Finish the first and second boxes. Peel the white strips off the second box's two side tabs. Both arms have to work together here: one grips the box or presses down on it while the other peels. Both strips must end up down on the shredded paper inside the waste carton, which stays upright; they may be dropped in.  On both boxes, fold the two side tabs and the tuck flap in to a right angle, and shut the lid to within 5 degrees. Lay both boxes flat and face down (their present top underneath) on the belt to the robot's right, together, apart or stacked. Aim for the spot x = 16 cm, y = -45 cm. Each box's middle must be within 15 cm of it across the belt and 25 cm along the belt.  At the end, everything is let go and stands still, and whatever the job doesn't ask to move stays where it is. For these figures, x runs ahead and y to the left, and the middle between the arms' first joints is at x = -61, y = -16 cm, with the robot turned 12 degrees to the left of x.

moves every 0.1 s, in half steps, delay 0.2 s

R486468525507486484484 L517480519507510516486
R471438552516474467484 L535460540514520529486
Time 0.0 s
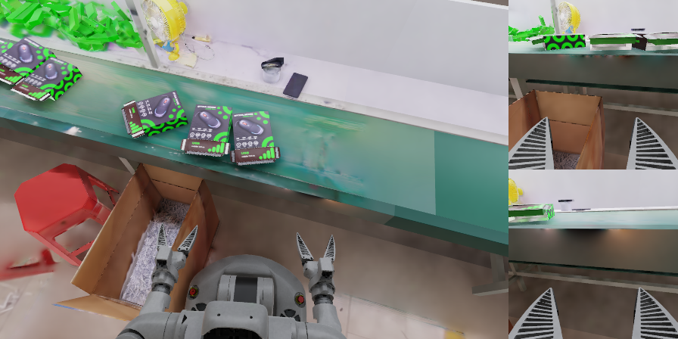C562 R559777327504535594600503494119e531728167 L430774335504535594600503494119e419724172

R462418566521468459475 L549448551518526535477
R460416567521466459485 L551448551518526535486
R460414569521466459476 L553446551518526535478
R460418569521468459485 L553446551518526535486
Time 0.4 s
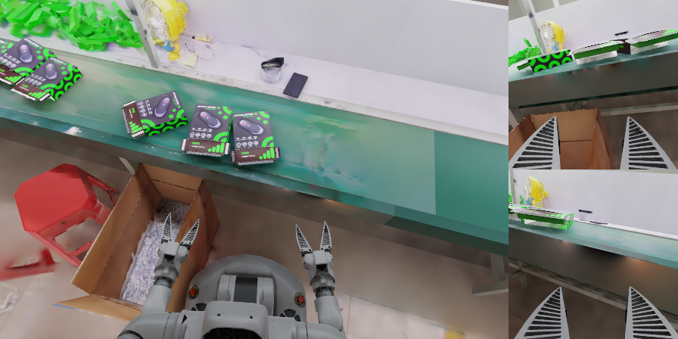C562 R555768334497528596599485508094e539734169 L435768341509529595597521485097e413728176

R462426570521468459478 L551444551520528535478
R464436570519466457487 L547444551520528537486
R469448574519468457482 L545448551518526539478
R471454576521468457490 L545448551518524537486
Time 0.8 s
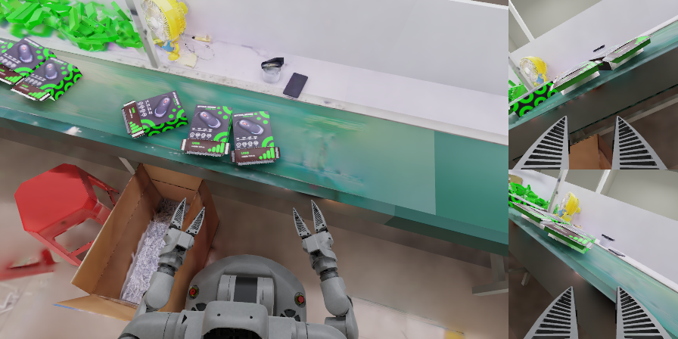C562 R546752349478517596583452527057e559749182 L446757352522520596582549471063e399738189

R471462578521468457485 L546450555518522539480
R473468580521468457491 L546456559517520541488
R475474582521468455487 L552462563515518543483
R475478584521468455492 L554464567513516545490
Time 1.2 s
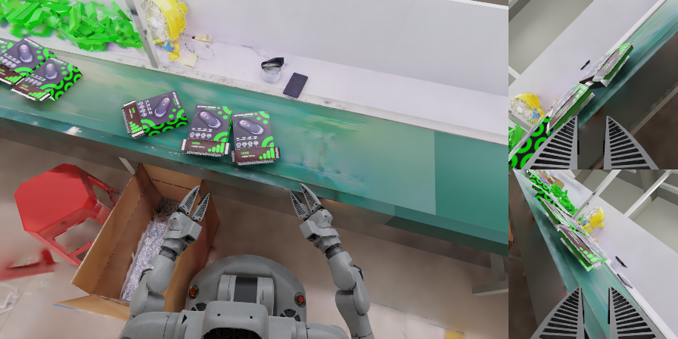C562 R540745363461514591558427536036e579758203 L454748362532516593561572466034e387744208

R471482582521466455487 L553468571511510547486
R475482584521468455492 L549470575511506547492e471482706
R477480584521468455489 L543466581513502549491e493470715
R481476585521468455493 L539464586513500547500
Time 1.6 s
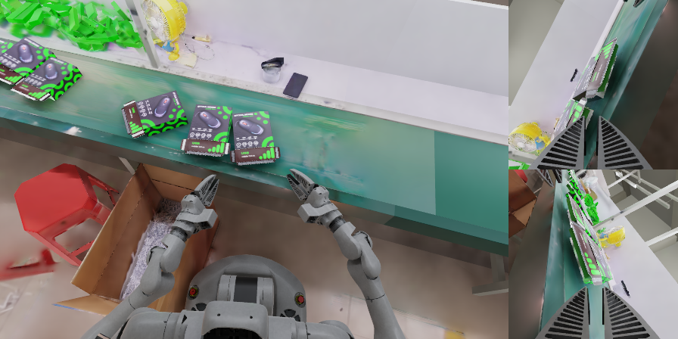C562 R535744377447516583529411536020e594757225 L465745372536521591536587466017e377746236

R485470587523468454487 L538456590515498547490
R488464589523470456492 L538452594515498549494
R498460560518484473500 L522454565512498527500
R506456530511496491500 L510462529508500507500
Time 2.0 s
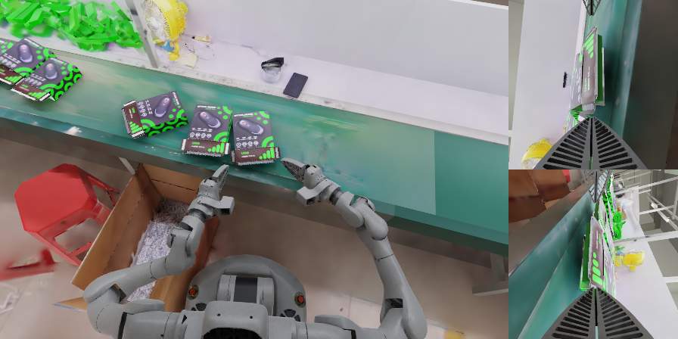C562 R528746393434527570489404526000e603747253 L476746387528529591500595469000e381741277

R500488504 L504492504
hold
hold
hold
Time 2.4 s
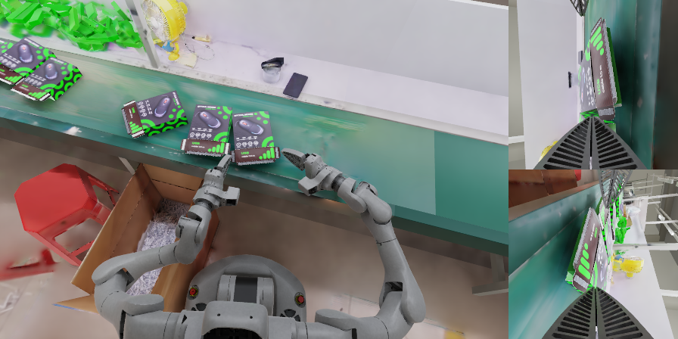C562 R529741399433528569481404520000e603744264 L478741393526527593493596473000e385739287

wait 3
R499512510 L498514504
R497524522 L494528506
R498520524 L492540504
R499514522 L492534506
R499516514 L492526506
R497518508 L494522506
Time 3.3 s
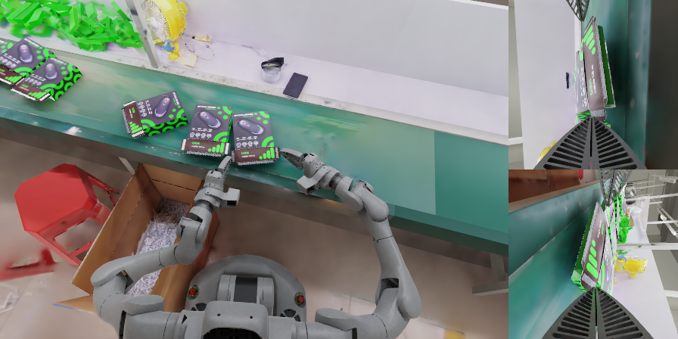C562 R528745402433528569480404520000e601745266 L477745394526527593492596474000e384740286

R492518502 L500520506
R490516503 L506518506
R486514501 L514516503
R484510499 L518512501
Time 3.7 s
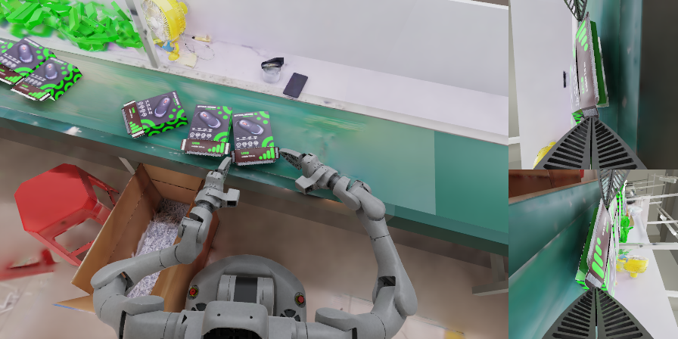C562 R527748404433528569480404519000e600747267 L477749395526527593492596474000e385741284

R482506499 L520504501
R482506499 L520502503
R490504499 L510498501
R494502496 L504498500
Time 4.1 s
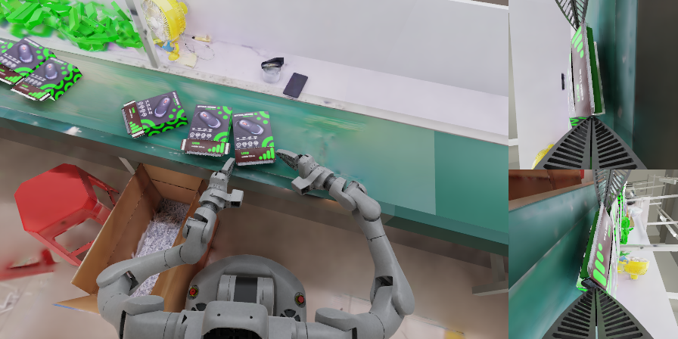C562 R524750404433527569480404519000e599748267 L481751396526527593492596474000e387744286

R510500493 L488496495
R526498494 L473494490
R520482507 L480492463500500498514
R507466522 L494496438498500500508
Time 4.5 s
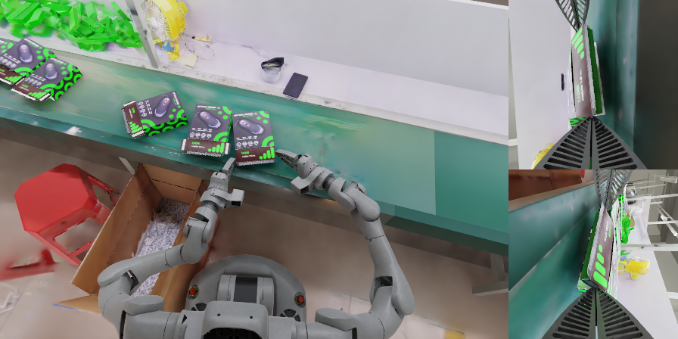C562 R525750404433528569480404519000e598748267 L480750395526527593492596474000e387744286

R494454528 L518496439498500498519
R490454529 L535492452500500494513e538546492
R480464527496500496500 L553486477503500492526e556556501
R470474528492500493500 L564492492501500492519
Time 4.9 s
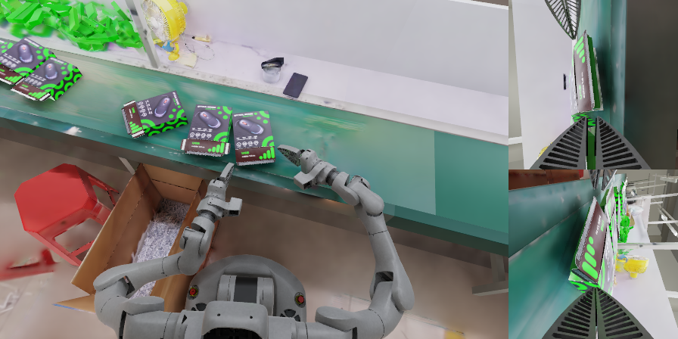C562 R526745407433528568480404520000e598746272 L480748386525526593493597475014e387745283

R462478526490502493500 L564492504501500492528
R459482523489502491500 L564482506505500490520
R471484512494500494500 L538488504504500494512
R488482507 L514494501
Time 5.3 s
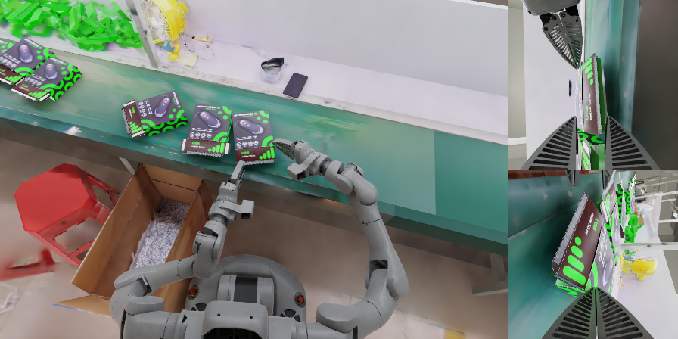C562 R520743412435538566474407527000e595744280 L491746385526522594497597478046e398754285

R498494502
hold
hold
hold
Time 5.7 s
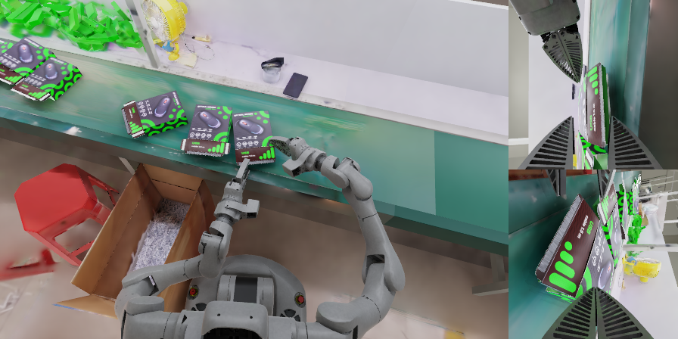C562 R517741413436540566472408528000e593743284 L495744385527520594499598479052e402756286

hold
R502510502 L505504518
R502520502 L508506536496500500500
R500524500 L511500543
R500524498 L507490544
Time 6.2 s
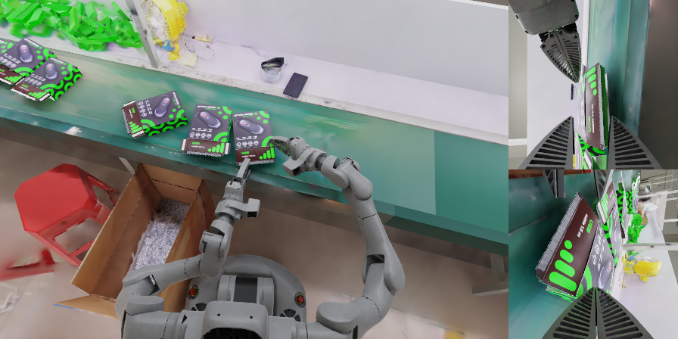C562 R517742413436539566473408528000e593743284 L496746387527522594499597478052e403756287

R500516498 L503474524
R500510498 L500460506504500498500
R500508498 L498454500e508502503
R500508498 L496456500e510502505
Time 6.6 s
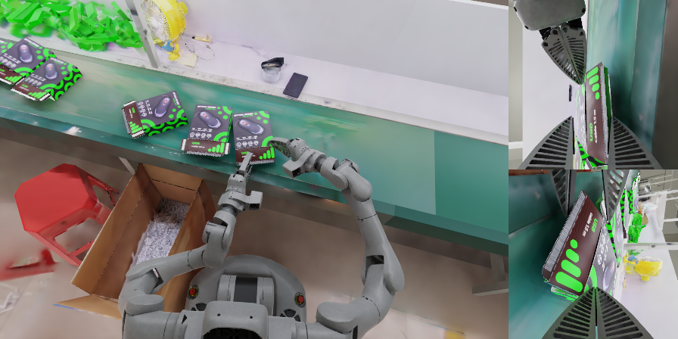C562 R517744413436539566473408528000e593744283 L498745392527523593499597477052e405754291

R500508498 L498492498
R502508498 L498522500
R502508498 L496542502
R502508498 L496552502
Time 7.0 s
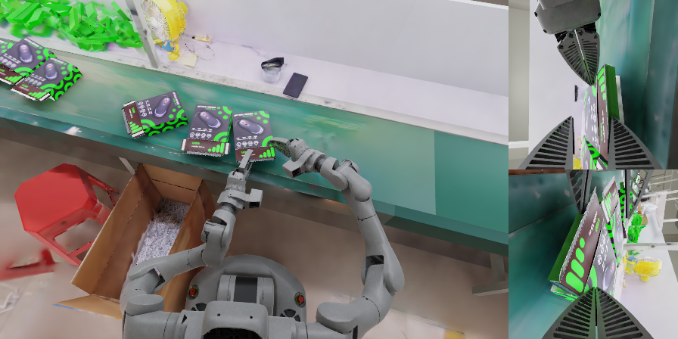C562 R517744413436539566473408528000e593744283 L498740392527521594500598479052e406755291

R502508498 L495542516
R502508498 L492528535
R502508498 L487510547
R502508498 L485498547e500496506
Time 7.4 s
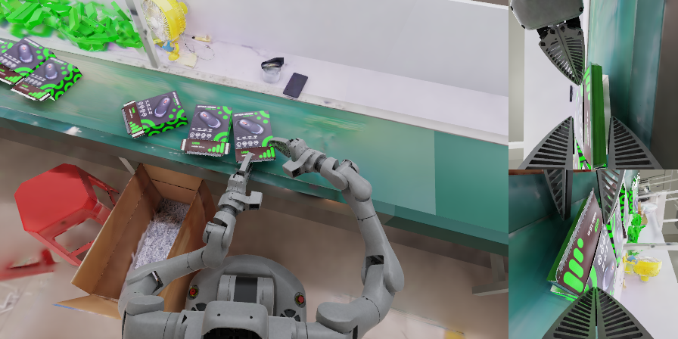C562 R517744413435539566473408528000e593744283 L498748394528521594500598478052e405756288

R502508498 L490496533e502500502
R502508498 L497500514500498500480
R502508498 L496500506500498500480
R508500496 L496496504502500500473
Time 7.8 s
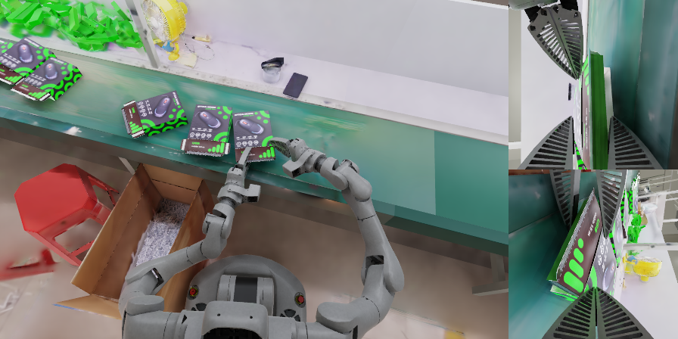C562 R517744413435539566473408528000e593744283 L496749401527522594499598478048e404755289

R514494495 L496496502502500500486
R518490493 L496498502500500500488
R512490497 L496498502500500500489
R508486498 L496498502500498500473
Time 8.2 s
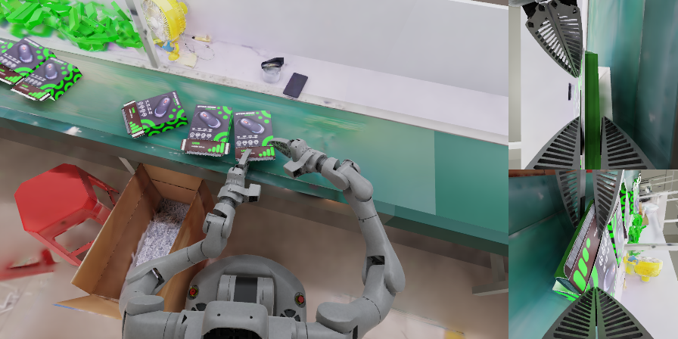C562 R518744413436540566472408528000e593743283 L496749401527521594499598478028e404755289

R508482498 L496498500500498498473
R508480498 L496500500500500498473
R508482498
R508480498
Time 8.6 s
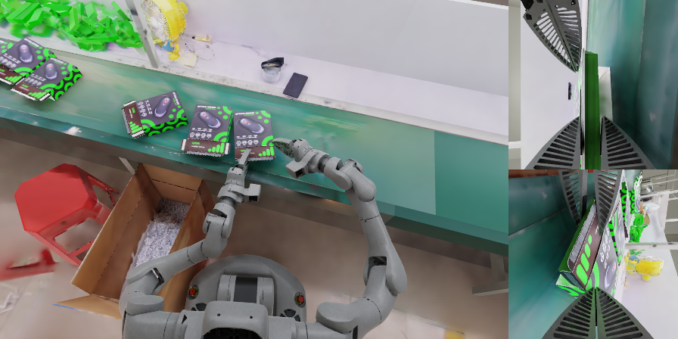C562 R520744412436540565472408529000e594743282 L496749401527521594499598478028e405755289

R508480498
R504484498
R500486500
R500488500
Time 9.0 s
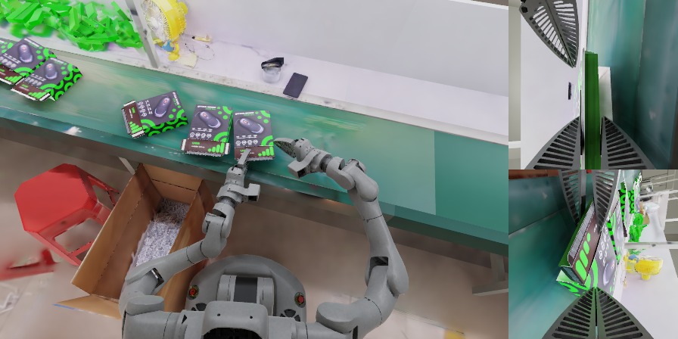C562 R522742412436540565472409529000e595742282 L496749402527521594500598478028e404755289

R500488500
R500488500
R500488500
R500490500
R500494500
hold
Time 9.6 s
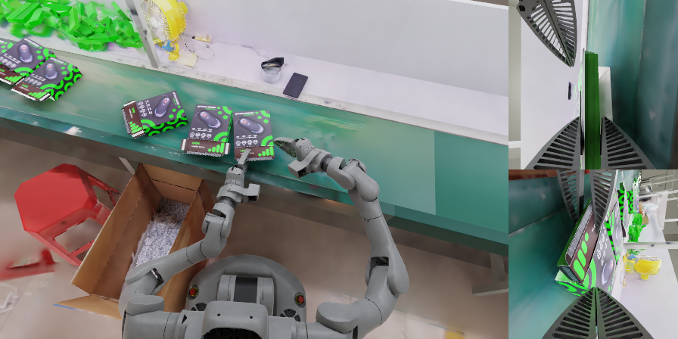C562 R522741411436540566472408529000e595742282 L496749401527521594500598478028e404755289

hold
R525478484 L503468510500514500490
R550456469 L503438520500530502490
R541454457502502504500 L501426524502538504490
R521456451502502508500 L501436522502538504490
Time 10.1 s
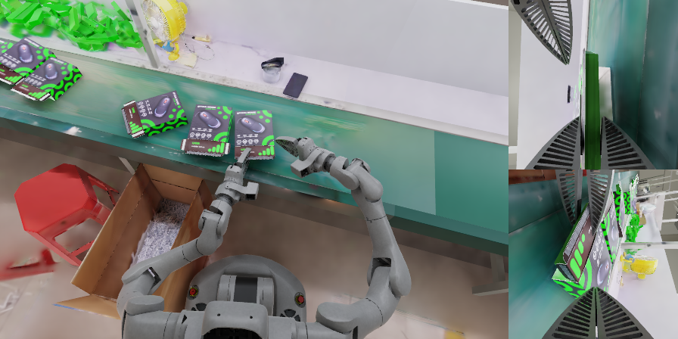C562 R525736410435539566473408528000e597741281 L496746403534522591499597476028e400752289

R487468451503504514500 L499454522502536504490
R465474458503504518500 L498468524502534504490
R466494470501502512500 L495482518500522504490
R466490472501504514500 L495480520500522502490
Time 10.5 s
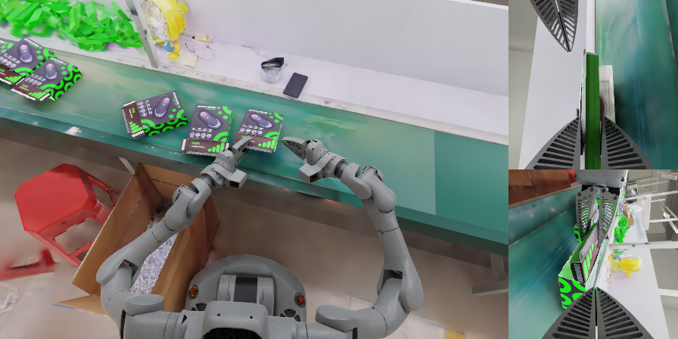C562 R526725400434531568480405524000e602740273 L497734407557522579493597478028e385739288

R458474469505504518500 L499476522500530502490
R464488474503502514500 L493478522502522502490
R468490476501504512500 L493474520502520502490
R468480476503506514500 L497476520500522500490
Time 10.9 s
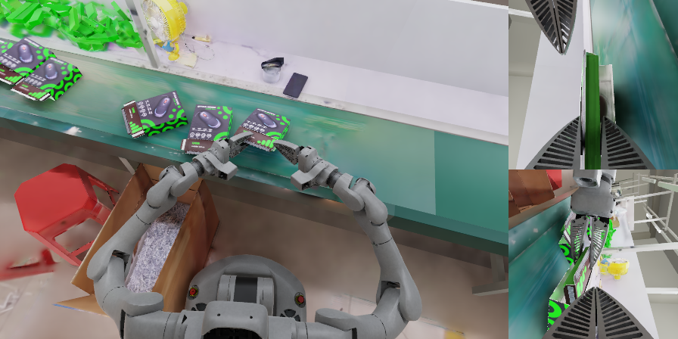C562 R518720394432522570491403521000e601745266 L498731410570523567488597479028e381731291

R468482476503504512500 L497478520500522502490
R483494487502502506500 L501490510500514502490
R489492491502502506500 L504490508500512500490
R487490491502502508500 L506496506498512500490
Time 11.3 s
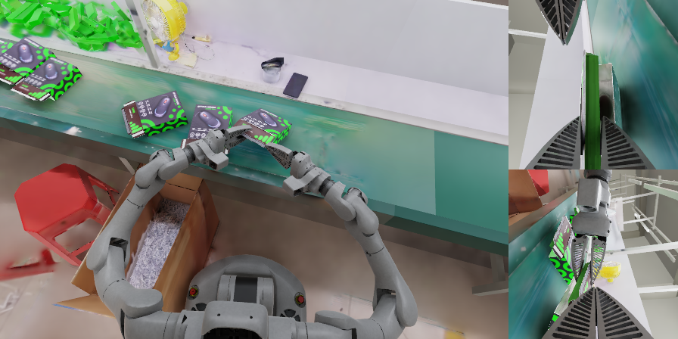C562 R512716389431515571499402519000e599749262 L497727413579523557485597481028e382725296

R487492491500504508500 L504496508498512502490
R490494495500504506500 L504496506498510502490
R494496496 L504496504500510500490
R496498496502502502500 L504498504500508500490
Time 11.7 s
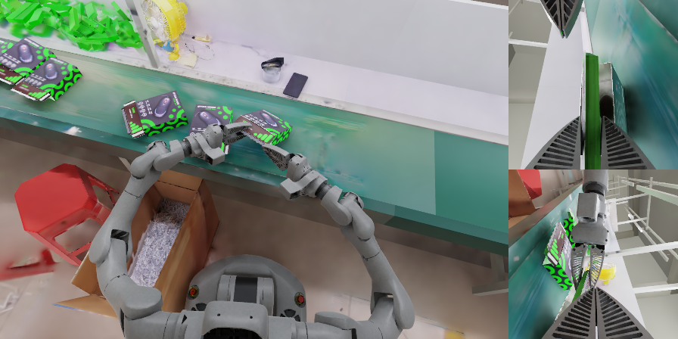C562 R509713386431511572504402518000e598751260 L497725414583524551483597482028e384722300

R496498498 L504500504498506500490
R496498498500502504500 L506498502498506502490
R496498498 L506500502500506502490
R496500498500502504500 L506500502500506500490
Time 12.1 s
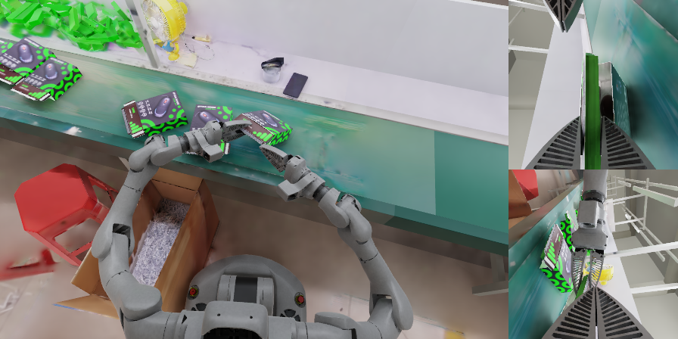C562 R507712385431509572505402517000e597752260 L497724415585523547483597483027e386720303

L504504500
R502504504 L504504500
R504504504 L504506498
R504504504 L504506498
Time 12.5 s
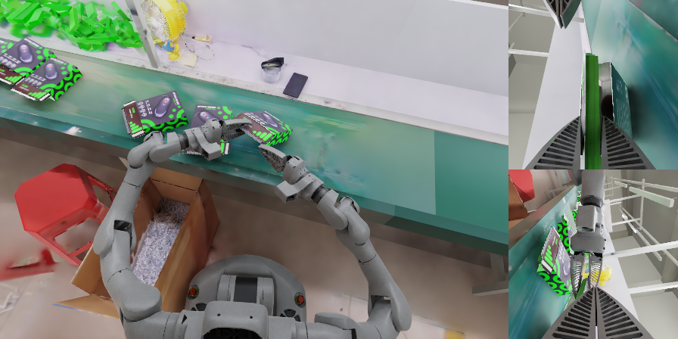C562 R506711384431507572508402517000e596753259 L497723416587523544482597484027e387718305

R504504504 L504506500
R504502504 L502506500
R502502504 L500504500
L500504500
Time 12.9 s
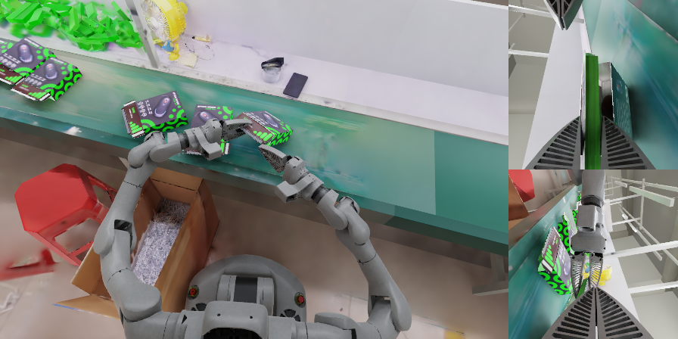C562 R506711384431507572508402517000e596754259 L497723416587523544482597483027e388718305

L500504500
L500504500
L500504500
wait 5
R490508529500508498500
R480516557502514498500
R479508553504512500500
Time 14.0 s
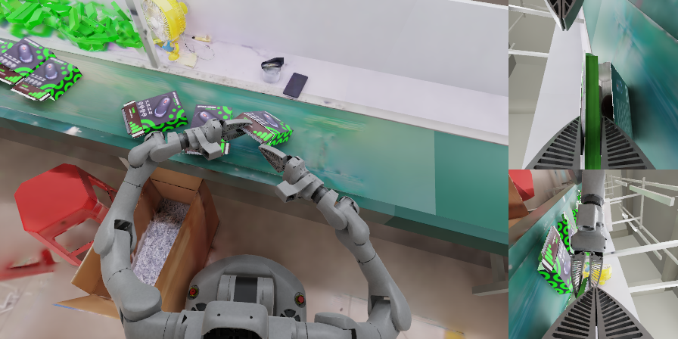C562 R506713386433508573508402517000e596754259 L497723416587523544483597483027e388718305

R487512541504510502500
R493522520502506502500
R500528508
R506524508
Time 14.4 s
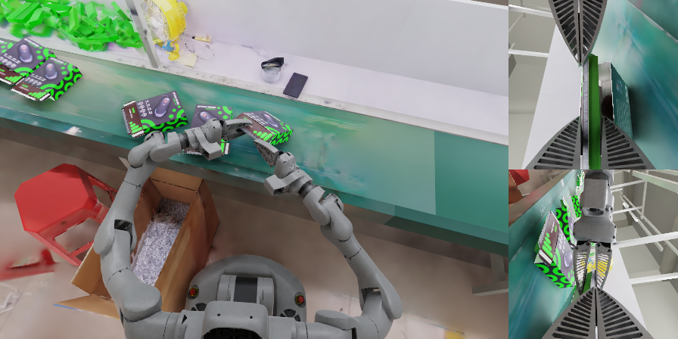C562 R502717395438507579508401515000e592756264 L497723416587523544483597483027e388718305

R509516511
R506506508
R506504506
R519500477498500500514
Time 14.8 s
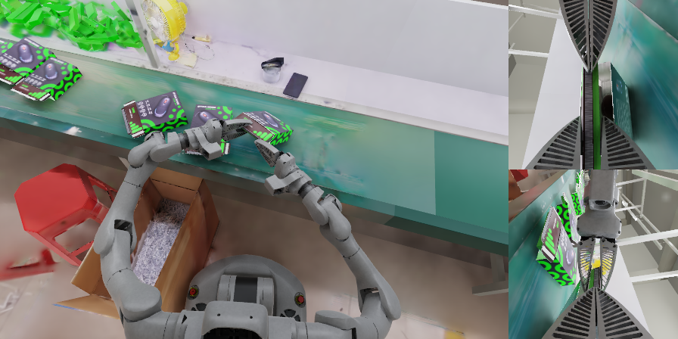C562 R503720396439506579509401514000e591757262 L497723416587523544483597483027e388718305

R529500450498500500508
R553512445496498500530
R567526450492496504523
R562544492481490515536
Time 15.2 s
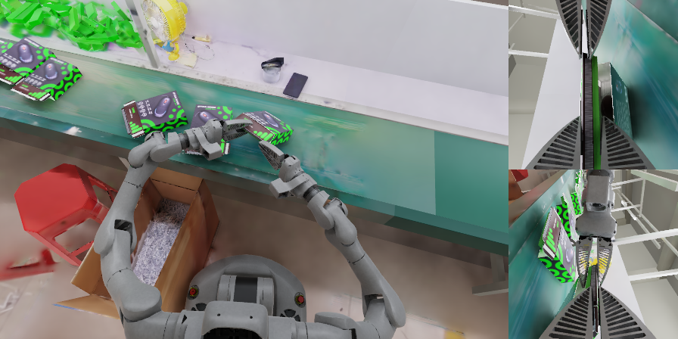C562 R507719393439506579509401514008e593756259 L498723415587523544482597483028e388718306

R548558529470482528525
R550542555470482532534
R544530559472482532523
R544522563472482534532
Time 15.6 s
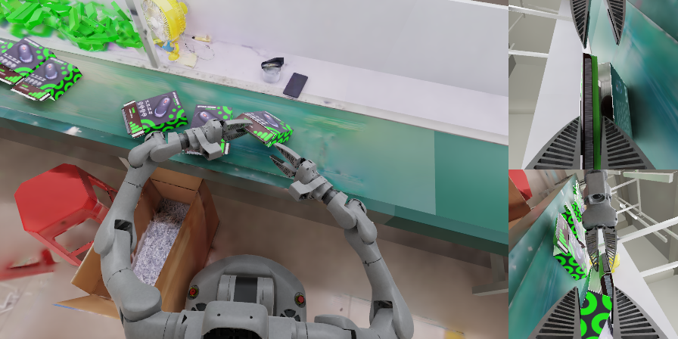C562 R520728392432509573521407531055e596755254 L498723415587523544482597483028e388718306

R544518565472482534522
R529500542487490521512
R511480517500498508500
R498484498
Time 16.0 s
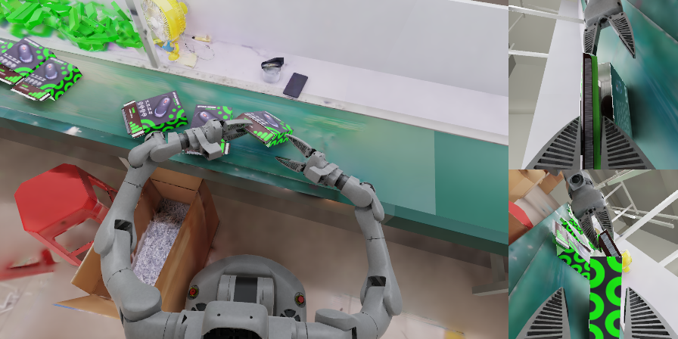C562 R528737403422508562534422553089e592754269 L498723415587523544482597483028e388718306

R498490498
R498490498
R498490498
R500494498
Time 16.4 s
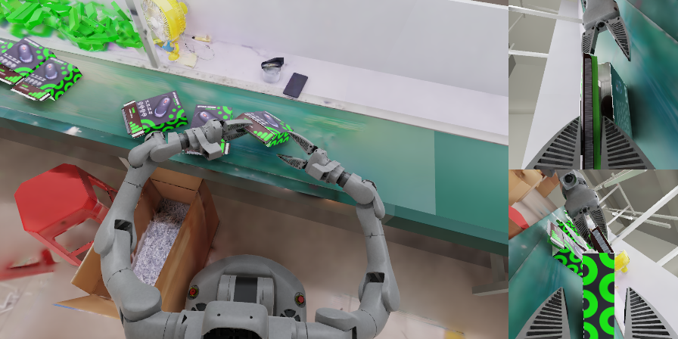C562 R529736404422506562536423553090e591753271 L498723415587523544482597483028e388718306

R500496498
hold
hold
hold
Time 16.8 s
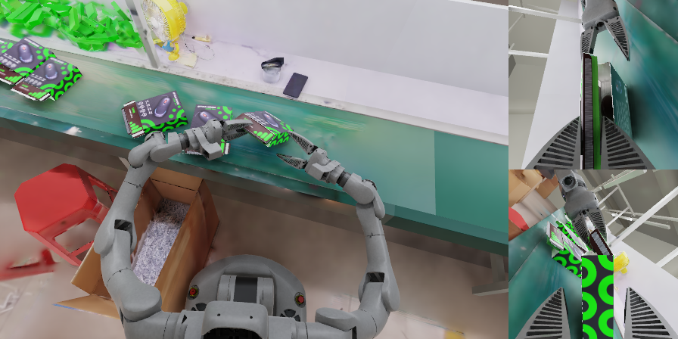C562 R528735404421506562536423553090e590753272 L498723415587523544482597483028e388718306

R485498513
R472498526
R470502530
R483502519
R487504517
R485508517
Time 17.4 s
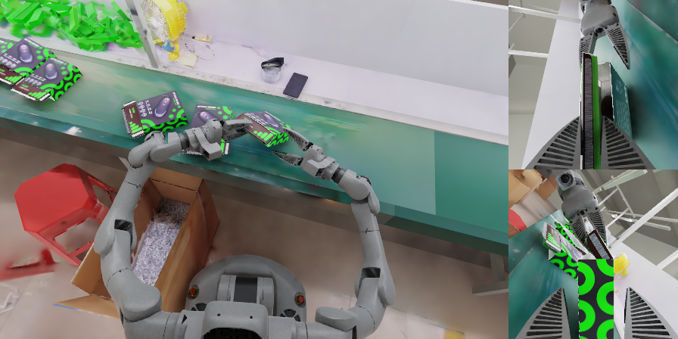C562 R524734407421505561536423552090e588753275 L498723415587523544482597483028e388718306

R485504517
R489504515
R491506513
R493508512
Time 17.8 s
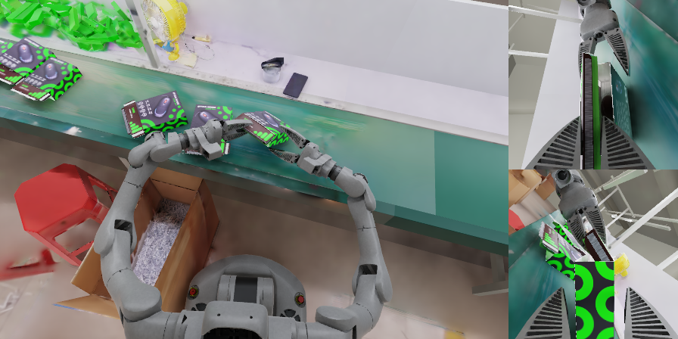C562 R521734410421505561536423552090e586753277 L498723415587523544482597483028e388718306

R493508512
R493508510
R493506510
R497508508500500498478
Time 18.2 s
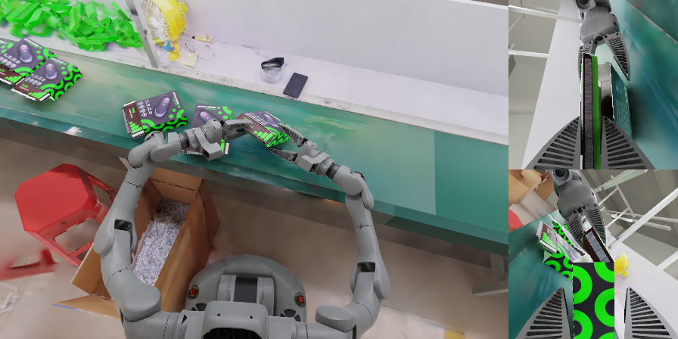C562 R519734411421505561536423552090e585753279 L498723415587523544482597483028e388718306

R498508506500500498478
R498508502500500498490
hold
hold
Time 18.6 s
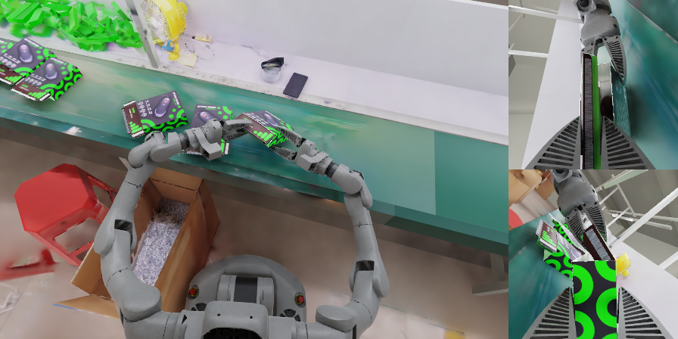C562 R519734412421505561536423553067e584753280 L498723415587524544482597483028e388718306

hold
R500500502500500500477
R500500500500500500477
R500500500500500500479
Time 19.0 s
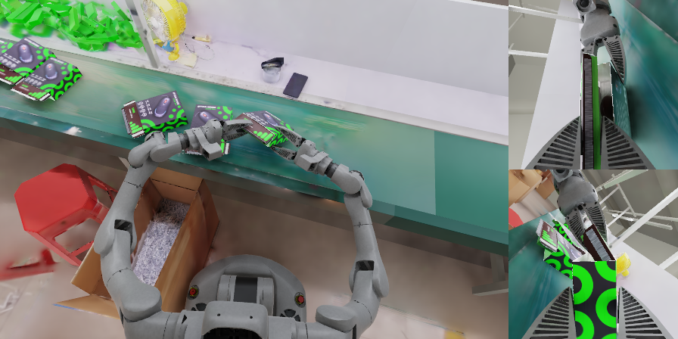C562 R519735413421505561535423553068e584753280 L498724415587524544482597483027e388718306

R500500500500500500479
R500500500500500500479
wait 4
L498498498500500500515
L494498496500500500515
L490504471500500500532
L489508447500500500523
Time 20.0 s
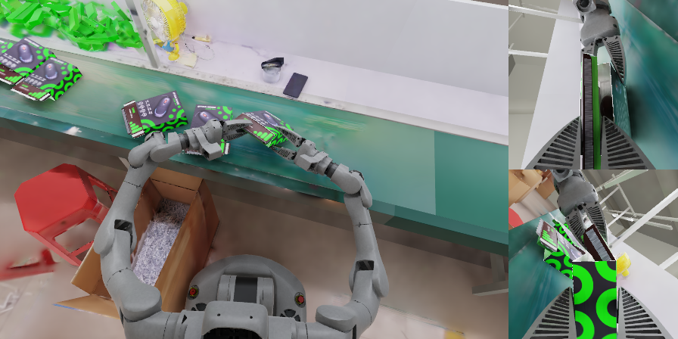C562 R518735413421505561535423552067e584753280 L497724415587524544482597483032e387718305

L501536452498500500513
L514552469
L527546480
L533530486
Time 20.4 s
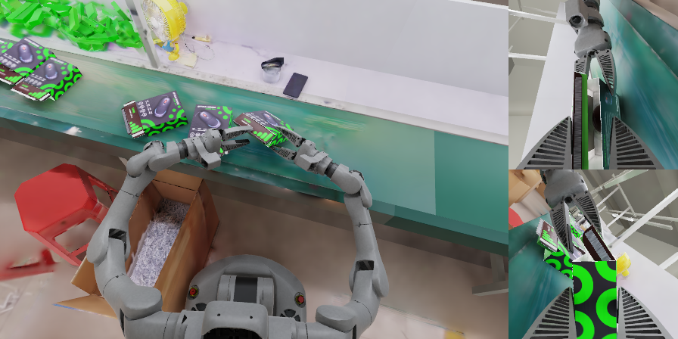C562 R518735413421505561535422552067e584753280 L498728407587524543482597483058e383721299

L527516490
L522514499
L520518505
L512512505
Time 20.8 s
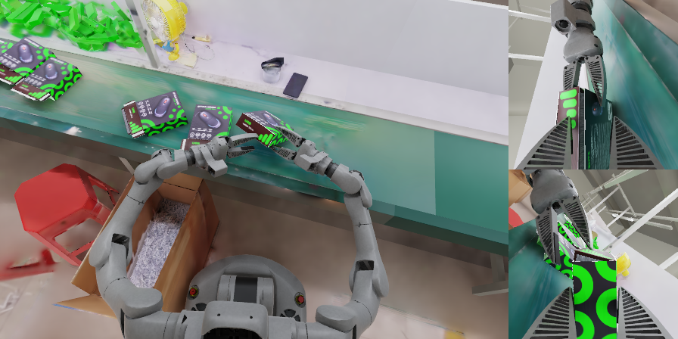C562 R518735413421505561535422552067e584753280 L502734404587524543482597483058e384725298

L504502504
L494498498
L486496497
L484494495
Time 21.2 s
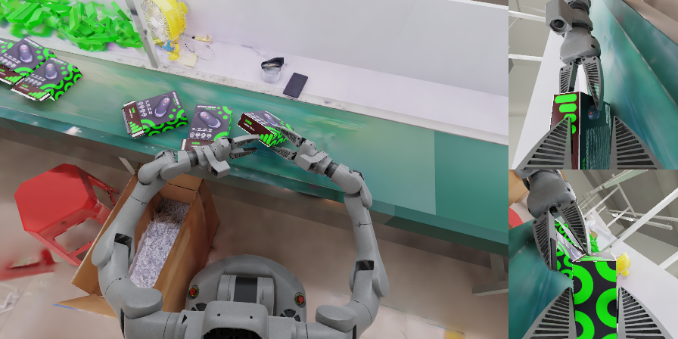C562 R519735413421505561535423552067e584753280 L504736404587524543482597483058e385726298

L486490495
L488490495
L488490497
L490488497
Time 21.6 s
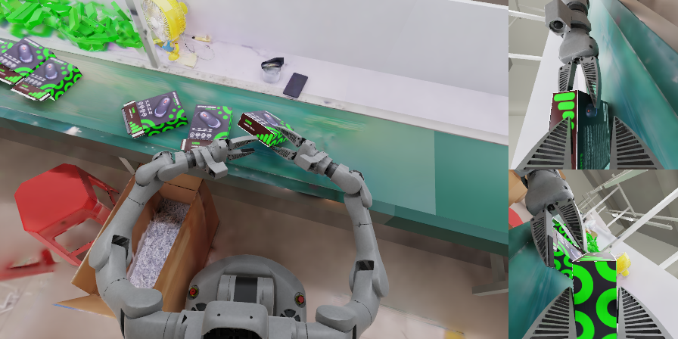C562 R519735413421505561535423552067e584753280 L502736403587525543481597482058e383726297

L490488495
L492490497
L494494498
L498492500
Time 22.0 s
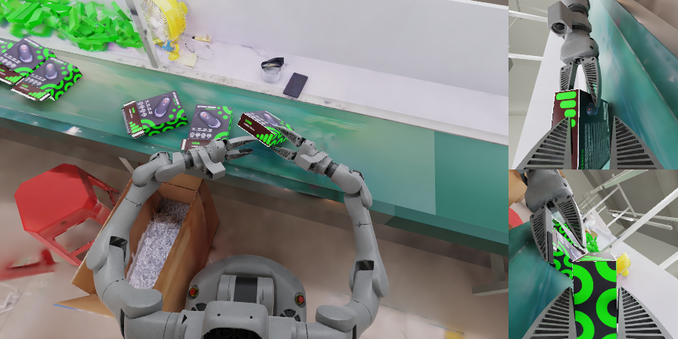C562 R519735413421505561535423552067e584753280 L500736403587525543482597482058e382725296

L498490500
L498490500
L498490500
L500494500
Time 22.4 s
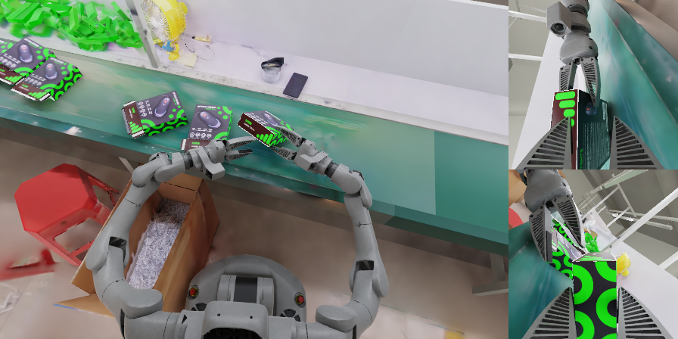C562 R519735413421505561535423552067e584753280 L500736402587525543482597482058e382725295

hold
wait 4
R540468494483512515490 L467492482498498498500
R579436487466522528490 L434482464496496496500
R593446482456524537490 L429500456479488479492
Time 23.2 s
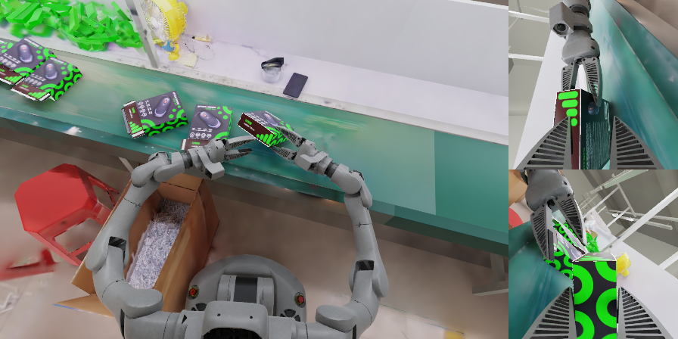C562 R519735413421505561535423552067e584753280 L500735402587524543482597483058e382725295

R587466481452524541490 L441514456461482460492
R589484480453524543490 L453536459453478455486
R593494480455526543490 L462540462453476457492
R599506482459528545490 L470540464457470459489
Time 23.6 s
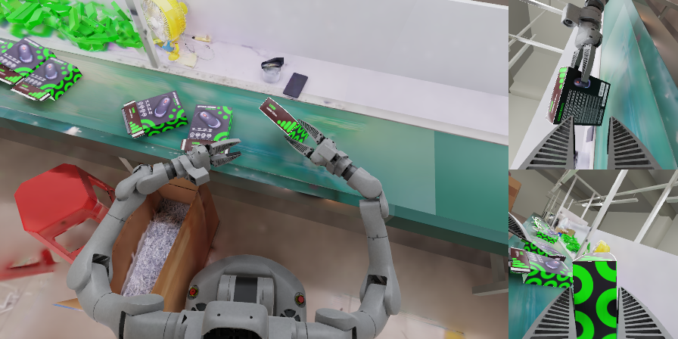C562 R535720410430503572561451562067e591753271 L488728395587514547501595470050e373724282

R601514480461528549490 L474542464457464461493
R603518478463528550490 L480548461458460463490e492534400
R607514477465528552490 L482546463460456464494e504550410
R609514477467528552490 L484538467462450464492
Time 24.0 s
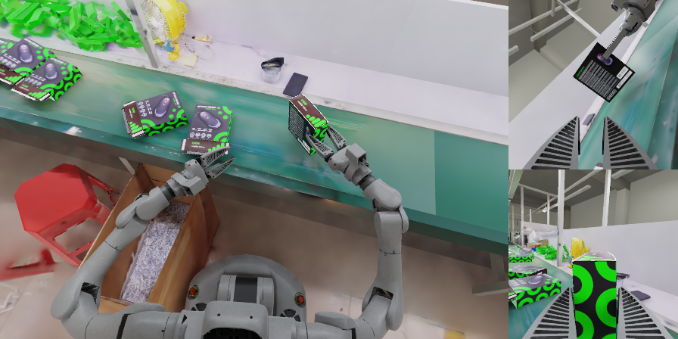C562 R559716406446504584584498554067e592755265 L480729388576501565542575449034e368727262

R609514479471528554490 L482530469466448466495
R607514479473530556490 L484520471468448468492
R605516479475530556490 L484516473468448468495
R601520480477528556490e465500544 L485506485470448470493
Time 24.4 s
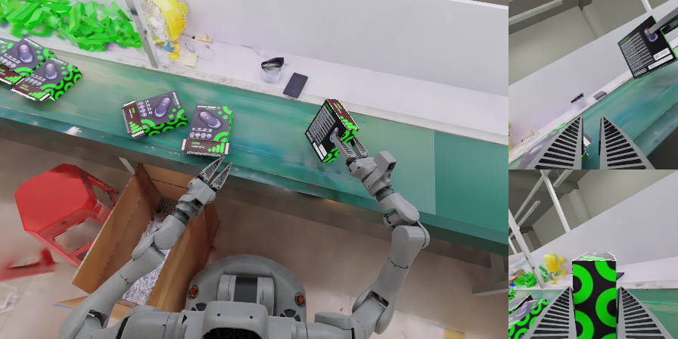C562 R583718401463505593586541531067e586759267 L475735383549505587575548455023e374740251

R599518482480528557490e484496525 L486504495472448470495
R613532481480532559490 L500510526485466479500
R619536481480534561490 L513522551495486486500
R609548483482534563490e502518460 L504524540500496496500e499496520
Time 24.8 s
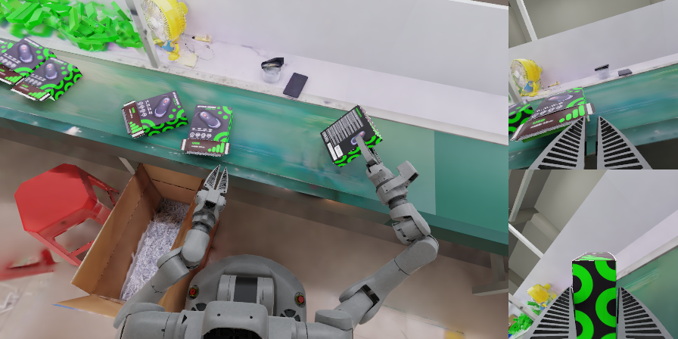C562 R603721397480509597567574507067e579760274 L472740380518518597594524478015e396763258

R603552484486532561490e505524446 L503512514e491492511
R599578480486532559490 L502506500
R595582480488532559490 L502506500
R581566483491528545490e494516468 L504506500
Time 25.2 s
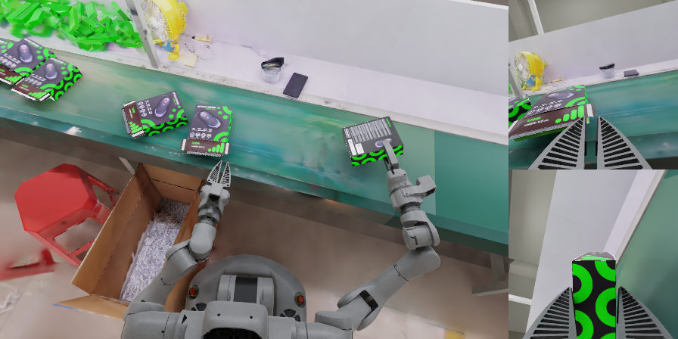C562 R625729394497515599529595486067e578762269 L473742386515518597596520481015e401765262

R567548486494522528490e511512457 L504506500
R551538487495514512490 L504504500
R537526490496510504490
R522514495498506500514e520502467
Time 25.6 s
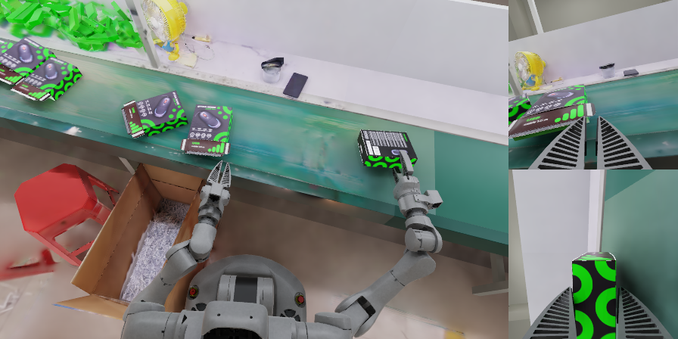C562 R640741391510521597499598479067e576765265 L473743386515518597596521481015e401765262

R512508495e525502458
R502510496498500498527
R500510498498500500517 Le497496508
R498508500498500500509 Le497496508
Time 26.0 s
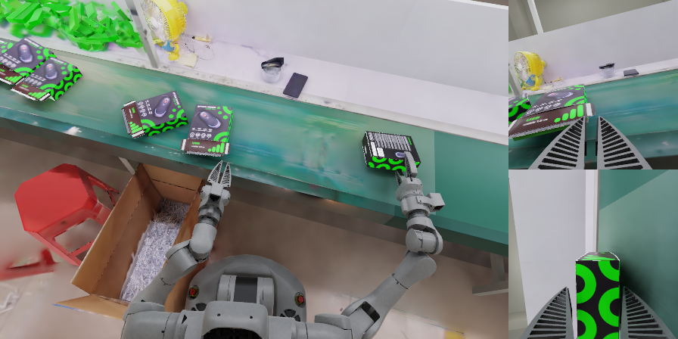C562 R644743390513522597497598478081e579765260 L473743386515518597596521481015e401765262

R498506500e511498483
R498506500e511498483
hold
hold
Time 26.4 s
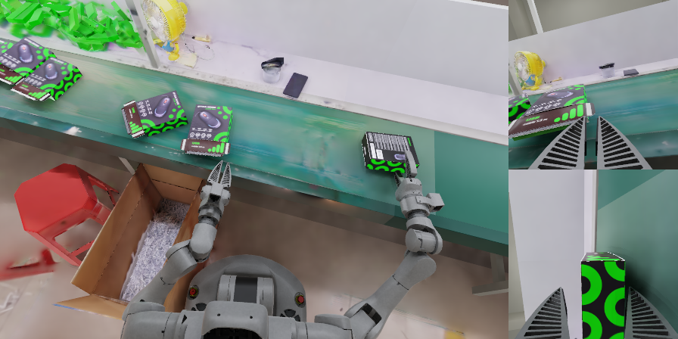C562 R644744390513523597497597478092e580765258 L473743386515518597596521481015e401765263

hold
hold
R497500478
R495498458
R496498442e510506433
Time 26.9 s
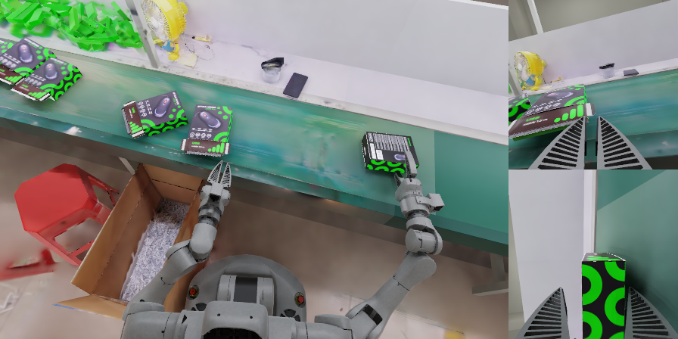C562 R643744389513523597497597477092e580765256 L473743386515518597596521481015e400765263

R492498438e513504421
R498464430
R494430428500500498500
R451434457510492475493e509496425
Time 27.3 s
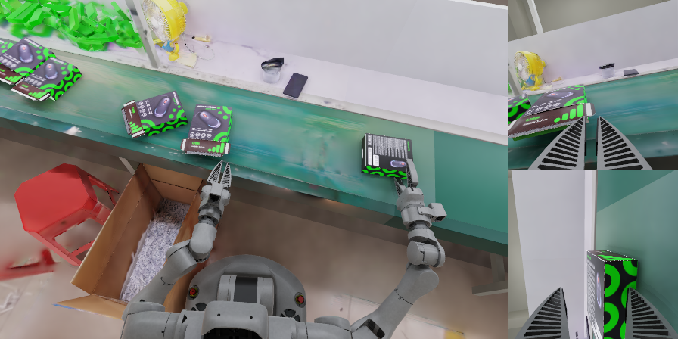C562 R642741379513522597497597478093e581767245 L473743386515518597596521481015e400765263

R415458483519484455493e483506415
R392498501519480445486
R387508513521478445491
R383510519523478446487
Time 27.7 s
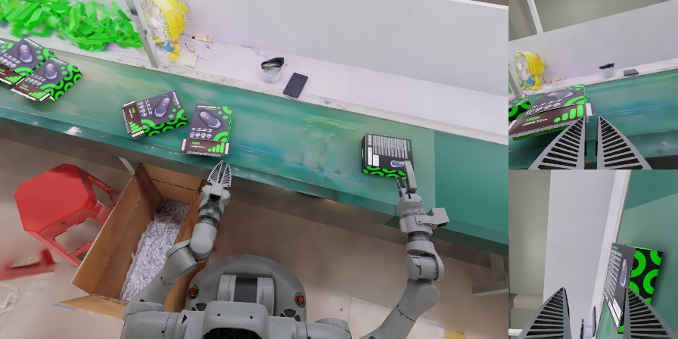C562 R633728372511512599514598487086e582766234 L473743386515518597596521481015e400765263

R387510519523480446492
R387506519525478446487
R389504519525478446492
R393506519523480446487
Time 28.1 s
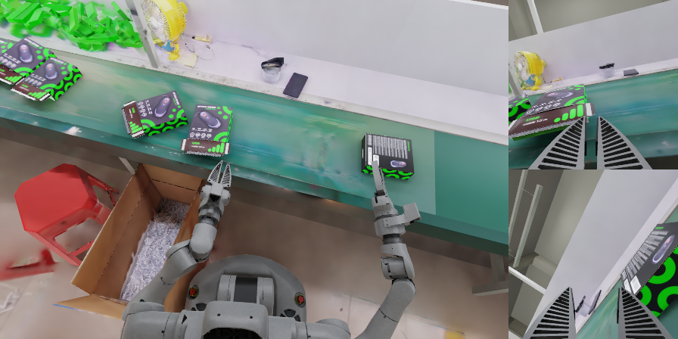C562 R608728376495491599557581511065e571770230 L473743386515518597596521481015e400765263

R397502518525482446491
R397500518525482444487
R399500520525482444492
R399496520527480444487
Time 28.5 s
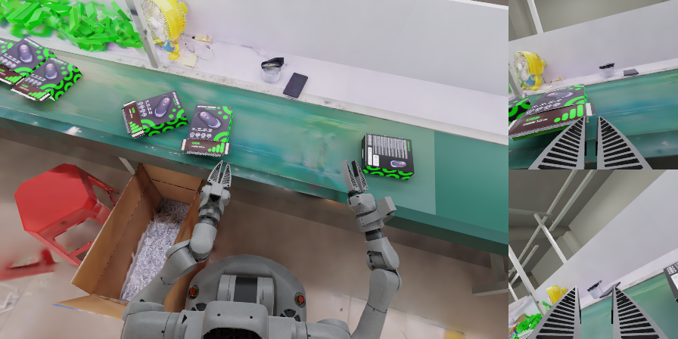C562 R584729380474480594580550533047e570771229 L473743386515518597596521481015e400765263

R399492522527480444491
R399492524526480442487
R399490524528480442492
R395490527528480442487e528488566
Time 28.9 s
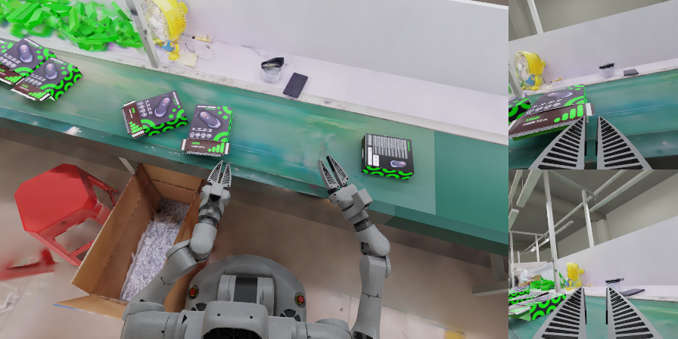C562 R562730384452479585586509551030e575769234 L473743386515518597596521481015e400765263

R392490531526482442492e525486575
R382490541525482444490
R375490552525480444494
R376490564519484449495
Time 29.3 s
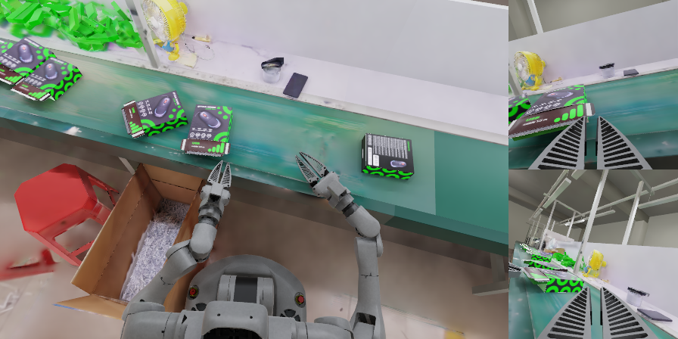C562 R542730388435487575575471559014e580767244 L473743386515518597596521481015e400765263

R382488573515488453500
R391492587508494461495
R398490595502498470500
R400490600499500478500
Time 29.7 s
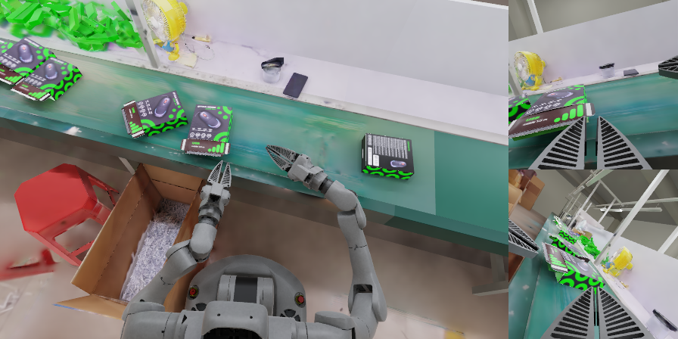C562 R511734401424507564548439563002e582761267 L473743386515518597596521481015e400765263

R400488604497502482500
R400490604495502482500
R398490603495502482500
R398490603495502482500
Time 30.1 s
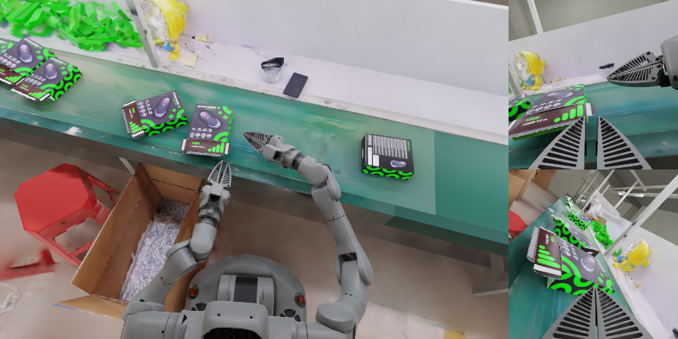C562 R491737417425521563537434566000e574754287 L473743386515518597596521481015e400765263

R394492603493502484500
R436486564497502490500
R475476524
R500490506
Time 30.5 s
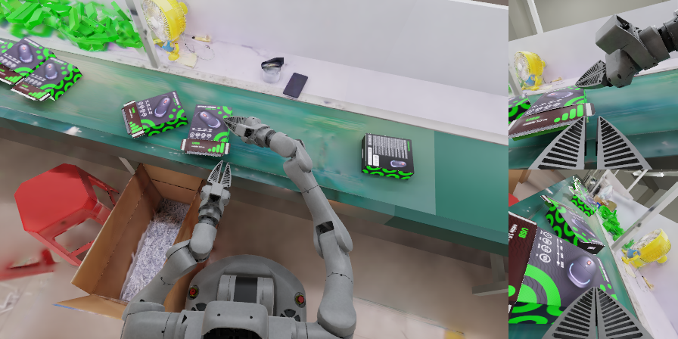C562 R469740437429534562529434570000e555739306 L473743386515518597596521481015e400765263

R504500504
R504500504
R504500504
hold
hold
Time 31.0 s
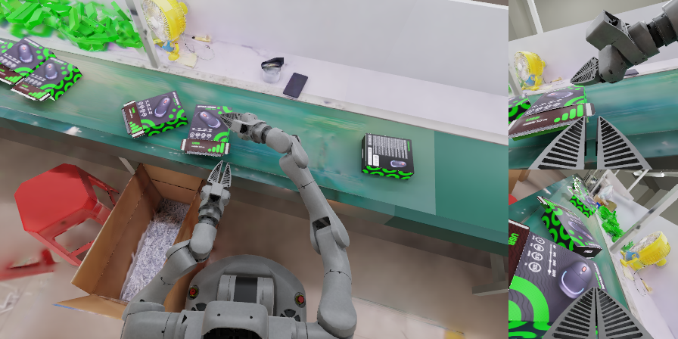C562 R468738439430534562528434569000e553736309 L473743386515518597596521481015e401765263

hold
R500518502500500500509 L501500522498498500500
R498536502 L505500542496498502500
R498534498 L506498532
R498524496 L506496528
R498518498 L506502530498500500500
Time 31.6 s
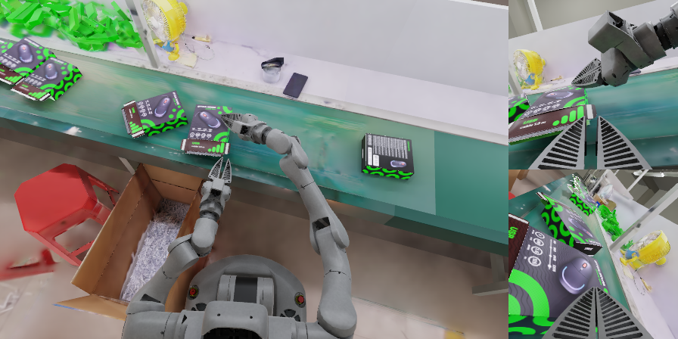C562 R468741440430534563528433569000e553737308 L473743391514520597596521482015e403765267

R498518498 L508502530
R498514498 L507500520498500500500
R498510498 L505504516
R498510496 L505506514
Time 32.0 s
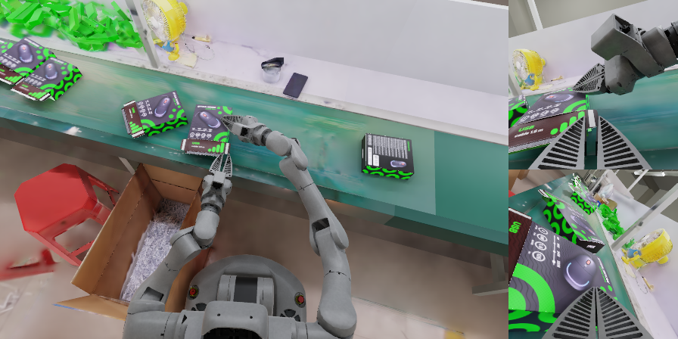C562 R468743440430534563528433568000e552738308 L473743396513520597596521483015e405764272

R500510496 L505506514
R500510496 L503504512
R500510496 L501502510
R500510496 L500504506e491492509
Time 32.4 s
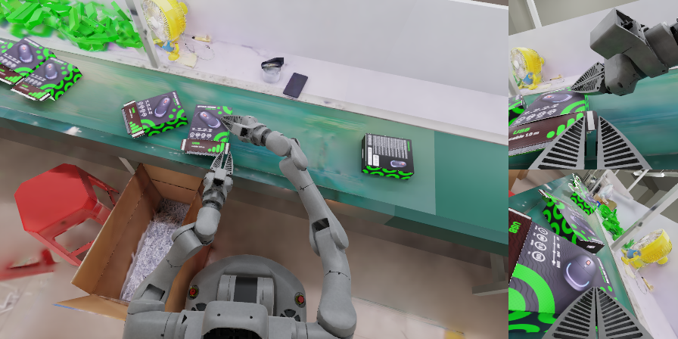C562 R468743440430534563529433568000e552738307 L474744399513521597596521482015e405764274

R500510496 L500506504e488492505
R500508496 L498508504
R500508496 L498506502
R500510496 L500504500
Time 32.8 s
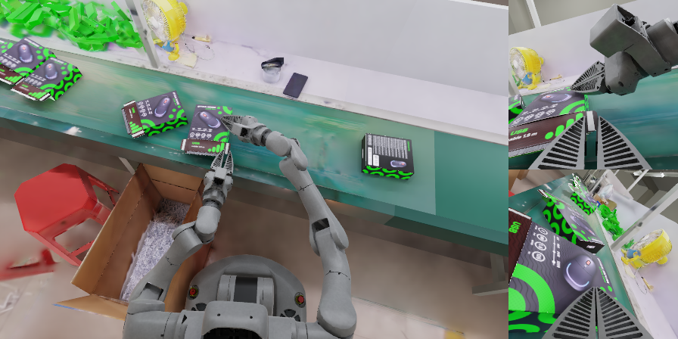C562 R468743440430534563529433568000e552738307 L474745400513521597596521482015e404763275

R500508498 L502504500498500500495
R500508498 L502504498498500500495
R500508498 L502502498500500500495
R500508498 L500502500500500500495
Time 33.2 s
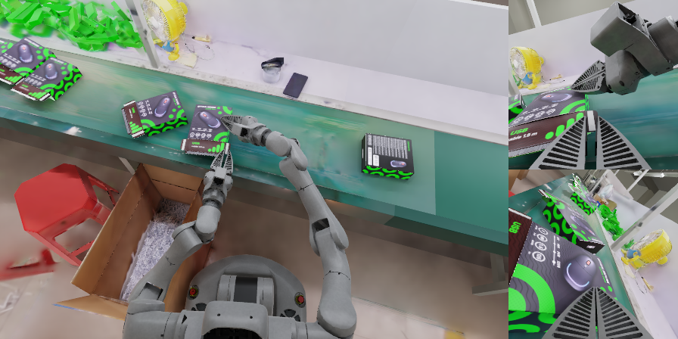C562 R468743440430534563529433568000e552738307 L474746400513521597596521482012e403762275

R500508498 L500502500500500500495
R500508498 L498500500500500500495
R500508498 L498500500500500500496
R500508498
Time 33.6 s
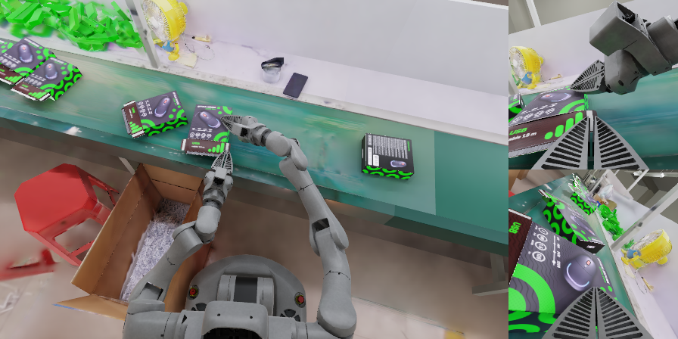C562 R468743440430534563529433568000e552738307 L474746400513521597596521482005e404762275

R500508498 L500500500500500500509
R500508498
R500508498
R500508498
R500508498
R500508498
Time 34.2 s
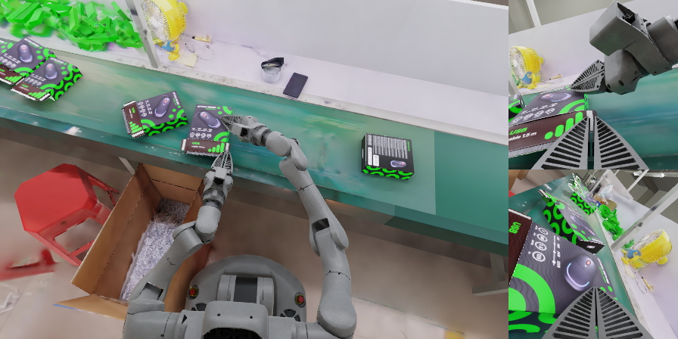C562 R468743440430534563529433568000e552738307 L474746400513521597596521482005e404762275

R500508498
R500508498
R500508498
R500508498
R500508498
R500508498
R500508498
R500508498 L500494498
R500508498 L502488498
R500508498 L504476494
R500508498 L505468488
R500508498 L503462486
R500508498 L501462484
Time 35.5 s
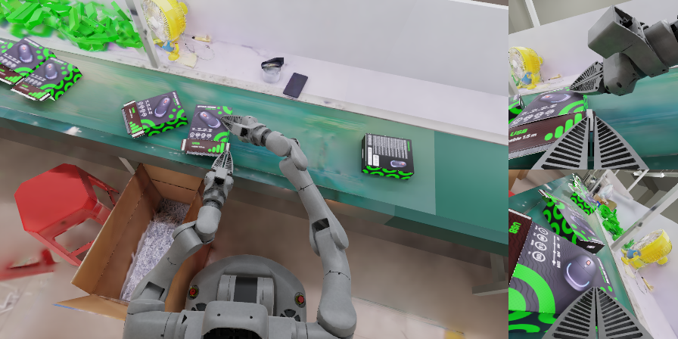C562 R468743440430534563529433568000e552738307 L475745400513522597596522482005e405763275

R500508498 L500472492
R500508498 L500484498
R500508498 L498492500
R500508498 L498494500
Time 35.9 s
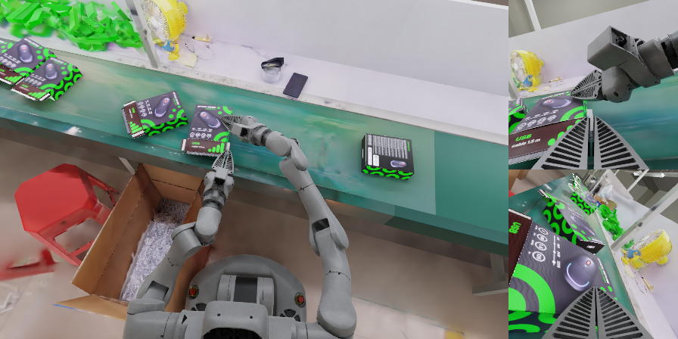C562 R468743440430534563529433568000e552738307 L476740397514522597596521482005e409764277

R500508498 L498494502
R500508498 L498494502
R500508498 L498494500
R500508498
R500508498
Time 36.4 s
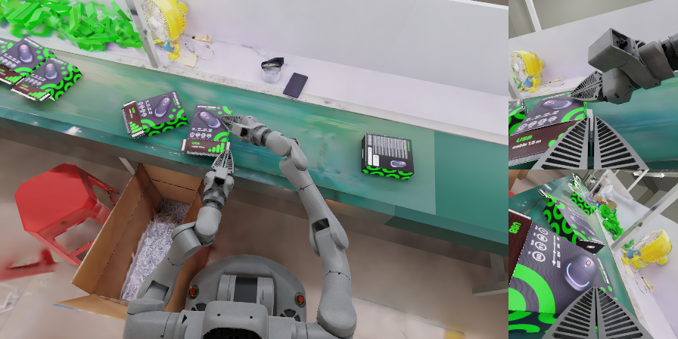C562 R468743440430534563529433568000e552738307 L475739397513521597596521482005e408764277

R500508498
R500508498
R500508498
R500508498
R500508498 L468500470508510498500
R500508498 L438500440516522497500
R500508498 L415518427512524499500
R500508498 L407534430506520502500
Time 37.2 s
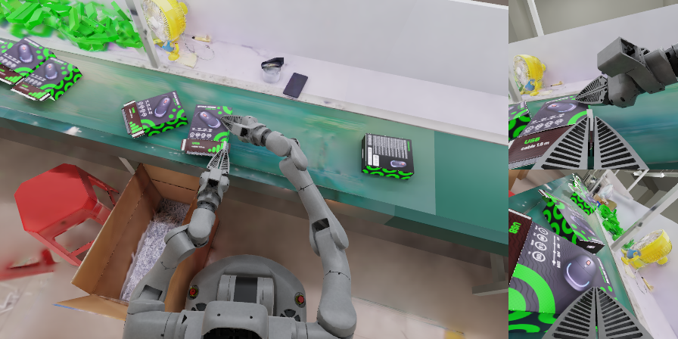C562 R468743440430534563529433568000e552738307 L470735394518516597596519480004e400761269

R500508498 L395546448494512500500
R500508498 L380554467484504499500
R500508498 L369548480480500497500
R500508498 L365540484482498495500
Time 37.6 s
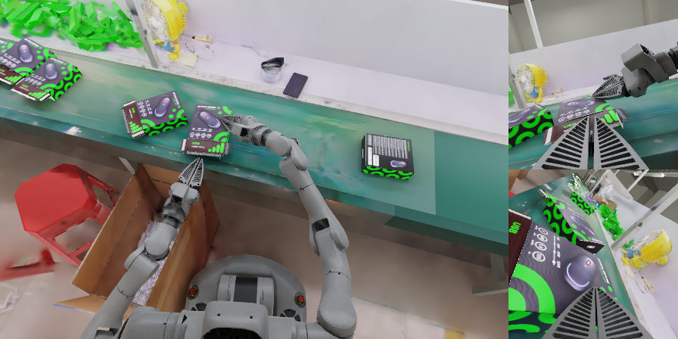C562 R468743440430534563529433568000e552738307 L448736384527511596594520471004e378747236

R500508498 L363536487484496495500
R500508498 L363534487484496495500
R500508498 L361530487484498497500
R500508498 L361532487484498497500
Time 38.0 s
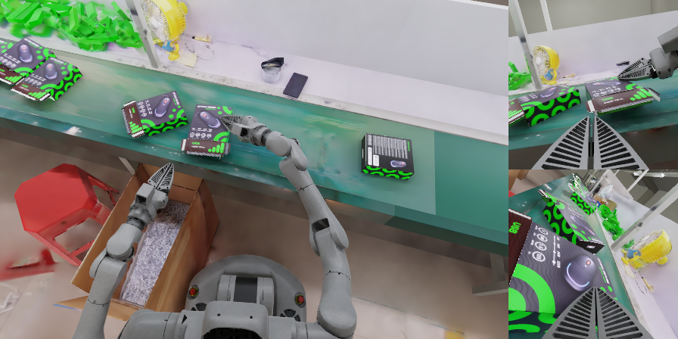C562 R468743440430534563529433568000e552738307 L420741382526520594594515471004e376740221

R500508498 L417524491488498497500
R500508498 L476516496
R500508498 L502506498
R500508498
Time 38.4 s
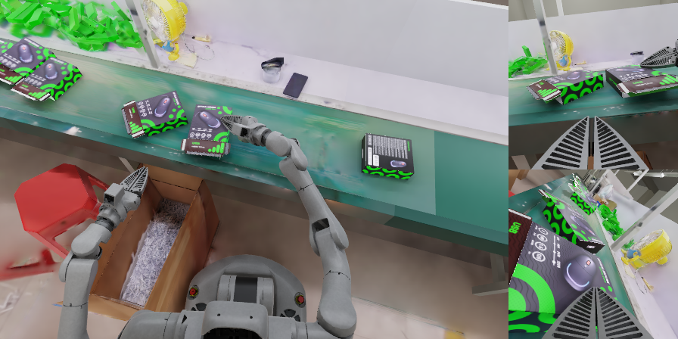C562 R468743440430534563529433568000e552738307 L399744380525527593595510471004e375735217

R500508498
R500508498 L502504500
R500508498
R500508498
R500508498
R500508498
R500508498
R500508498
R500508498
R500508498 L550500503506498496514
R500508498 L600498504514496493500
R500508498 L625486504517496491500
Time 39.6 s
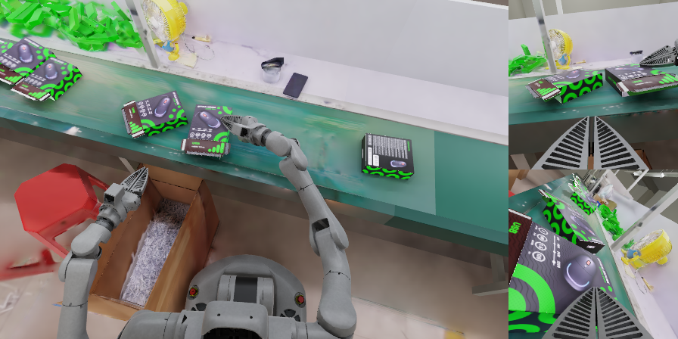C562 R468743440430534563529433568000e552738307 L400745380525528593595510471006e375736217

R500508498 L623482506517494489495
R500508498 L621480507519494489500
R500508498 L619478507519494489500
R500508498 L617478507519494489510
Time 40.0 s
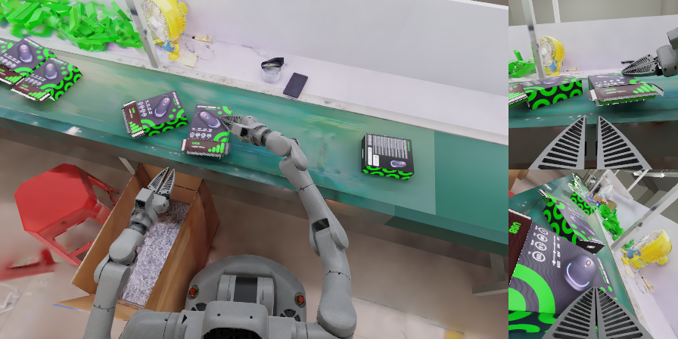C562 R468743440430534563529433568000e552738307 L425747381524518595597506475013e382746218

R500508498 L617476507519494489510
R500508498 L609476511517494491510
R500508498 L601478518513496491506
R500508498 L580484531510496495500
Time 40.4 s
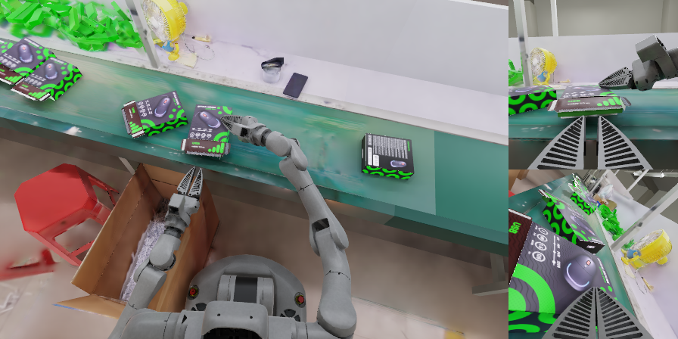C562 R468743440430534563529433568000e552738307 L450746381522506597598502478019e389755225

R500508498 L561486538506498498500
R500508498 L530488528
R500508498 L505488512
R500508498 L498492502
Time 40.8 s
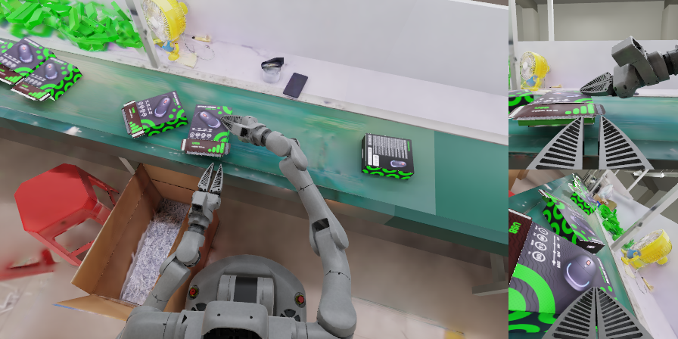C562 R468743440430534563529433568000e552738307 L466746386521501598598500479022e395763237

R500508498 L498494502
R500508498 L500494502
R500508498 L500494500
R500508498
R500508498
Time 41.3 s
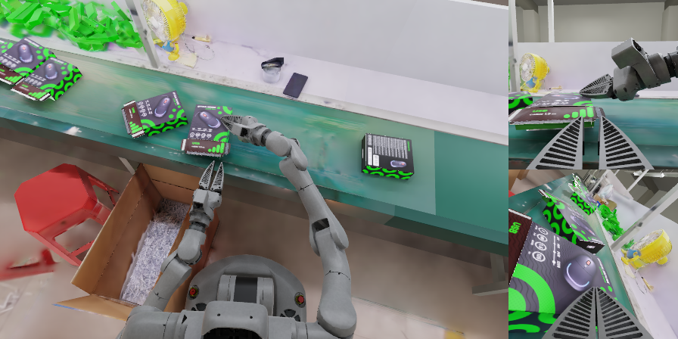C562 R468743440430534563529433568000e552738307 L466745387521500598598500479022e396764239

R500508498
R500508498
R500508498
R500508498
R500508498
R500508498 L503500514
R500508498 L506502528
R500508498 L504504534
R500508498 L506504530
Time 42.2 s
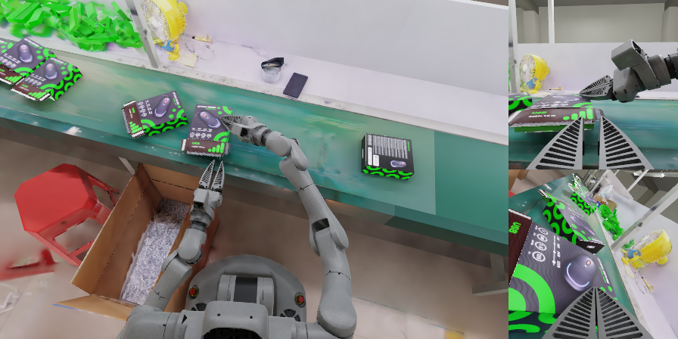C562 R468743440430534563529433568000e552738307 L467744388520500598598500480022e397764240

R500508498 L507504518
R500508498 L507504516
R500508498 L505506516
R500508498 L505506514
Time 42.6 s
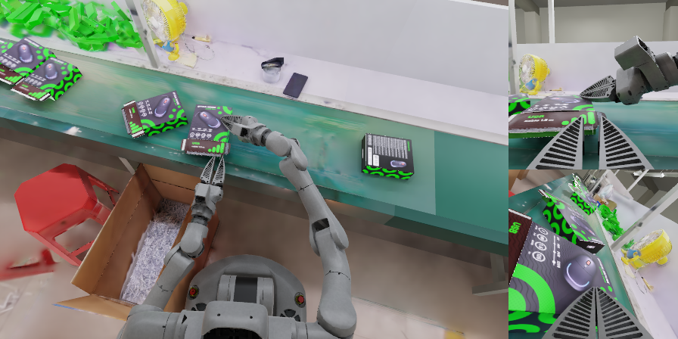C562 R468743440430534563529433568000e552738307 L467744393520500598598500480022e398765245

R500508498 L506506508
R500508498 L506506508
R500508498 L507508510
R500508498 L507508512
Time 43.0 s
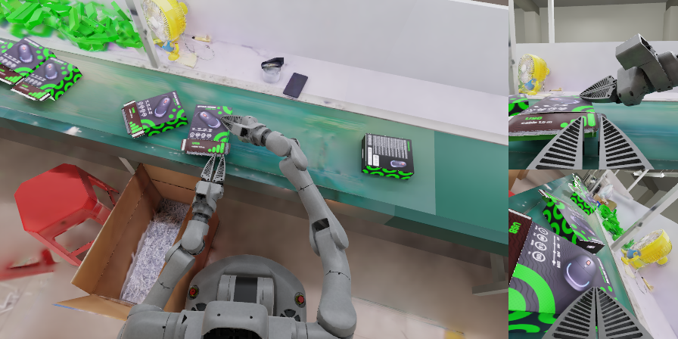C562 R468743440430534563529433568000e552738307 L467744395520499598598500480022e399766247

R500508498 L507506512
R500508498 L504504508
R500508498 L504506504498500500495
R500508498 L504506502498500500495
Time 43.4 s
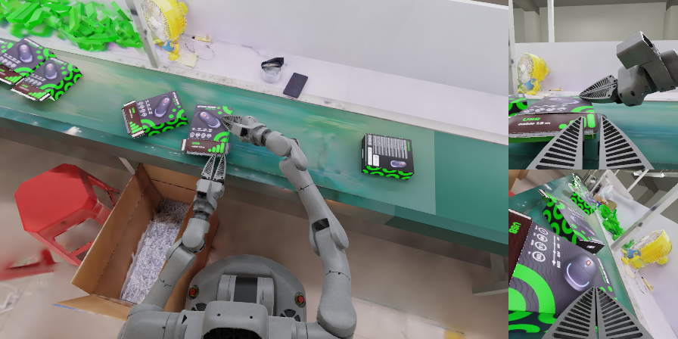C562 R468743440430534563529433568000e552738307 L468744397520500598598500480022e399766248

R500508498 L502504502500500500495
R500508498 L500504500500500500495
R500508498 L498502500500500500495
R500508498 L498502500500500500495
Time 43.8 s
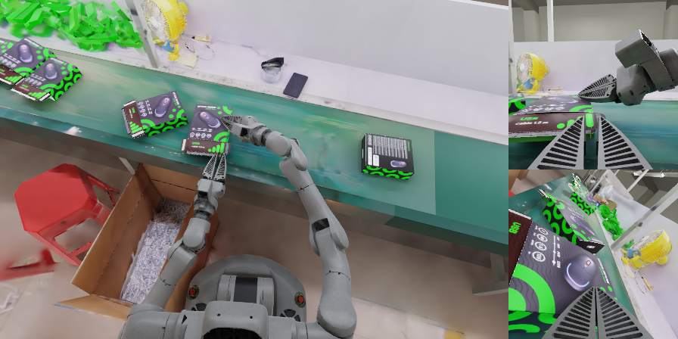C562 R468743440430534563529433568000e552738307 L469745397520500598598500480016e400766249

R500508498 L500502500500500500495
R500508498 L498502500500500500495
R500508498 L500502500500500500495
R500508498 L500500500500500500495
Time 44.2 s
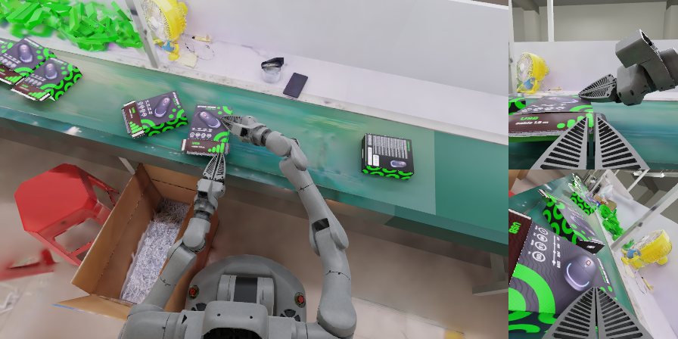C562 R468743440430534563529433568000e552738307 L468745397520500598598500480006e400766249

R500508498
R500508498
R500508498
R500508498 L500500500500500500508
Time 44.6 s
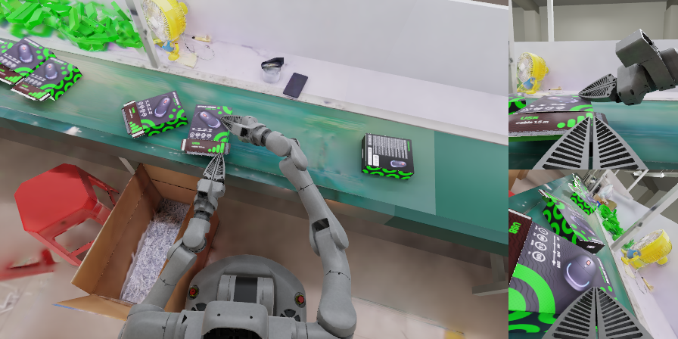C562 R468743440430534563529433568000e552738307 L468745397520500598598500480001e400766249

R500508498
R500508498
R500508498
R500508498
R500508498
R500508498
R500508498
R500508498
R500508498
R500508498
R500508498
R500508498
R500508498 L500492500
R500508498 L500484498
R500508498 L497472486
R500508498 L491466477
R500508498 L491480483
R500508498 L494496494
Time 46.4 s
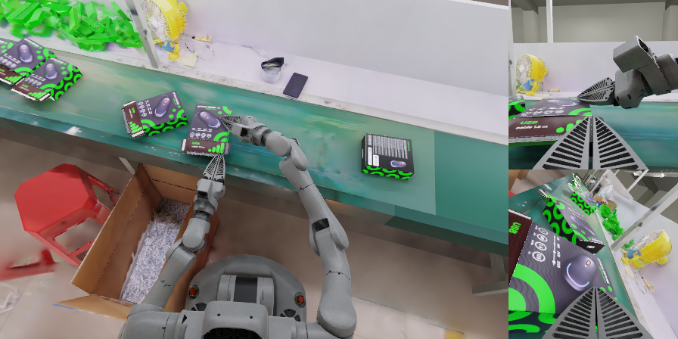C562 R468743440430534563529433568000e552738307 L469742395520500598598500480001e400766249

R500508498 L494500500
R500508498 L494500500
R500508498 L494500500
R500508498 L494498500
R500508498
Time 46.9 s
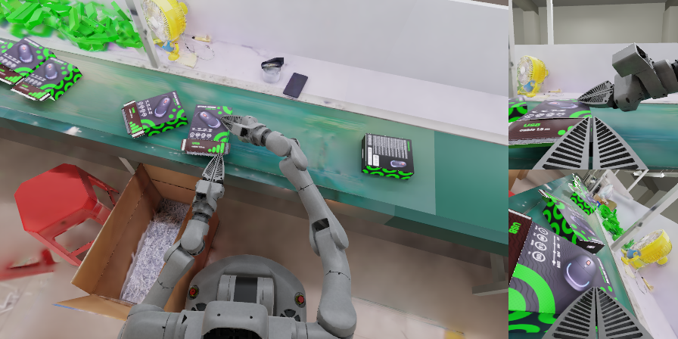C562 R468743440430534563529433568000e552738307 L469740394520500598598500480001e399766248

R500508498
R500508498
R500508498
R500508498
R500508498
R500508498
R500508498 L471500478
R500508498 L443500453
R500508498 L426506444496504500500
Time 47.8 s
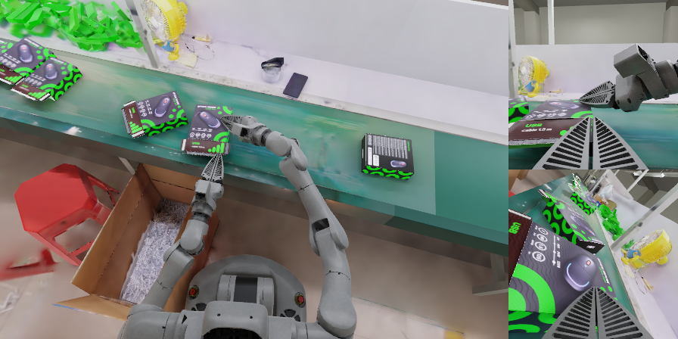C562 R468743440430534563529433568000e552738307 L466740393519500598598500481001e398765245

R500508498 L417514449492504500500
R500508498 L402516464488504503500
R500508498 L390520477482506505500
R500508498 L385522483480506505500
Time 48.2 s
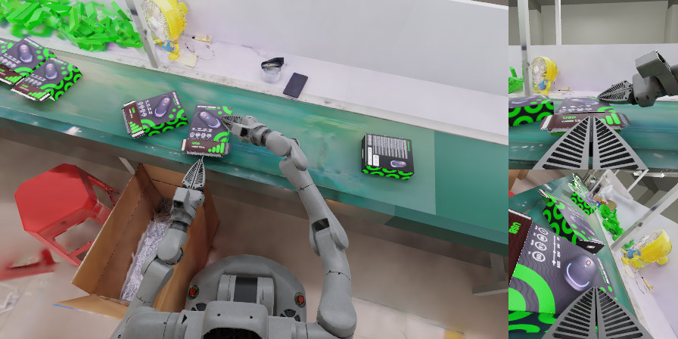C562 R468743440430534563529433568000e552738307 L448739385520502598598500480001e390758230

R500508498 L387520485480506505500e480466463
R500508498 L381524487480506503500
R500508498 L379522490482506503500
R500508498 L377520490482504503500
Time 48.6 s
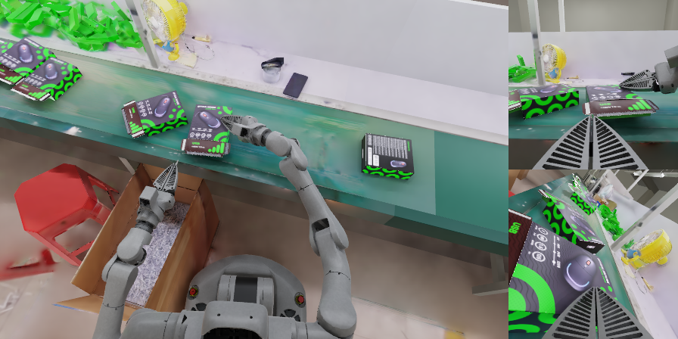C562 R468743440430534563529433568000e552738307 L424741382523515596597500477001e384749220

R500508498 L377520490480504505500
R500508498 L430514494488504503500
R500508498 L480510499
R500508498 L502506500
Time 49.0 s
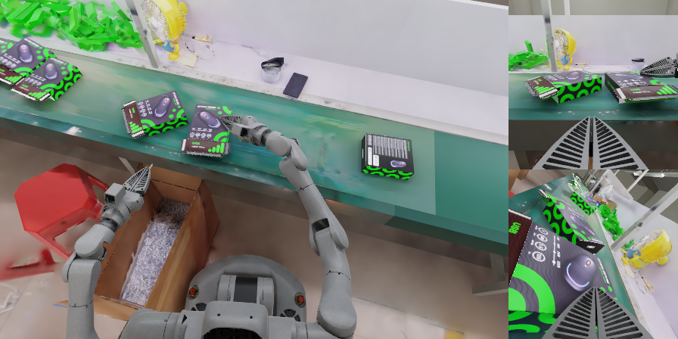C562 R468743440430534563529433568000e552738307 L400743380525526593597500474001e378741218

R500508498
R500508498
R500508498
R500508498
R500508498
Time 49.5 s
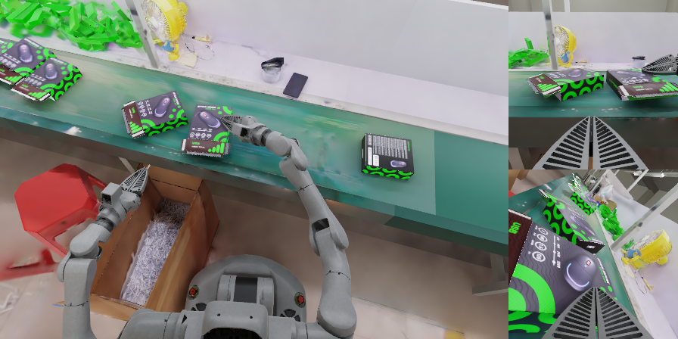C562 R468743440430534563529433568000e552738307 L399744380526527593596500473001e377740218

R500508498
R500508498
R500508498
R500508498
R500508498
R500508498 L500500500500498500523
R500508498 L500500500500498500523
R500508498 L500498500500500500515
R500508498
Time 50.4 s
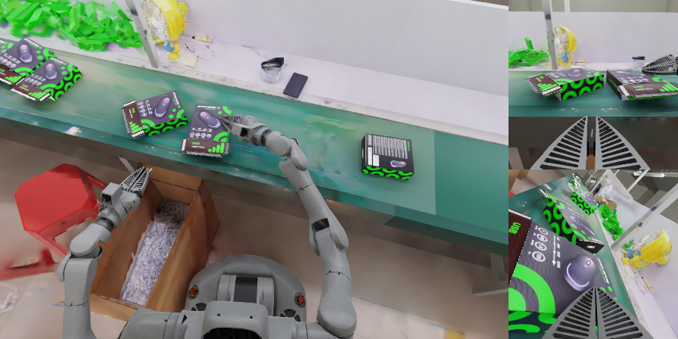C562 R468743440430534563529433568000e552738307 L399744380526527593596500473014e377740218

R500508498
R500508498
R500508498
R500508498 L546482503486494493500
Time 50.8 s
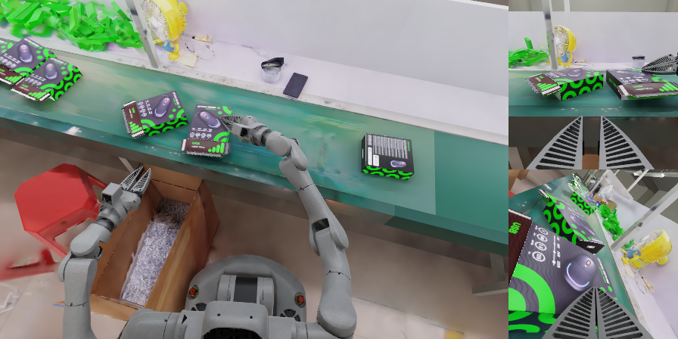C562 R468743440430534563529433568000e552738307 L399745380526527593596500473022e377740219

R500508498 L590468504473488484500
R500508498 L613450509473488486495
R500508498 L617446517471486486495e432410628
R500508498 L600466536475488492495e423374607
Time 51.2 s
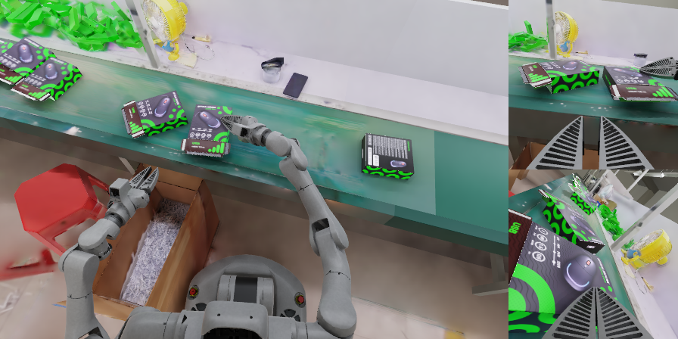C562 R468743440430534563529433568000e552738307 L409743380524536590597489479022e375742229

R500508498 L577498553476488494500e430364601
R500508498 L540524566484490499500e459396583
R500508498 L508518572498494504500
R500508498 L503506542
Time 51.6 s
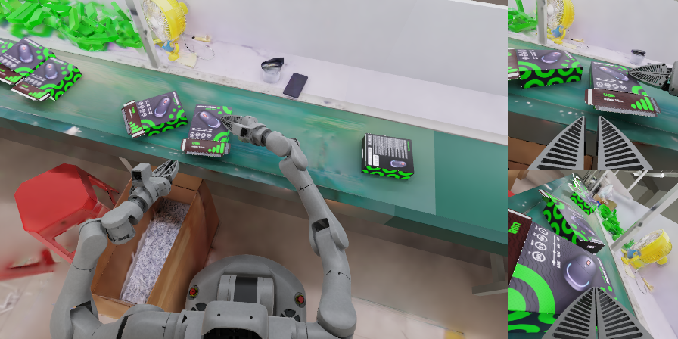C562 R468743440430534563529433568000e552738307 L426741387523546586597479486017e367730247

R500508498 L497492516
R500508498 L498494504
R500508498 L498496504
R500508498 L498496502
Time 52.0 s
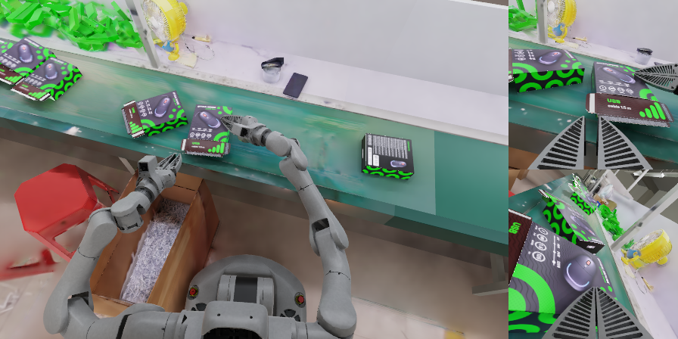C562 R468743440430534563529433568000e552738307 L427743394521547586597481487017e366724254

R500508498
R500508498
R500508498
R500508498
R500508498
R500508498
R500508498
R500508498
R500508498 L503504512
R500508498 L503506524
R500508498 L506504530502500500500
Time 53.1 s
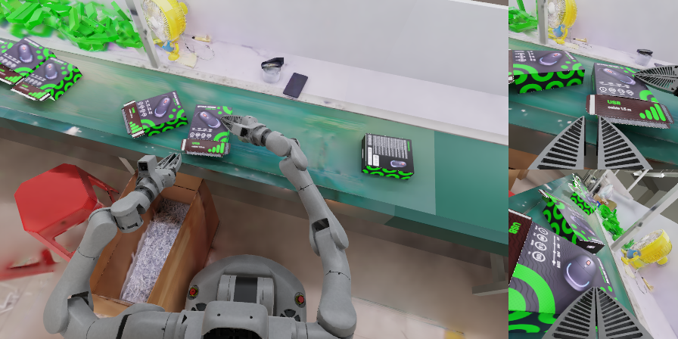C562 R468743440430534563529433568000e552738307 L427743394520547586597480487017e366723254

R500508498 L504502532504500500500
R500508498 L506502530
R500508498 L506502526504500500500
R500508498 L503498520
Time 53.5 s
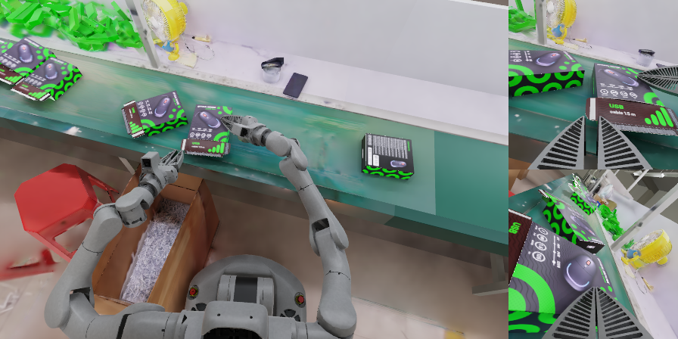C562 R468743440430534563529433568000e552738307 L428745400520546587597481487017e366723258

R500508498 L505502516e499490510
R500508498 L503502514e499488510
R500508498 L501500512
R500508498 L503502512
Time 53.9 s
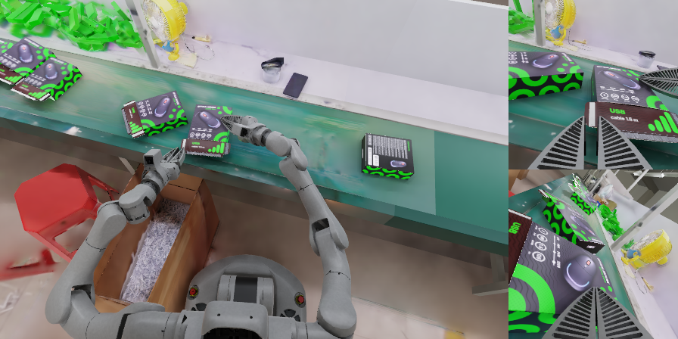C562 R468743440430534563529433568000e552738307 L429745403520544587597481487017e366722260

R500508498 L502500508
R500508498 L502502506
R500508498 L502508504
R500508498 L502508504
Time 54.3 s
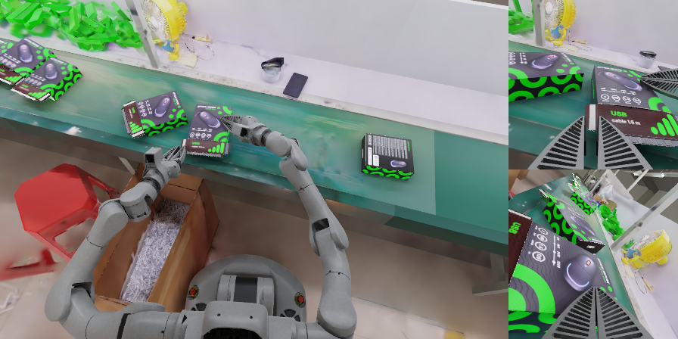C562 R468743440430534563529433568000e552738307 L429746405520544587597481487017e366721261

R500508498 L502506502
R500508498 L504502502
R500508498 L504502500500500498495
R500508498 L502500500500500500495
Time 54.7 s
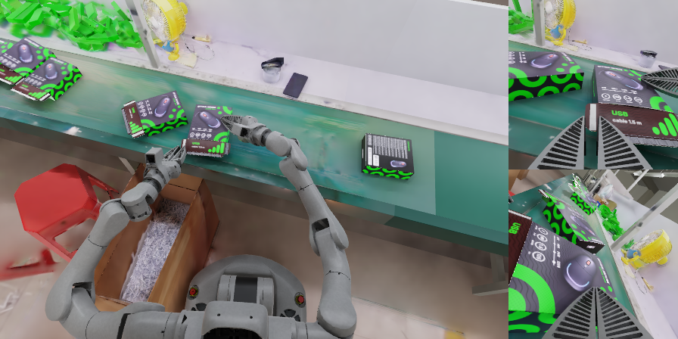C562 R468743440430534563529433568000e552738307 L429747405520544587597481487017e366721262

R500508498 L500500500500500500495
R500508498 L500500500500500500495
R500508498 L500500500500500500495
R500508498 L500500500500500500495
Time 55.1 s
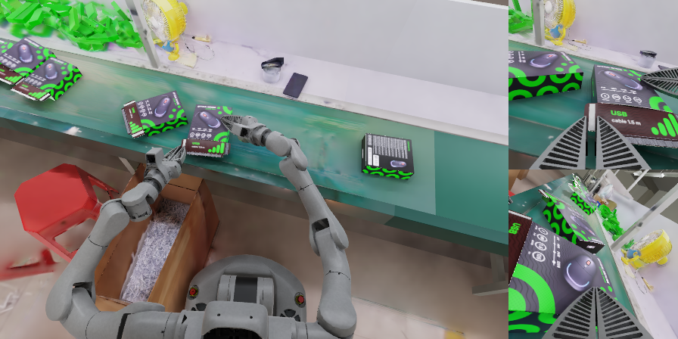C562 R468743440430534563529433568000e552738307 L430747406520544587597481487010e366721262

R500508498 L500500500500500500495
R500508498
R500508498
R500508498 L500500500500500500509
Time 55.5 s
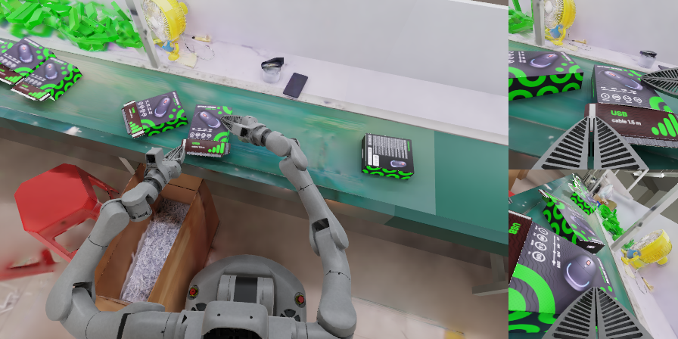C562 R468743440430534563529433568000e552738307 L429747406520544587597481487004e366721262

R500508498
R500508498
R500508498
R500508498
R500508498
R500508498
R500508498
R500508498
R500508498
R500508498
R500508498
R500508498
R500508498
R500508498 L500494498
R500508498 L498488498
R500508498 L496478492
R500508498 L493470486
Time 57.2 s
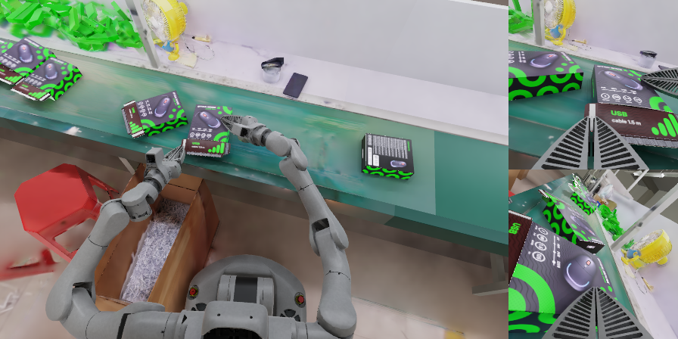C562 R468743440430534563529433568000e552738307 L429747406520544587597481487005e366721262

R500508498 L491470483
R500508498 L493474480
R500508498 L497486486
R500508498 L500498494
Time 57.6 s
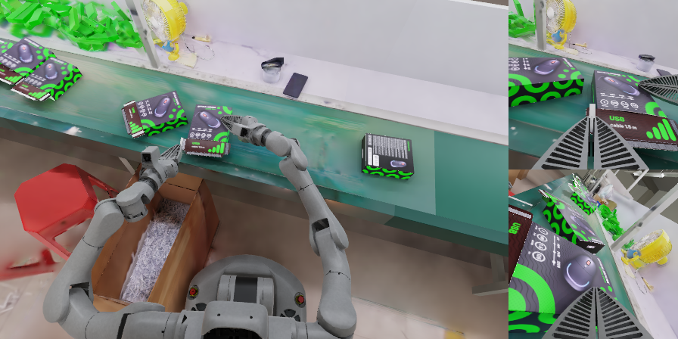C562 R468743440430534563529433568000e552738307 L428741403520544588597480487005e365720260

R500508498
R500508498
R500508498
R500508498
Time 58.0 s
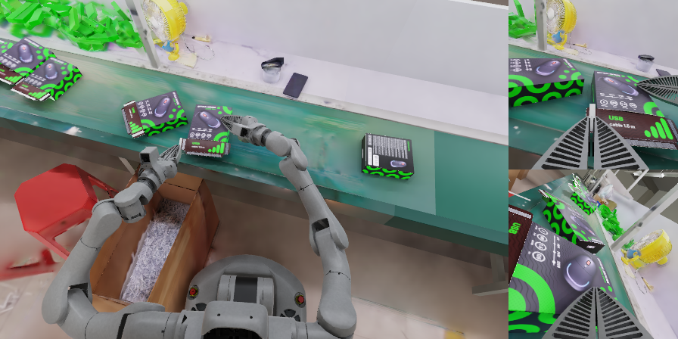C562 R468743440430534563529433568000e552738307 L428740402520544587597481487005e365720260

R500508498
R500508498
R500508498
R500508498
R500508498
R500508498
R500508498
R500508498 L497500482
R500508498 L492500466
R500508498 L480512443500502500500
R500508498 L469518428500504502500
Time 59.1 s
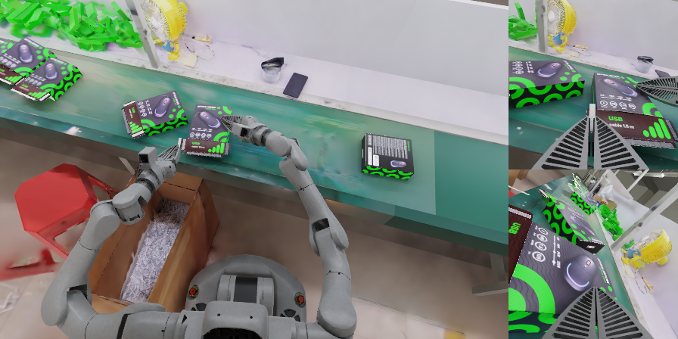C562 R468743440430534563529433568000e552738307 L427738400520543588597481487005e365721257

R500508498 L437538428502510506500
R500508498 L408546438506516508500
R500508498 L394558436506518508500
R500508498 L392554439506518508500e521502382
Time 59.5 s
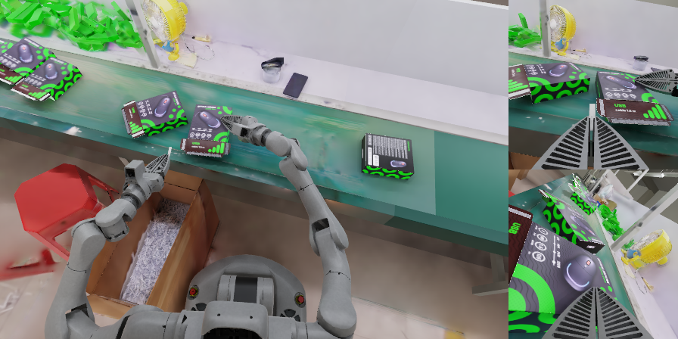C562 R468743440430534563529433568000e552738307 L419737390522540589597485483005e367728244

R500508498 L421544453502512506500e511486417
R500508498 L460534472e505488456
R500508498 L487518491
R500508498 L494504500
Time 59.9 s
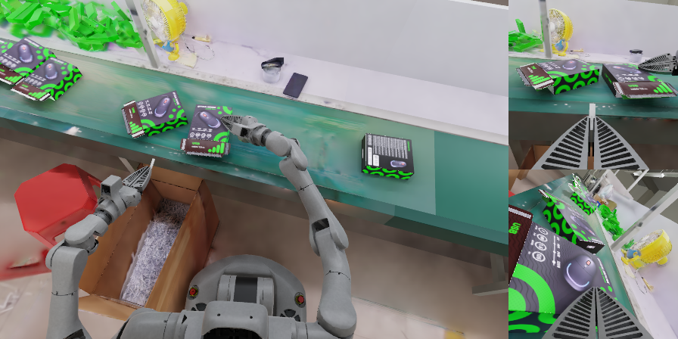C562 R468743440430534563529433568000e552738307 L401745380530537588595492471005e371732225

R500508498 L494500502
R500508498 L494500502
R500508498 L494500502
R500508498 L496500502
R500508498
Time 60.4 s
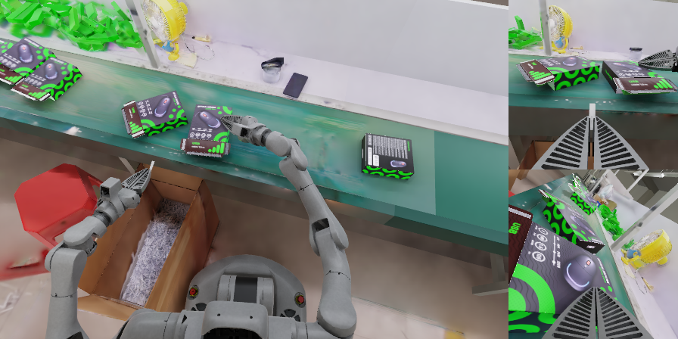C562 R468743440430534563529433568000e552738307 L401746379530538588595492471005e371732224

R500508498
R500508498
R500508498
R500508498
R500508498
R500508498 L502500500500500500519
R500508498 L502500500500500500519
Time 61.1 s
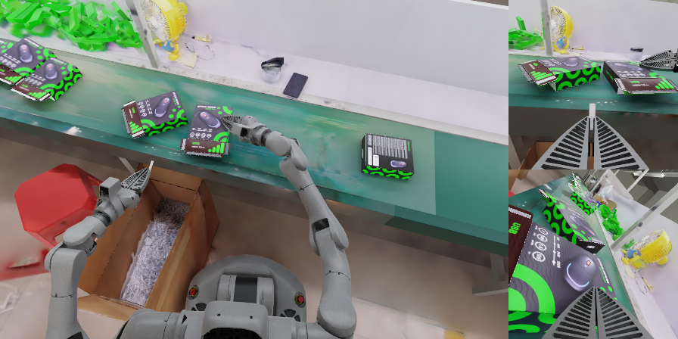C562 R468743440430534563529433568000e552738307 L400746379530538588595492471005e371732224

R500508498 L502500500500500500513
R500508498
R500508498
R500508498
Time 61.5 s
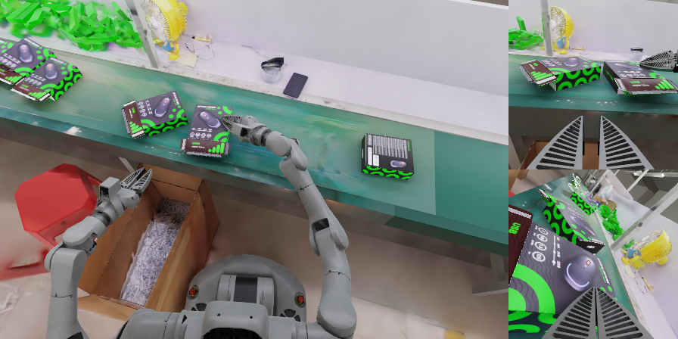C562 R468743440430534563529433568000e552738307 L400746379530537588595492471022e371732224

R500508498
R500494498 L513496511509510523500
R500480498 L525492522521518545500
R501468490502500498500 L540490526523526555500
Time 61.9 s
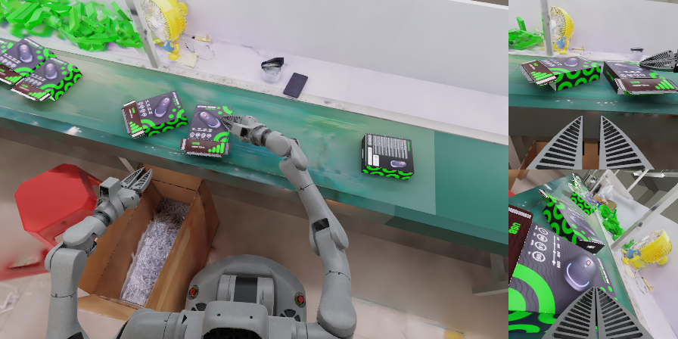C562 R468743440430534563529433568000e552738307 L400745380529537588595495471022e370731224

R505456486508500496500 L542492523521526555500
R514472469515502487500 L540494524523526555496
R519492455521502481500 L542494523523526555500
R516508443523500479500 L538496526521526555495
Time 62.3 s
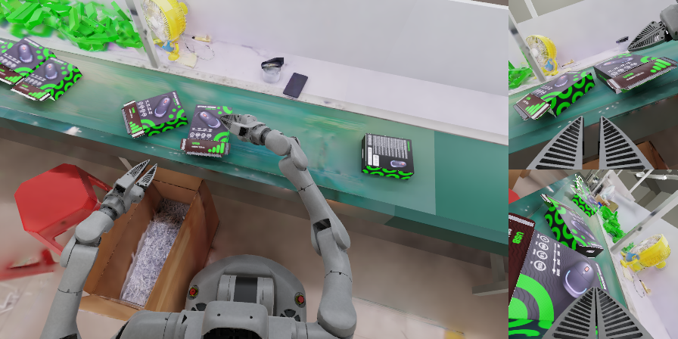C562 R468738437431534563526429566000e555739307 L405743386529533590584536460022e367724226

R519510445523500479500 L536496526521526555500
R519510445523500479500 L536496526522524557500
R519508445523500479500 L536498526522524557500
R518508443523500479500 L536496528523526555495
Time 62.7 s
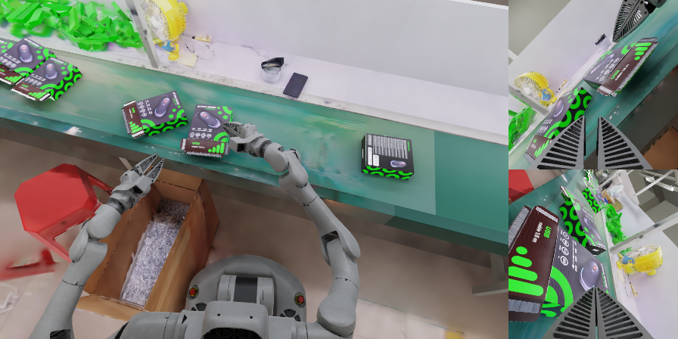C562 R470738426436534569513416553000e564745300 L412740391532529590555571457017e364716231

R518508443523500479500 L534496528523526555495
R519508445523502479500 L534496532523524555495
R519508445523502479500 L536498536524524557500
R518506443523500479500 L539508552514516539500
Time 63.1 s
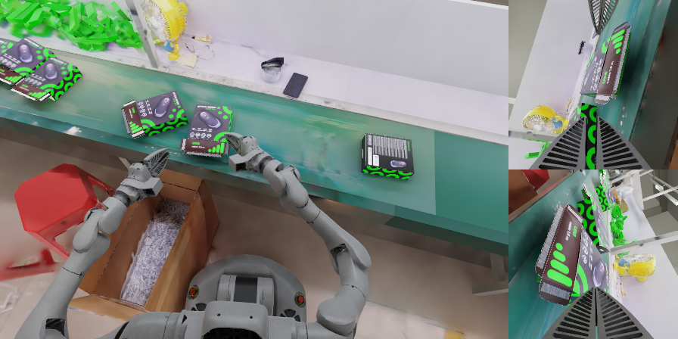C562 R474739415441531574499408538000e573750292 L418738397536527589515593466012e362709239

R518506443523500479500 L542518569507510522500e510458592
R512506467513500487500 L523504549505504510500e508476560
R505504490 L500470528506500504500
L495484508
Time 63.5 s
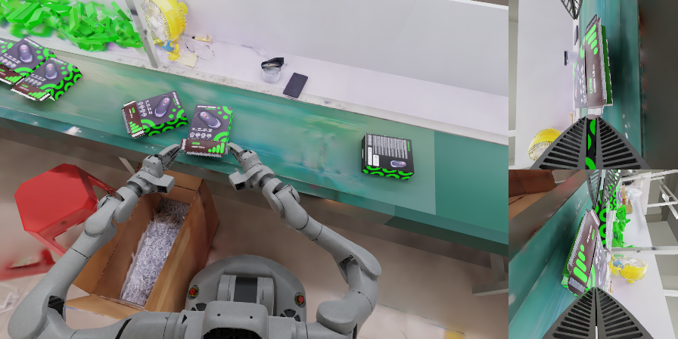C562 R476740404445528579485404523000e581752285 L426743406539529587490596473011e363701252

L494490504
L494492504
L494492504
L496494502
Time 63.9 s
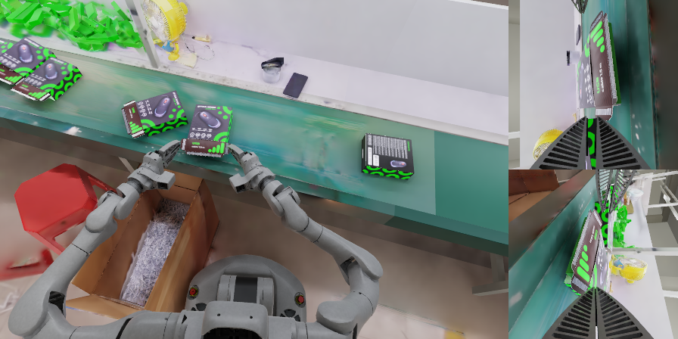C562 R477741404446528579484404523000e582752284 L427741408539528588489596474011e363700254

L498496502
hold
hold
hold
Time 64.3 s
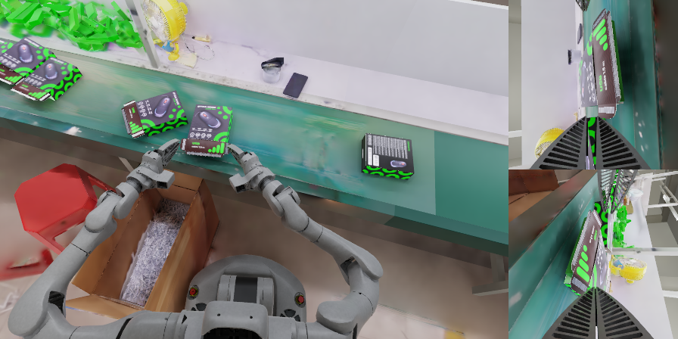C562 R477741404446528579484404523000e582752284 L426740408538527588490596475011e363700255

hold
R503512510500500500490 L501512510
R505526518 L501524522
R503534518 L501526524500500502489
R501534514 L501518520500500502489e506498526
R497530508 L503524514e503510518
R494530502 L503506516
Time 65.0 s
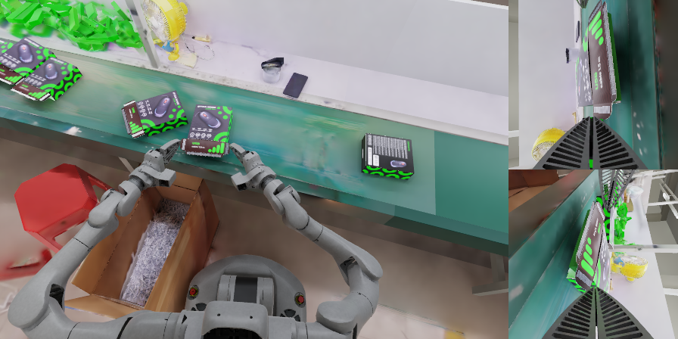C562 R479744407446527580484404522000e582752283 L426745412538528588490596474000e364697259

R488526501 L505504512
R484522501 L510514505
R480516501 L516510503e498518506
R478512501 L524498502e498522504
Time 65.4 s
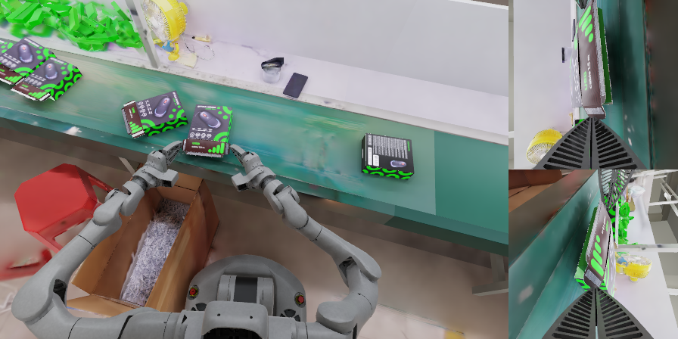C562 R478749409446527580484404522000e581753283 L427750414538528588489596474000e365697262

R478506501 L524490501
R478498501 L524490499
R486494503 L516500497e498536494
R494494502 L510498497e495548488
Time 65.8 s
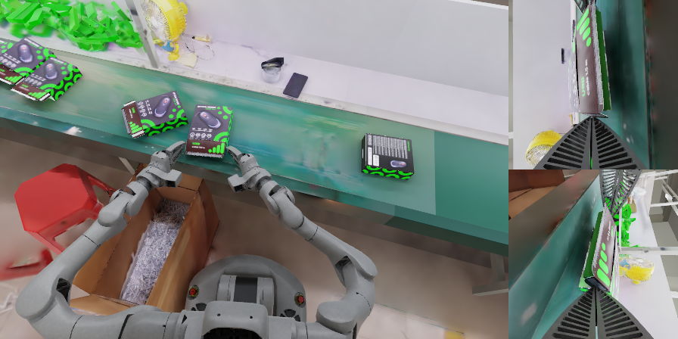C562 R474751409446528579484404523000e579754283 L430750414538528588490596474000e365700263

R514496497 L494498496
R530496492 L480498493
R522480505 L476504461500502500514e495550444
R505470516 L485512427498502502507e495570414
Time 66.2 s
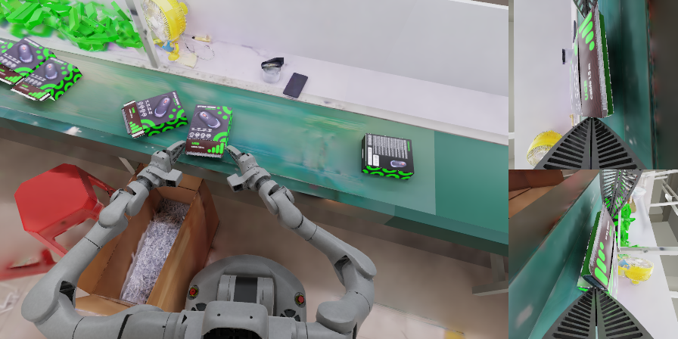C562 R475750409446527580484404522000e578754284 L429748414538527589490596475000e364706260

R498456526 L508526411496500496515
R496452528 L523524414496500494509
R482462531494500496500 L543510443500500494526
R470474530490498495500 L560502470502500494522
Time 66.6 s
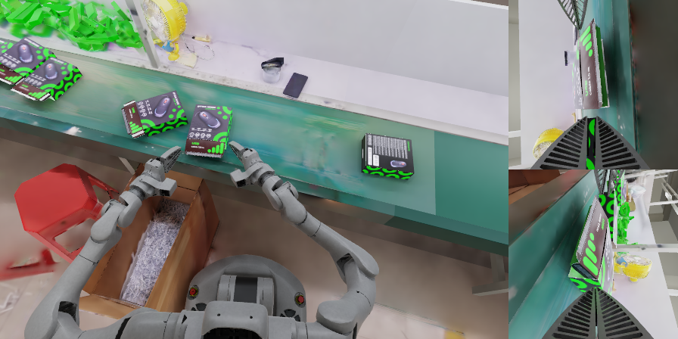C562 R477745412446528580484404523000e578752286 L427747403538526589490597476011e363715248

R458482529488498493500 L573492483504502494532
R456492527485498491500 L573480489506502494522
R469488516492500495500 L546484495504500496513
R486486505 L520488499
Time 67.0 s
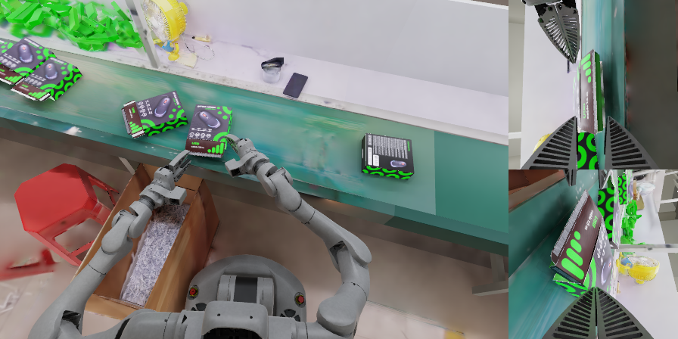C562 R472743418448537577479407530000e573747295 L438747397539524589494597477046e364719245

R496496500 L508498500
L508500498
L506500498
L506500498
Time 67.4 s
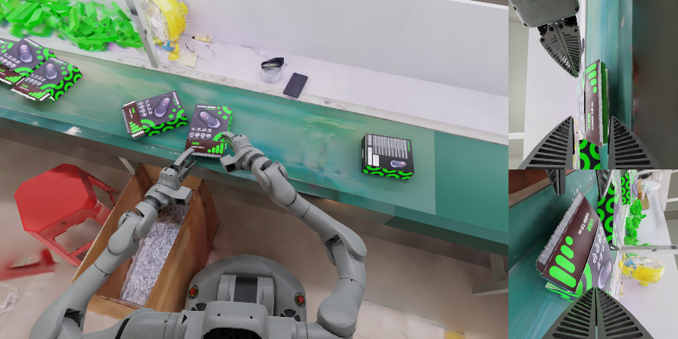C562 R470742419448539576478408533000e569745299 L441745397539522589496597478052e364719247

L504500498
hold
hold
hold
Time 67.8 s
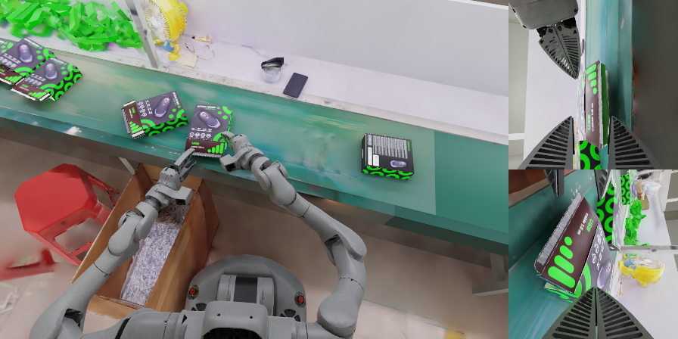C562 R470741419448539576478408532000e569744299 L442745396539522589495597478052e364719248

R498510498 L507502516
R496520498 L514504531
R498524498 L509490542
R498522498 L504480540
R500514498 L499468522e505512514
R500508498 L494460506504500500500e504522494
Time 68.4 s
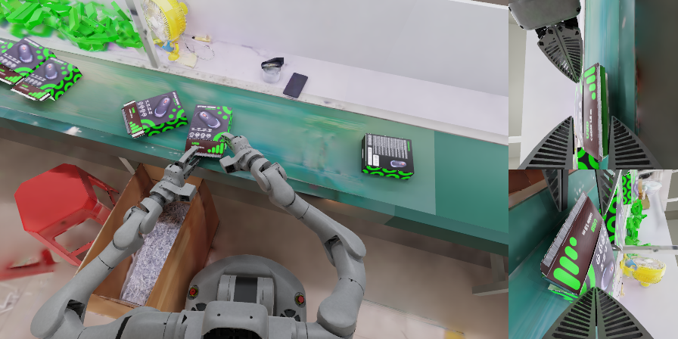C562 R469744419449539576478408532000e569745299 L445746401540523589495597477052e364718253

R500508498 L496458500
R500508498 L498462500
R500508498 L500496498
R500508498 L498524500
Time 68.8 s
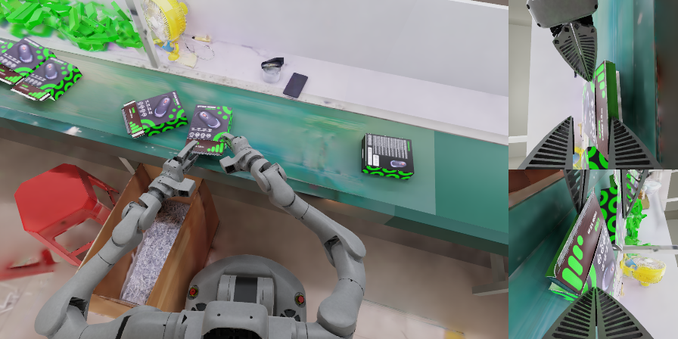C562 R469744419449539576478408532000e569746298 L445740403540521589495598479053e365719254

R500508498 L496544500
R500508498 L496550502e506524498
R500508498 L497536518e507520516
R500508498 L498518538
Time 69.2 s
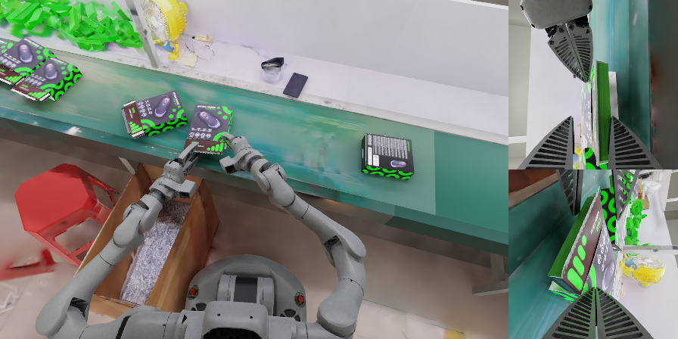C562 R469744419449539576478408532000e569746298 L445745402540521589495598479053e365720255

R500508498 L497498550
R500508498 L497488550
R500508498 L498486536
R500508498 L497490518500498500480
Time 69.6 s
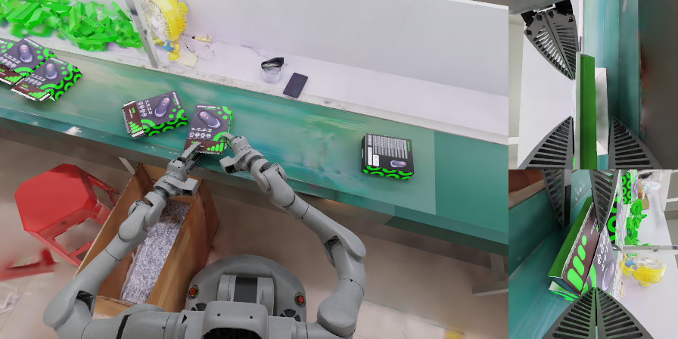C562 R469744419449539576478408532000e569746298 L446750409540522589495598478053e366723259

R500508498 L496500506500500500480
R506500494 L496504502500500500473
R511494491 L498502500500500500485
R513490491 L498502500498498500487
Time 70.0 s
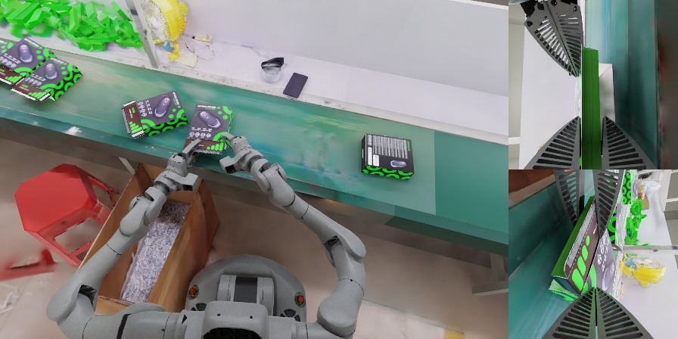C562 R469744419448539576478408532000e569746298 L446749412540521589495598479031e367723263

R508490496 L498502500498498500487
R506488496 L498502502500500500471
R508486496 L498502502500500500471
R508486496 L498502500500500500471
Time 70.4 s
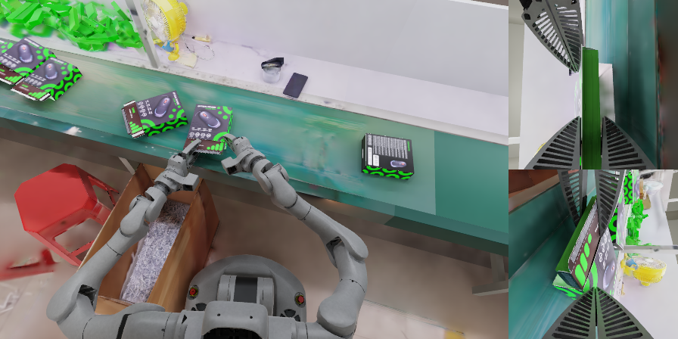C562 R471744418449540576477408532000e570745298 L446749412540521589495598479030e367723263

R508486496
R508486496 Le502510498
R508486496 Le502510498
R504490498
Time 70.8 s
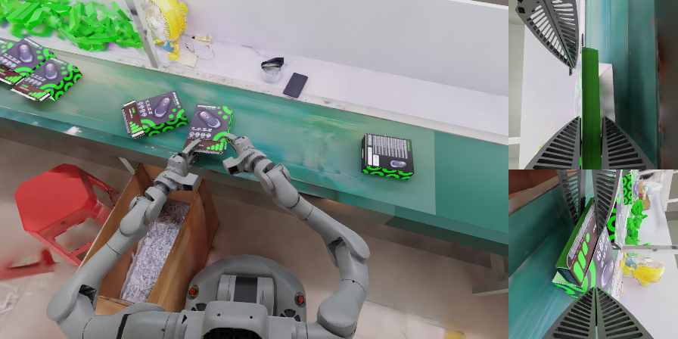C562 R472742417449540576477408532000e571745298 L446749412540521589495598479030e367724263

R502494500
R502494500
R502494500
R502494500
hold
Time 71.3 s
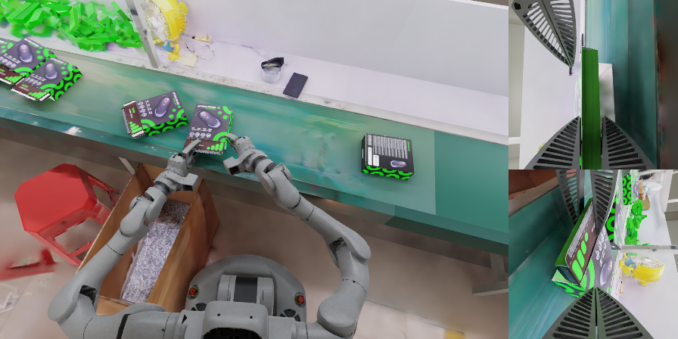C562 R473741416449540576477408532000e572745297 L446749412540521589495598479030e367724262

R521480483 L516478505498508500490
R540462465 L535456508498518500490
R545456457502498502500 L551434511502524500490
R543458453502498506500 L555430515502526500490
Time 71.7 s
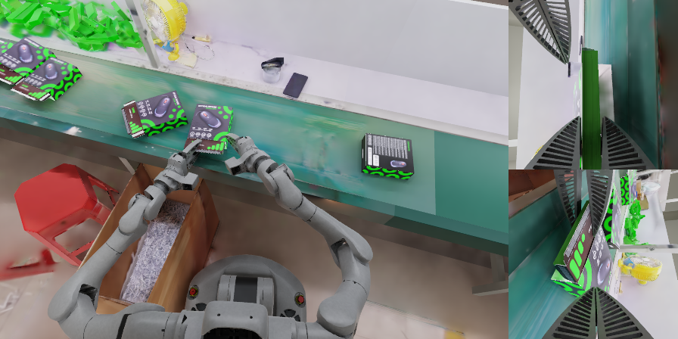C562 R475738414448539576478408532000e574745296 L448748412543523587494597477030e367724264

R535460452507498512500 L563436516502530500490
R529460450509498515500 L567434518504532500490
R523464452509498517500 L569436520504534500490
R517466455507498520500 L569436520504534500490
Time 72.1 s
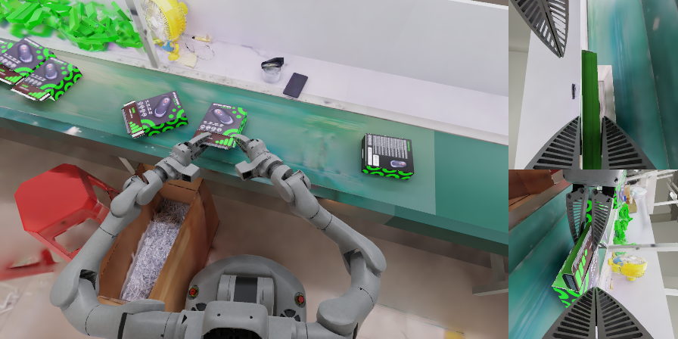C562 R483727405445532577484405528000e583746290 L459739414559524577490597477030e369720272

R508486469505498512500 L545446515504522498490
R508488471505498512500 L543450513504518498490
R510476471507498514500 L547466509500522498490
R506480470505498512500 L551462509502522498490
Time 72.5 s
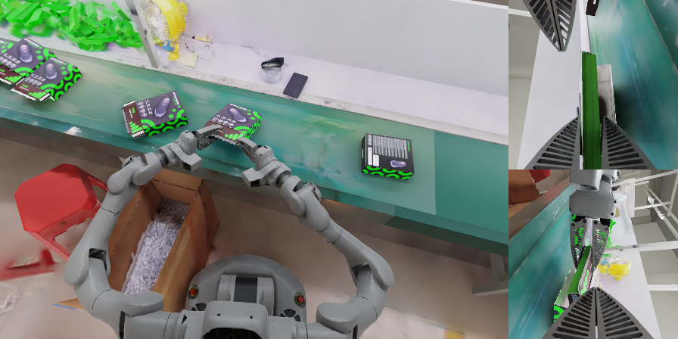C562 R487720398441522578495403523000e588749282 L469732417572525565485597480029e373719285

R501494480502498506500 L530464506504512498490
R501492484504498506500 L528472504502512498490
R503486484504498508500 L528482502500512498490
R501488482502498506500 L530480502502512500490
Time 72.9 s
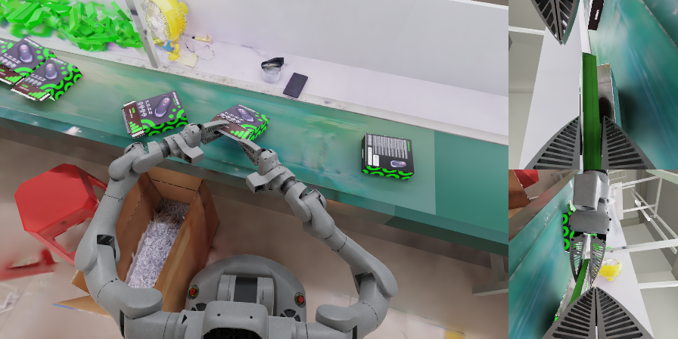C562 R489716394440515578502402520000e590752276 L476728419579525556483597481029e378718294

R499492484502498504500 L526480500502510500490
R499490488502498504500 L522484501500508498490
R499492490502498504500 L518486501500508498490
R500492492 L518488501502508500490
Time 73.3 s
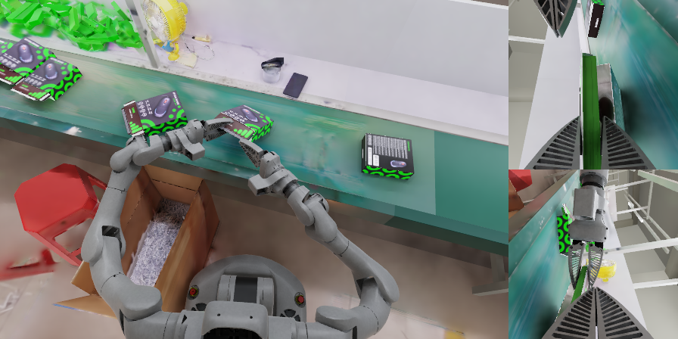C562 R490714391439511578506402518000e591753273 L479726420582525551482597482029e382716300

R499494490502498504500 L518486499502506500490
R499492490 L518488499500506500490
R500496492502498502500 L516492499
R498496494 L514492497
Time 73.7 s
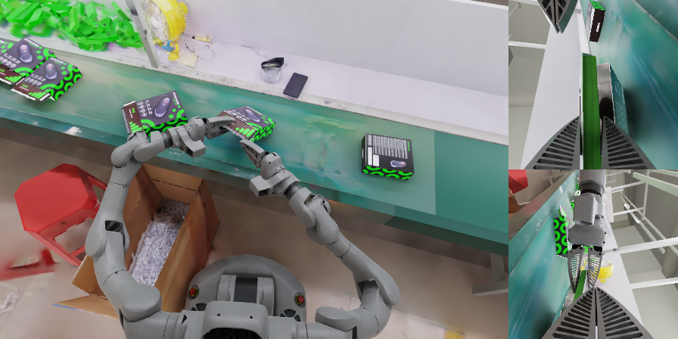C562 R490712390438508578508402517000e591753271 L481725420584525548481597483029e384715303

R498498496 L510496497
R496498498 L508496498
R496498498 L508496496
R496498498 L506498496
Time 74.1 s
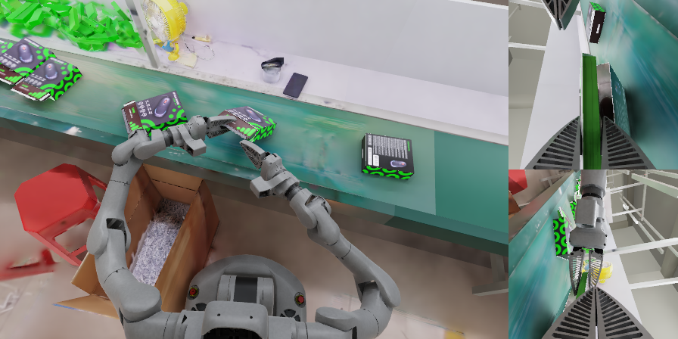C562 R490712390438508578509402516000e591754270 L482724420585525547481597483029e385714304

R496498498 L506498496
R498498498 L506498498
L504498498
hold
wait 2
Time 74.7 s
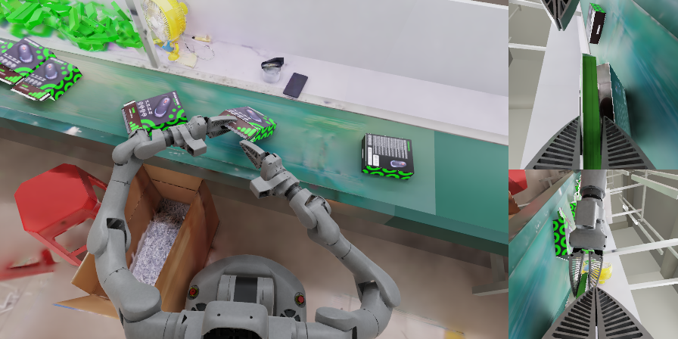C562 R490712389437507578508402516000e591754270 L483724420585525547481597483029e385714304

hold
R496508530502496500500
R492518559502492500500
R492526561502492498500
R493524547502494498500
R496530524
R501534512
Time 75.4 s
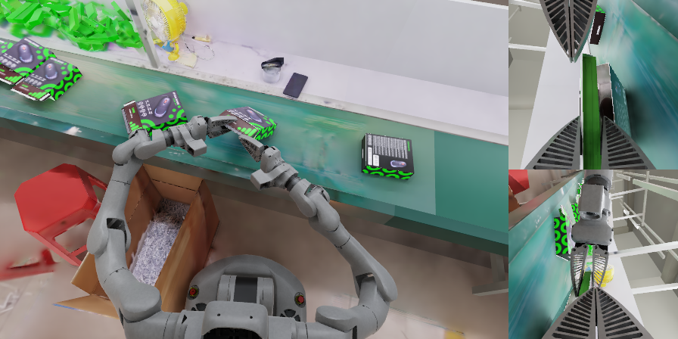C562 R489716398434507575507401515000e589753274 L483724420585525547481597483029e385714304

R507526510
R513518515
R511508513
R509506509
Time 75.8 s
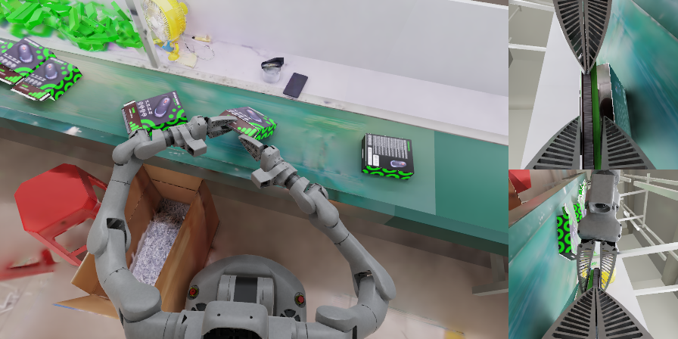C562 R488720401433506574507401515000e589753274 L483724420585525547481597483029e385714304

R523504483498502500514
R537502456498502500508
R561514454496500502530
R578528463492498504523
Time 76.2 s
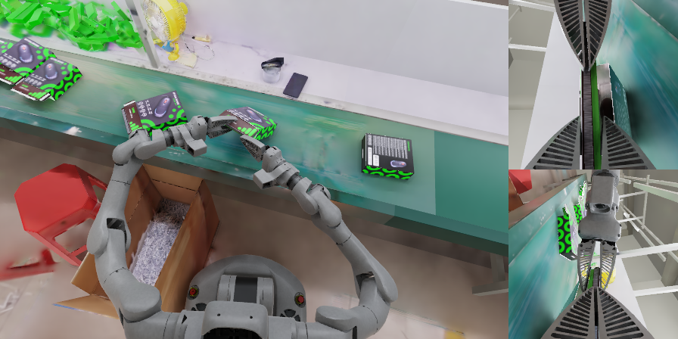C562 R491720399433506574507401514004e591753272 L483724420585525546481597483029e385714304

R568546502481492513536
R552558537469486522525
R548546561466484528534
R542536568468482530523
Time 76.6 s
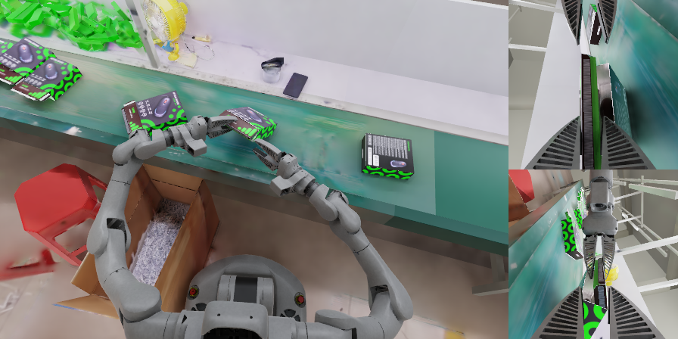C562 R504725395429507570514404524044e597751264 L483724420585525546481597483029e385714304

R540530570470482530532
R539526572468482532522
R523506547483490519512
R505488522498498506500
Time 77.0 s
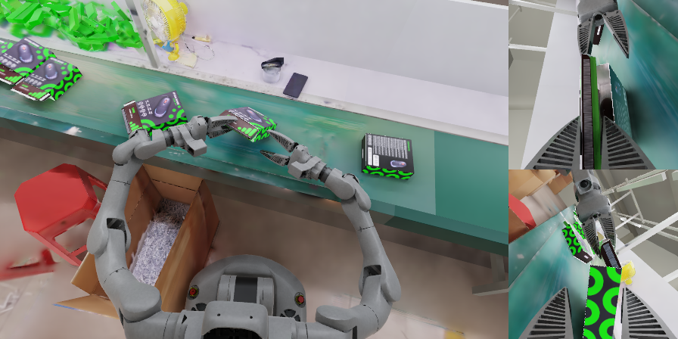C562 R512736407419508558528418550084e591750276 L483724420585525546481597483029e385714304

R496492502
hold
hold
hold
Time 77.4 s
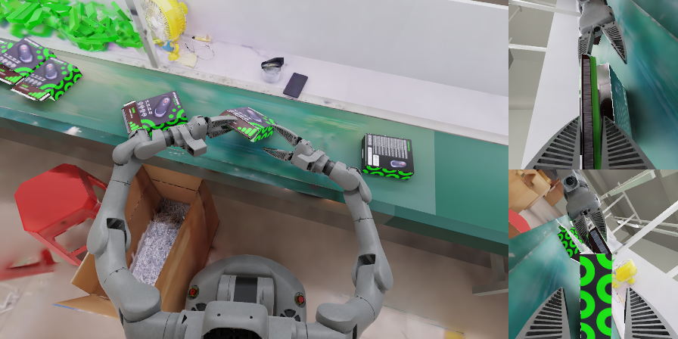C562 R514735412417505556531422554090e586749284 L483724420585525546481597483029e385714304

R481500511
R467500520
R467498524
R483500517
R487500515
R485502515
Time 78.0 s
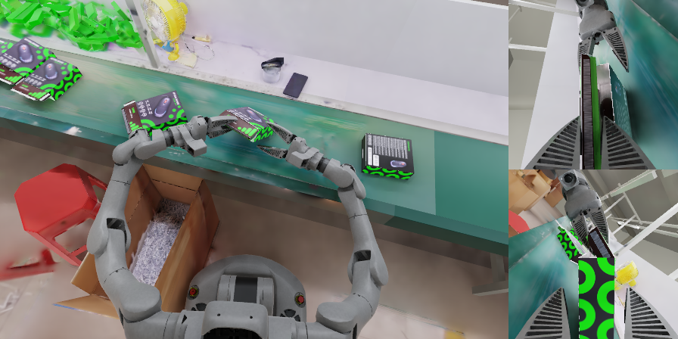C562 R508735414417505555531422554090e583749286 L483724420585525546481597483029e385714304

R485502515
R489502513
R491502513
R493504510
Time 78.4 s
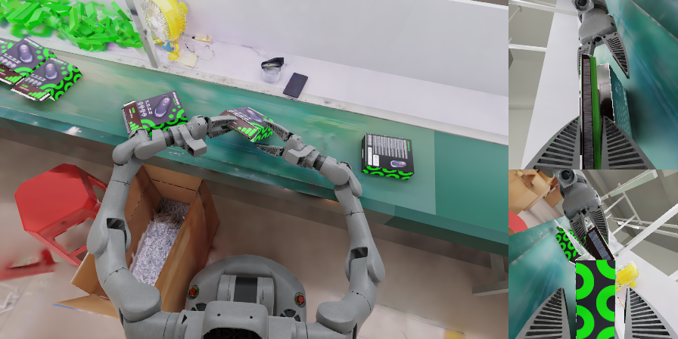C562 R505734416417505555531422554090e581749288 L483724420585525546481597483029e385714304

R493504510
R493504510
R493502510
R496504506498502500478
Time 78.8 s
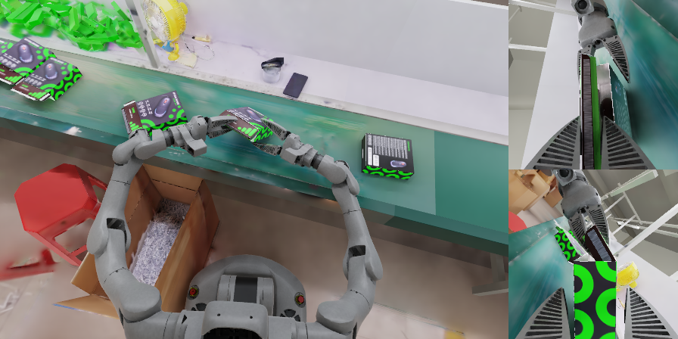C562 R503734418417505555531422554090e579749290 L483724420585525546481597483029e385714304

R500504504498502498478
R502504502498500498489
R502502502
R502502504
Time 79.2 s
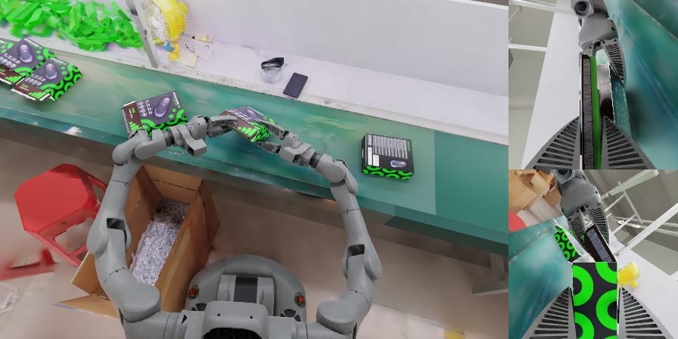C562 R502734418417505555531422555069e579748290 L483724420585525547481597483029e385714304

hold
R502500502500502500476
R500500500500502500476
R500500500500500500477
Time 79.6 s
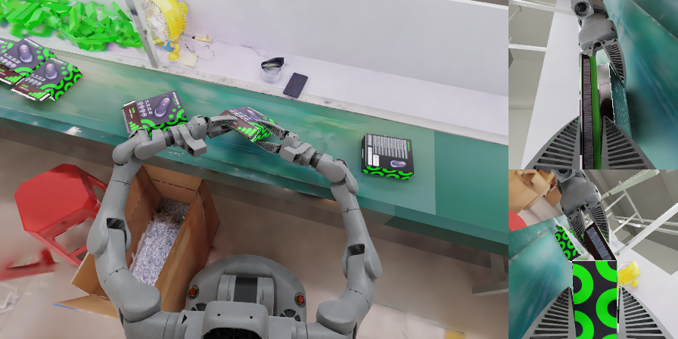C562 R503735419417506555531422555069e579748291 L483724420585525547481597483029e385714304

R502500500500500500478
R502500502500500500478
hold
hold
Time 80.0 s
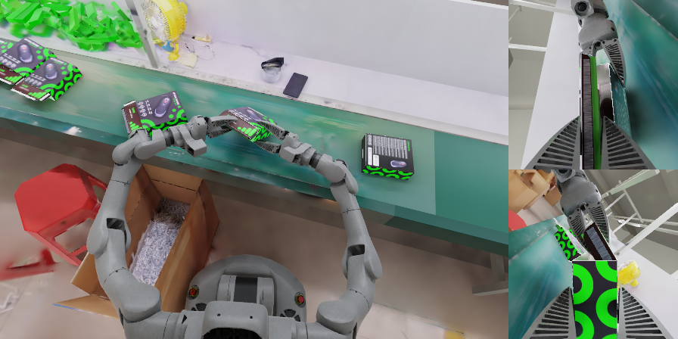C562 R503735419417506555531422555068e579748290 L483724420585525547481597483029e385714304

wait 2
L498498498500502500514
L496498498500502500513
L492504470500500500530
L490512442500500498522
L499540448500498500513
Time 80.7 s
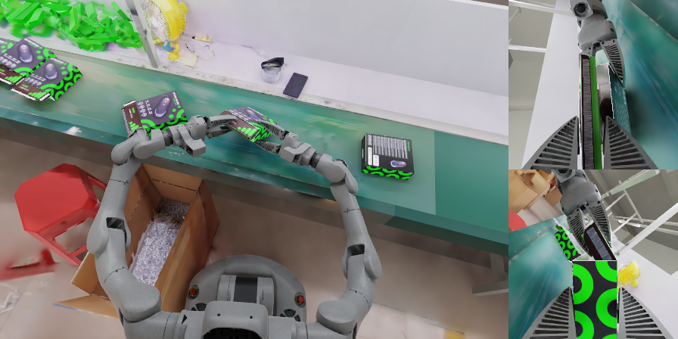C562 R502735419417506555531422555068e579748290 L483723419585525546480597484042e384714304

L510560469
L525552482
L531536490
L526518494
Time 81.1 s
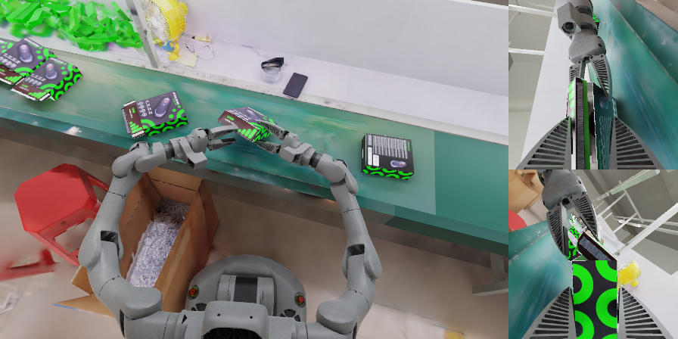C562 R503735419417506555531422555068e579748290 L484731410585525546480597484058e380718296

L518514501
L516514507
L510510507
L504506506
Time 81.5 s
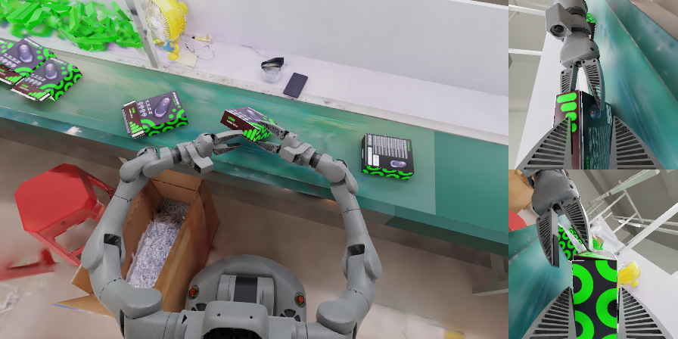C562 R503735419417506555531422555068e579748290 L489735409585525546480597484058e380721296

L492502500
L486502497
L484500493
L486494493
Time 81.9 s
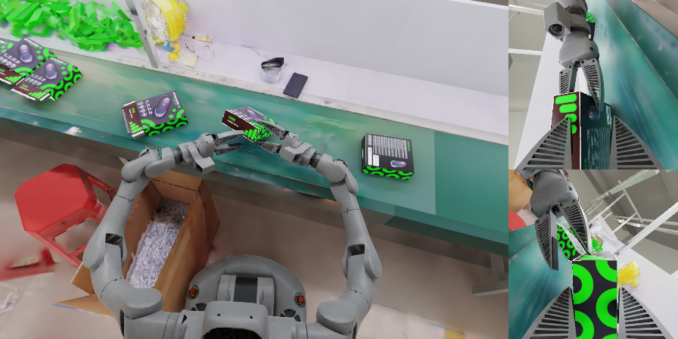C562 R503735419417506555531422555068e579748290 L489736409585525546480597484058e381722296

L488490495
L488490497
L490490497
L490492495
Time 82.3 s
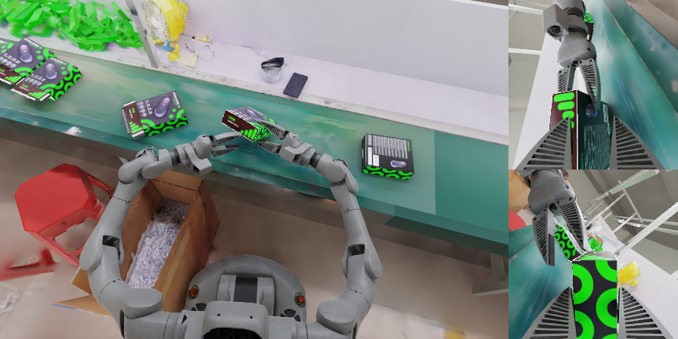C562 R503735419417506555531422555068e579748290 L487736408585525546480597484058e379721294

L492492497
L494494498
L496492500
L498492500
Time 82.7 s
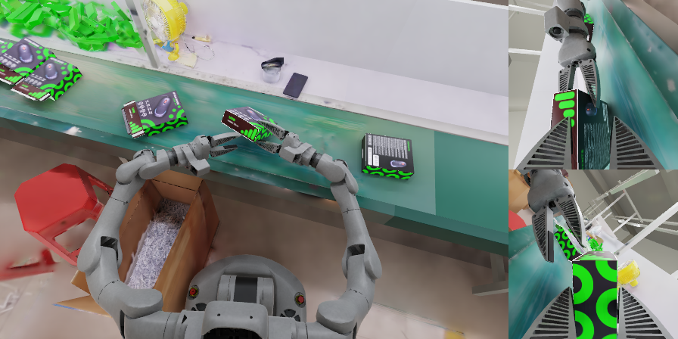C562 R503735419417506555531422555068e579748290 L485736407585525546480597484058e379721293

L498492502
L498492502
L498496502
hold
hold
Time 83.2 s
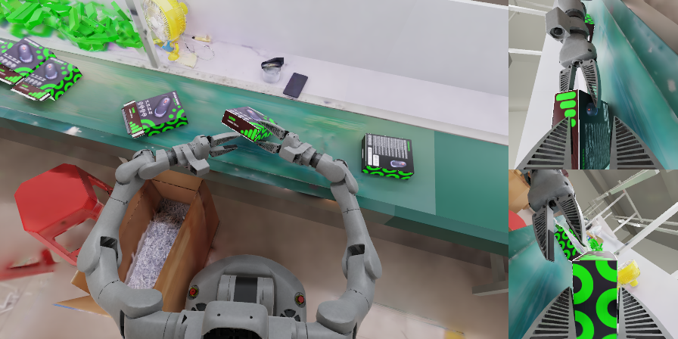C562 R503735419417506555531422555068e579748290 L485735407585525546480597484058e378721293

hold
R530464494481512515490 L479494489
R562430490460522531490 L461488480
R569442484450524539490 L454490473
R563466484448524539490 L454494471
R563484486449524543490 L473500480
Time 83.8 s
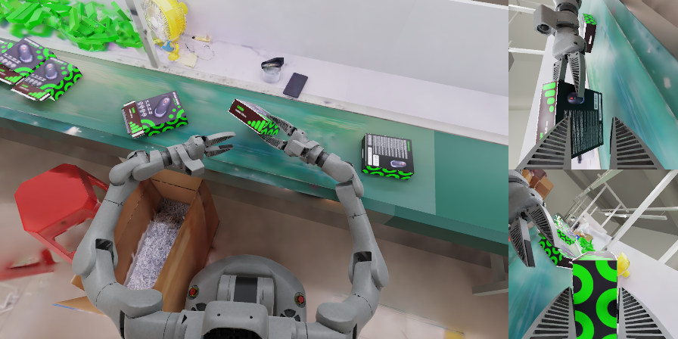C562 R511724418422504563547438563068e584749285 L480733405585524547481597484058e376719290

R565494486451524543490 L491506491
R569508486455526545490 L502502496
R571510484457528547490 L504498498
R571518484459528551490
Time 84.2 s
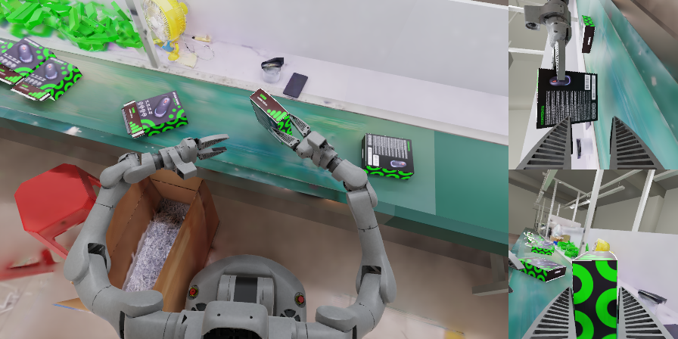C562 R526717416433504574573481566068e588752278 L475732402585525547481597483058e373717287

R571516484461526553490
R571518484463526554490
R571516484467528554490
R569522484469528556490e409530518
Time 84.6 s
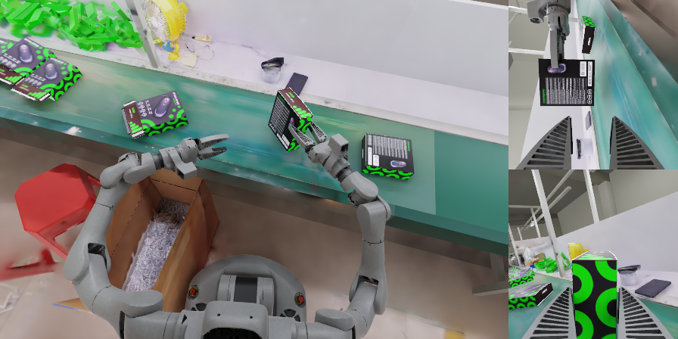C562 R543717414449505586584526549068e581758274 L475732402585525547481597484058e373717287

R567524484469528556490
R565528486470528558490
R563520488474528558490e442510506
R564528490478528560490e459516485
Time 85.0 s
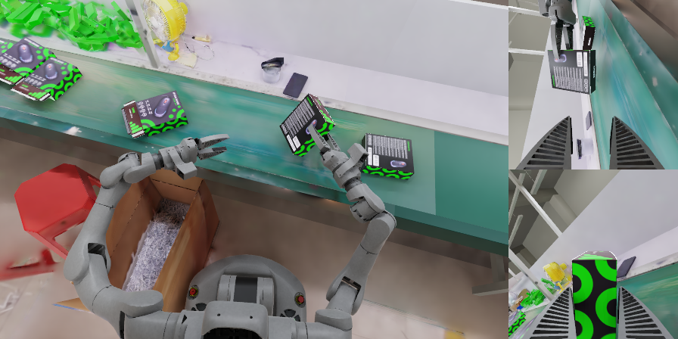C562 R561721411467509594573565520068e566763277 L475732402585525547481597484058e373717287

R576544491476532560490
R569556490478532562490
R564558490482530563490e448518471
R563570488484530559490e458520463
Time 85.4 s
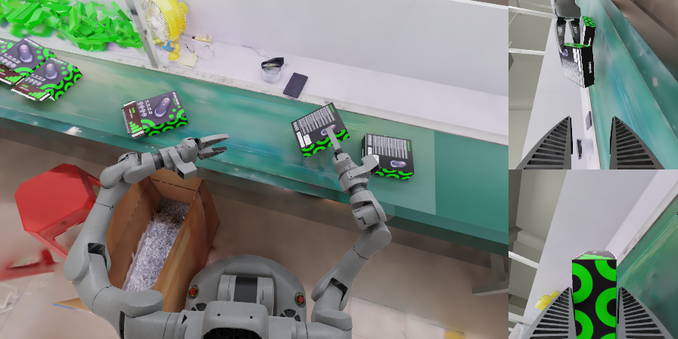C562 R575728408483515597542590494068e555765277 L475732402585525547481597484058e373717287

R563582488483532553490
R543560489490522531490
R536536492495514512490e504514470
R522516495498508502514e524514468
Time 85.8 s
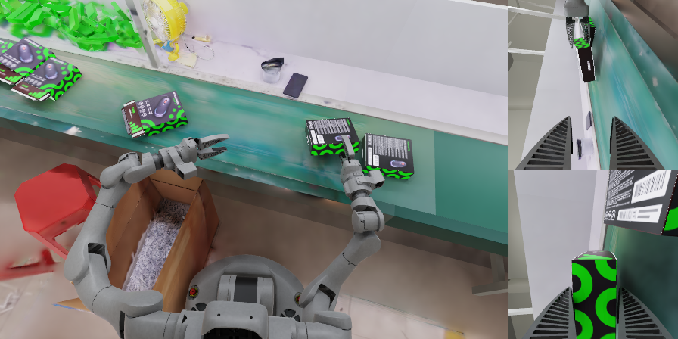C562 R587739407495521598507598480068e546767273 L475732402585525547481597484058e373717287

R506510498
R496506500500500500526
R494508500500500502516
R494508500498500502508e517506483
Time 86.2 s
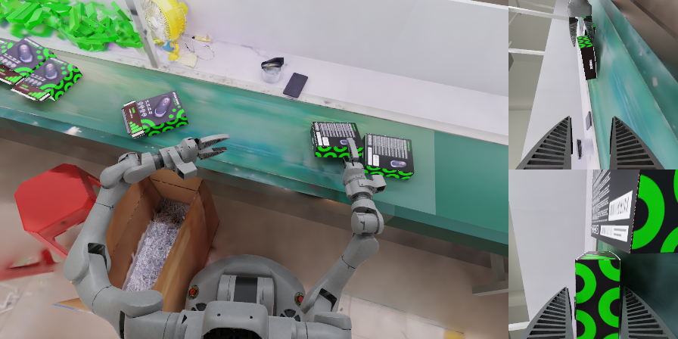C562 R593743405501522597501597478078e547769269 L475732402585525547481597484058e373717287

R496508500e519506485
R498504500
R496504500
R496502500
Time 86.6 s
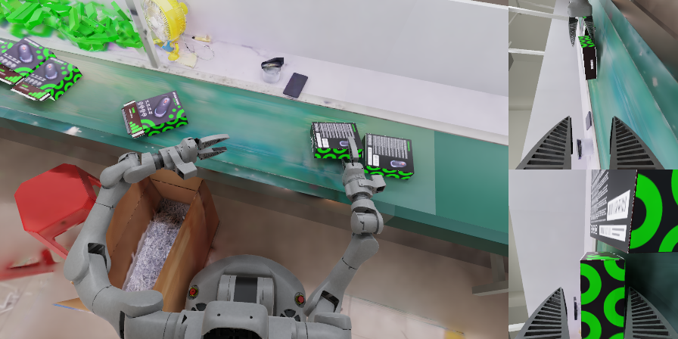C562 R593744405502523597500597477092e549770267 L475732402585525547481597484058e373717287

hold
hold
hold
R499502482
R498502464
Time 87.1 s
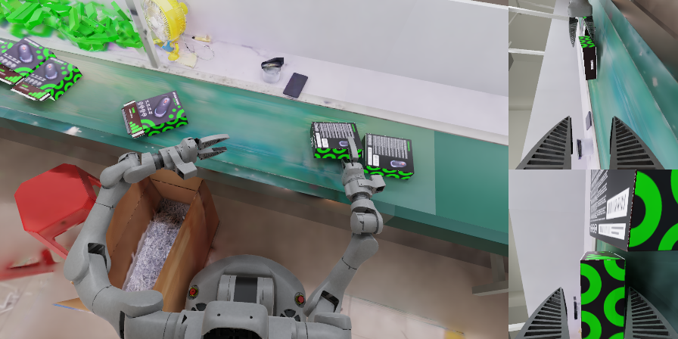C562 R592744406501523597500597477092e549770266 L475732402585525547481597484058e373717287

R503502454e519516449
R505502452e528516440
R505482446
R504458440
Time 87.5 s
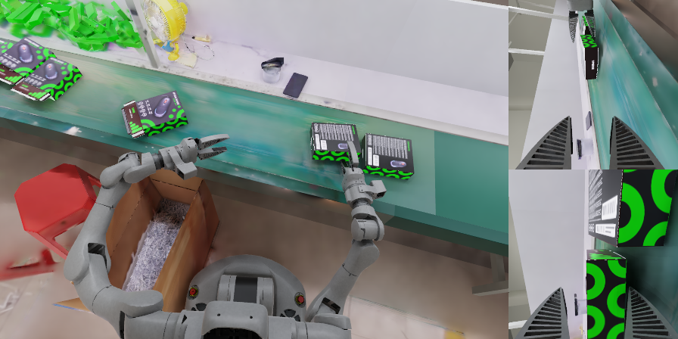C562 R591743400501522597499597478092e550772262 L475732402585525547481597484058e373717287

R508436437e569502450
R506426439e621490422
R506460464
R505492488
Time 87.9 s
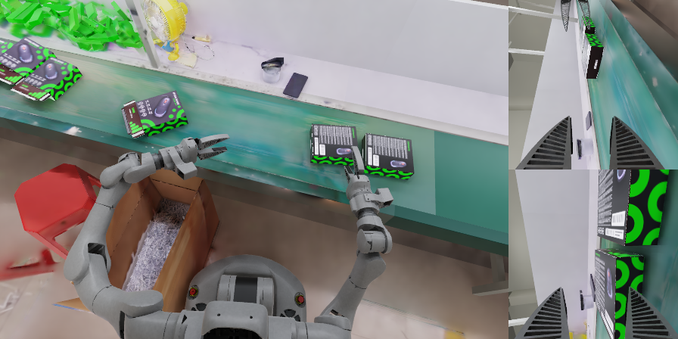C562 R591733387500522598498598478093e558773252 L475732402585525547481597484058e373717287

R504502498
hold
hold
hold
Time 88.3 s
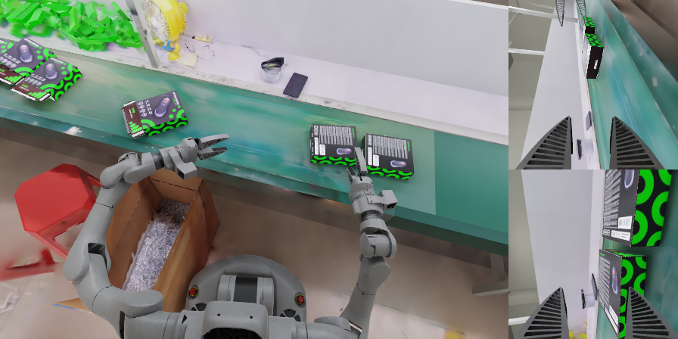C562 R592730384501523597500597477093e568772246 L475732402585525547481597484058e373717287

hold
hold
hold
hold
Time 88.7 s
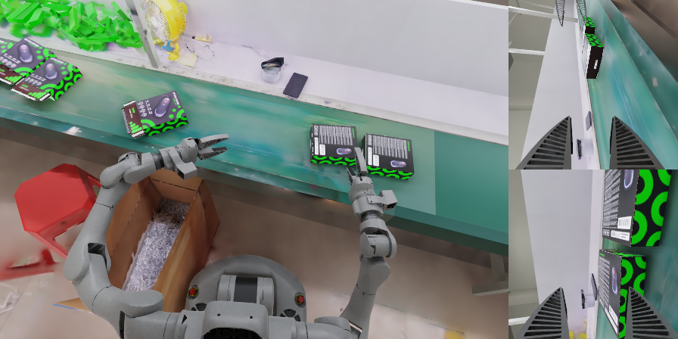C562 R592730384501523597500597477093e568772246 L475732402585525547481597484058e373717287

hold
hold
hold
hold
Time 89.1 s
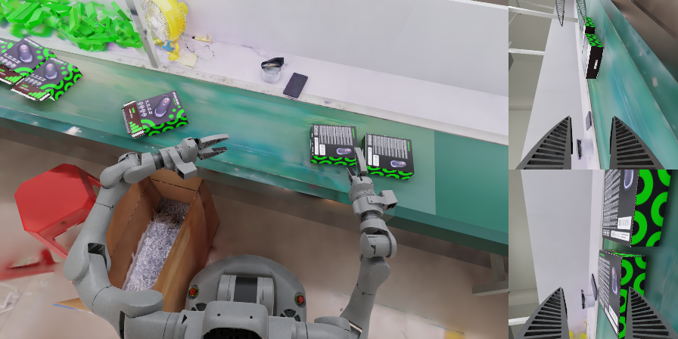C562 R592730384501523597500597477093e568772246 L475732402585525547481597484058e373717287

hold
hold
hold
hold
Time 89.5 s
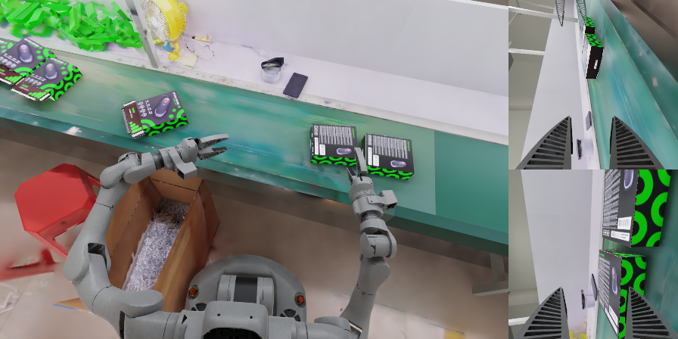C562 R592730384501523597500597477093e568772246 L475732402585525547481597484058e373717287

done
